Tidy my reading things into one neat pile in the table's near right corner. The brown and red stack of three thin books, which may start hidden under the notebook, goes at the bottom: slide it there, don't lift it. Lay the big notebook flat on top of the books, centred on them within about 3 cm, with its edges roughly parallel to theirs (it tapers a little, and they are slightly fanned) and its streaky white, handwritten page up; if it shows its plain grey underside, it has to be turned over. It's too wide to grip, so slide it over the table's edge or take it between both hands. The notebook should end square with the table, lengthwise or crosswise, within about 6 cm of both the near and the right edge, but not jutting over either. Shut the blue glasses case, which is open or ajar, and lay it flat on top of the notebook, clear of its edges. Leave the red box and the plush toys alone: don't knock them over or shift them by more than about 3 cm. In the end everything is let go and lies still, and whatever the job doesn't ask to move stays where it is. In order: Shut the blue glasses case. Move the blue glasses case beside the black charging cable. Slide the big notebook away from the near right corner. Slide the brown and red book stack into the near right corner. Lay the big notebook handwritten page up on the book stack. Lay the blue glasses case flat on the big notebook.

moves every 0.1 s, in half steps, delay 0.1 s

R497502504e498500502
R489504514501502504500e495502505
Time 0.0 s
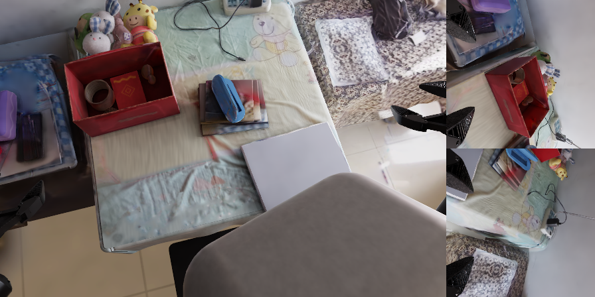C574 R610662331453560565581500558093e598654226 L394658280513556582598502483093e444651179

R475510532502506509500e487504512
R458516545502508513500e478504516
R444520554501508515500e473506523
R430522564501510516500e468506526
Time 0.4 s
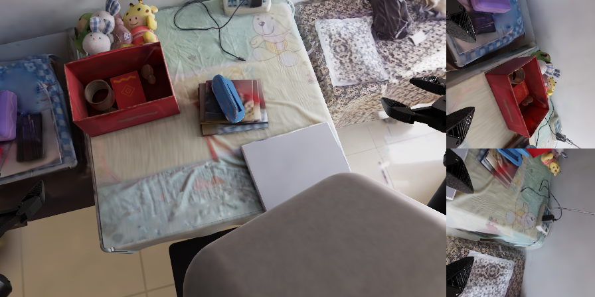C574 R606664337454557568584503554093e596654227 L394658280513556582598502483093e444651179

R417528567498510518500e466504530
R403532568495510517500e460504535
R389536566491510515500e456502538
R373534562489508514500e452500537
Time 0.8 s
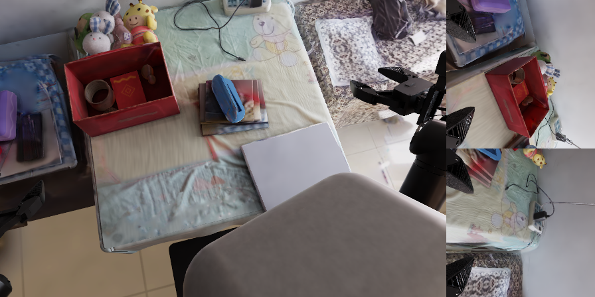C574 R589671352455553572588515544093e588655234 L394658280513556582598502483093e444651179

R363536552487506512500e449498539
R355536541486504507500e448494537
R348536527483502503500e448492537
R349534513482498496500e441488539
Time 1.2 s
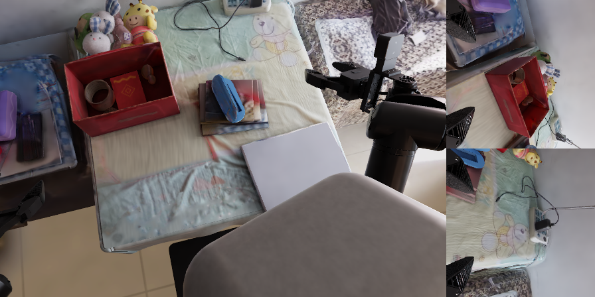C574 R566678361456556570590524537093e580655240 L394658280513556582598502483093e444651179

R351528501483496493500e429486539
R359524490482494488500e420482535
R369516480485492483500e410480531
R383508475490490480500e402480521
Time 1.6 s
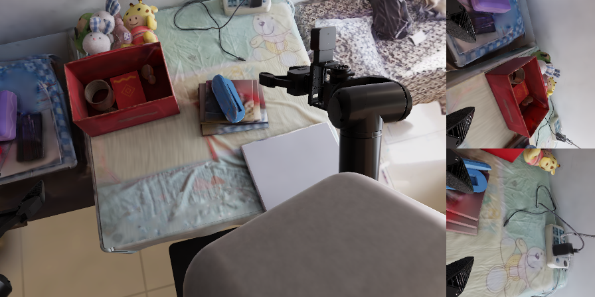C574 R534687361461570560591523533093e575652249 L394658280513556582598502483093e444651179

R398504469492488480500e396478512
R416500469494488478500e389478502
R433498470496490479500e385480493
R446496475498492481500e383482483
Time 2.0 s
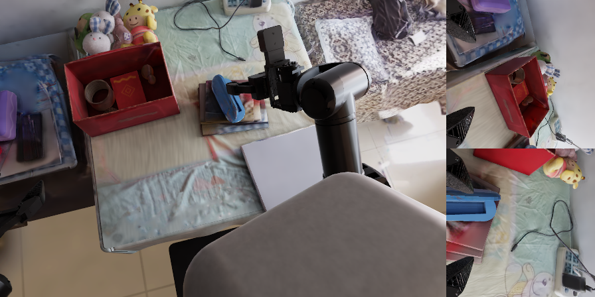C574 R516688355469579553592510539093e571649257 L394658280513556582598502483093e444651179

R459494480497492483500e383484475
R471494484498494487500e385488465
R481494492502496492500e387494453
R491498496e391500446
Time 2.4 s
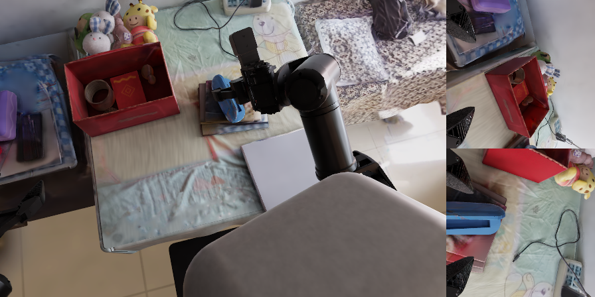C574 R509687351476582551591500542093e569646262 L394658280513556582598502483093e444651179

R496498499e393500444
Re393500442
Re393500442
Re393500442
Re393502442
Re393502442
R502512502
R503524505
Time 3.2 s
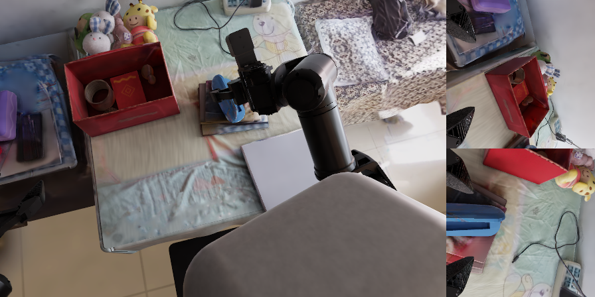C574 R508687351476582551590500543093e569646263 L394658280513556582598502483093e444651179

R511532504
R512534502e545498511
R510534502498498500500e548494516
R516526503
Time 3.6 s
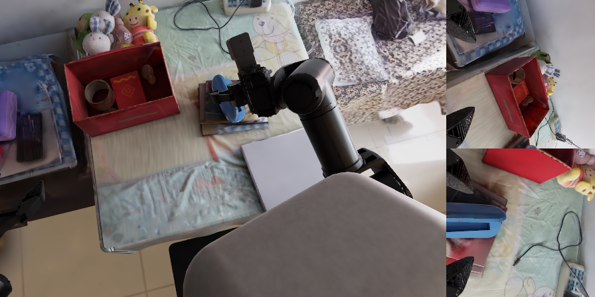C574 R508692352475582551590501543093e574646264 L394658280513556582598502483093e444651179

R511518504
R515520509
R524524511e546488517
R517514505e543486519
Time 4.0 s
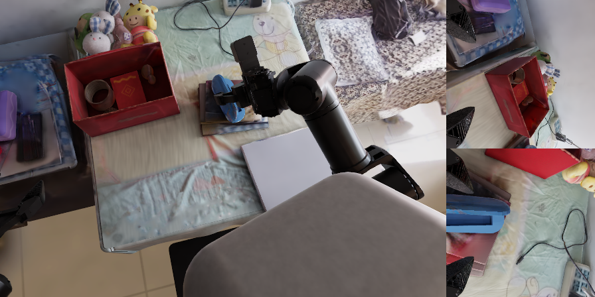C574 R510696353474582551590502544093e579645265 L394658280513556582598502483093e444651179

R521512506
R515510507
R520512510
R520512510
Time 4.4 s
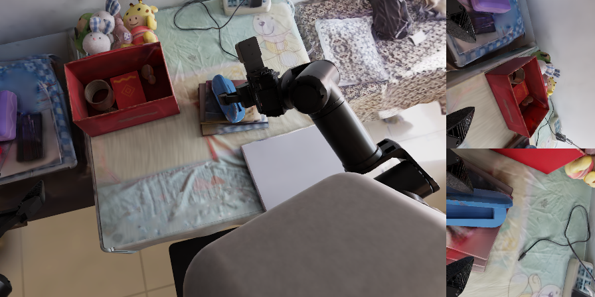C574 R513698354474582550590501544093e585644267 L394658280513556582598502483093e444651179

R517510507e526490511
R515510505e526490511
R517512505
R510512502
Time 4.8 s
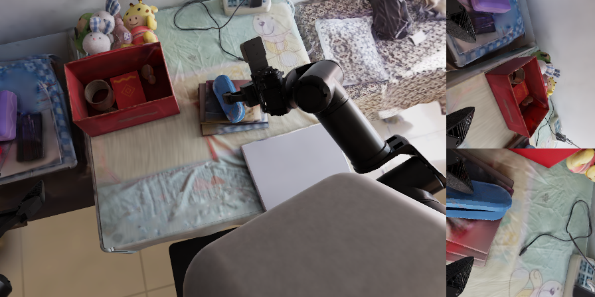C574 R516701355475582551590501544093e589642269 L394658280513556582598502483093e444651179

R511510504
R511510504
R511510504
R510508502
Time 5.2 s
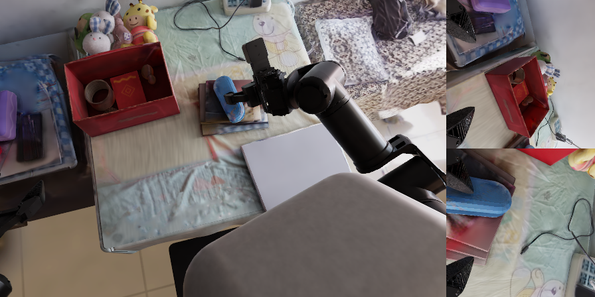C574 R517702356475582551590501544093e590642269 L394658280513556582598502483093e444651179

R509508504
R510508502
R508510502
R506510501
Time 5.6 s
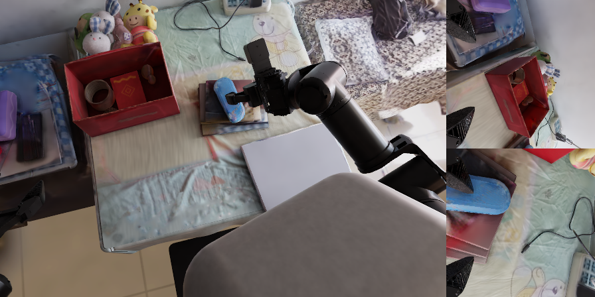C574 R518703357475582551590501544093e591642269 L394658280513556582598502483093e444651179

R506512499
R506512499
R508514500
R506514499e511496504
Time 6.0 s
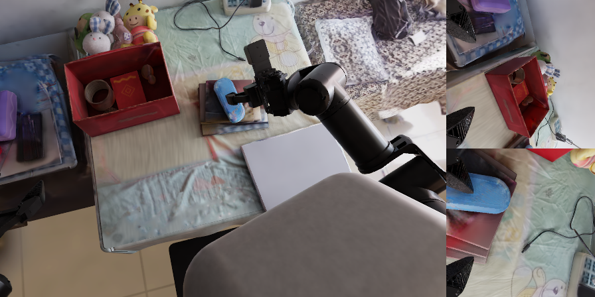C574 R518705357474582551590501544093e591642269 L394658280513556582598502483093e444651179

R506512499e511494504
R506506501
R506504499
R508504500
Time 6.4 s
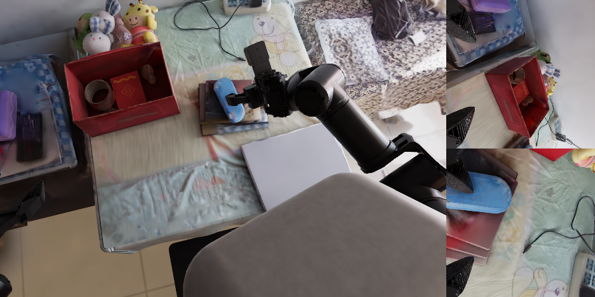C574 R518706357474582551590501544093e592641270 L394658280513556582598502483093e444651179

R506504499
R506504499
R506504499
R506504499
R504504499
R504504499
R502504498
R499490496
R493478493
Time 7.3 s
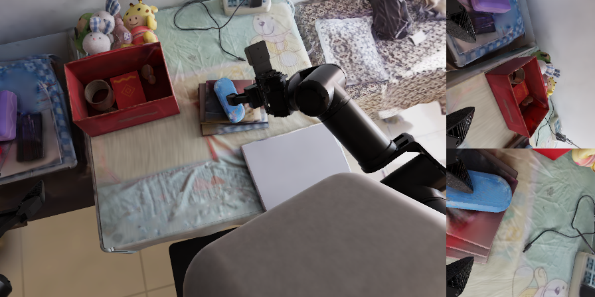C574 R519706357474582551590501544093e592641270 L394658280513556582598502483093e444651179

R480478488500502502500
R466482487
R465490483501502504500
R474490489
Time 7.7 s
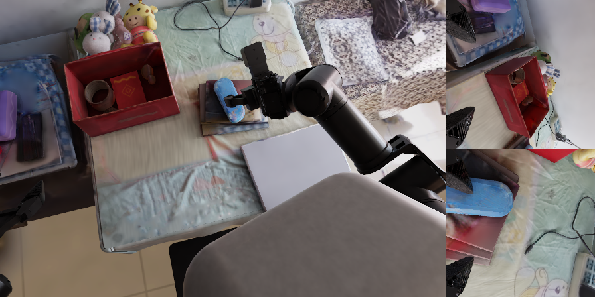C574 R517704354477583551591499543093e590642269 L394658280513556582598502483093e444651179

R473490491
R475490491500502502500
R474490489
R474490489
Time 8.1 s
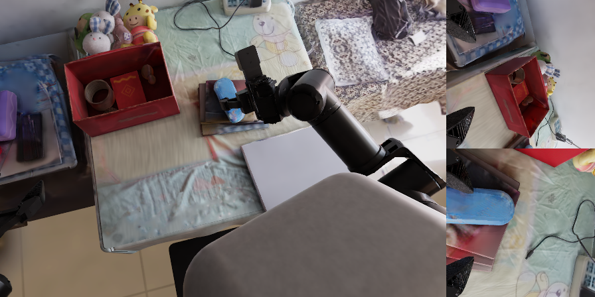C574 R514704352478583551591498541093e588643268 L394658280513556582598502483093e444651179

R479490492501502504500
R479494494e501498504
R481500494e505494507
R488502498
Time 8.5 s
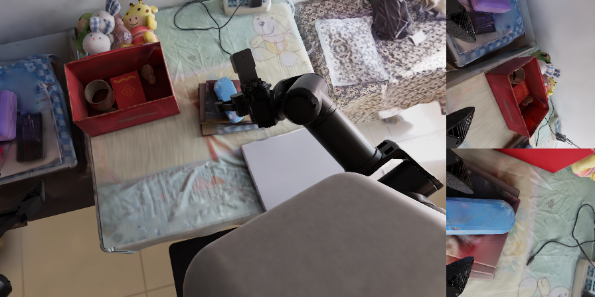C574 R511703350477583552591500540093e587644267 L394658280513556582598502483093e444651179

R488500498
R488498500500502502500
R486498499
R486500499
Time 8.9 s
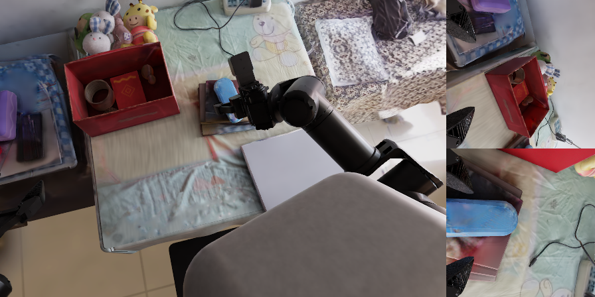C574 R510705349478583551592499540093e587644267 L394658280513556582598502483093e444651179

R491502502e509494508
R492502500e511494508
R497502504
R493502503
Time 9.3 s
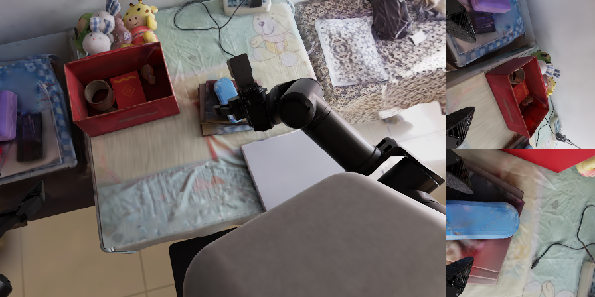C574 R509707349478583551592499540093e588643268 L394658280513556582598502483093e444651179

R493502503
R493502503
R493502503
R493502503
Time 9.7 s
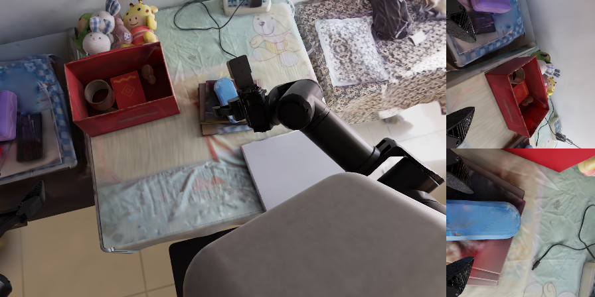C574 R509708349478583551592499540093e588643268 L394658280513556582598502483093e444651179

R493498503502500502469
R494496501502500502469e507494507
R494494501502500502460e507494507
R493492503502500500476
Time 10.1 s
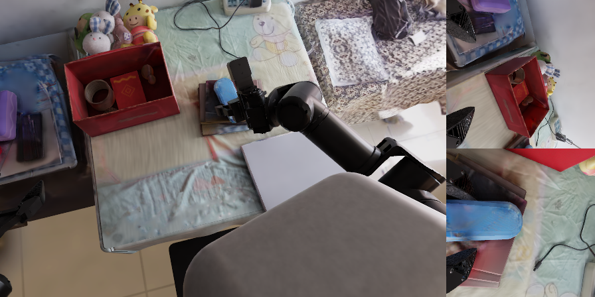C574 R509709348478583552592500540066e588643268 L394658280513556582598502483093e444651179

R495492505502500502487
R493492505502500502489
R495492505500500502489
R495492503500500502489
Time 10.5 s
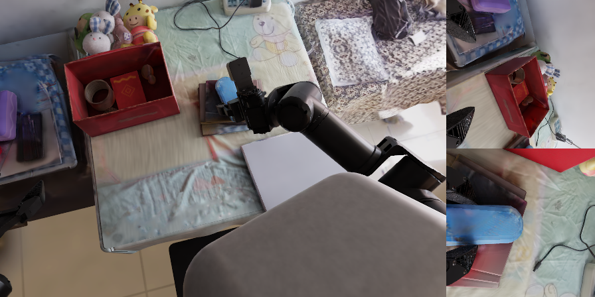C574 R509709349478583552592499540059e589643268 L394658280513556582598502483093e444651179

R496496501
hold
hold
hold
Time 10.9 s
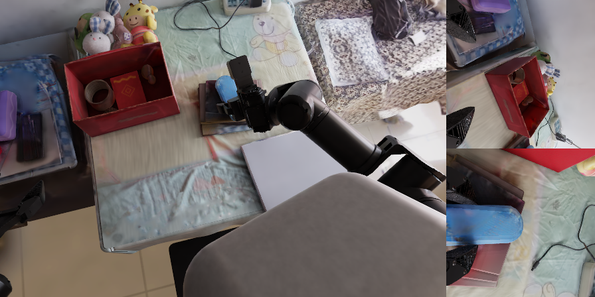C574 R509708349478583552592500540059e588642269 L394658280513556582598502483093e444651179

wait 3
R500480500
R500460500
R500446508
R502446509
R501468506
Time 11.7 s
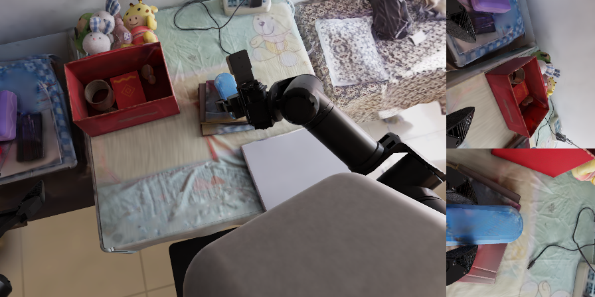C574 R508702348477583551592500540059e589642270 L394658280513556582598502483093e444651179

R501488506
R504498503
R504498503
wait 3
R501500504e500500500
R505502515502500500490e500498502
R510506531504502503490e502498502
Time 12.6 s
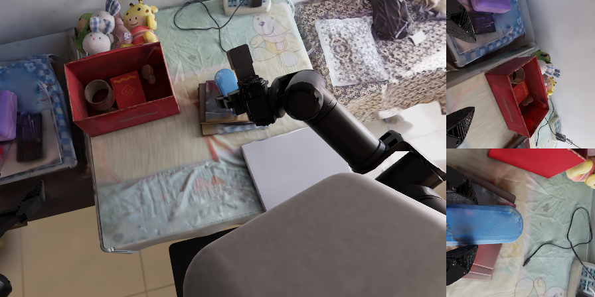C574 R508698349477583552592500540059e588641270 L394658280513556582598502483093e444651179

R518508544505502503490e503496505
R526508556507500504490e503494507
R534508566507500504490e505494507
R543510570507500504490e504492509
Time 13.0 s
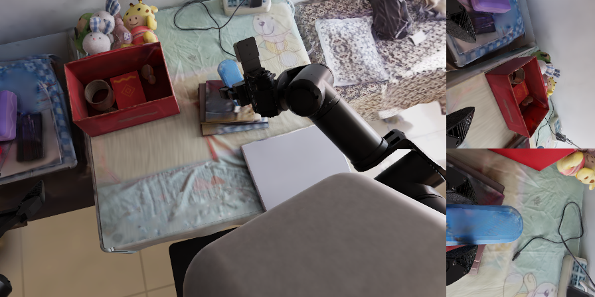C574 R511700359474579555591501541059e589640271 L394658280513556582598502483093e444651179

R549510573508498502490e506490511
R557512573506498499490e506490513
R560510569506496501490e504490513
R567512564504494499490e506490511
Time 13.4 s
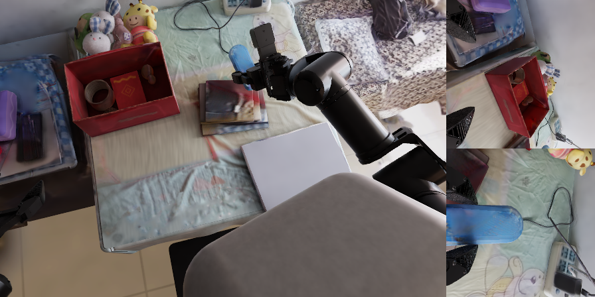C574 R521701373471576558590501544059e590639273 L394658280513556582598502483093e444651179

R573514555503492496490e506488511
R570514547500492498490e508488512
R572516537498492498490e506490509
R574518527497490495490e506490509
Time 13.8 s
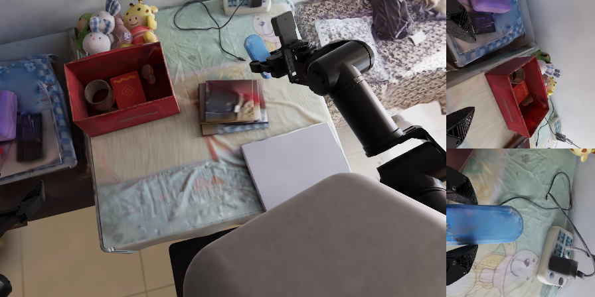C574 R534704384468575557587499550059e591637275 L394658280513556582598502483093e444651179

R570518518495490495490e506490509
R566516509493492495490e504490509
R558516503493492496490e504492509
R551514498493492496490e505492507
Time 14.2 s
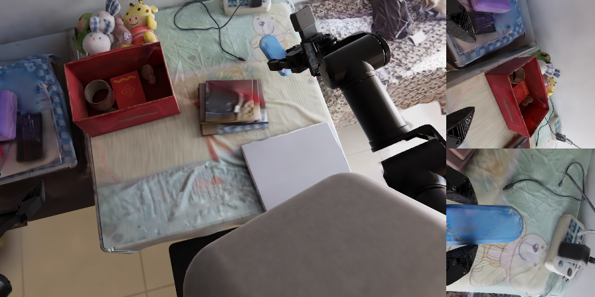C574 R546707387466578552583499556059e592635277 L394658280513556582598502483093e444651179

R546514495493496496490e503494507
R531508496495498497490e501494504
R519506498e501496504
R510502500e502498502
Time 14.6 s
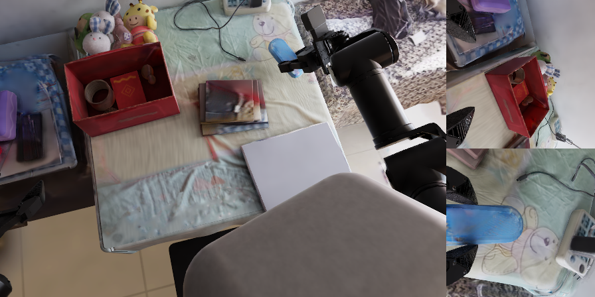C574 R554710386466582547580500560059e593634278 L394658280513556582598502483093e444651179

R506502499
R504502501
R504502499
hold
R502506498
R502512498
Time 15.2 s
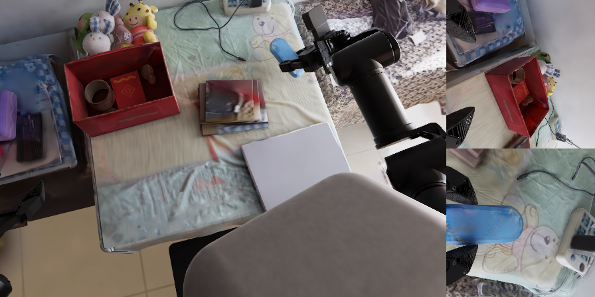C574 R555710386466582547580500560059e593634278 L394658280513556582598502483093e444651179

R502516498
R498514498
R496512497
R494510499
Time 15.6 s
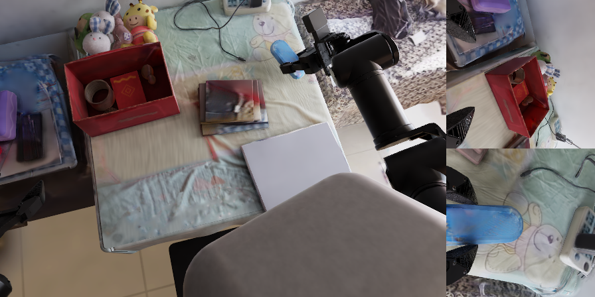C574 R556712386466582547580500559059e593634278 L394658280513556582598502483093e444651179

R496508499
R496508499
R496508501
R496510499
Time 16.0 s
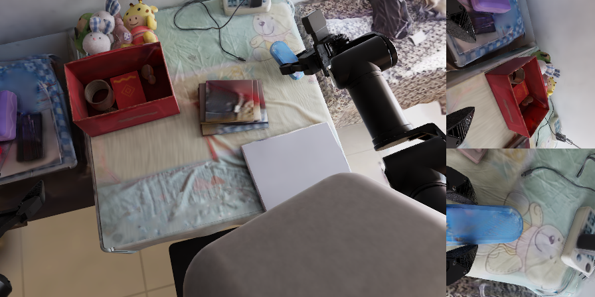C574 R556714386466582546580500559059e592634278 L394658280513556582598502483093e444651179

R496510499
R498510500
R496510499
R496510499
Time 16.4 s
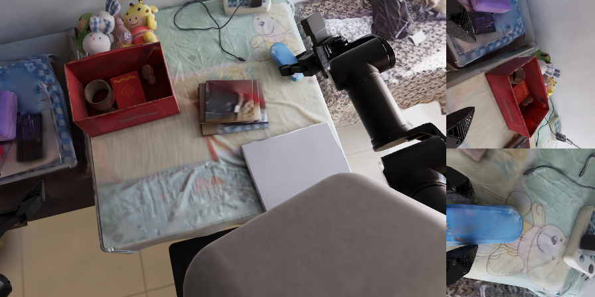C574 R556716386466582546580500559059e591634278 L394658280513556582598502483093e444651179

R496506499
R498504500
hold
hold
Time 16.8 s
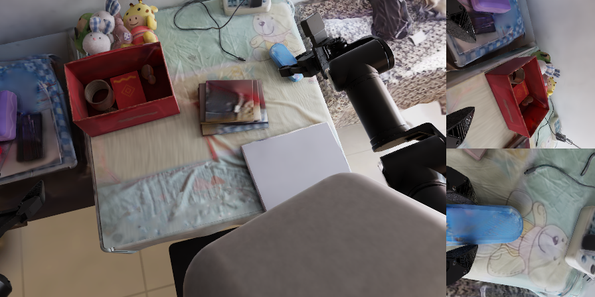C574 R556716386466582546580500559059e591634278 L394658280513556582598502483093e444651179

R496500499
R496500499
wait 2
R498500500500498500516
R498500500500498500516
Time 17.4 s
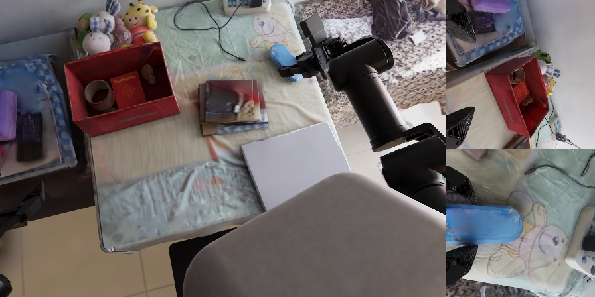C574 R555717386466582546580500560060e591634278 L394658280513556582598502483093e444651179

R500500500498500500513
R502504498498500500505
hold
hold
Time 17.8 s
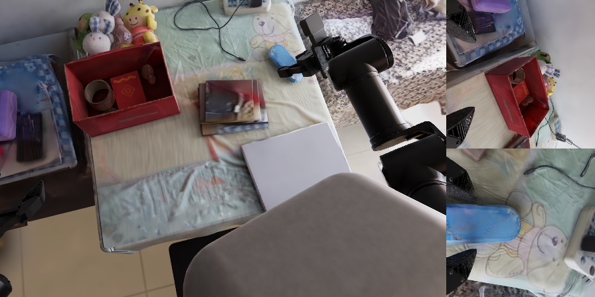C574 R555716386466582546580500560074e591633279 L394658280513556582598502483093e444651179

hold
hold
R500500500500500500506
R500500500500500500506
hold
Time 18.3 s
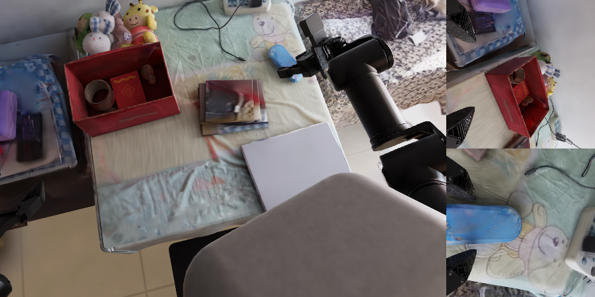C574 R555717386466582546580500560077e591633279 L394658280513556582598502483093e444651179

hold
hold
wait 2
R503476496
R505452495
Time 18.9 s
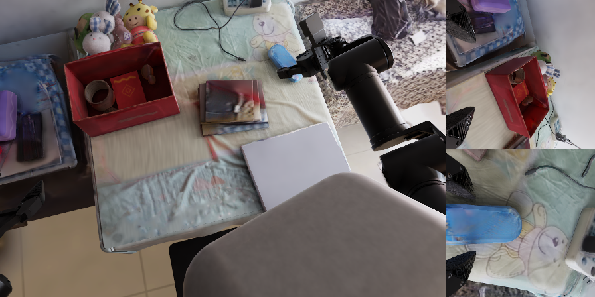C574 R555716385466582545580500560080e591633279 L394658280513556582598502483093e444651179

R509422496
R512408492
R509412496
R509424496
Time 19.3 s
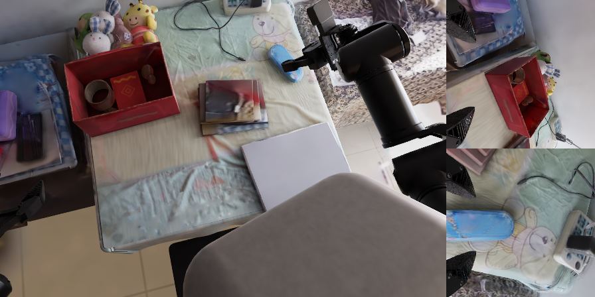C574 R556701383466582545580500560080e597633277 L394658280513556582598502483093e444651179

R505460497
R504486501
hold
hold
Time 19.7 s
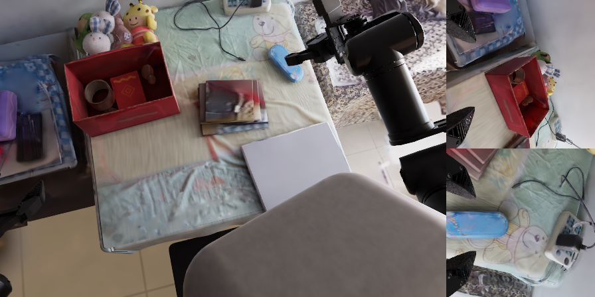C574 R557694383466582546580500560080e599633277 L394658280513556582598502483093e444651179

R504500499
R504500499
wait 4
R510502500502498498500e509500496
R537504497508490491500e532502484
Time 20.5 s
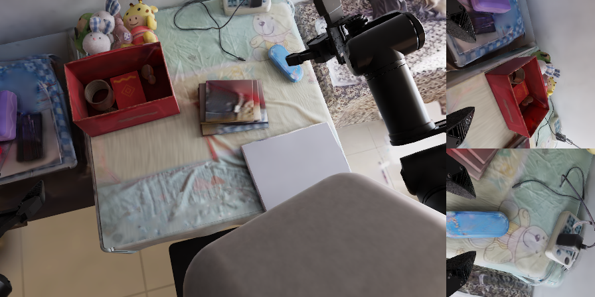C574 R558694383465582546580500560080e601633276 L394658280513556582598502483093e444651179

R568510485512480482500e562500467
R589518465515466474500e587496452
R593526435513452466500e604484439
R588540397504440460500e611468434
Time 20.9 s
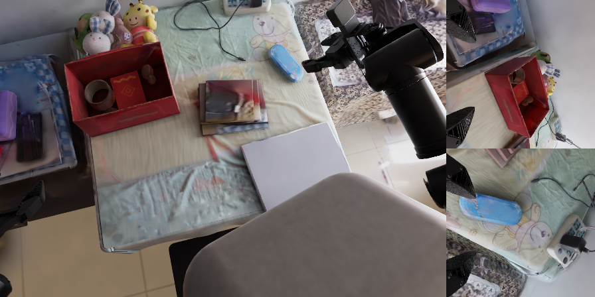C574 R571694379467581548565483574080e614631269 L394658280513556582598502483093e444651179

R571548359494428456500e607450434
R565558325485422454500e600436436
R560562300474420456500e586424446
R563558294467424461500e570420457
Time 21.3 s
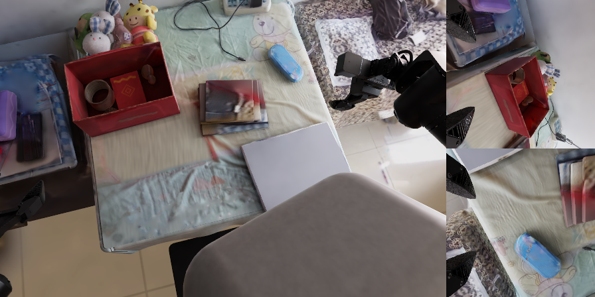C574 R586703349473593527511475596080e635620257 L394658280513556582598502483093e444651179

R562544311468434467500e551426469
R555530348473452474500e535442480
R536516403481470484500e518464489
R514508460493488493500e507486497
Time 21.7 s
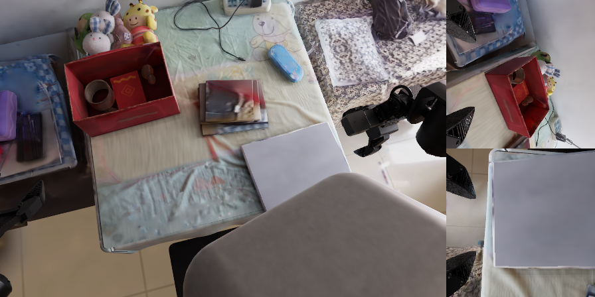C574 R596710317487599500468496595080e645607251 L394658280513556582598502483093e444651179

R504504491
R501502496
hold
hold
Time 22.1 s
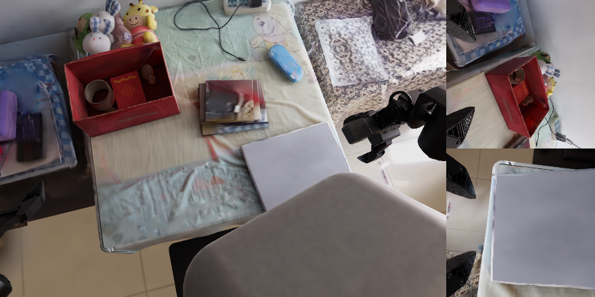C574 R598710312490599496464500593080e646605250 L394658280513556582598502483093e444651179

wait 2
L504502503e500500502
L514508511498502498500e501502506
L530518524497506495500e502504513
L548526536497510493500e502506519
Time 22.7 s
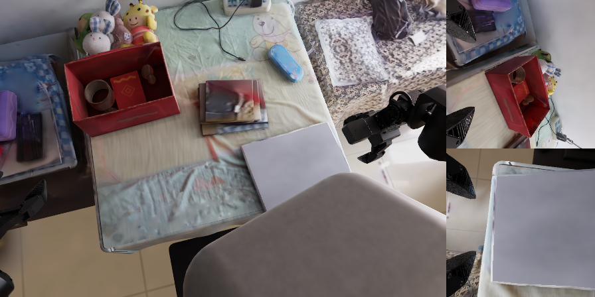C574 R598711312490599496464500593080e646605250 L395659282514557581598501482093e445651180

L564534545496514491500e503506525
L579540554492516488500e504508531
L594542560492518488500e503508537
L610542563492522490500e506508540
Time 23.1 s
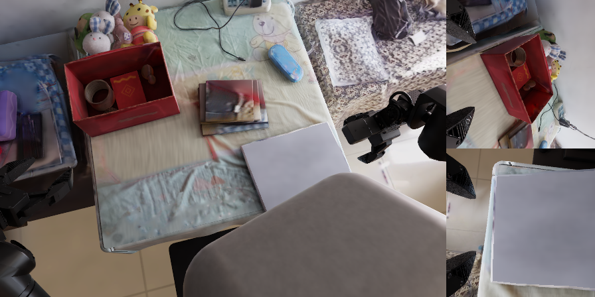C574 R598711312490599496463500593080e646605250 L409666291525559577596494473093e445652185

L622546561488524489500e507508544
L639546560488528489500e509508549
L650544556487530493500e511506547
L658542546487532495500e513506549
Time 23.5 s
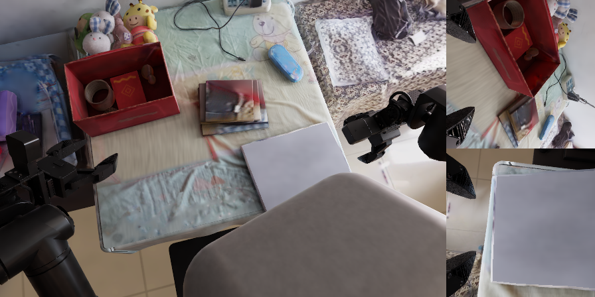C574 R598711312490599496463500593080e646605250 L433676303541563566590485458093e447654194

L664540537486534499500e513504549
L664540525485534501500e515502550
L665538512487536506500e515500548
L659538501488536510500e515500548
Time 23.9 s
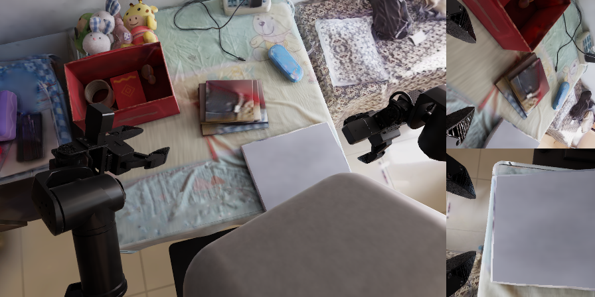C574 R598711312490599496463500593080e646605250 L465685309554569548578480441093e449654204

L653536490487536512500e515498546
L641536479489536514500e515496546
L631536469491534516500e514496542
L616538462492532521500e515494538
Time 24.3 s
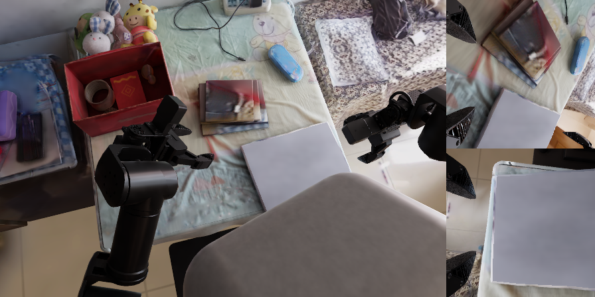C574 R598711312490599496463500593080e646605250 L494692307556578528564482425093e452654213

L600538459495532524500e513494535
L587538454497532524500e512494533
L571538453497530524500e511494529
L558536454500526522500e509494526
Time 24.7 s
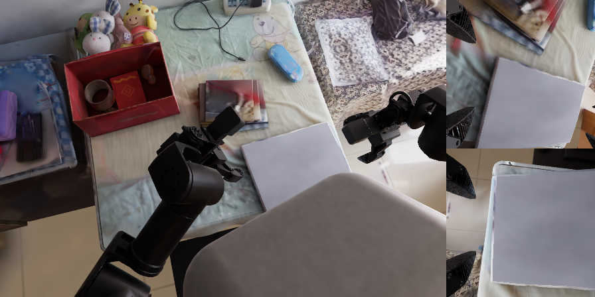C574 R598711312490599496463500593080e646605250 L513700298546588514549488414093e455653219

L543534460502524521500e506494524
L532530463502522521500e506494522
L521528467502518519500e506494520
L518522471503516517500e505494515
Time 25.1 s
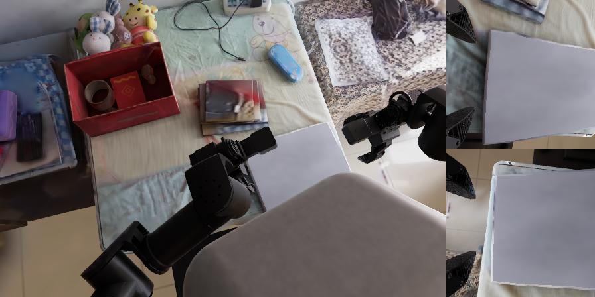C574 R598711312490599496463500593080e646605250 L520707290534594509536496407093e456652224

L510518480503512515500e504496513
L509514485500510508500e502496511
L504508493501506504500e501498504
Le502500502
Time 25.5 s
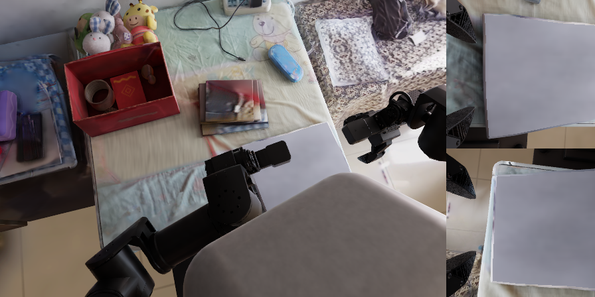C574 R598711312490599496463500593080e646605250 L522710286528596507529499404093e457651226

hold
hold
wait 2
R498506502500504500507 L502506500504496493500
R496512501500506500507 L504510501505492483500
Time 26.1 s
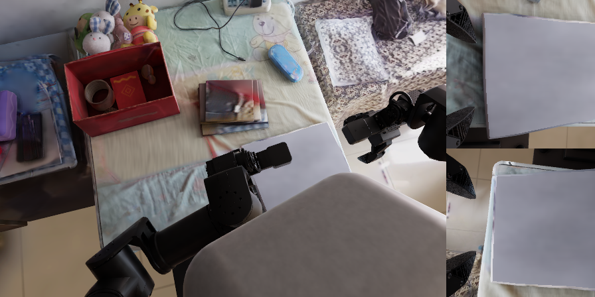C574 R598711312491600497464500593080e646606250 L523711287528596509528501404093e457651224

R492520498500510502511 L503520495505488473500
R494522501500514502507 L502522498509484467500
R495526497498510500505 L499528494506488471500
R493528496 L497528495505492476500
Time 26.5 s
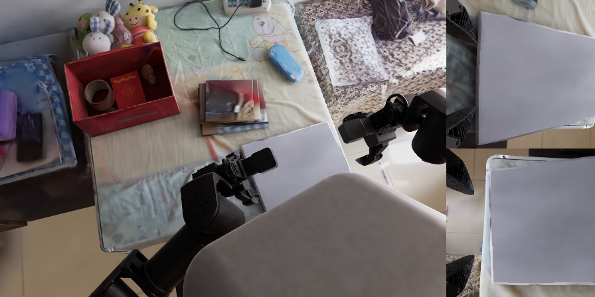C574 R597714312490599497470500595091e645609250 L525714287545588517534501406093e456655209

R492522498 L496522499503494484500
R492514500 L498520498502496490500
R486508499 L508512502e491498502
R482502496 L510506502e493498517
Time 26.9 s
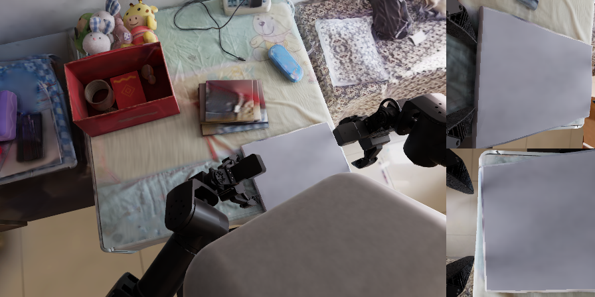C574 R596719311491600497471500596092e643613250 L526718287553582522537500407093e456656200

R477498493 L515498507
R475498493 L521498506
R471500492 L506498499
R460500488 L491496494
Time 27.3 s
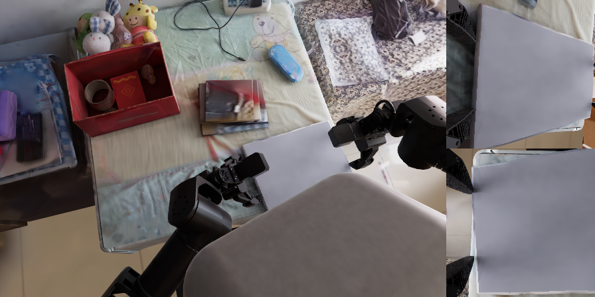C574 R594719311492600498472500596092e642614250 L527718288553582522538500407093e455656202

R458498486499500506500 L489496492e477496502
R458498486499498506500 L490496490e474494499
R453500482497498505500 L486496489
R451500480497498505500 L482496488
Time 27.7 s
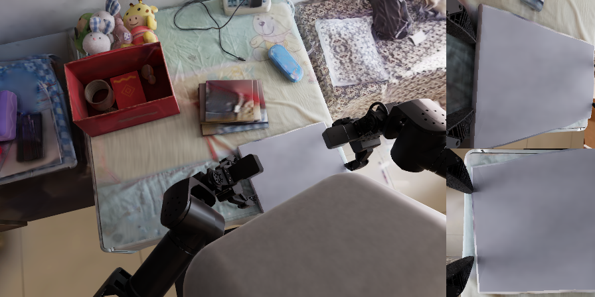C574 R590719310492600498473500596092e641616250 L523718287552582522538500408093e451655202

R458498486499498506500 L490496490
R458498486499496506500 L490496488
R454498485497496504500 L487496485
R450498484 L483496484498498498500
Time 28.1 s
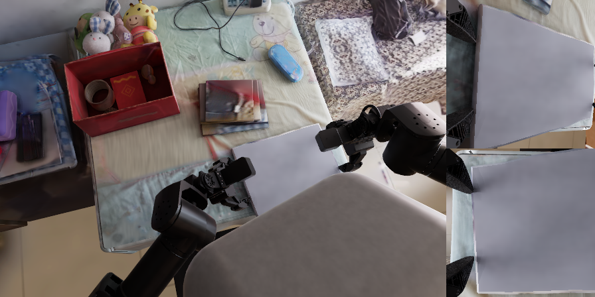C574 R586719308492600498472500596092e640618250 L519718285552582522538501408093e448654199

R458498487499498506500 L490496488
R458498487499496506500 L493494486
R454500485499494504500 L489494484501498496500
R450500486497494504500 L485496483
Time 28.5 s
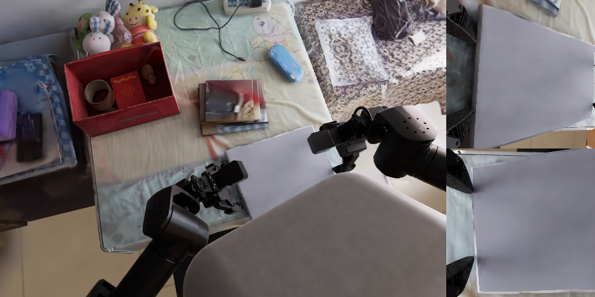C574 R581718307492600498471500596092e638621250 L515718284552583522539500408093e445654197

R460500486497496505500 L493496486
R460500488499494506500 L493496486500498498500
R456500487497494505500 L489494482498496498500
R450500486497492504500 L486496479498494498500
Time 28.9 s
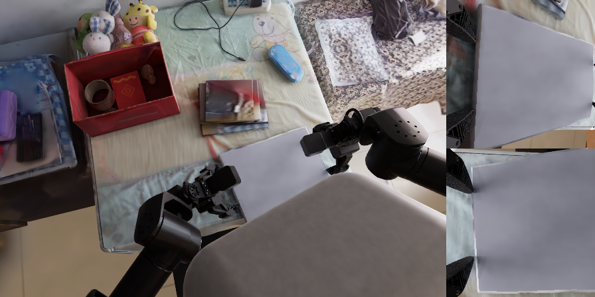C574 R576718306492600498468499595093e636623251 L510718281551583524542501409093e443652192

R460500488497494504500 L494494487
R460498488497494505500 L495496485500496498500
R456498487497492504500 L491496482501494496500
R450500486497492504500 L488496477499494496500
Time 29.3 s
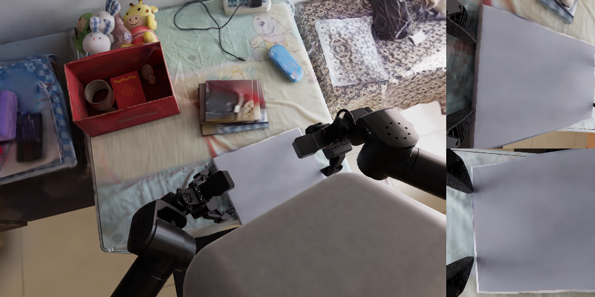C574 R572718305492600497466500594093e634625252 L506718278550583526545501411093e442651188

R458500487497494505500 L493496484
R460500488497492505500 L495494485500496498500
R456500485497492504500 L493494482500494498500
R452500486497490504500 L490496478501494496500
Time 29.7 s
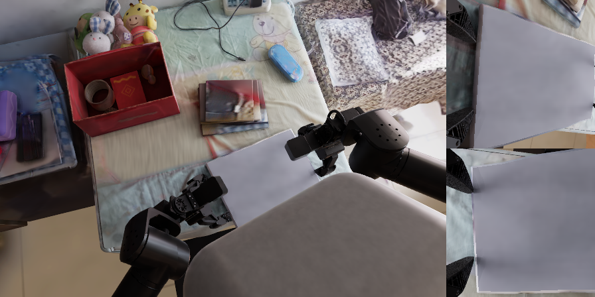C574 R566718305492600497461500592093e631628254 L502718275549583528549501413093e440650182

R460500488497492504500 L497494485
R460500488497492504500 L497494485498496498500
R456500485497492504500 L493494482498494498500
R452500486497490505500 L489494482501492496500
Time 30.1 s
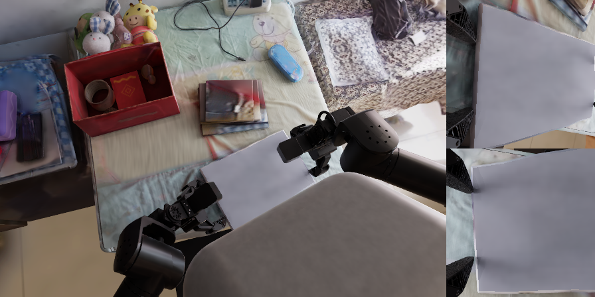C574 R561718305493600497457500590093e628630255 L499718271547583530553500415093e440648177

R460500486497492505500 L497494485501496496500
R460500488497492504500 L499494485501496496500
R456500487497490504500 L495494483501492496500
R452500486497488504500 L492494480500492498500
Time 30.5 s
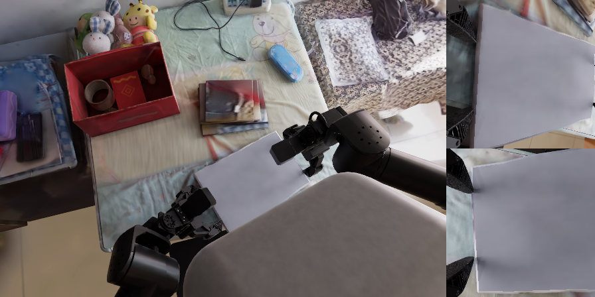C574 R557718304493600496454500589093e626632257 L496718269546583532556500417093e439646172

R462500486497492504500 L499494485
R460500486497492504500 L499494485501494496500
R456500485495490503500 L495494485501492496500
R452500486495488503500 L494494480501492496500
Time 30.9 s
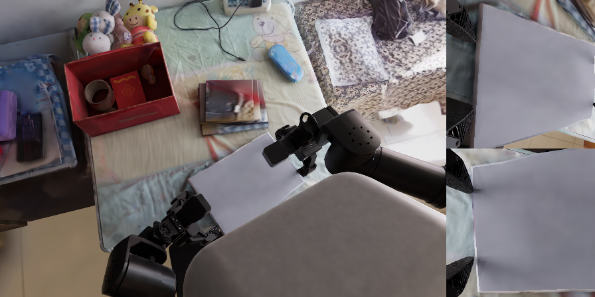C574 R551718304493600496448500586093e622633258 L492718265544583534561500421093e440644166

R462500486497490504500 L500494488501494496500
R462498486497490504500 L501494486500494498500
R458500486497490504500 L499494485500492498500
R454500487497488504500 L495494483501490496500
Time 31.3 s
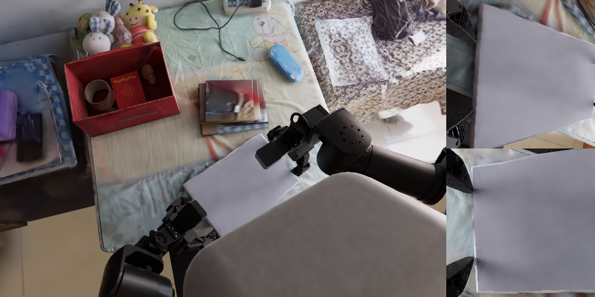C574 R546718304493600495443500582093e619635260 L490718261542583537565501424093e441642161

R462500486497490504500 L500494488501492496500
R460498486497490504500 L500494488501494496500
R456500485497488504500 L499492485503492496500
R454500485497488504500 L497492483502490498500
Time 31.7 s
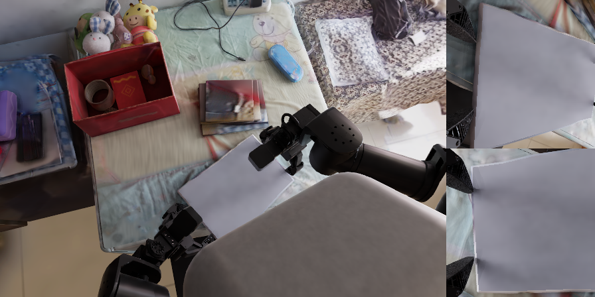C574 R542718304493600495439500579093e616636262 L488718259541583539569500428093e442639157

R464500485496492501500 L502494488501492496500
R462500484496490501500 L502494490501492496500
R456498485497488504500 L498494487500492498500
R452498484497486504500 L497494483500490498500
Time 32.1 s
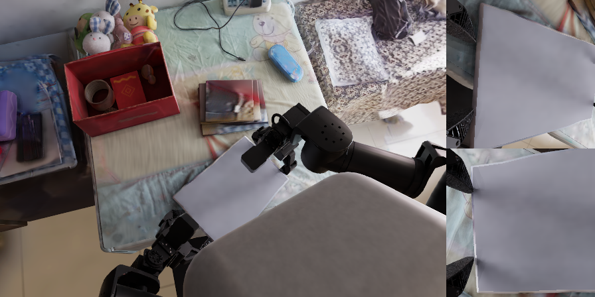C574 R536718304494600495434500575093e612637264 L486718255537583542574500433093e445636151

R462500484495490503500 L502492490503492496500
R462500484495490503500 L502492490503492496500
R458500484497488504500 L500492488501490496500
R454498485497488504500 L499494485501490496500
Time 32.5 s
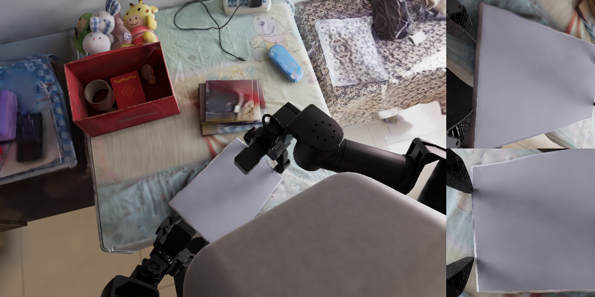C574 R531718304494600494429500571093e608637266 L484718251535583544578501438093e448633147

R464500485498490502500e480496516 L504492493503494496500
R464500485496490501500e480496518 L504492493502492498500
R461500482495486503500 L500492490502490498500
R454498483497486504500 L500492488503488496500
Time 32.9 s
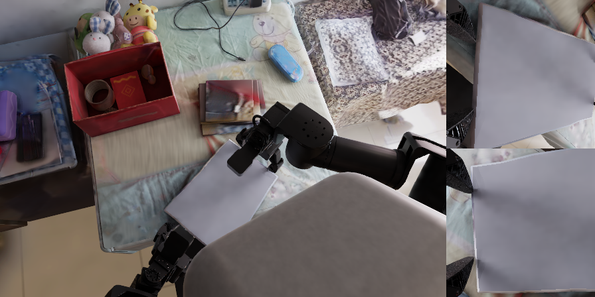C574 R527719304495600494426500567093e605637269 L483718249532583546581501442093e450631144

R465498483496490501500 L501494494501492496500
R465498483496490501500 L503494495500492498500
R461500482497488504500 L502492492502490498500
R455500481497486504500 L500492488503488496500
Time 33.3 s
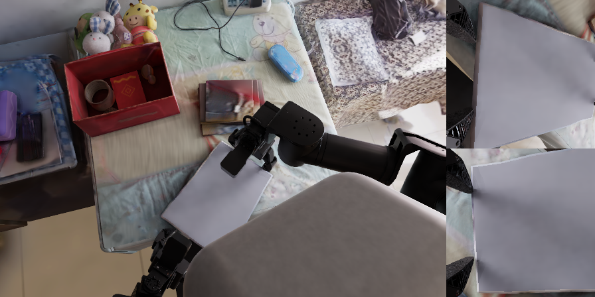C574 R522718303495600493421500562093e601637271 L481719246529583548585500447093e454628140

R463500480496488501500 L502492492503492496500
R465498483496488501500 L501492494502492498500
R463498482495488503500 L501492494502488498500
R458498484497486504500 L504492491502488498500
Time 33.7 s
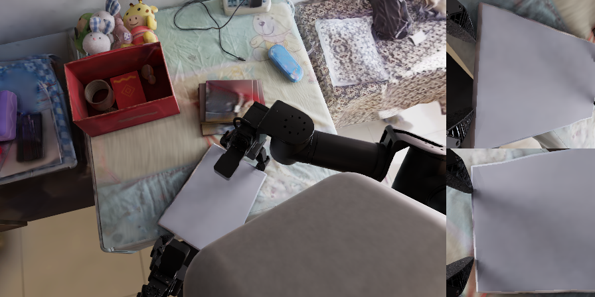C574 R516718303495600493416500555093e596637273 L480718242525583550589500454093e457624137

R465500483498490502500e478492516 L505492495502492498500e502488492
R465500483496490501500e476490518 L503494496503490496500e500488492
R461498480496486501500 L503492495502490498500
R457498479497484504500 L504494491502488498500
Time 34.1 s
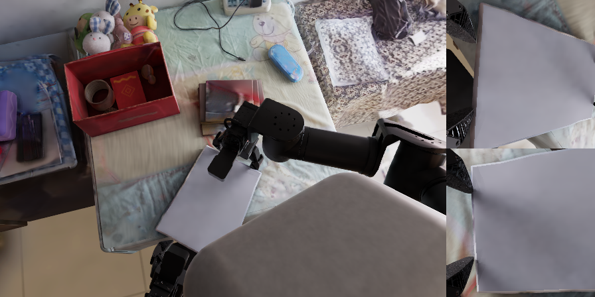C574 R511719303496600492413500549093e592636276 L480718240522583552592500461093e459621134

R467500481497488504500 L505492497502490498500
R467500481496490501500 L505494497503490496500e499490494
R461500480496486501500 L505494495502488498500e497486493
R458498477496484501500 L505494493502490498500
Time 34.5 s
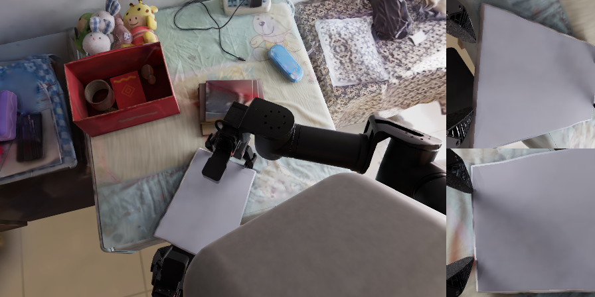C574 R507719302497600492410500544093e588635277 L480718238518583553595500468093e462618132

R467498479496490501500 L507492495503492496500
R467498479495490503500 L507492497502490498500
R467498479495488503500 L504492499502488498500e501492496
R467498481498488502500 L508492500502490498500e493492496
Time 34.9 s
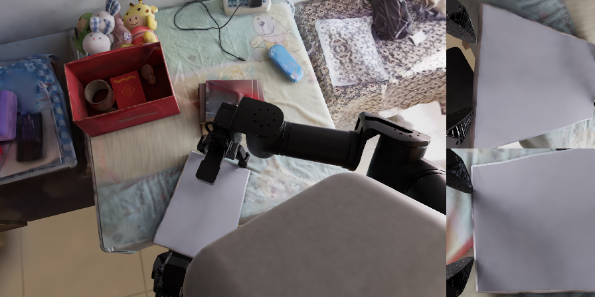C574 R502718301497600492407500535093e583634279 L480718235513583554597500475093e464615131

R467500479496488501500e473488513 L506492499502492498500
R473500480496490501500e479488512 L508492502502494498500
R475498481498490502500 L507492504504492499500
R477498481498490502500 L507492504504492499500e492496498
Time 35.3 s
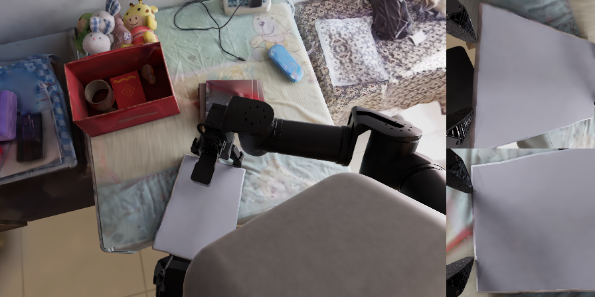C574 R498719301498600492404500530093e579633281 L480718233510583555598501481093e464614130

R475498481496490501500 L509494504503492496500e484498501
R475498481496492501500 L509492506502494498500
R479498482498492502500 L507492507504494499500
R480498480496492501500 L507492505504494499500
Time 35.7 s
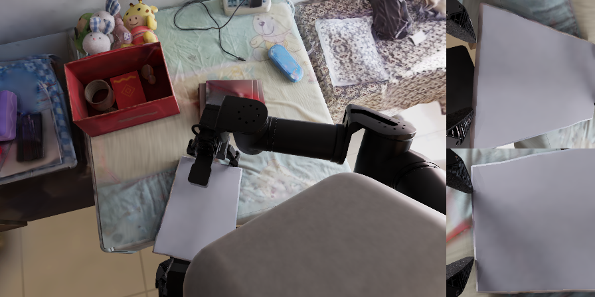C574 R495718300498600492403501525093e576632282 L481719232507583555599501486093e463613130

R479500482496492501500 L505492507502494498500e490500500
R479498482495494503500 L505492507e484502501
R483498482498494502500 L504492509504498499500
R483498482498494502500 L504492509504496499500
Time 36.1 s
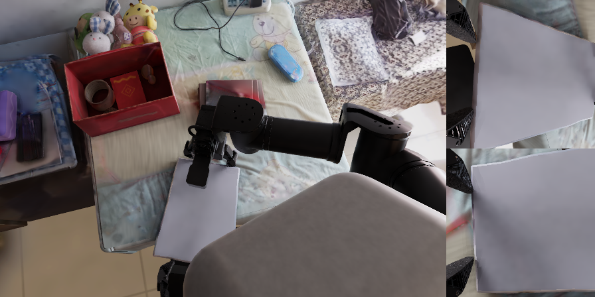C574 R494719300498600491402500521093e574631282 L481719231506583555599500489093e462612129

R481498482496492501500 L505492507502494498500
R481500482496492501500e484490507 L507492507502494498500
R481498482498494502500e486488507 L507492507504494499500e489500502
R481498482498494502500 L505492507504494499500e485502501
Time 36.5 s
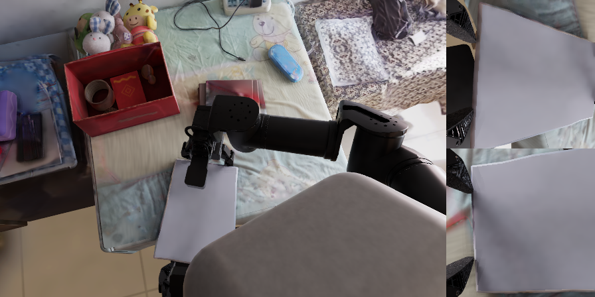C574 R492719300499600491402501518093e572630283 L482718230504583556600500492093e463612129

R482498480496492501500 L505494507502496498500
R483498482496494501500 L504492509502494498500
R487498483 L504492509
R489498484 L502492511e492502500
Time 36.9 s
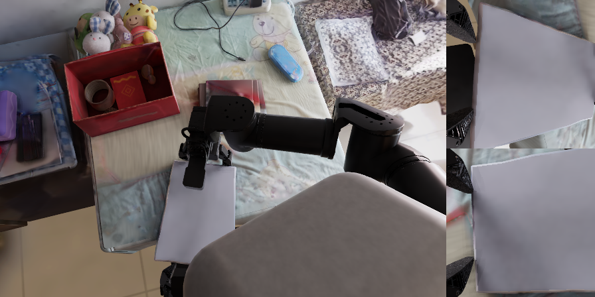C574 R490719299499600491401501515093e570629283 L483718229503583556600500495093e462611129

R489498484 L502492511e489502502
R491498484 L502492513
R491498484 L500492512
R491498486 L499492514
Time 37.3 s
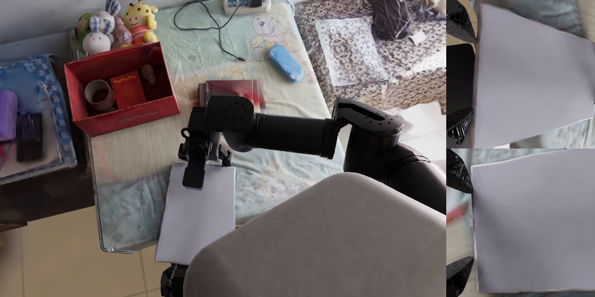C574 R490719299499600491401501515093e570629284 L483718229502583555600500496093e461611129

R491498486 L499492514
R491498486 L500492512
R493496496 L498492502
R495494507 L498490491
R495462515 L496462481
R495432524 L495438475
R494422521 L497430485
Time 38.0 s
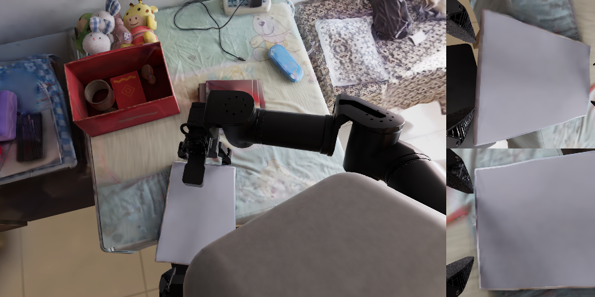C574 R490716299500599489401501514093e569628284 L483715228503582557600499496093e460607128

R496426509 L497434493
R495456503 L498462498
R495484503e502486511 L498488498
Re501490506 L499502496
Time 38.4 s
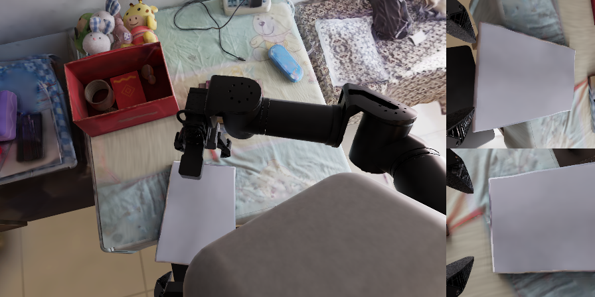C574 R489704302499599489401500514093e572624287 L483702226503582557600499496093e458598125

R501496504
R500496502
R500498502
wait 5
L494502501e498500500
L480506508502502502500e496504501
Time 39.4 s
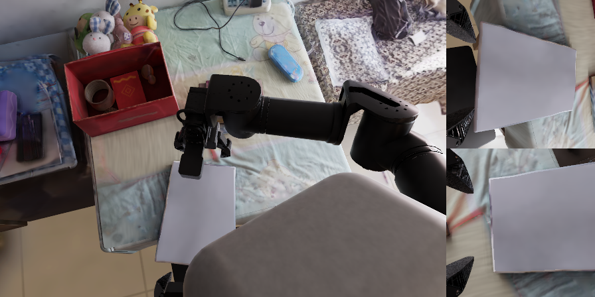C574 R489703302499599489401500514093e572623288 L483703226503582557600499496093e458598125

L464510517502504502500e495512503
L444514528502506502500e493520507
L422512535504506503500e492526509
L402508542505504505500e492528509
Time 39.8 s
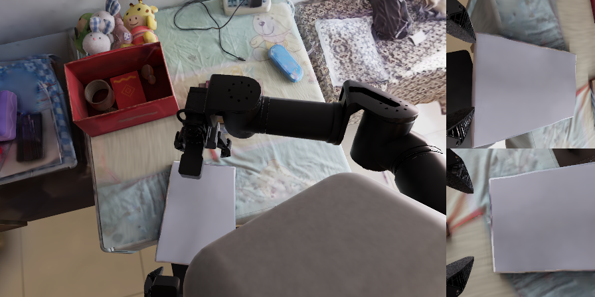C574 R489703302499599489401500514093e572623288 L475705230505582557600500492093e457600126

L385502544505504505500e490532510
L376490547505504503500e487534514
L366474547505502505500e487534514
L364460546507500505500e489532514
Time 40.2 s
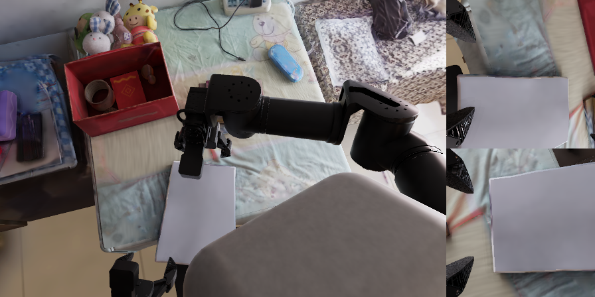C574 R489703302499599489401500514093e572623288 L454705238507580559599500488093e455606128

L369444545509498504500e489530514
L375434536510498502500e489528514
L384424530510498502500e491524513
L396420522510496502500e491522513
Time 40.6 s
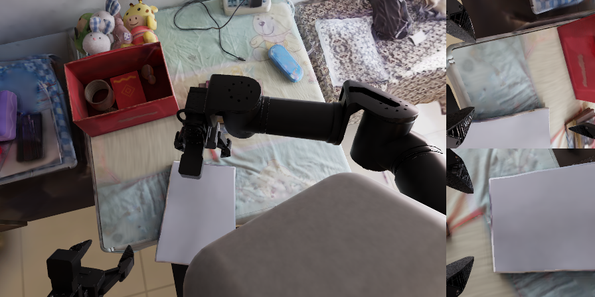C574 R489703302499599489401500514093e572623288 L433695245508577563599500488093e452611131

L413420517510498500500e494520511
L429426510510498500500e496516509
L442434507510496500500e496512507
L458450504508498500500e499510506
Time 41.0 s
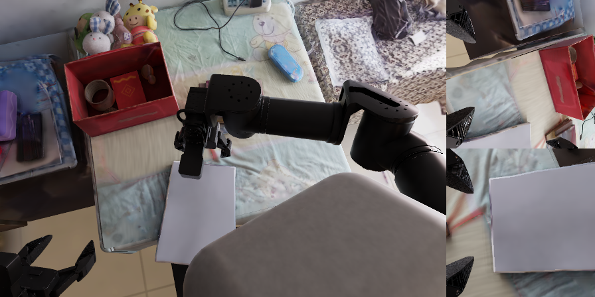C574 R489703302499599489401500514093e572623288 L416680248508573568599500489093e451615133

L475470501e499506504
L490488500e500504502
L498496502
hold
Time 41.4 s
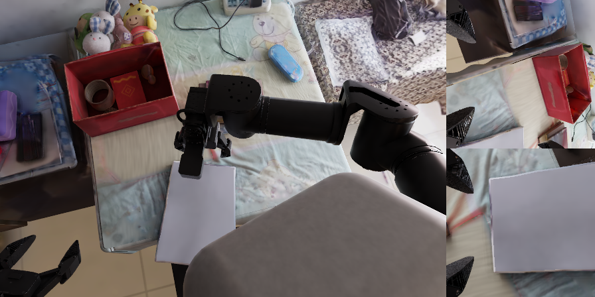C574 R489703302499599489401500514093e572623288 L410673248507571570599500489093e451616133

hold
hold
R495498503500504502500e502500500
R484496511496516507500e504500501
R473494523493534515500e508500502
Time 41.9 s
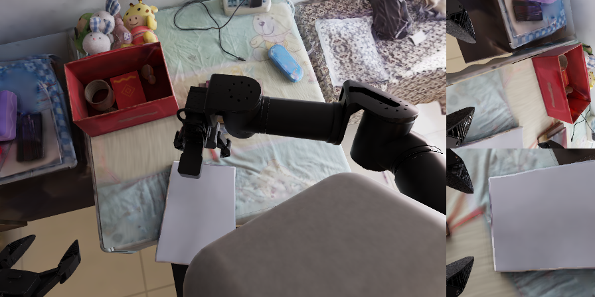C574 R488703302497599489401499517093e572623288 L410673248507571570599500489093e451616133

R468492538490548518500e512500500
R471492553490558520500e512502500
R476494569490564520500e515504499
R493498578491568516500e515504499
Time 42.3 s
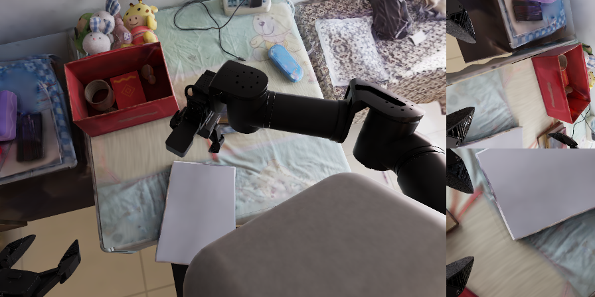C574 R481701312478597487416488553093e574623288 L410673248507571570599500489093e451616133

R508502583491568513500e515502499
R523506578492560509500e515502499
R533508568495552503500e513502498
R533510549498540502500e511502498
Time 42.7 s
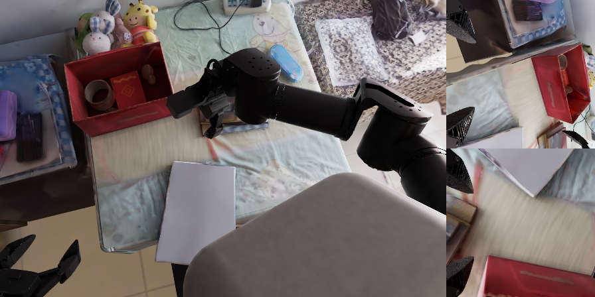C574 R482702327466594494447486583093e576623288 L410673248507571570599500489093e451616133

R520506524498522502500e506502499
R509502508498508500500e502502498
hold
hold
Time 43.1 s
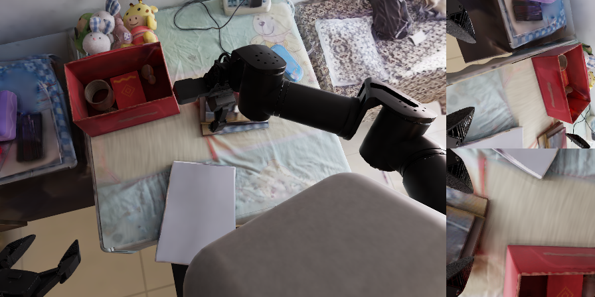C574 R487703334465594500464487592093e577624288 L410673248507571570599500489093e451616133

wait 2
R497500504500502502500e500502498
R486496518500510508500e494500499
R474492538499522514500e488500500
R469490555498532518500e480500500
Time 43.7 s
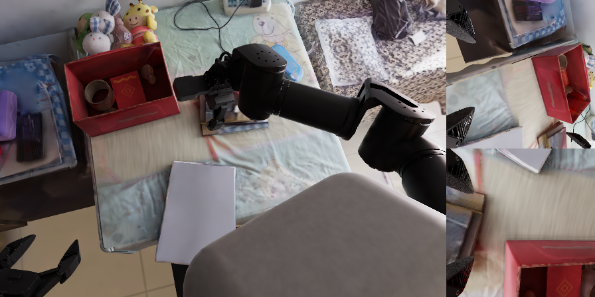C574 R485702336462592502470485594093e576624288 L410673248507571570599500489093e451616133

R468488567500540520500e478498500
R475490575498548522500e476498499
R483494576496552522500e472498498
R496502573493556517500e470498498
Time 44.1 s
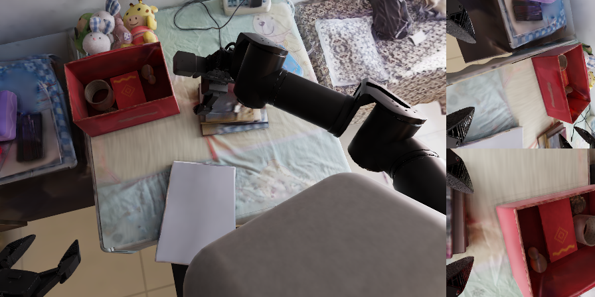C574 R478700351451586516503484599093e572623288 L410673248507571570599500489093e451616133

R506510562489556514500e468498498
R512516551490552510500e470496496
R521522537489548506500e474498497
R522524521487542506500e476498495
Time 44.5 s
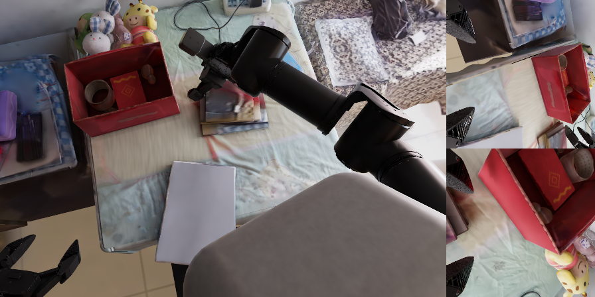C574 R480703363452583530542492590093e566623287 L410673248507571570599500489093e451616133

R520524510487536504500e480498496
R518524502488526500500e484496499
R507512497492514500500e488496500
Re498498500
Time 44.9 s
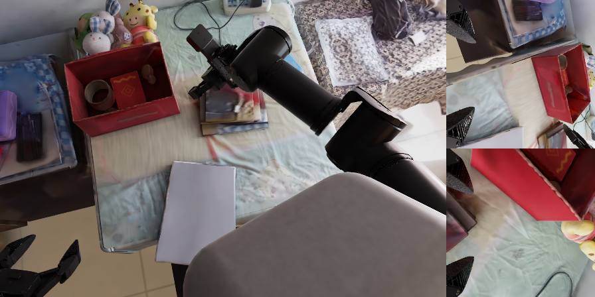C574 R484708365459585533562500579093e562622287 L410673248507571570599500489093e451616133

R499496504
hold
R500496502
hold
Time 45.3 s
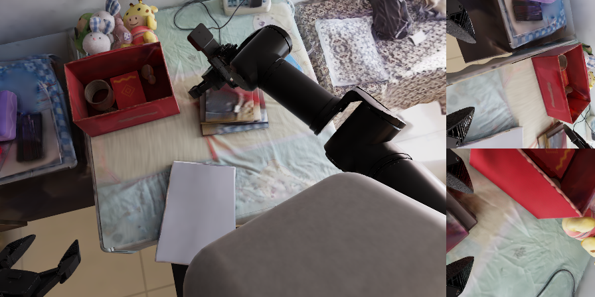C574 R484708365459585533563500578093e561622287 L410673248507571570599500489093e451616133

hold
hold
hold
R502510502505500505500
R497518504508500510500
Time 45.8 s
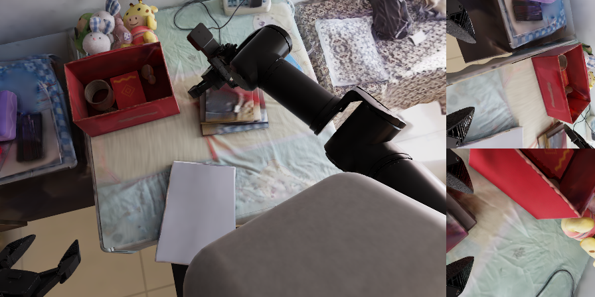C574 R484708365459585533563500578093e561622287 L410673248507571570599500489093e451616133

R503534496506500509500
R502534498508500510500
R502536498508498510500
R503528495503498505500e511508496
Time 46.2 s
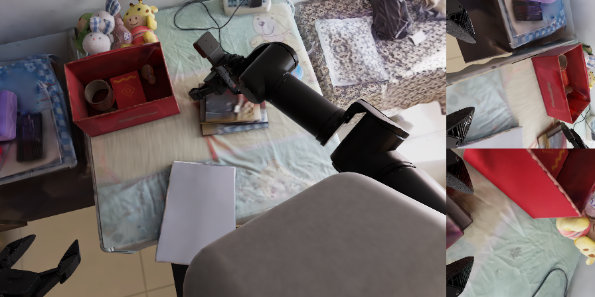C574 R483711367452579539563500578093e566628284 L410673248507571570599500489093e451616133

R505530493e502500500
R506528501
R501524496502500500500
R502514490
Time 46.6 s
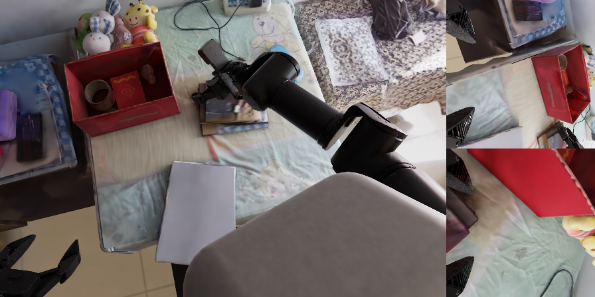C574 R484717367450577540563500578093e566629283 L410673248507571570599500489093e451616133

R509510485
R519506485498498498500
R522504482e536500505
R524506484e534498505
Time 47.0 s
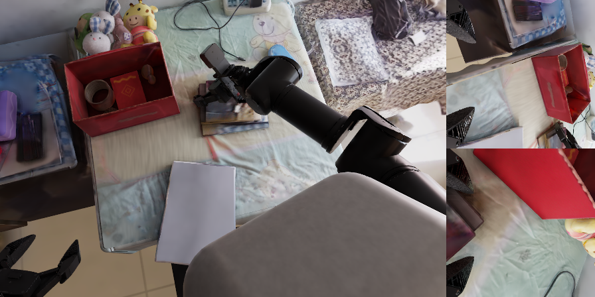C574 R485718365449576540562500578093e569631282 L410673248507571570599500489093e451616133

R529508485499498494500
R532510482497498493500
R535512478497498493500
R528514483497498493500
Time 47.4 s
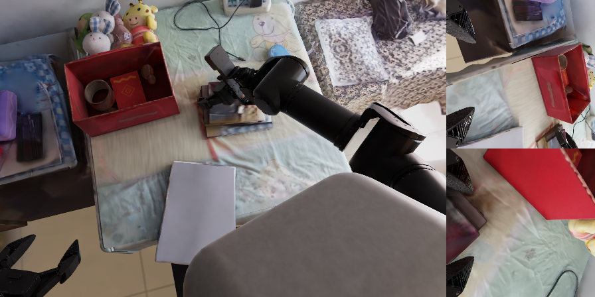C574 R489716362450577539561500579092e576631283 L410673248507571570599500489093e451616133

R528516481497498495500
R533516476495498495500
R538518475495500493500
R529516479497500493500
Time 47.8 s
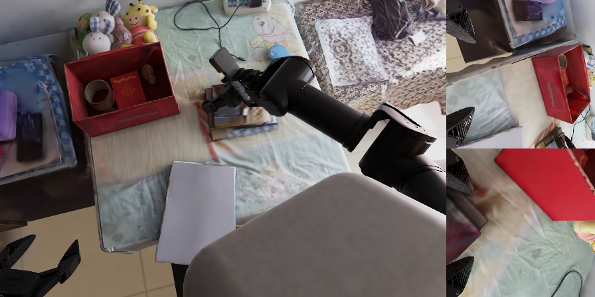C574 R493716359450578537560500580093e581631282 L410673248507571570599500489093e451616133

R529516479495498495500
R534518474495498495500
R538518473495500493500
R531518478495500493500
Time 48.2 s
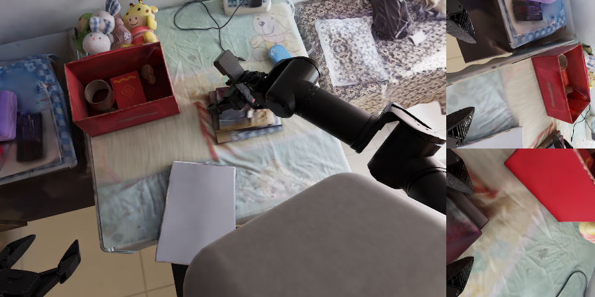C574 R496716357451579536559500580093e585631282 L410673248507571570599500489093e451616133

R529520475495498495500
R534520472495498493500
R537520469495498493500
R532522474495500493500
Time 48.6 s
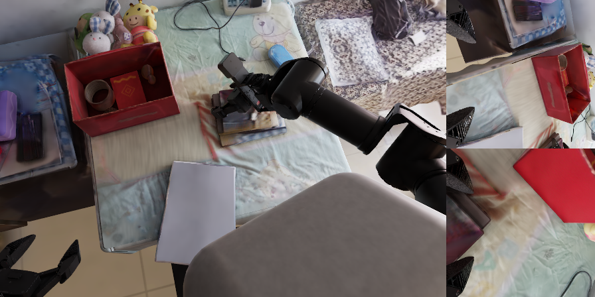C574 R500716354452580535559500581093e589632281 L410673248507571570599500489093e451616133

R532524472493500493500
R535524466493498493500
R540524463493498493500
R533524470493500493500
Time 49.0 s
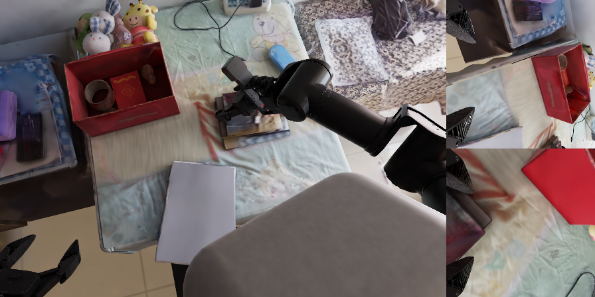C574 R503715350453581534558500582093e593632280 L410673248507571570599500489093e451616133

R533526470493500493500
R536526464493498493500
R541526459493498493500
R533526466493498493500
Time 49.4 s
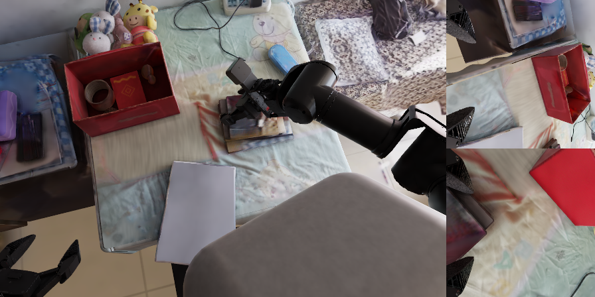C574 R506715348454582533557499582093e597632279 L410673248507571570599500489093e451616133

R532526463493498493500
R535528458491498492500
R535528456491498492500
R530528461491498492500
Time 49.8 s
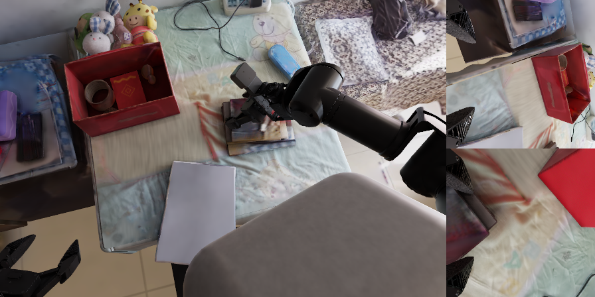C574 R510715344455583532557499582093e600631278 L410673248507571570599500489093e451616133

R529528459491498492500
R534528454491498492500
R536526452491498492500
R531526459491498492500
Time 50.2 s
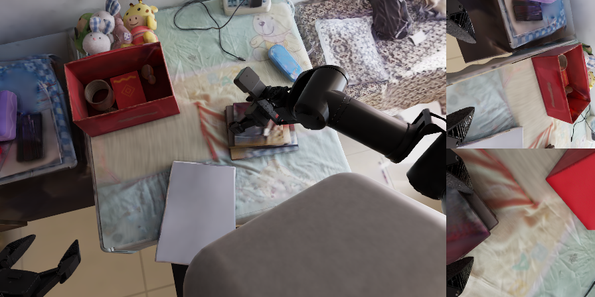C574 R513715341456584531556499583093e603631277 L410673248507571570599500489093e451616133

R530526461493498493500
R533526458493498493500
R536528452491496492500
R531528459491498492500
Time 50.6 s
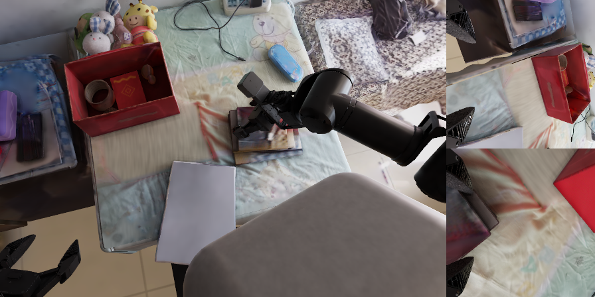C574 R515715337457585530555499583093e606631275 L410673248507571570599500489093e451616133

R531528459493498493500
R534528452493498493500
R536528450491496492500
R531528457491498492500
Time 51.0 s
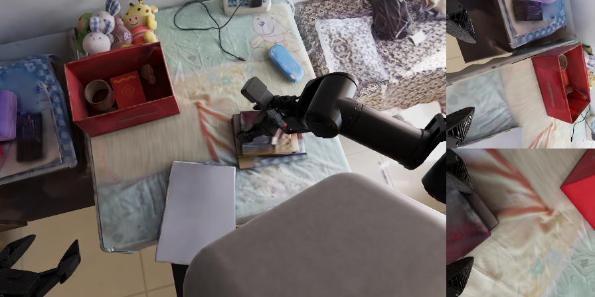C574 R519715333458586529554498584093e610631274 L410673248507571570599500489093e451616133

R529528457493498495500
R529528455493498495500
R529528455491498494500
R529528455491498494500
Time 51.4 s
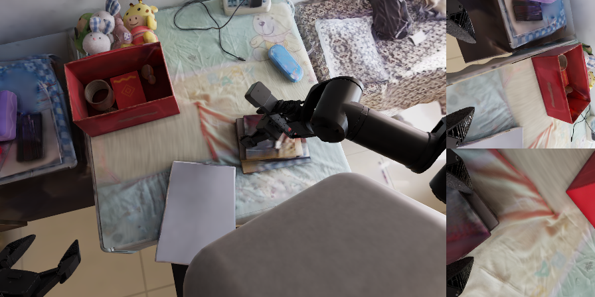C574 R521715330458586528554498584093e613630272 L410673248507571570599500489093e451616133

R529528457493498495500
R527528458493498495500
R524528460493498493500
R524528460493498493500
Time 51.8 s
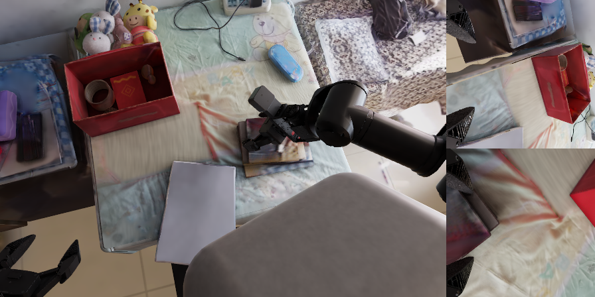C574 R523715327458586528553498585093e615630270 L410673248507571570599500489093e451616133

R524528460491496494500
R524528460491496494500
R524528462493498495500
R522528462493498495500
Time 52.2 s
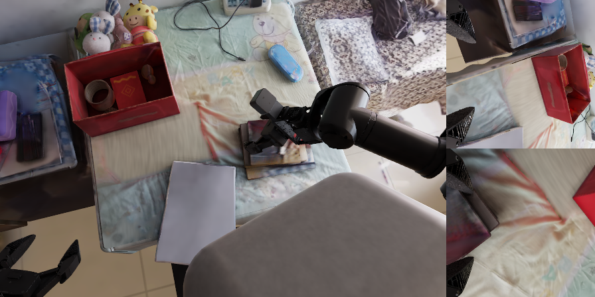C574 R524715325458586528552498585093e617629270 L410673248507571570599500489093e451616133

R522528462493498495500
R522528462493498495500
R522528464491498494500
R522530464491498494500
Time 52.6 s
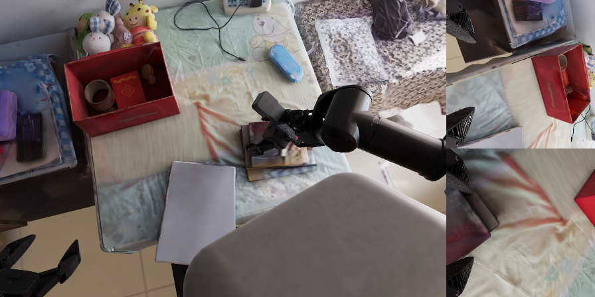C574 R525715324457586528552498585093e618629269 L410673248507571570599500489093e451616133

R522530462491498494500
R524528460491498494500
R525528458491498494500
R522530460491498494500
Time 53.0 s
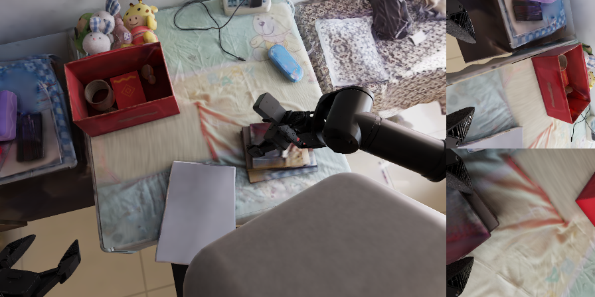C574 R525715323457586528552498585093e619629268 L410673248507571570599500489093e451616133

R522530464493498495500
R519528465493498495500
R519530465491498492500
R519530467491498492500
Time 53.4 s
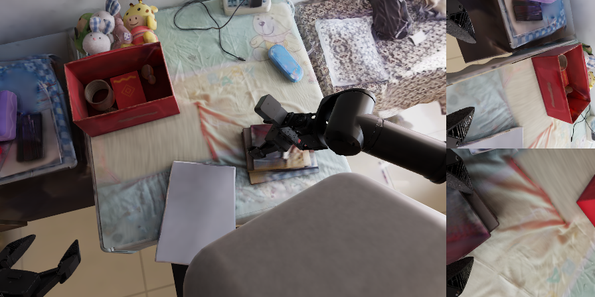C574 R526715322457586528552498586093e620629268 L410673248507571570599500489093e451616133

R519530467491498492500
R519530467491498494500
R519530467491498494500
R519530467491498494500
R519530467491498494500
R523528466491496494500
R526526462491494494500
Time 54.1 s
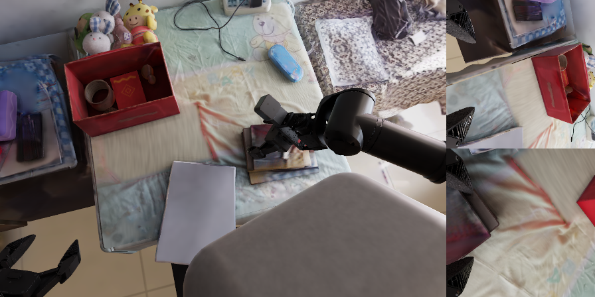C574 R526715322457586527551498586093e620628268 L410673248507571570599500489093e451616133

R528526463493492493500
R525526468493494493500
R526526471493496493500
R528524471493494493500
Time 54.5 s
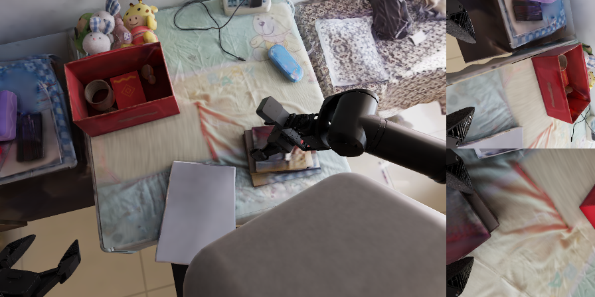C574 R527715320456586525549499587093e622627267 L410673248507571570599500489093e451616133

R528524471493494493500
R530522473495494493500
R529522475495494493500
R529522477495494493500
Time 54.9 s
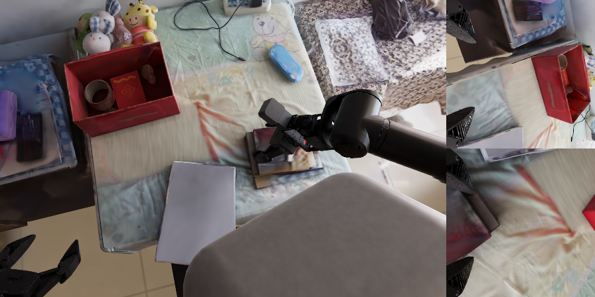C574 R528715318456586523545499589093e623626267 L410673248507571570599500489093e451616133

R527520479495496493500
R528520481495496493500
R528520481495494493500
R528518481497494493500
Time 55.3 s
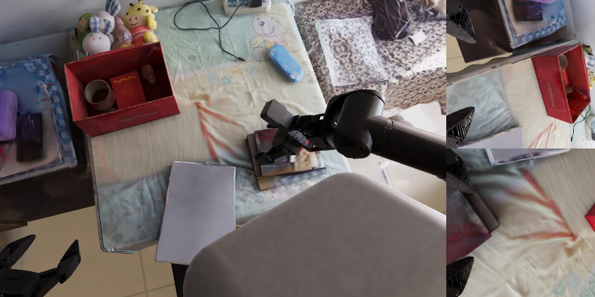C574 R530715317455587521542500591093e624625267 L410673248507571570599500489093e451616133

R528518483497496493500
R525518485497498495500
R523518488
R520518490497500493500
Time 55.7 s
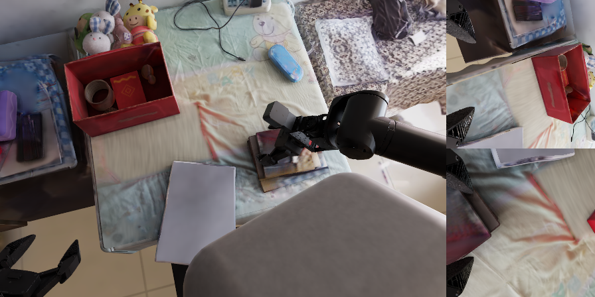C574 R531715316455587520540500592093e625624267 L410673248507571570599500489093e451616133

R518518489497500493500
R518518489497500493500
R518518489497500495500
R518518489
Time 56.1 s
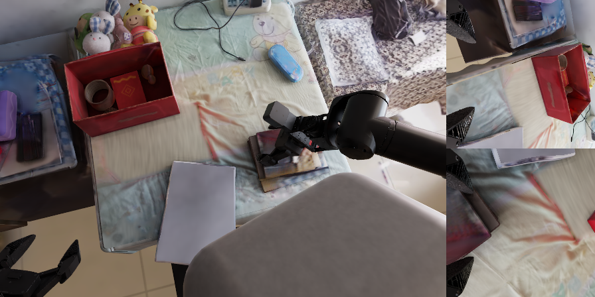C574 R531715316455587520540500592093e625624267 L410673248507571570599500489093e451616133

R518518489497500495500
R511512494497500493500
R505504497497500493500
R493482503
R482460509
R475426511502500502469
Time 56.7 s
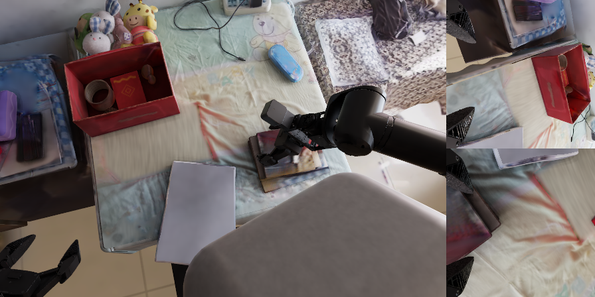C574 R531713316458589518540500592093e624623269 L410673248507571570599500489093e451616133

R480406508502500502469
R495414507502500502467
R500426508504500503482
R505462505502500500492
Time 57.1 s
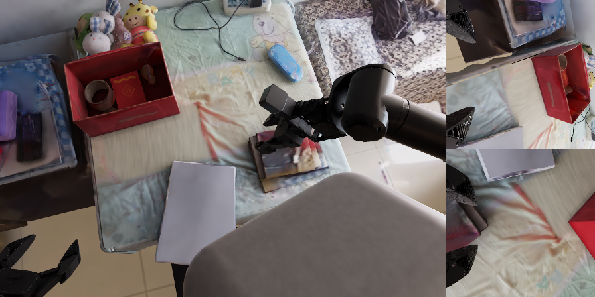C574 R528698316457588518540501592062e624620272 L410673248507571570599500489093e451616133

R499486504
hold
hold
R495502493e498504498
R482510478495500505500e497512493
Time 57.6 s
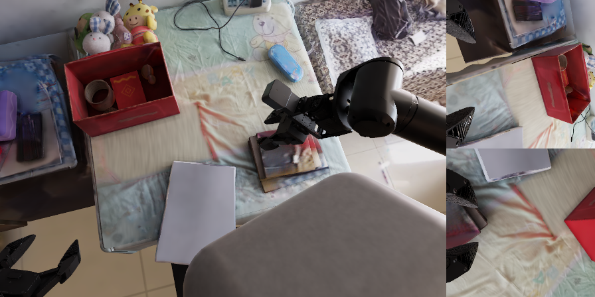C574 R529694317457588519541500591054e625619272 L410673248507571570599500489093e451616133

R460520453487498514500e495522485
R445528428480498518500e493534476
R436532412475500522500e490544467
R421530393470502529500e491550455
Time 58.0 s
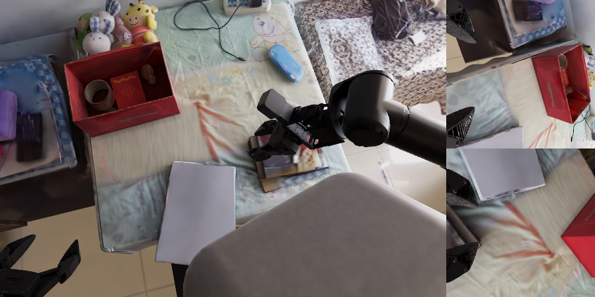C574 R520697307448585510539513591054e624624268 L410673248507571570599500489093e451616133

R416526379465506532500e491554443
R416518369462508535500e489558431
R414506369460512539500e490558416
R419498372458516538500e489554404
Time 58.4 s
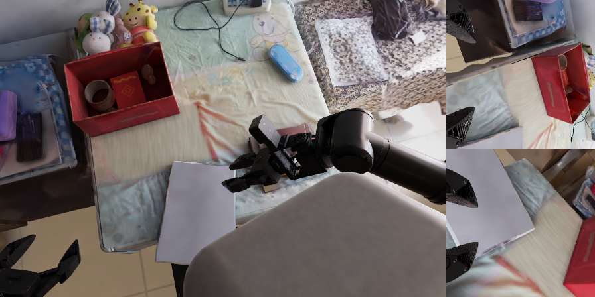C574 R502700283428569495536544583054e622635256 L410673248507571570599500489093e451616133

R426486381455520540500e489548394
R438478394455526540500e491538382
R451476409456532536500e490526374
R466478424456536534500e492514368
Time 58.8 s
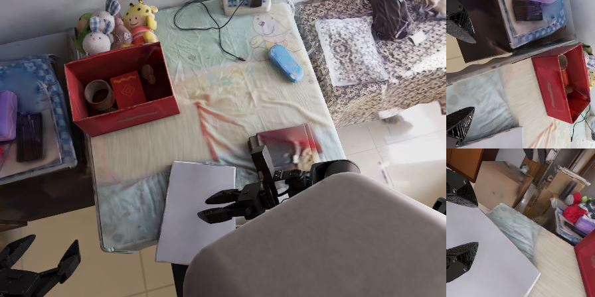C574 R487695262410542491529575559054e620643235 L410673248507571570599500489093e451616133

R483480442459540531500e490500364
R503490454460544525500e490486364
R519498465463546521500e490472365
R536510471464546515500e489460373
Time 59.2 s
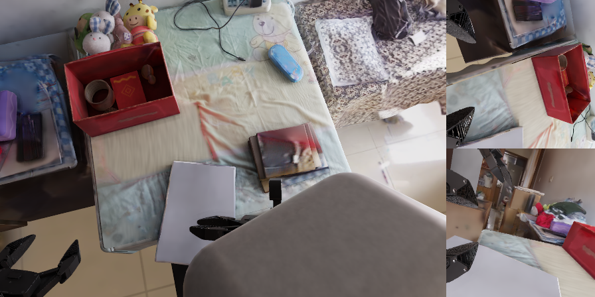C574 R484690252403521512523593528054e618643208 L410673248507571570599500489093e451616133

R552518474467546510500e489450382
R562526474473546505500e487442391
R569530473476542499500e487438404
R572532467478538498500e486436418
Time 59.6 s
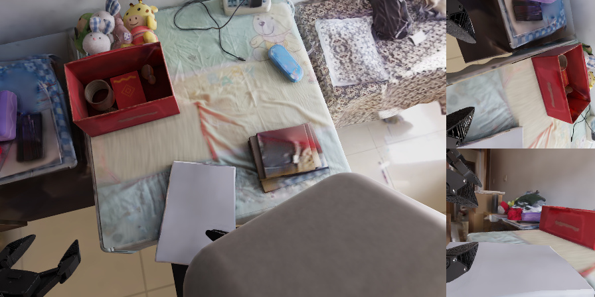C574 R495693249410519540521598501054e615633185 L410673248507571570599500489093e451616133

R573528470483534495500e487438430
R566528466483528493500e489444443
R556522472487522493500e488454457
R541516478491516494500e492466470
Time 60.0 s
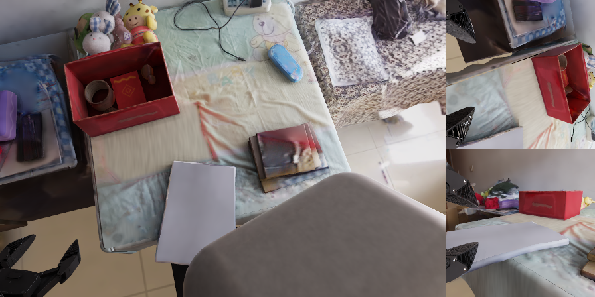C574 R509698244422528556523596485054e613622172 L410673248507571570599500489093e451616133

R525510487495510497500e493480482
R509504494e496492491
R502502498
hold
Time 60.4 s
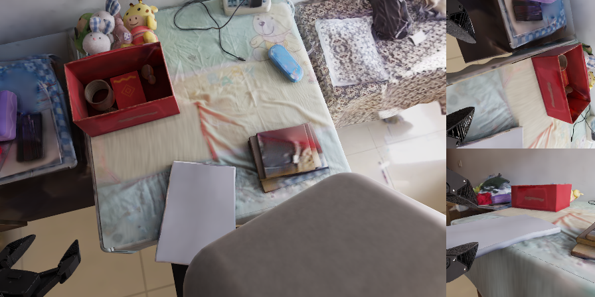C574 R513700242426531560524595480054e612618169 L410673248507571570599500489093e451616133

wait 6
R500510498504500503500
R500520498507500507500
R502530502509500508500
R501530506508500510500e498540530
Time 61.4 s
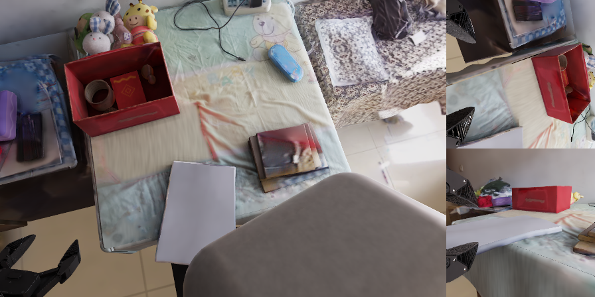C574 R513702241425526561520596483054e610620170 L410673248507571570599500489093e451616133

R501530506508500510500e501542535
R496518501505498505500
R496520501505498505500
R497524504508500510500
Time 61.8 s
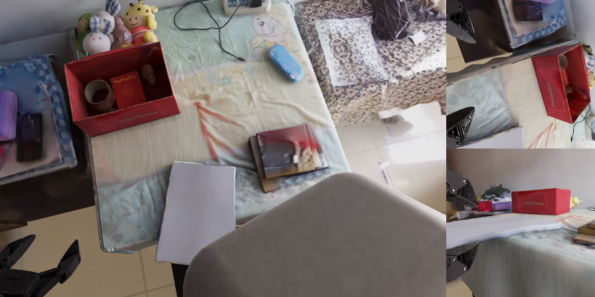C574 R513707241424519562515598488054e609627174 L410673248507571570599500489093e451616133

R499530504508500510500
R497518504505500505500e499526526
R495518507505500505500e498530530
R487520506506498509500
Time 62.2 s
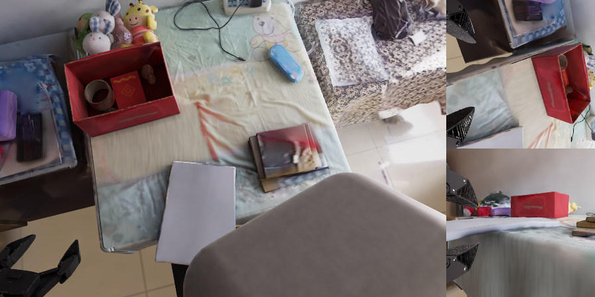C574 R514711242423512563509599492054e607632178 L410673248507571570599500489093e451616133

R488524510507500507500
R485514515505500505500
R483506515e497518524
R482500517e504516523
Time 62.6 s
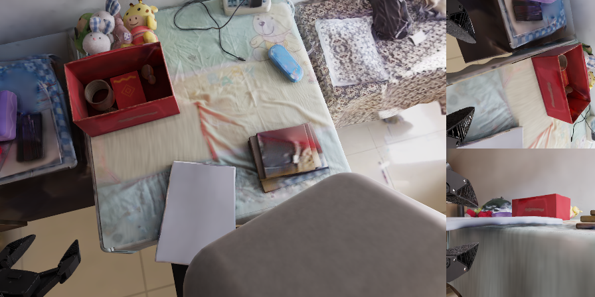C574 R511715243423505563504600496054e603638183 L410673248507571570599500489093e451616133

R482500511
R490500510
R490500508
R488500510
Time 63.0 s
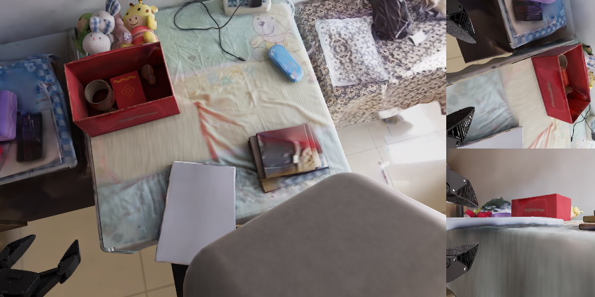C574 R509715245422505563504600497054e603640186 L410673248507571570599500489093e451616133

R488500510e502512521
R490500510e506512522
R489500506502498500500
R491500506
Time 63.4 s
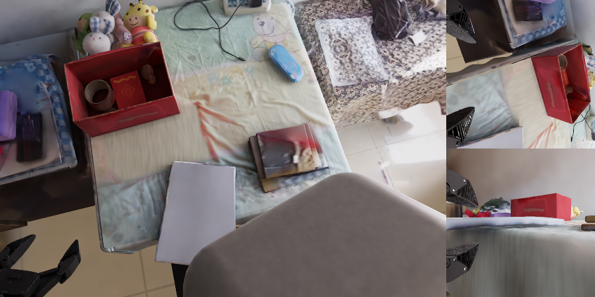C574 R507715247423505563504600497054e603641188 L410673248507571570599500489093e451616133

R493498507
R492498509
R492498509e505508517
R490498508e504510519
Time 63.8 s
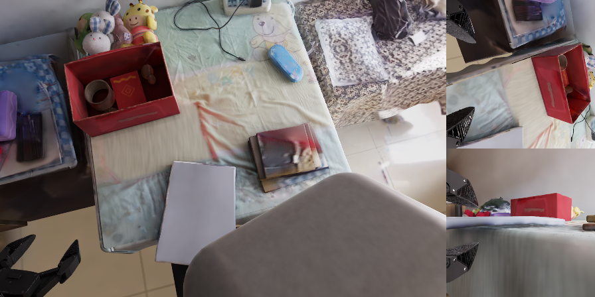C574 R506715248423505563504600497054e602642189 L410673248507571570599500489093e451616133

R489500504
R493500507
R495500507502500502500
R492498509
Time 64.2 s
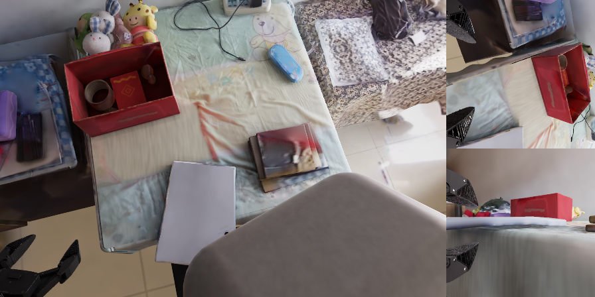C574 R504715249423504563503600498054e603643191 L410673248507571570599500489093e451616133

R490500508
R493500505e506506513
R496500501e506504511
hold
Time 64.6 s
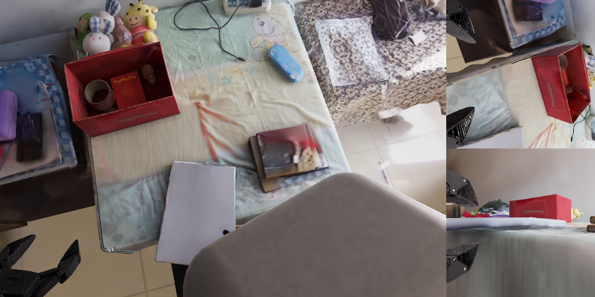C574 R503714250423503564502600498054e602644192 L410673248507571570599500489093e451616133

hold
hold
R502502502500498500478
R502500502502498500478
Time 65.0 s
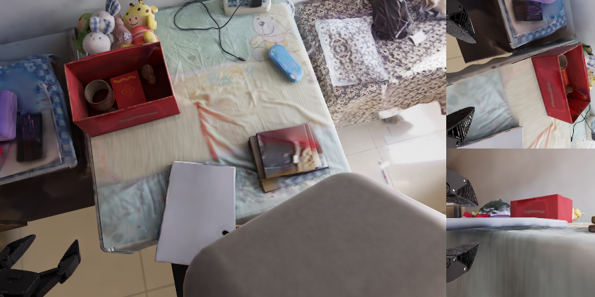C574 R503715250422503563502600498052e602645193 L410673248507571570599500489093e451616133

R502498502502500500460
R500498500502500502468
R498498500502500502473
R498500500500500502478
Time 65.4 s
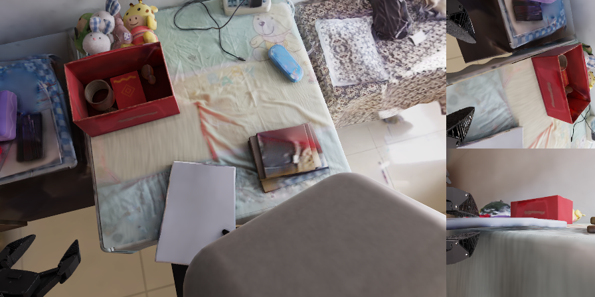C574 R503714250422502563502600499022e602645193 L410673248507571570599500489093e451616133

R498500500500500500478e504504511
R500500500500500500478e504504511
R500492500
R500484502502500502490
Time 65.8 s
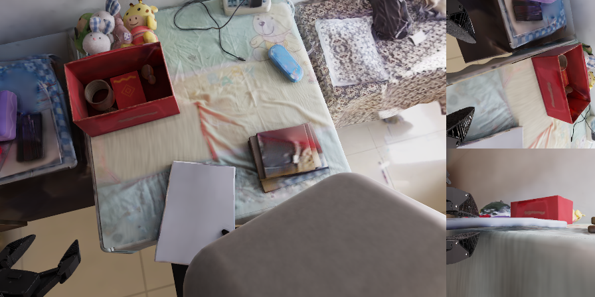C574 R503714250422502563502600499022e603645194 L410673248507571570599500489093e451616133

R501472504
R500462508
R504448523
R507440534
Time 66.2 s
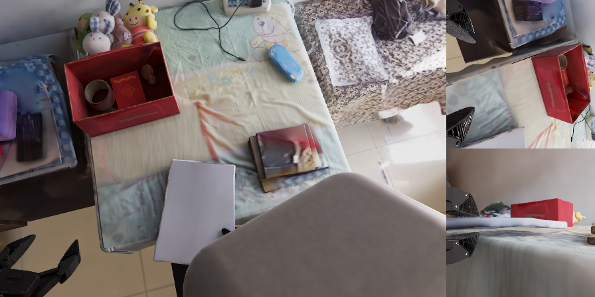C574 R503710252422502563501600498022e606643194 L410673248507571570599500489093e451616133

R511440537
R508446532
R505466517
R503484507
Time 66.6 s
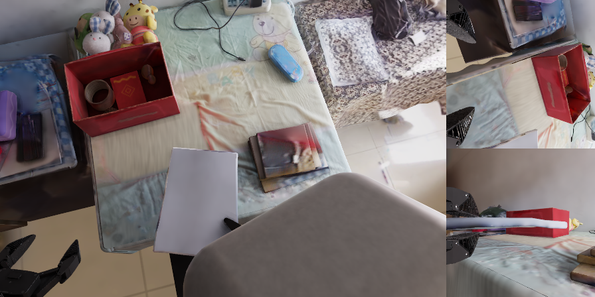C574 R504701257422502562502600499022e613641195 L410673248507571570599500489093e451616133

R500494500
R500494502
R500494502
R500494502
R500494500
R500496502
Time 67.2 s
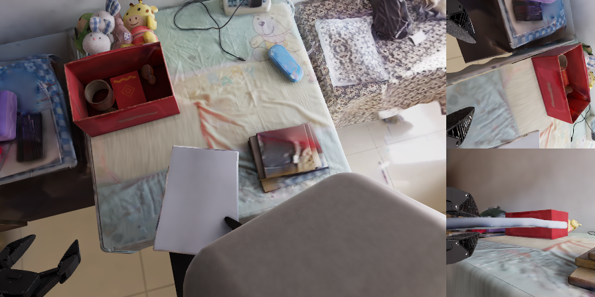C574 R504699258422501563501600499022e613640195 L410673248507571570599500489093e451616133

hold
hold
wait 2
R507490504
R515482509
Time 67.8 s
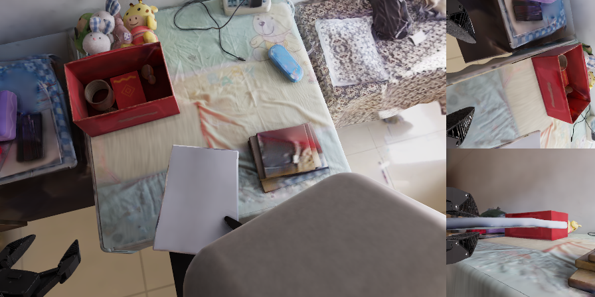C574 R504698259422501563500600500022e614640195 L410673248507571570599500489093e451616133

R531466518
R544452527
R551440533
R553436533
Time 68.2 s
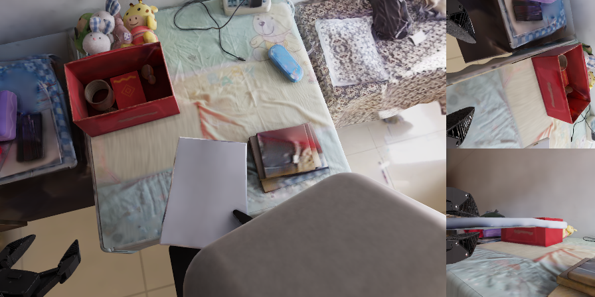C574 R511690263422501563500600499022e622635197 L410673248507571570599500489093e451616133

R553436531
R553436531
R553436533
R553436533
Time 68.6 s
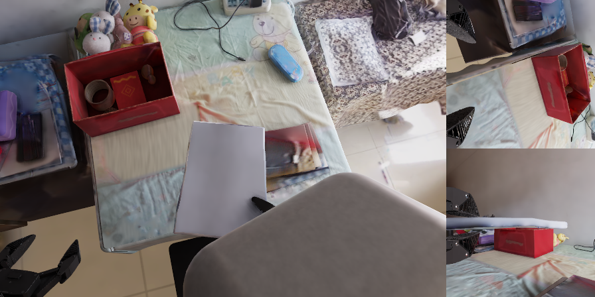C574 R520679269422500563500600499022e634626201 L410673248507571570599500489093e451616133

R553436533
R553436533
R549438530
R546442527e539428551
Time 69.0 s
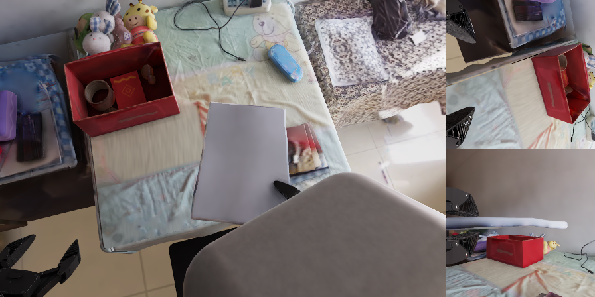C574 R533664277423501563500600499022e646612211 L410673248507571570599500489093e451616133

R533458519e527444540
R522472513
R509488504517500487490
R502494500536500473490
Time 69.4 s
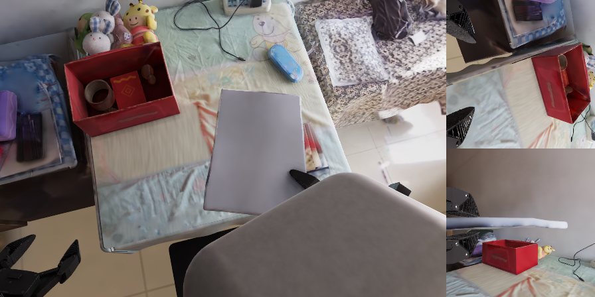C574 R539656281422500563502600502022e651602218 L410673248507571570599500489093e451616133

R502504500554500456490
R502504502571500441490
R502504502580502436490
R504504503582502435490
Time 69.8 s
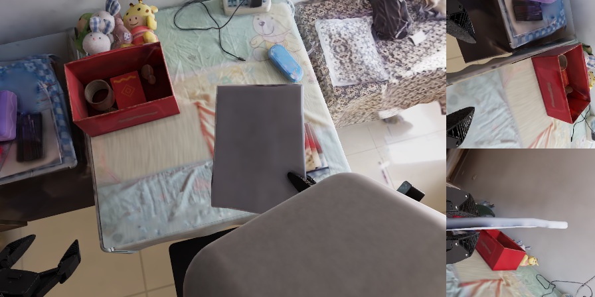C574 R539656280422500562531587538022e649605213 L410673248507571570599500489093e451616133

R507504505583502433490
R510500512585504433490
R510502510585504433490
R512502511585504433490
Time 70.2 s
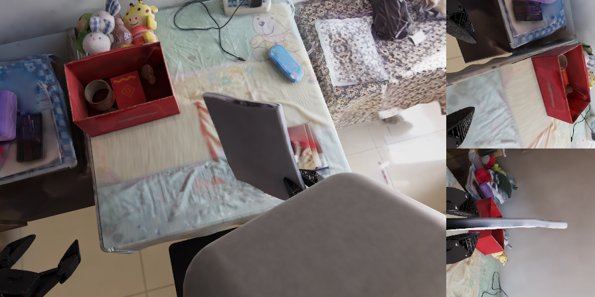C574 R538656279421500561561515578022e645609203 L410673248507571570599500489093e451616133

R512498513585504433490
R512496513585504433490
R510490510586504436490e466502436
R508490510586504436490e462504435
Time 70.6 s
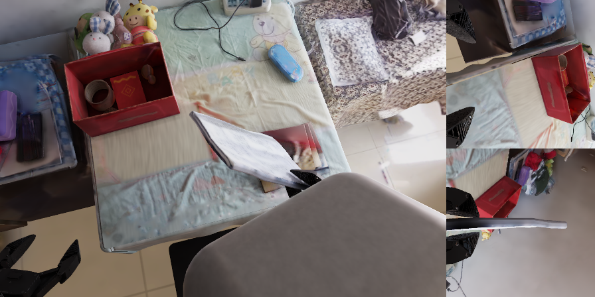C574 R538657279421501561551446567022e642609195 L410673248507571570599500489093e451616133

R510490512579504440490
R507488507572502445490
R505488505557502458490
R505488505545502470490
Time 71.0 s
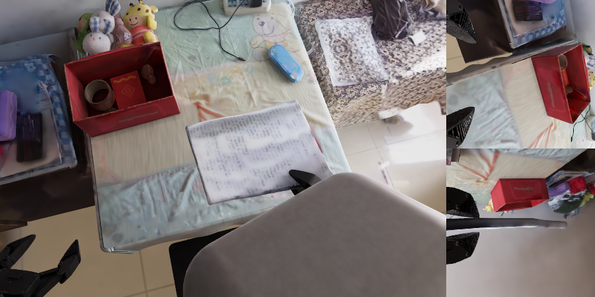C574 R539657280422502562509402515022e634610183 L410673248507571570599500489093e451616133

R505490505523502486490
R504492503
R502492500
R504492501
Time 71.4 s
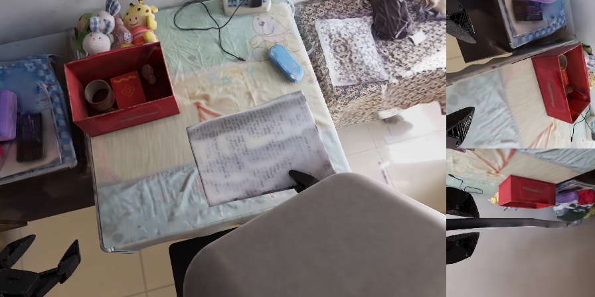C574 R539657280422501562499400501022e632610181 L410673248507571570599500489093e451616133

R504494503
R504494503
R502496502
hold
hold
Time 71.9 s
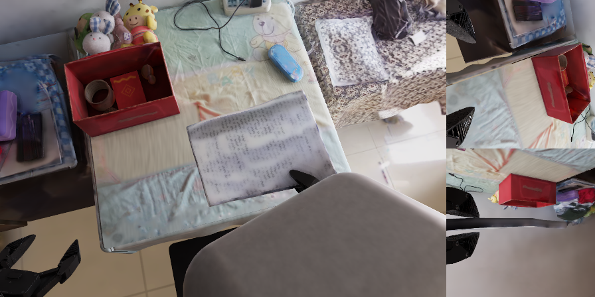C574 R539656280422500563500400500022e632610181 L410673248507571570599500489093e451616133

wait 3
R502506500e501504504
R507526504499500504490e505514515
R513556505496500507490e512526533
R523582509495500507490e517534548
R533598509495500507490e518538561
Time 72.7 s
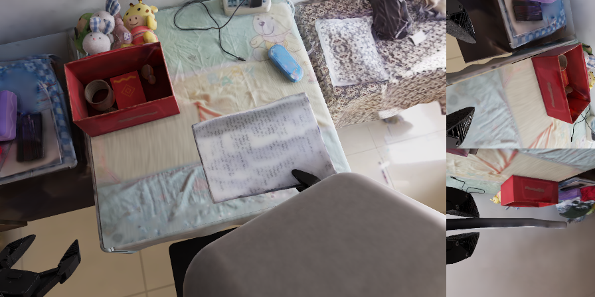C574 R541661282423498564503400500022e633613184 L410673248507571570599500489093e451616133

R544608513e519538569
R554614515496500497490e518536573
R568608518499500494490e516528575
R574596519502500492490e515522570
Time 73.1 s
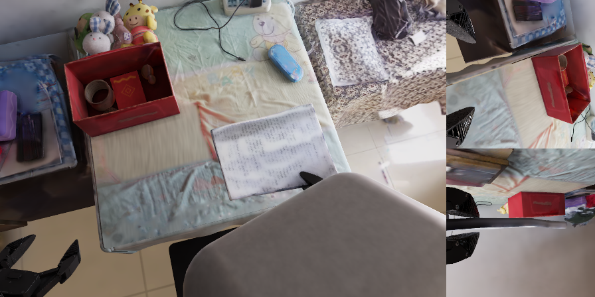C574 R553684285424496565507400502022e637621198 L410673248507571570599500489093e451616133

R573580521502500490490e510516561
R560556518502500490490e509508547
R538532512502500492490e507504528
R514514503e502502513
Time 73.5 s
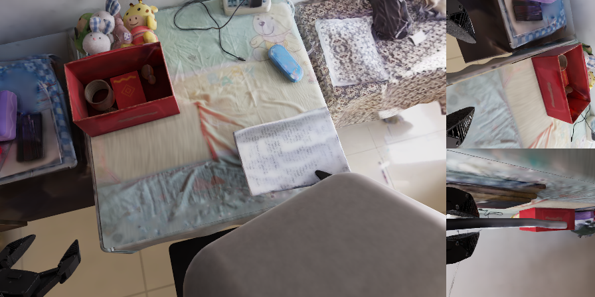C574 R566697289425499566502400501022e639624209 L410673248507571570599500489093e451616133

R502506498
hold
hold
hold
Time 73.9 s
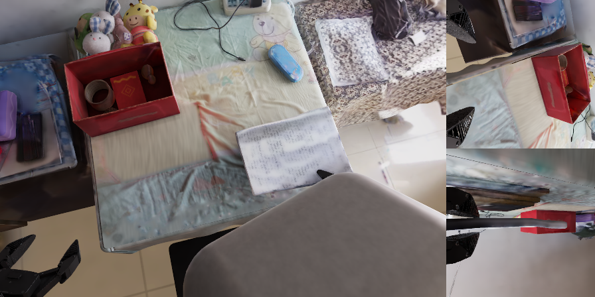C574 R567699290424500566500400500022e639624210 L410673248507571570599500489093e451616133

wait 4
R498506498
R498510498
R498512500
R498512500498500498490
R500510500
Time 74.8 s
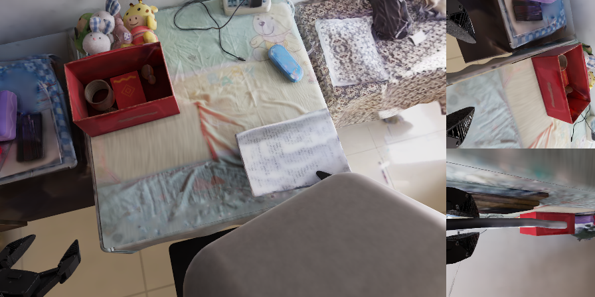C574 R567701289424500565500400501022e638625211 L410673248507571570599500489093e451616133

R500510500
R498508500
R498506500
R498508500498502500490
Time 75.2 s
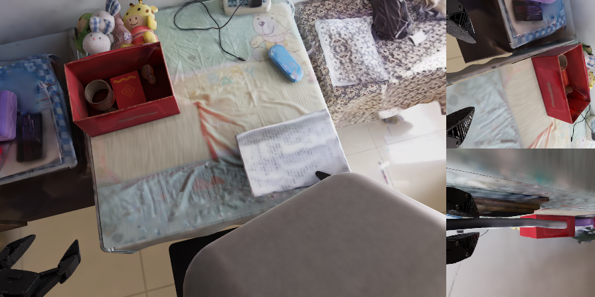C574 R568703290424502565499400501022e638626211 L410673248507571570599500489093e451616133

R498510500
R498510500498500498490
R500510500
R500510500498500498490
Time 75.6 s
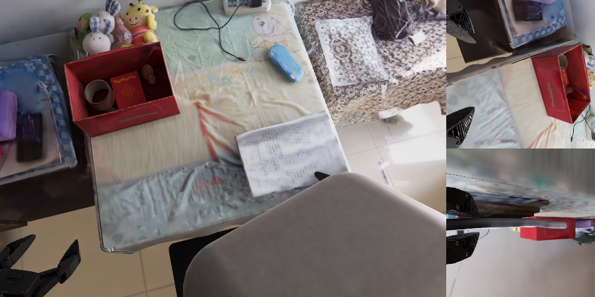C574 R567704290424503565498400502022e637626211 L410673248507571570599500489093e451616133

R498510500
R498512498496502497490
R500512498
R501510496
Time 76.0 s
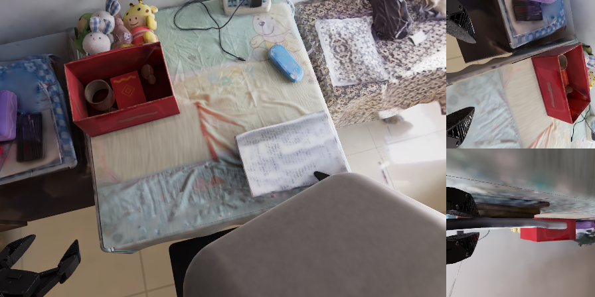C574 R567705290425503565497400502022e637627211 L410673248507571570599500489093e451616133

R501510496
R503510496
R503508496
R503508496
R503508496
R503508496
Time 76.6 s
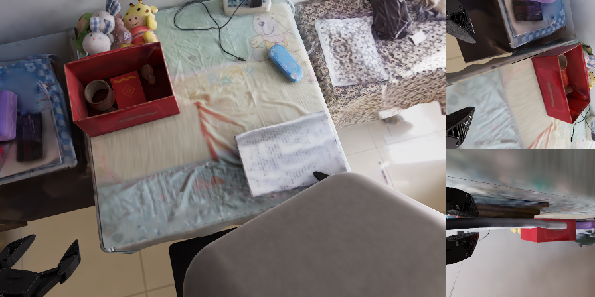C574 R567705290425504566497400503022e637627211 L410673248507571570599500489093e451616133

R503506496
R502506498
R502504498
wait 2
R502502500500500498514
R502502500500500498508
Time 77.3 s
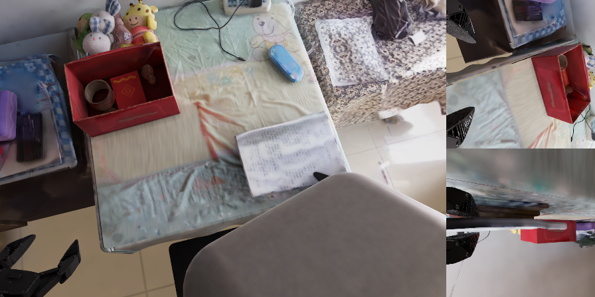C574 R567706290425505566496400504023e637627211 L410673248507571570599500489093e451616133

R500498500500498500505
R495492503
R495492503
R495492503
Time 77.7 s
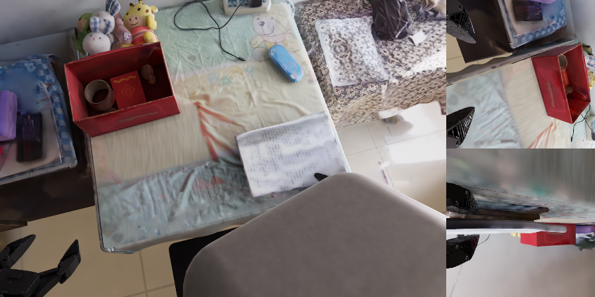C574 R568707289425507566495400504030e637626211 L410673248507571570599500489093e451616133

R498494502
R502496500
R510498492
R518498483
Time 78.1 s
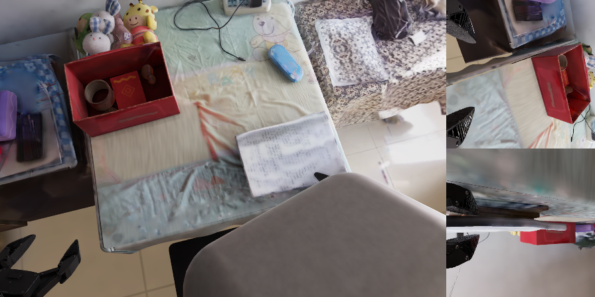C574 R568706289425506565496400504030e637626211 L410673248507571570599500489093e451616133

R522502480
R524502480
R525502478
R525502478
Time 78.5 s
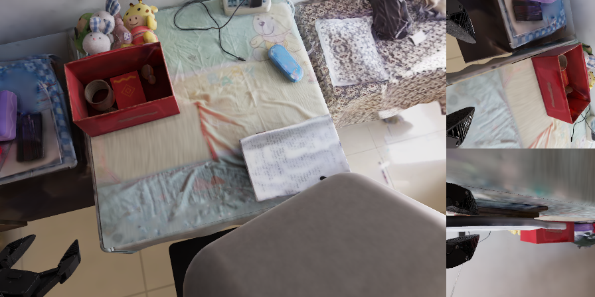C574 R572706286424505565496400503030e639624210 L410673248507571570599500489093e451616133

R523496478496500497517
R522492480496500497517
R520488480496500497513
R513492488498502498505
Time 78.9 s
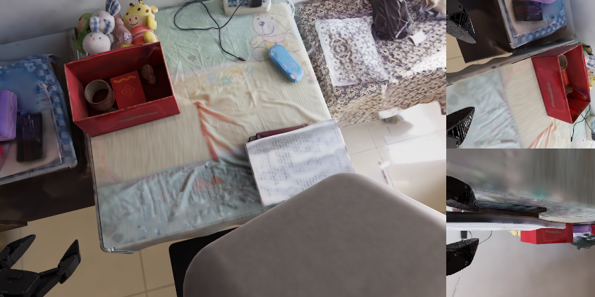C574 R576704282424507565494400505044e641619209 L410673248507571570599500489093e451616133

R513458484495500495533
R520420480491500492532
R519416475489498492537
R514428472489498492522
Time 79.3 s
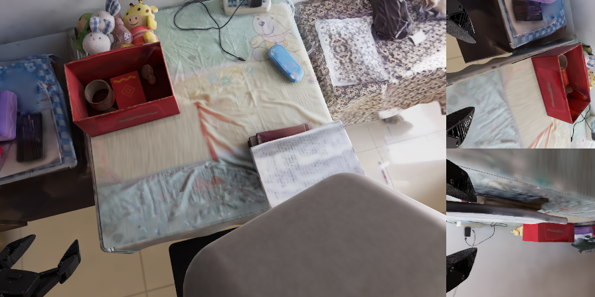C574 R580694280426513566490401508075e648607209 L410673248507571570599500489093e451616133

R508460481495500495512
R502488488
R501500496
hold
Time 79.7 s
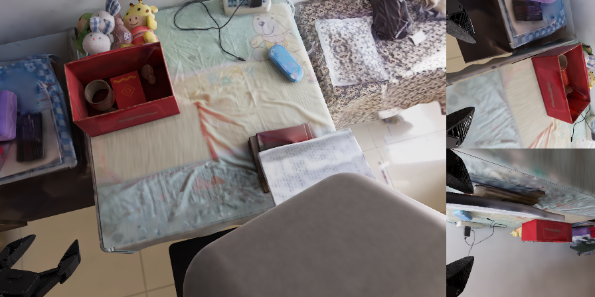C574 R582687277426517565487402511092e652595211 L410673248507571570599500489093e451616133

hold
R500508498500500502489
R500516498502500502489
R500522500502500502480
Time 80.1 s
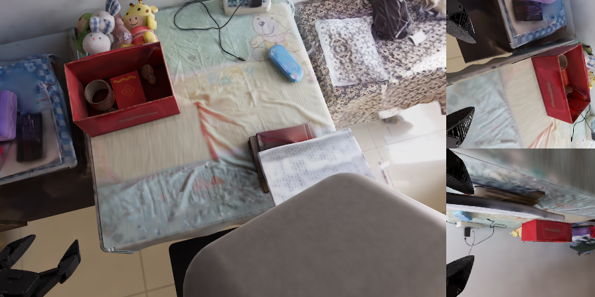C574 R582688277426517565487401511088e651596211 L410673248507571570599500489093e451616133

R498526502501500504485
R498516502502500502490
R498514502504500503485
R500518500504500503488
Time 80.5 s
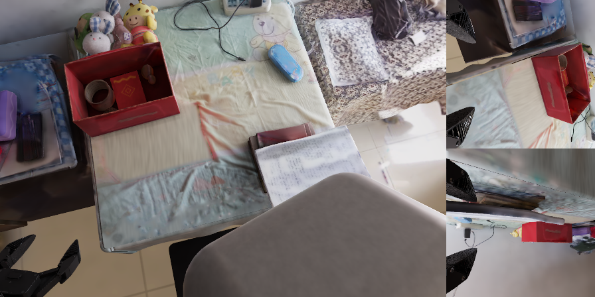C574 R582692277425515565489401510070e650601210 L410673248507571570599500489093e451616133

R500516500502500502491
R498514500502500502486
R498516500503500505488
R498516500503500505491
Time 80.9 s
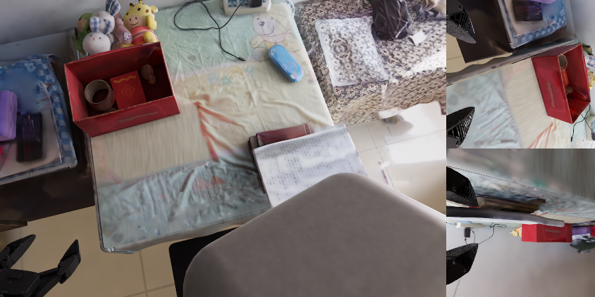C574 R582695277425513565491401508055e648606209 L410673248507571570599500489093e451616133

R500512502
R500510502502500502488
R498510500502500502488
R498510500502500502491
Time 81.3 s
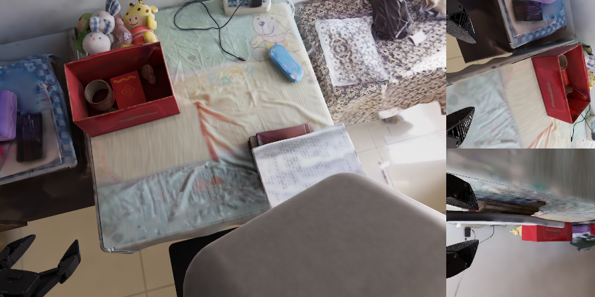C574 R582698277425510565492401507044e646610209 L410673248507571570599500489093e451616133

R498510500
R500510502
R498508500502500502489
R498508500504500503489
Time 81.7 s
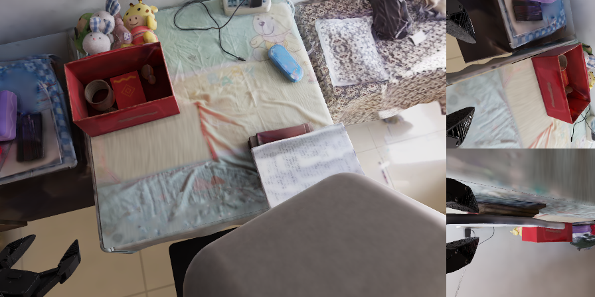C574 R582700277425509566493400506037e645613209 L410673248507571570599500489093e451616133

R498510500502500502492
R498508502
R498508500502500502500
R498508500
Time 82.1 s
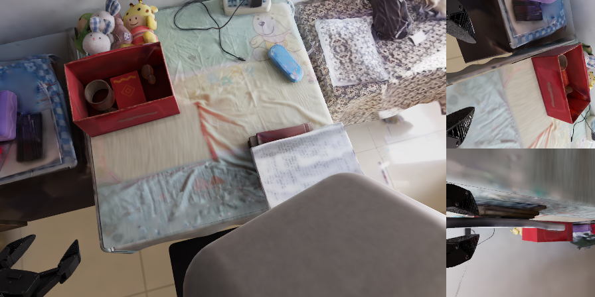C574 R582701277425508566494400505028e644615208 L410673248507571570599500489093e451616133

R498510500502500502484
R498508502502498502484
R496508501502498502488
R498504500500500500478
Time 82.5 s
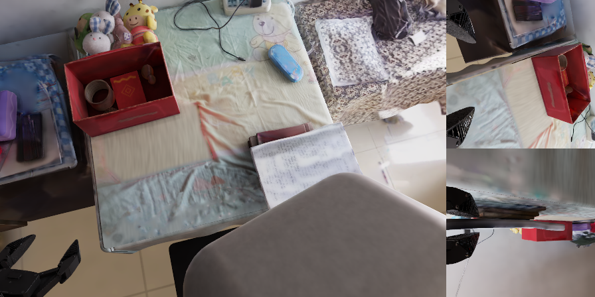C574 R581703278425506565496400504022e642618209 L410673248507571570599500489093e451616133

R498504498500500500478
R498502498500500502478
hold
hold
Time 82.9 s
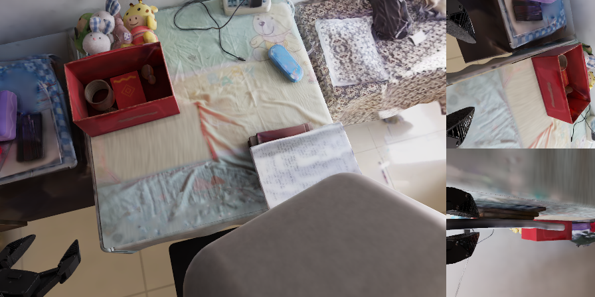C574 R581704278425505566496400503022e642619209 L410673248507571570599500489093e451616133

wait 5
R493500507
R487500514
R482500519
R480500518
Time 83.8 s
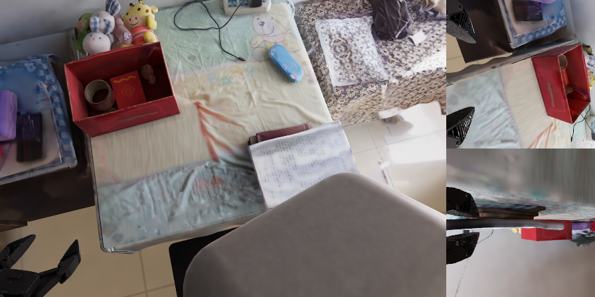C574 R579704279425505565497400503022e641620209 L410673248507571570599500489093e451616133

R483500515
R485500513
R487500516
R487500516
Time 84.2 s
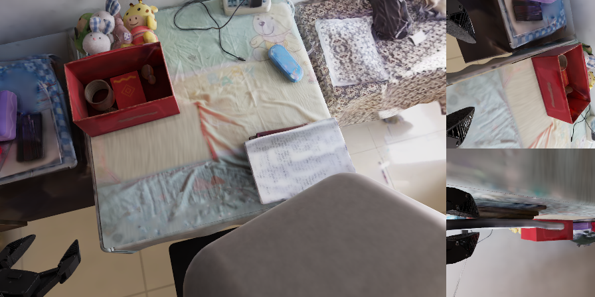C574 R576704282425505565497400503022e641621210 L410673248507571570599500489093e451616134

R489500512
R490500510
R490498510
R490498510
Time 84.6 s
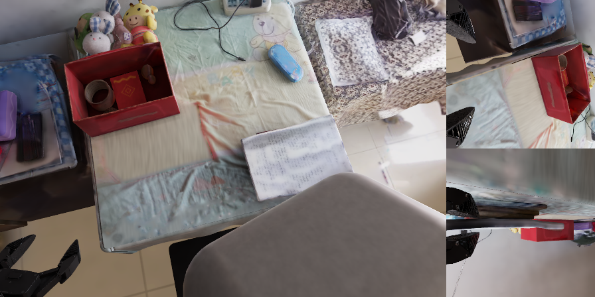C574 R574704284425505565497400503022e640622210 L410673248507571570599500489093e451616134

R490500510
R490500508
R493500507
R493500507
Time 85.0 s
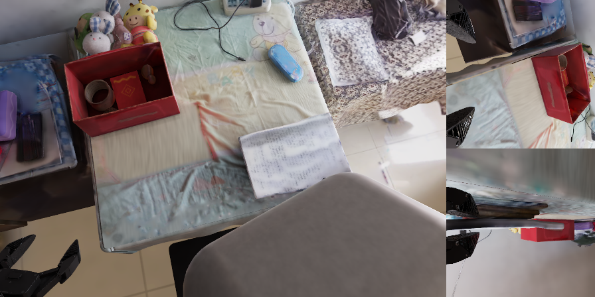C574 R573704285425505566497400504022e640623210 L410673248507571570599500489093e451616134

R492502509
R492502509
R493502507
R495504507502498500490
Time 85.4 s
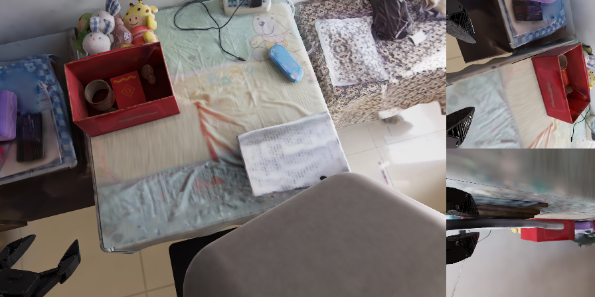C574 R571704286425505566497400503022e639624211 L410673248507571570599500489093e451616134

R497506504
R500508502504500503490
R500510500
R500508502
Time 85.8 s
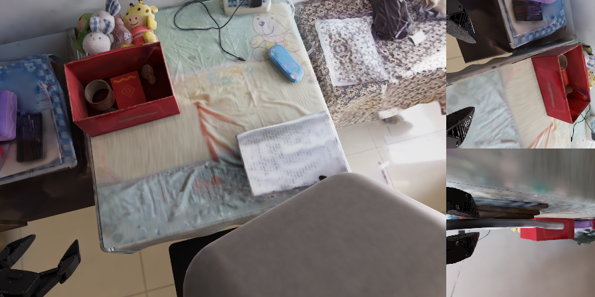C574 R571705287424502565498400502022e638626211 L410673248507571570599500489093e451616134

R500504502500500500514
R500504500498500498508
R500502500498500498506
hold
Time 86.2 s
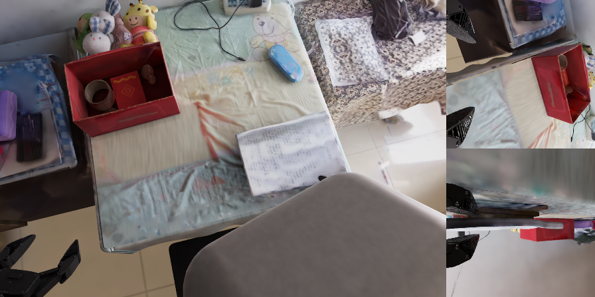C574 R570706287424502565499400502029e637626212 L410673248507571570599500489093e451616134

R505502503495500493506
R504502501490500488506
R500498498489500485510
R498498498487500483507
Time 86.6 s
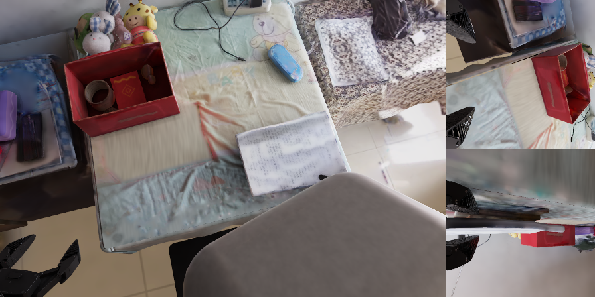C574 R571707287425510565493401507034e640623211 L410673248507571570599500489093e451616134

R500498498487498485508
R500496498488498487505
R500498498493500493500
R498498498
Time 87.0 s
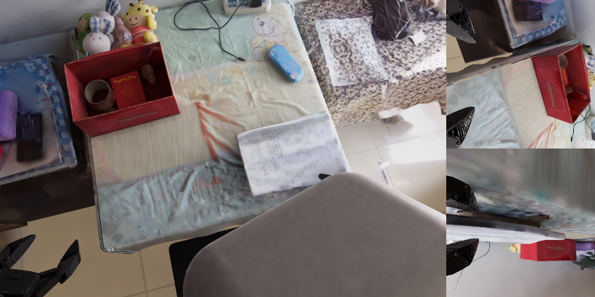C574 R571707287426523563483403515043e644617211 L410673248507571570599500489093e451616134

hold
hold
hold
hold
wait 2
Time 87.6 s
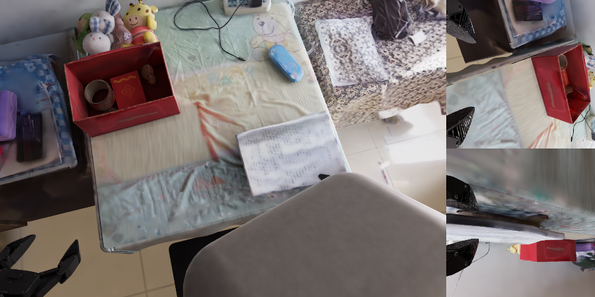C574 R571707287426524563482403516043e644616211 L410673248507571570599500489093e451616134

R508500491
R518500483
R515500487
R517502487
R519500485
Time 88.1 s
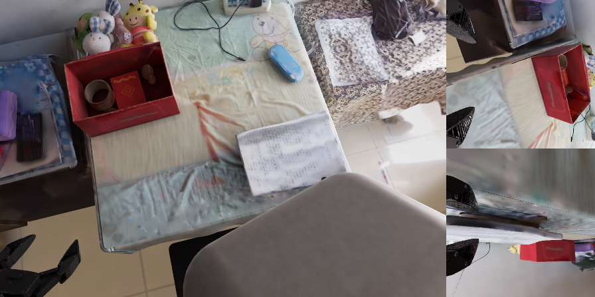C574 R573706285426524563482403516043e645614211 L410673248507571570599500489093e451616134

R522504482
R524502480
R524502480
R524502482
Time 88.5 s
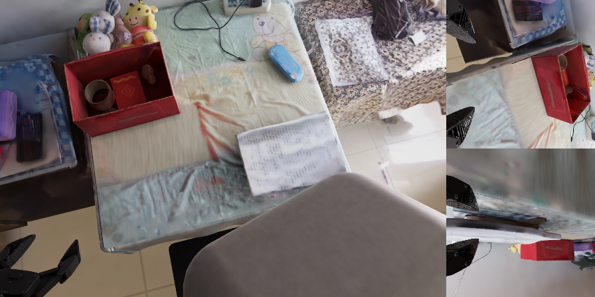C574 R577706281426523563483403516043e646611211 L410673248507571570599500489093e451616134

R522468482497500495511
R522436482495500493511
R507414483491498492535
R503408486488498489530
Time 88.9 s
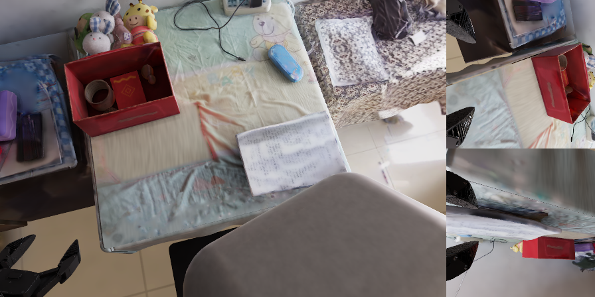C574 R582698279428528564479404518055e650600211 L410673248507571570599500489093e451616134

R496412489490498490532
R502426490490498490518
R505458495495500493510
R504486501
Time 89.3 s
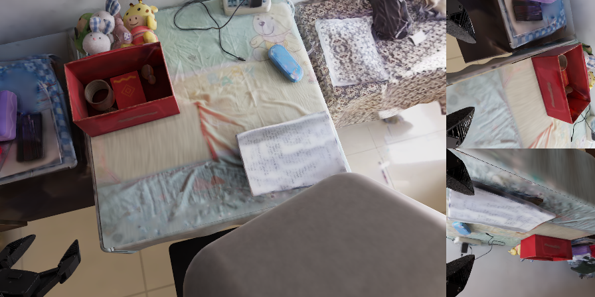C574 R581683277429537560473407525089e653581209 L410673248507571570599500489093e451616134

R500500498
hold
hold
R503502505e500502498
R509506524500508498500e499510494
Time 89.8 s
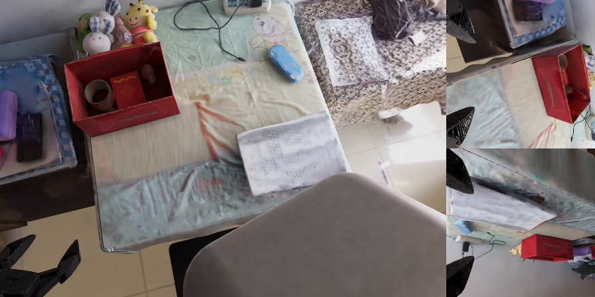C574 R581681278430537561472407524092e652579208 L410673248507571570599500489093e451616134

R520510551501518496500e498520489
R527512571499524496500e497532485
R529514589496530497500e493544484
R533512600496534501500e491554484
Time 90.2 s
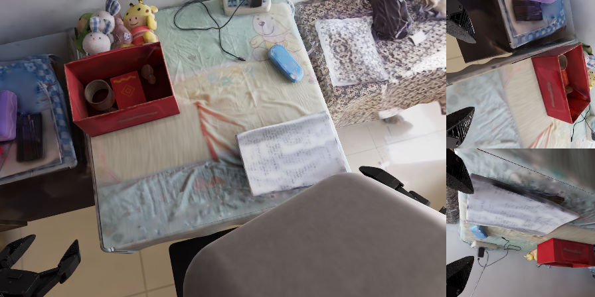C574 R586684286438541567471409529092e652582206 L410673248507571570599500489093e451616134

R530512604493536505500e488564487
R528516604491538506500e485572493
R515514599487538512500e484578499
R498514591482534519500e480580506
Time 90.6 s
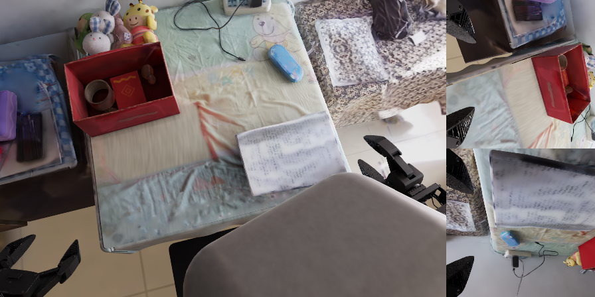C574 R594689309460547579484412544092e649597204 L410673248507571570599500489093e451616134

R477510583481528525500e476582516
R460506576480522529500e475580524
R444502566478518530500e474576529
R431494558478512528500e473570535
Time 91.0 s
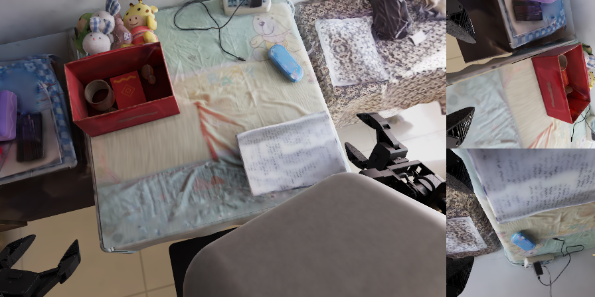C574 R589693324467555577509421560092e645612207 L410673248507571570599500489093e451616134

R419486547480504529500e472562537
R421482539484500527500e474552538
R431480531487498522500e479540535
R447484520489498516500e484528527
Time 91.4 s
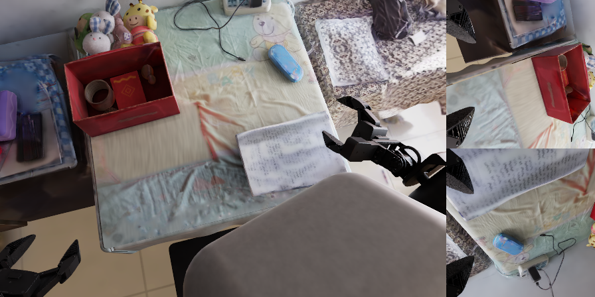C574 R574692331458559569525435571092e640624214 L410673248507571570599500489093e451616134

R467488514494498511500e491516516
R484492507e495508507
R495500503
hold
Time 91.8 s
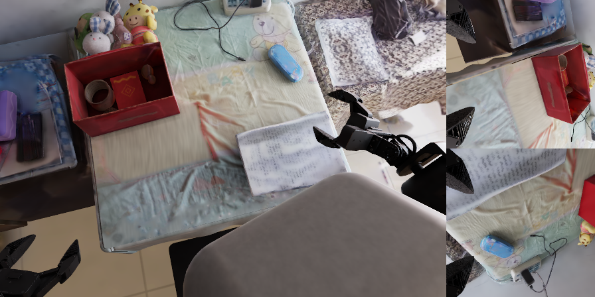C574 R569690334454559566528439574092e638627217 L410673248507571570599500489093e451616134

hold
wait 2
R509502508500502498500e498504502
R529506530501510496500e489514506
R555514560501518496500e477530514
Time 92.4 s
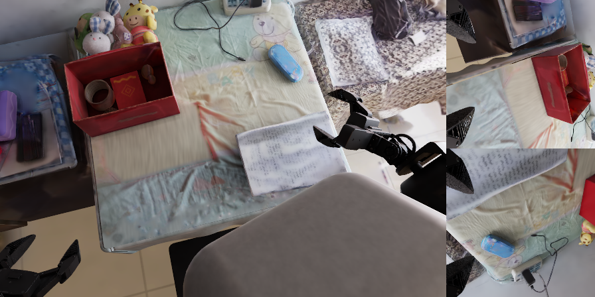C574 R570690335455560567529439574092e637629218 L410673248507571570599500489093e451616134

R577518583499526496500e464542526
R597524599497534495500e453552540
R597522609496536499500e440556553
R591528608493540507500e429556568
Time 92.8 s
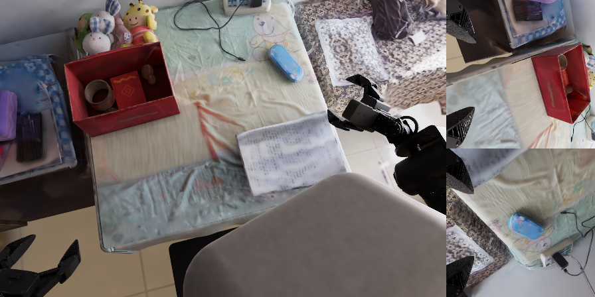C574 R584695349469562572539439569092e631636222 L410673248507571570599500489093e451616134

R573530604487542512500e420552582
R544534596482538517500e409542596
R504530591481534523500e403530607
R467528583478528526500e400512611
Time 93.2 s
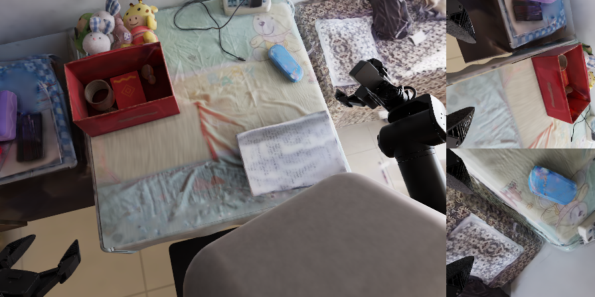C574 R600705370486570570564453560092e612647240 L410673248507571570599500489093e451616134

R426518575478520528500e398496612
R395504565478516530500e401480609
R375490557478510530500e407466600
R368478547480502527500e415458589
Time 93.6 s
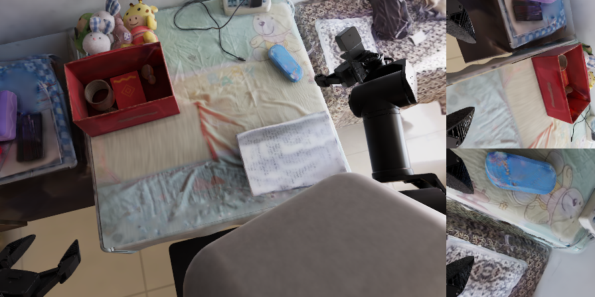C574 R584711383481579558580478556092e592646262 L410673248507571570599500489093e451616134

R373468536483498523500e426454573
R391466523486498518500e440456557
R417468516489498512500e457464540
R449480508495498507500e475476524
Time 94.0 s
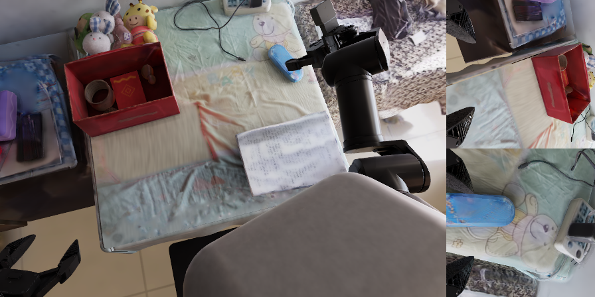C574 R559706388468582548581497558092e578638275 L410673248507571570599500489093e451616134

R482490507e492490511
hold
hold
hold
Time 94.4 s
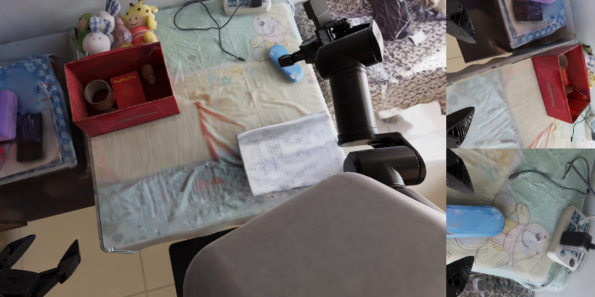C574 R555704389466582546581500559092e575636278 L410673248507571570599500489093e451616134

hold
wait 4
R499510496
R498520491
R496526489498496502500
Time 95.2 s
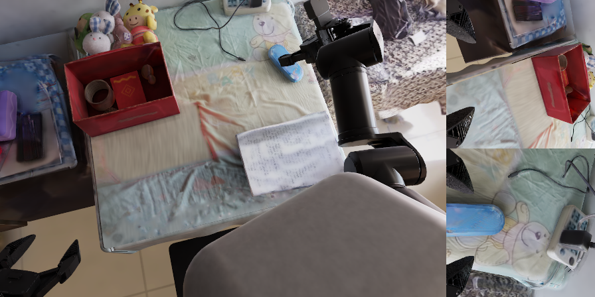C574 R555704389467582547581499559092e576636278 L410673248507571570599500489093e451616134

R496526491e520502500
R501520496e524500501
R505516497
R499518494
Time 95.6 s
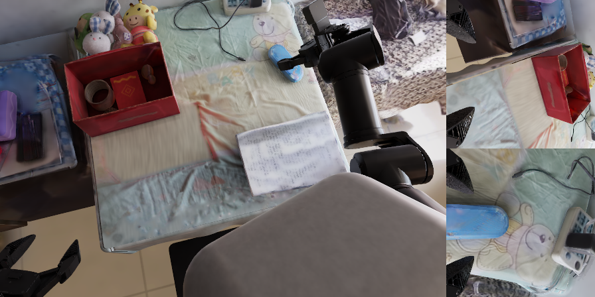C574 R555708388465582546580500560092e578636278 L410673248507571570599500489093e451616134

R501518496
R499516496
R499512496e516500499
R498510498e520500500
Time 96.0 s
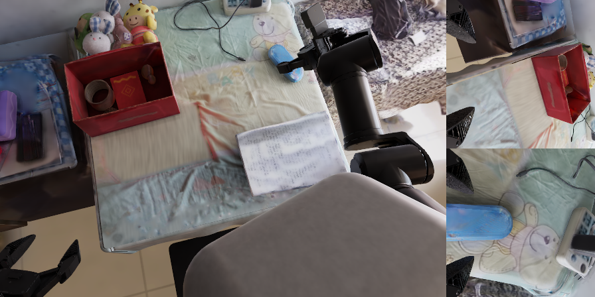C574 R554711388465582546580501560092e579636278 L410673248507571570599500489093e451616134

R507512497
R501514496
R498512498
R498510500
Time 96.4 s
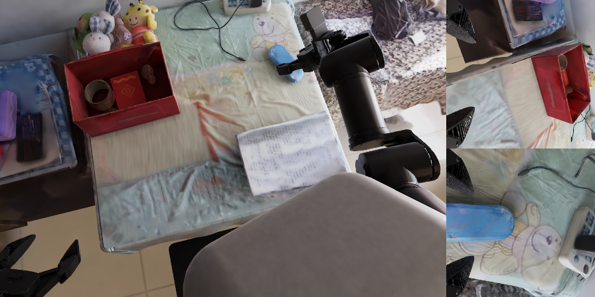C574 R555713388465582546580500560092e581635278 L410673248507571570599500489093e451616134

R498508502
R496508499e514496503
R496508499e516496503
R504510499
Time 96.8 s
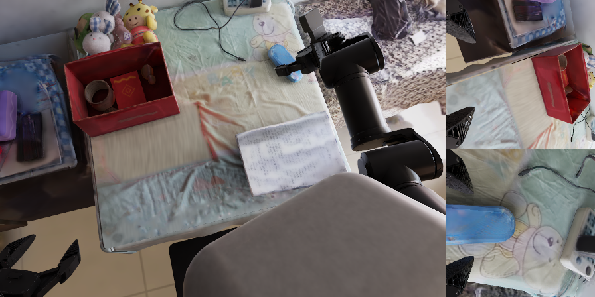C574 R554715388465582546580501560092e582635279 L410673248507571570599500489093e451616134

R498506500
R498504500500500500473
R498502502502500500473
R496500501500498500461
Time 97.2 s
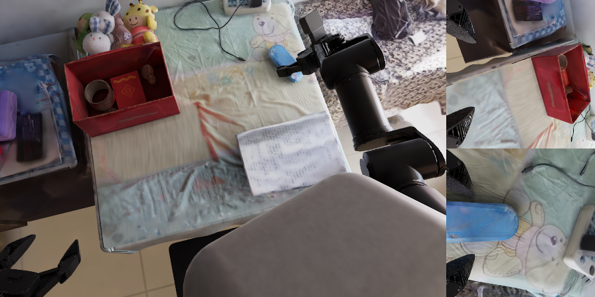C574 R555716388466582546580500560080e583634279 L410673248507571570599500489093e451616134

R496502497500500500474e508498502
R498500500500500500486
R500500500500498498488
R498500500500500500488
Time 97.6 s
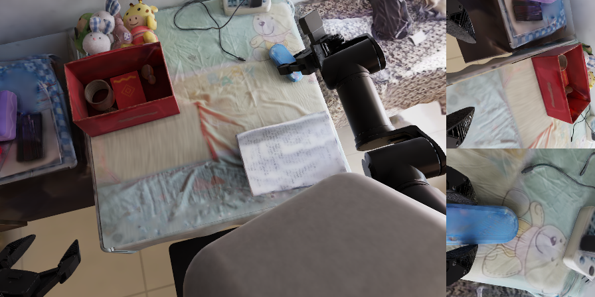C574 R555717388466582546580500560060e583634279 L410673248507571570599500489093e451616134

R496500499500500500488
hold
hold
hold
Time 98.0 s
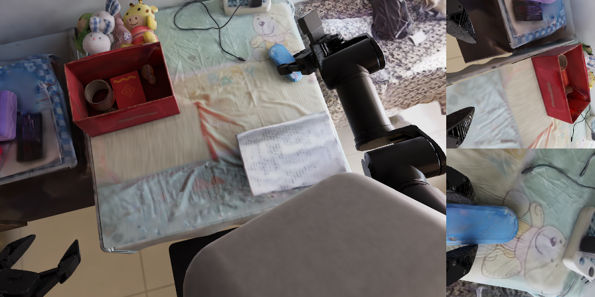C574 R554717387466582546580500561060e583634279 L410673248507571570599500489093e451616134

hold
hold
hold
R502476500
R502450500
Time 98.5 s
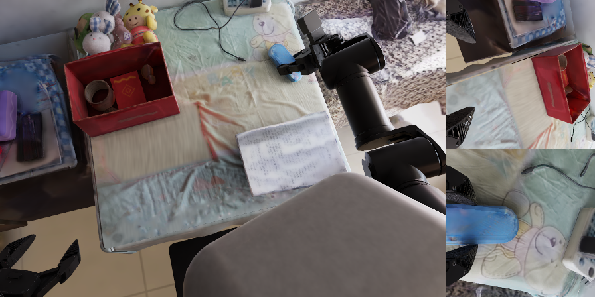C574 R554716387466582545580500560060e584634279 L410673248507571570599500489093e451616134

R499422506
R497414504
R497420505
R497432504
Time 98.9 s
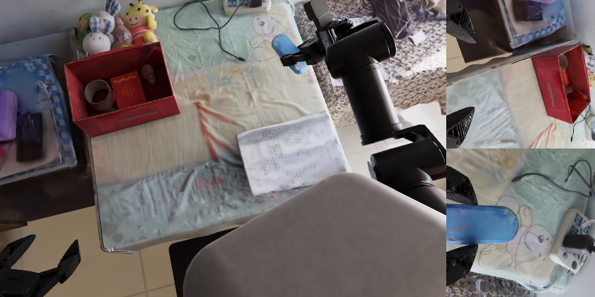C574 R555702387466583545580500560060e587635278 L410673248507571570599500489093e451616134

R499460504
R499484506e511494504
hold
R502496502
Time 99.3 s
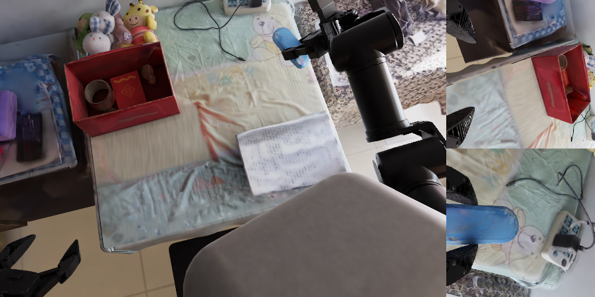C574 R554695387465582545580500560060e589634279 L410673248507571570599500489093e451616134

R499494504
R499496504
hold
hold
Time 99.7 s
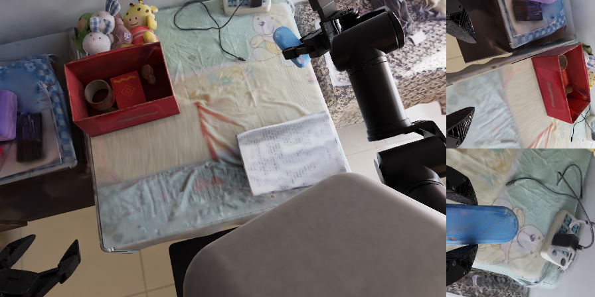C574 R554695387466582546580500561060e589634279 L410673248507571570599500489093e451616134

hold
R503500496502496502490e507504493
R507502483505488503490e529516477
R520508459510476502490e558528452
R521512425512460500490e583532431
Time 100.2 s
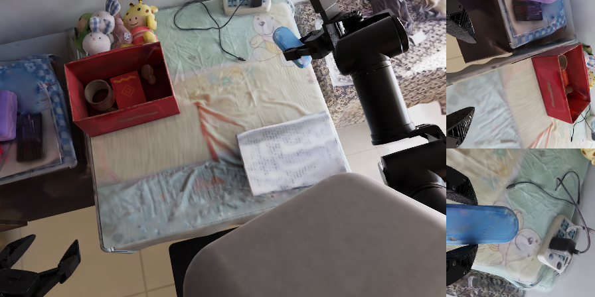C574 R555694386461580546575499566060e594635276 L410673248507571570599500489093e451616134

R515514385511446498490e599528412
R503516340507432495490e607516403
R491516300502422492490e608498399
R486516271494420489490e601482404
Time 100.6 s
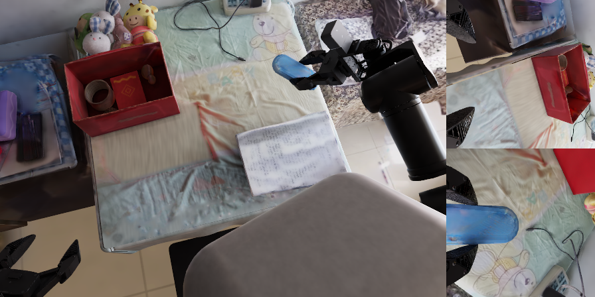C574 R555694365446577534545492589060e611640261 L410673248507571570599500489093e451616134

R488512261490420490490e590470416
R494508274487426491490e575464431
R503506319489444492490e554466452
R502500386493466496490e532476472
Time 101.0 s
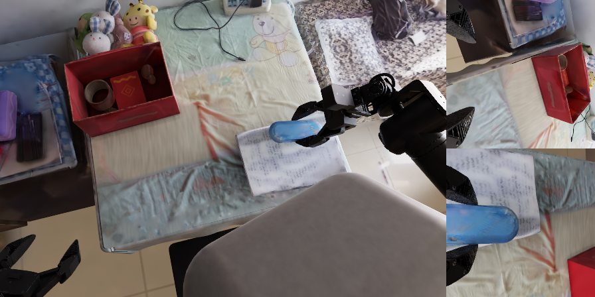C574 R552696318442581496488496599060e629634245 L410673248507571570599500489093e451616134

R503500452496486499490e513490488
R504500491
hold
hold
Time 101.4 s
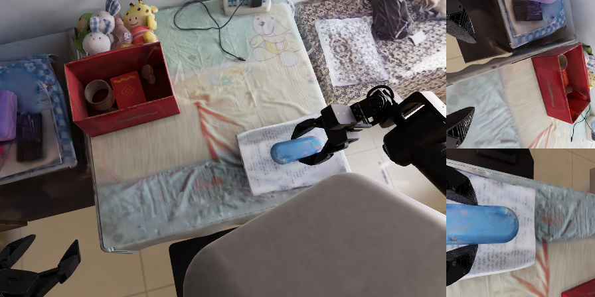C574 R552696304444582485473499596060e633631241 L410673248507571570599500489093e451616134

hold
R502506498
R500512498
R500514498
R498512498
R498512500
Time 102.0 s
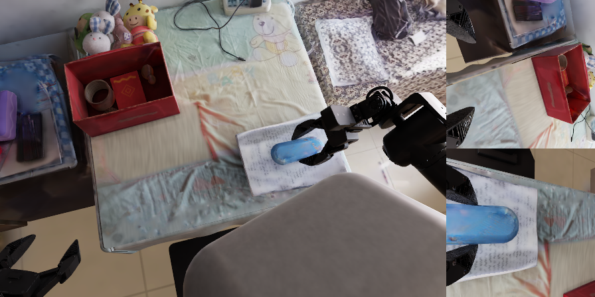C574 R553697304445582485473499596060e633631241 L410673248507571570599500489093e451616134

R496512499
R496508499
R498506500
R498508500
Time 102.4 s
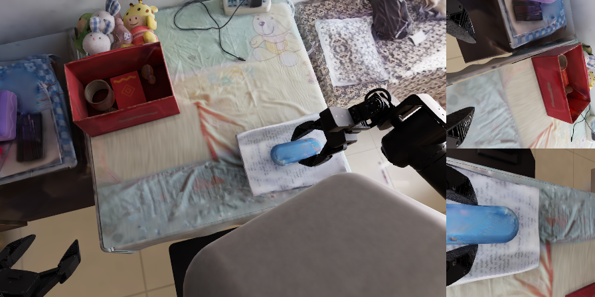C574 R553699304445582485473500596060e632632241 L410673248507571570599500489093e451616134

R496510499
R496512499
R498510502
R498510500
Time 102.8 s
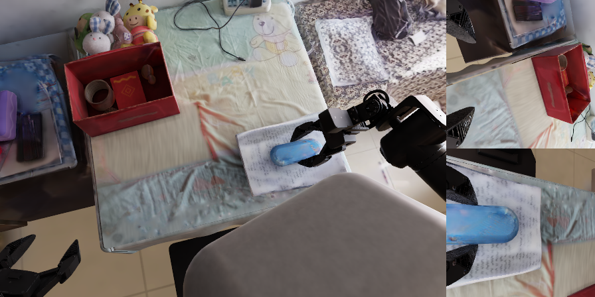C574 R553701304445582485473500596060e632632241 L410673248507571570599500489093e451616134

R496510499
R496508499
R496504499
hold
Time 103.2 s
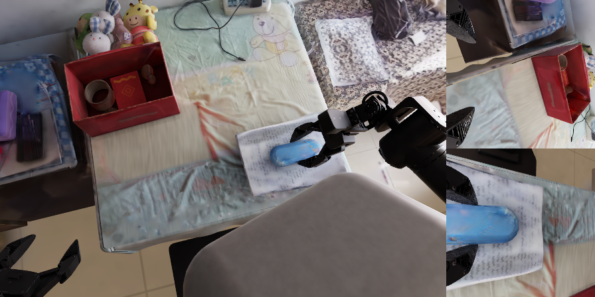C574 R553702304445582485473500596060e632633241 L410673248507571570599500489093e451616134

hold
hold
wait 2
R500500500498502500515
R500500500498502500515
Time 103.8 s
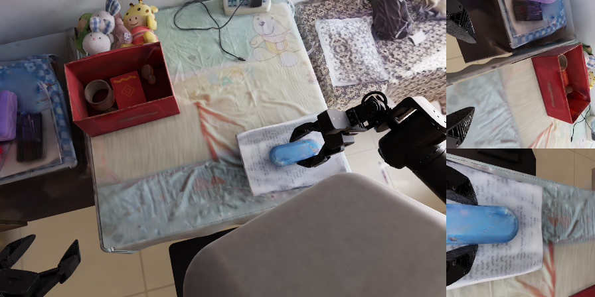C574 R553702304445582485473500596061e632633241 L410673248507571570599500489093e451616134

R500500500500500500512
R500500500500500500505
hold
hold
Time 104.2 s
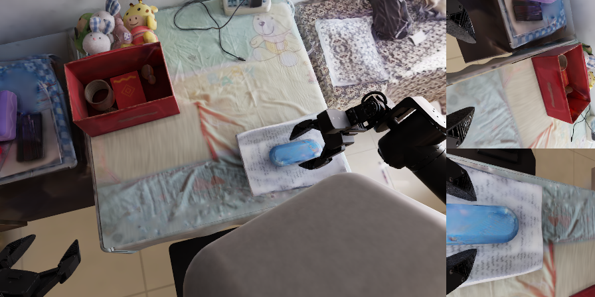C574 R553702304444582485474500596073e631633241 L410673248507571570599500489093e451616134

hold
hold
R500500500500500500506
R500500500500500500506
R500500500500500500505
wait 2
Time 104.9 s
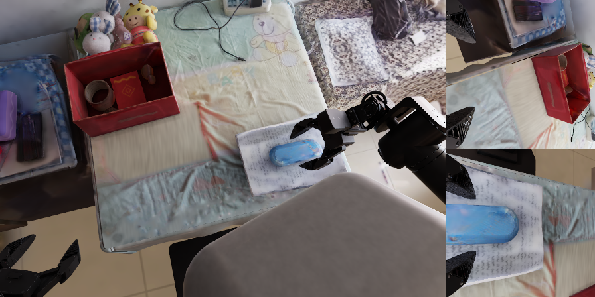C574 R553703304445582485474500597079e632633241 L410673248507571570599500489093e451616134

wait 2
R504476501
R508452502
R513424507
R515410505
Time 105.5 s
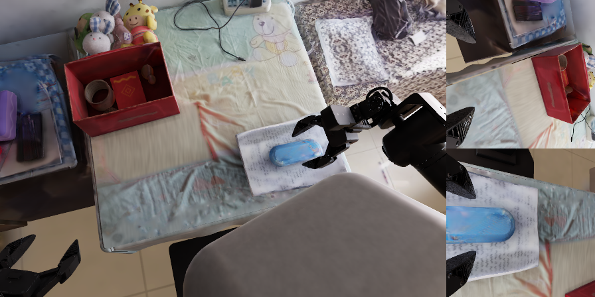C574 R553698304444582485474501597079e633632241 L410673248507571570599500489093e451616134

R513414507
R511428506
R507460504
R504486503
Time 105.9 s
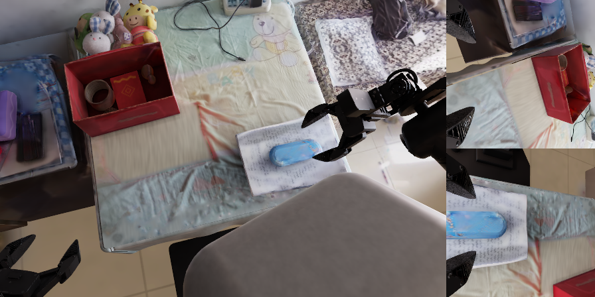C574 R556681305444582485474500597079e637627242 L410673248507571570599500489093e451616134

hold
hold
hold
hold
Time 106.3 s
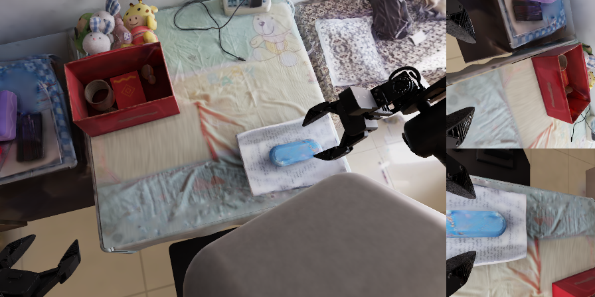C574 R556680305444582485474500597079e637626242 L410673248507571570599500489093e451616134

hold
hold
hold
hold
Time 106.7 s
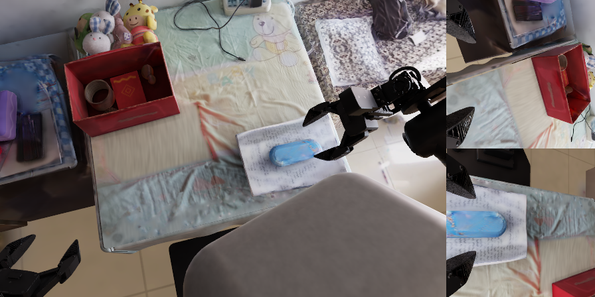C574 R556680305445582485474500597079e637626242 L410673248507571570599500489093e451616134

hold
hold
hold
hold
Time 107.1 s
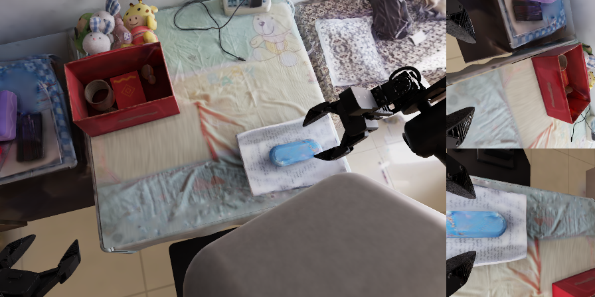C574 R556680305445582485474500597079e637626242 L410673248507571570599500489093e451616134

done
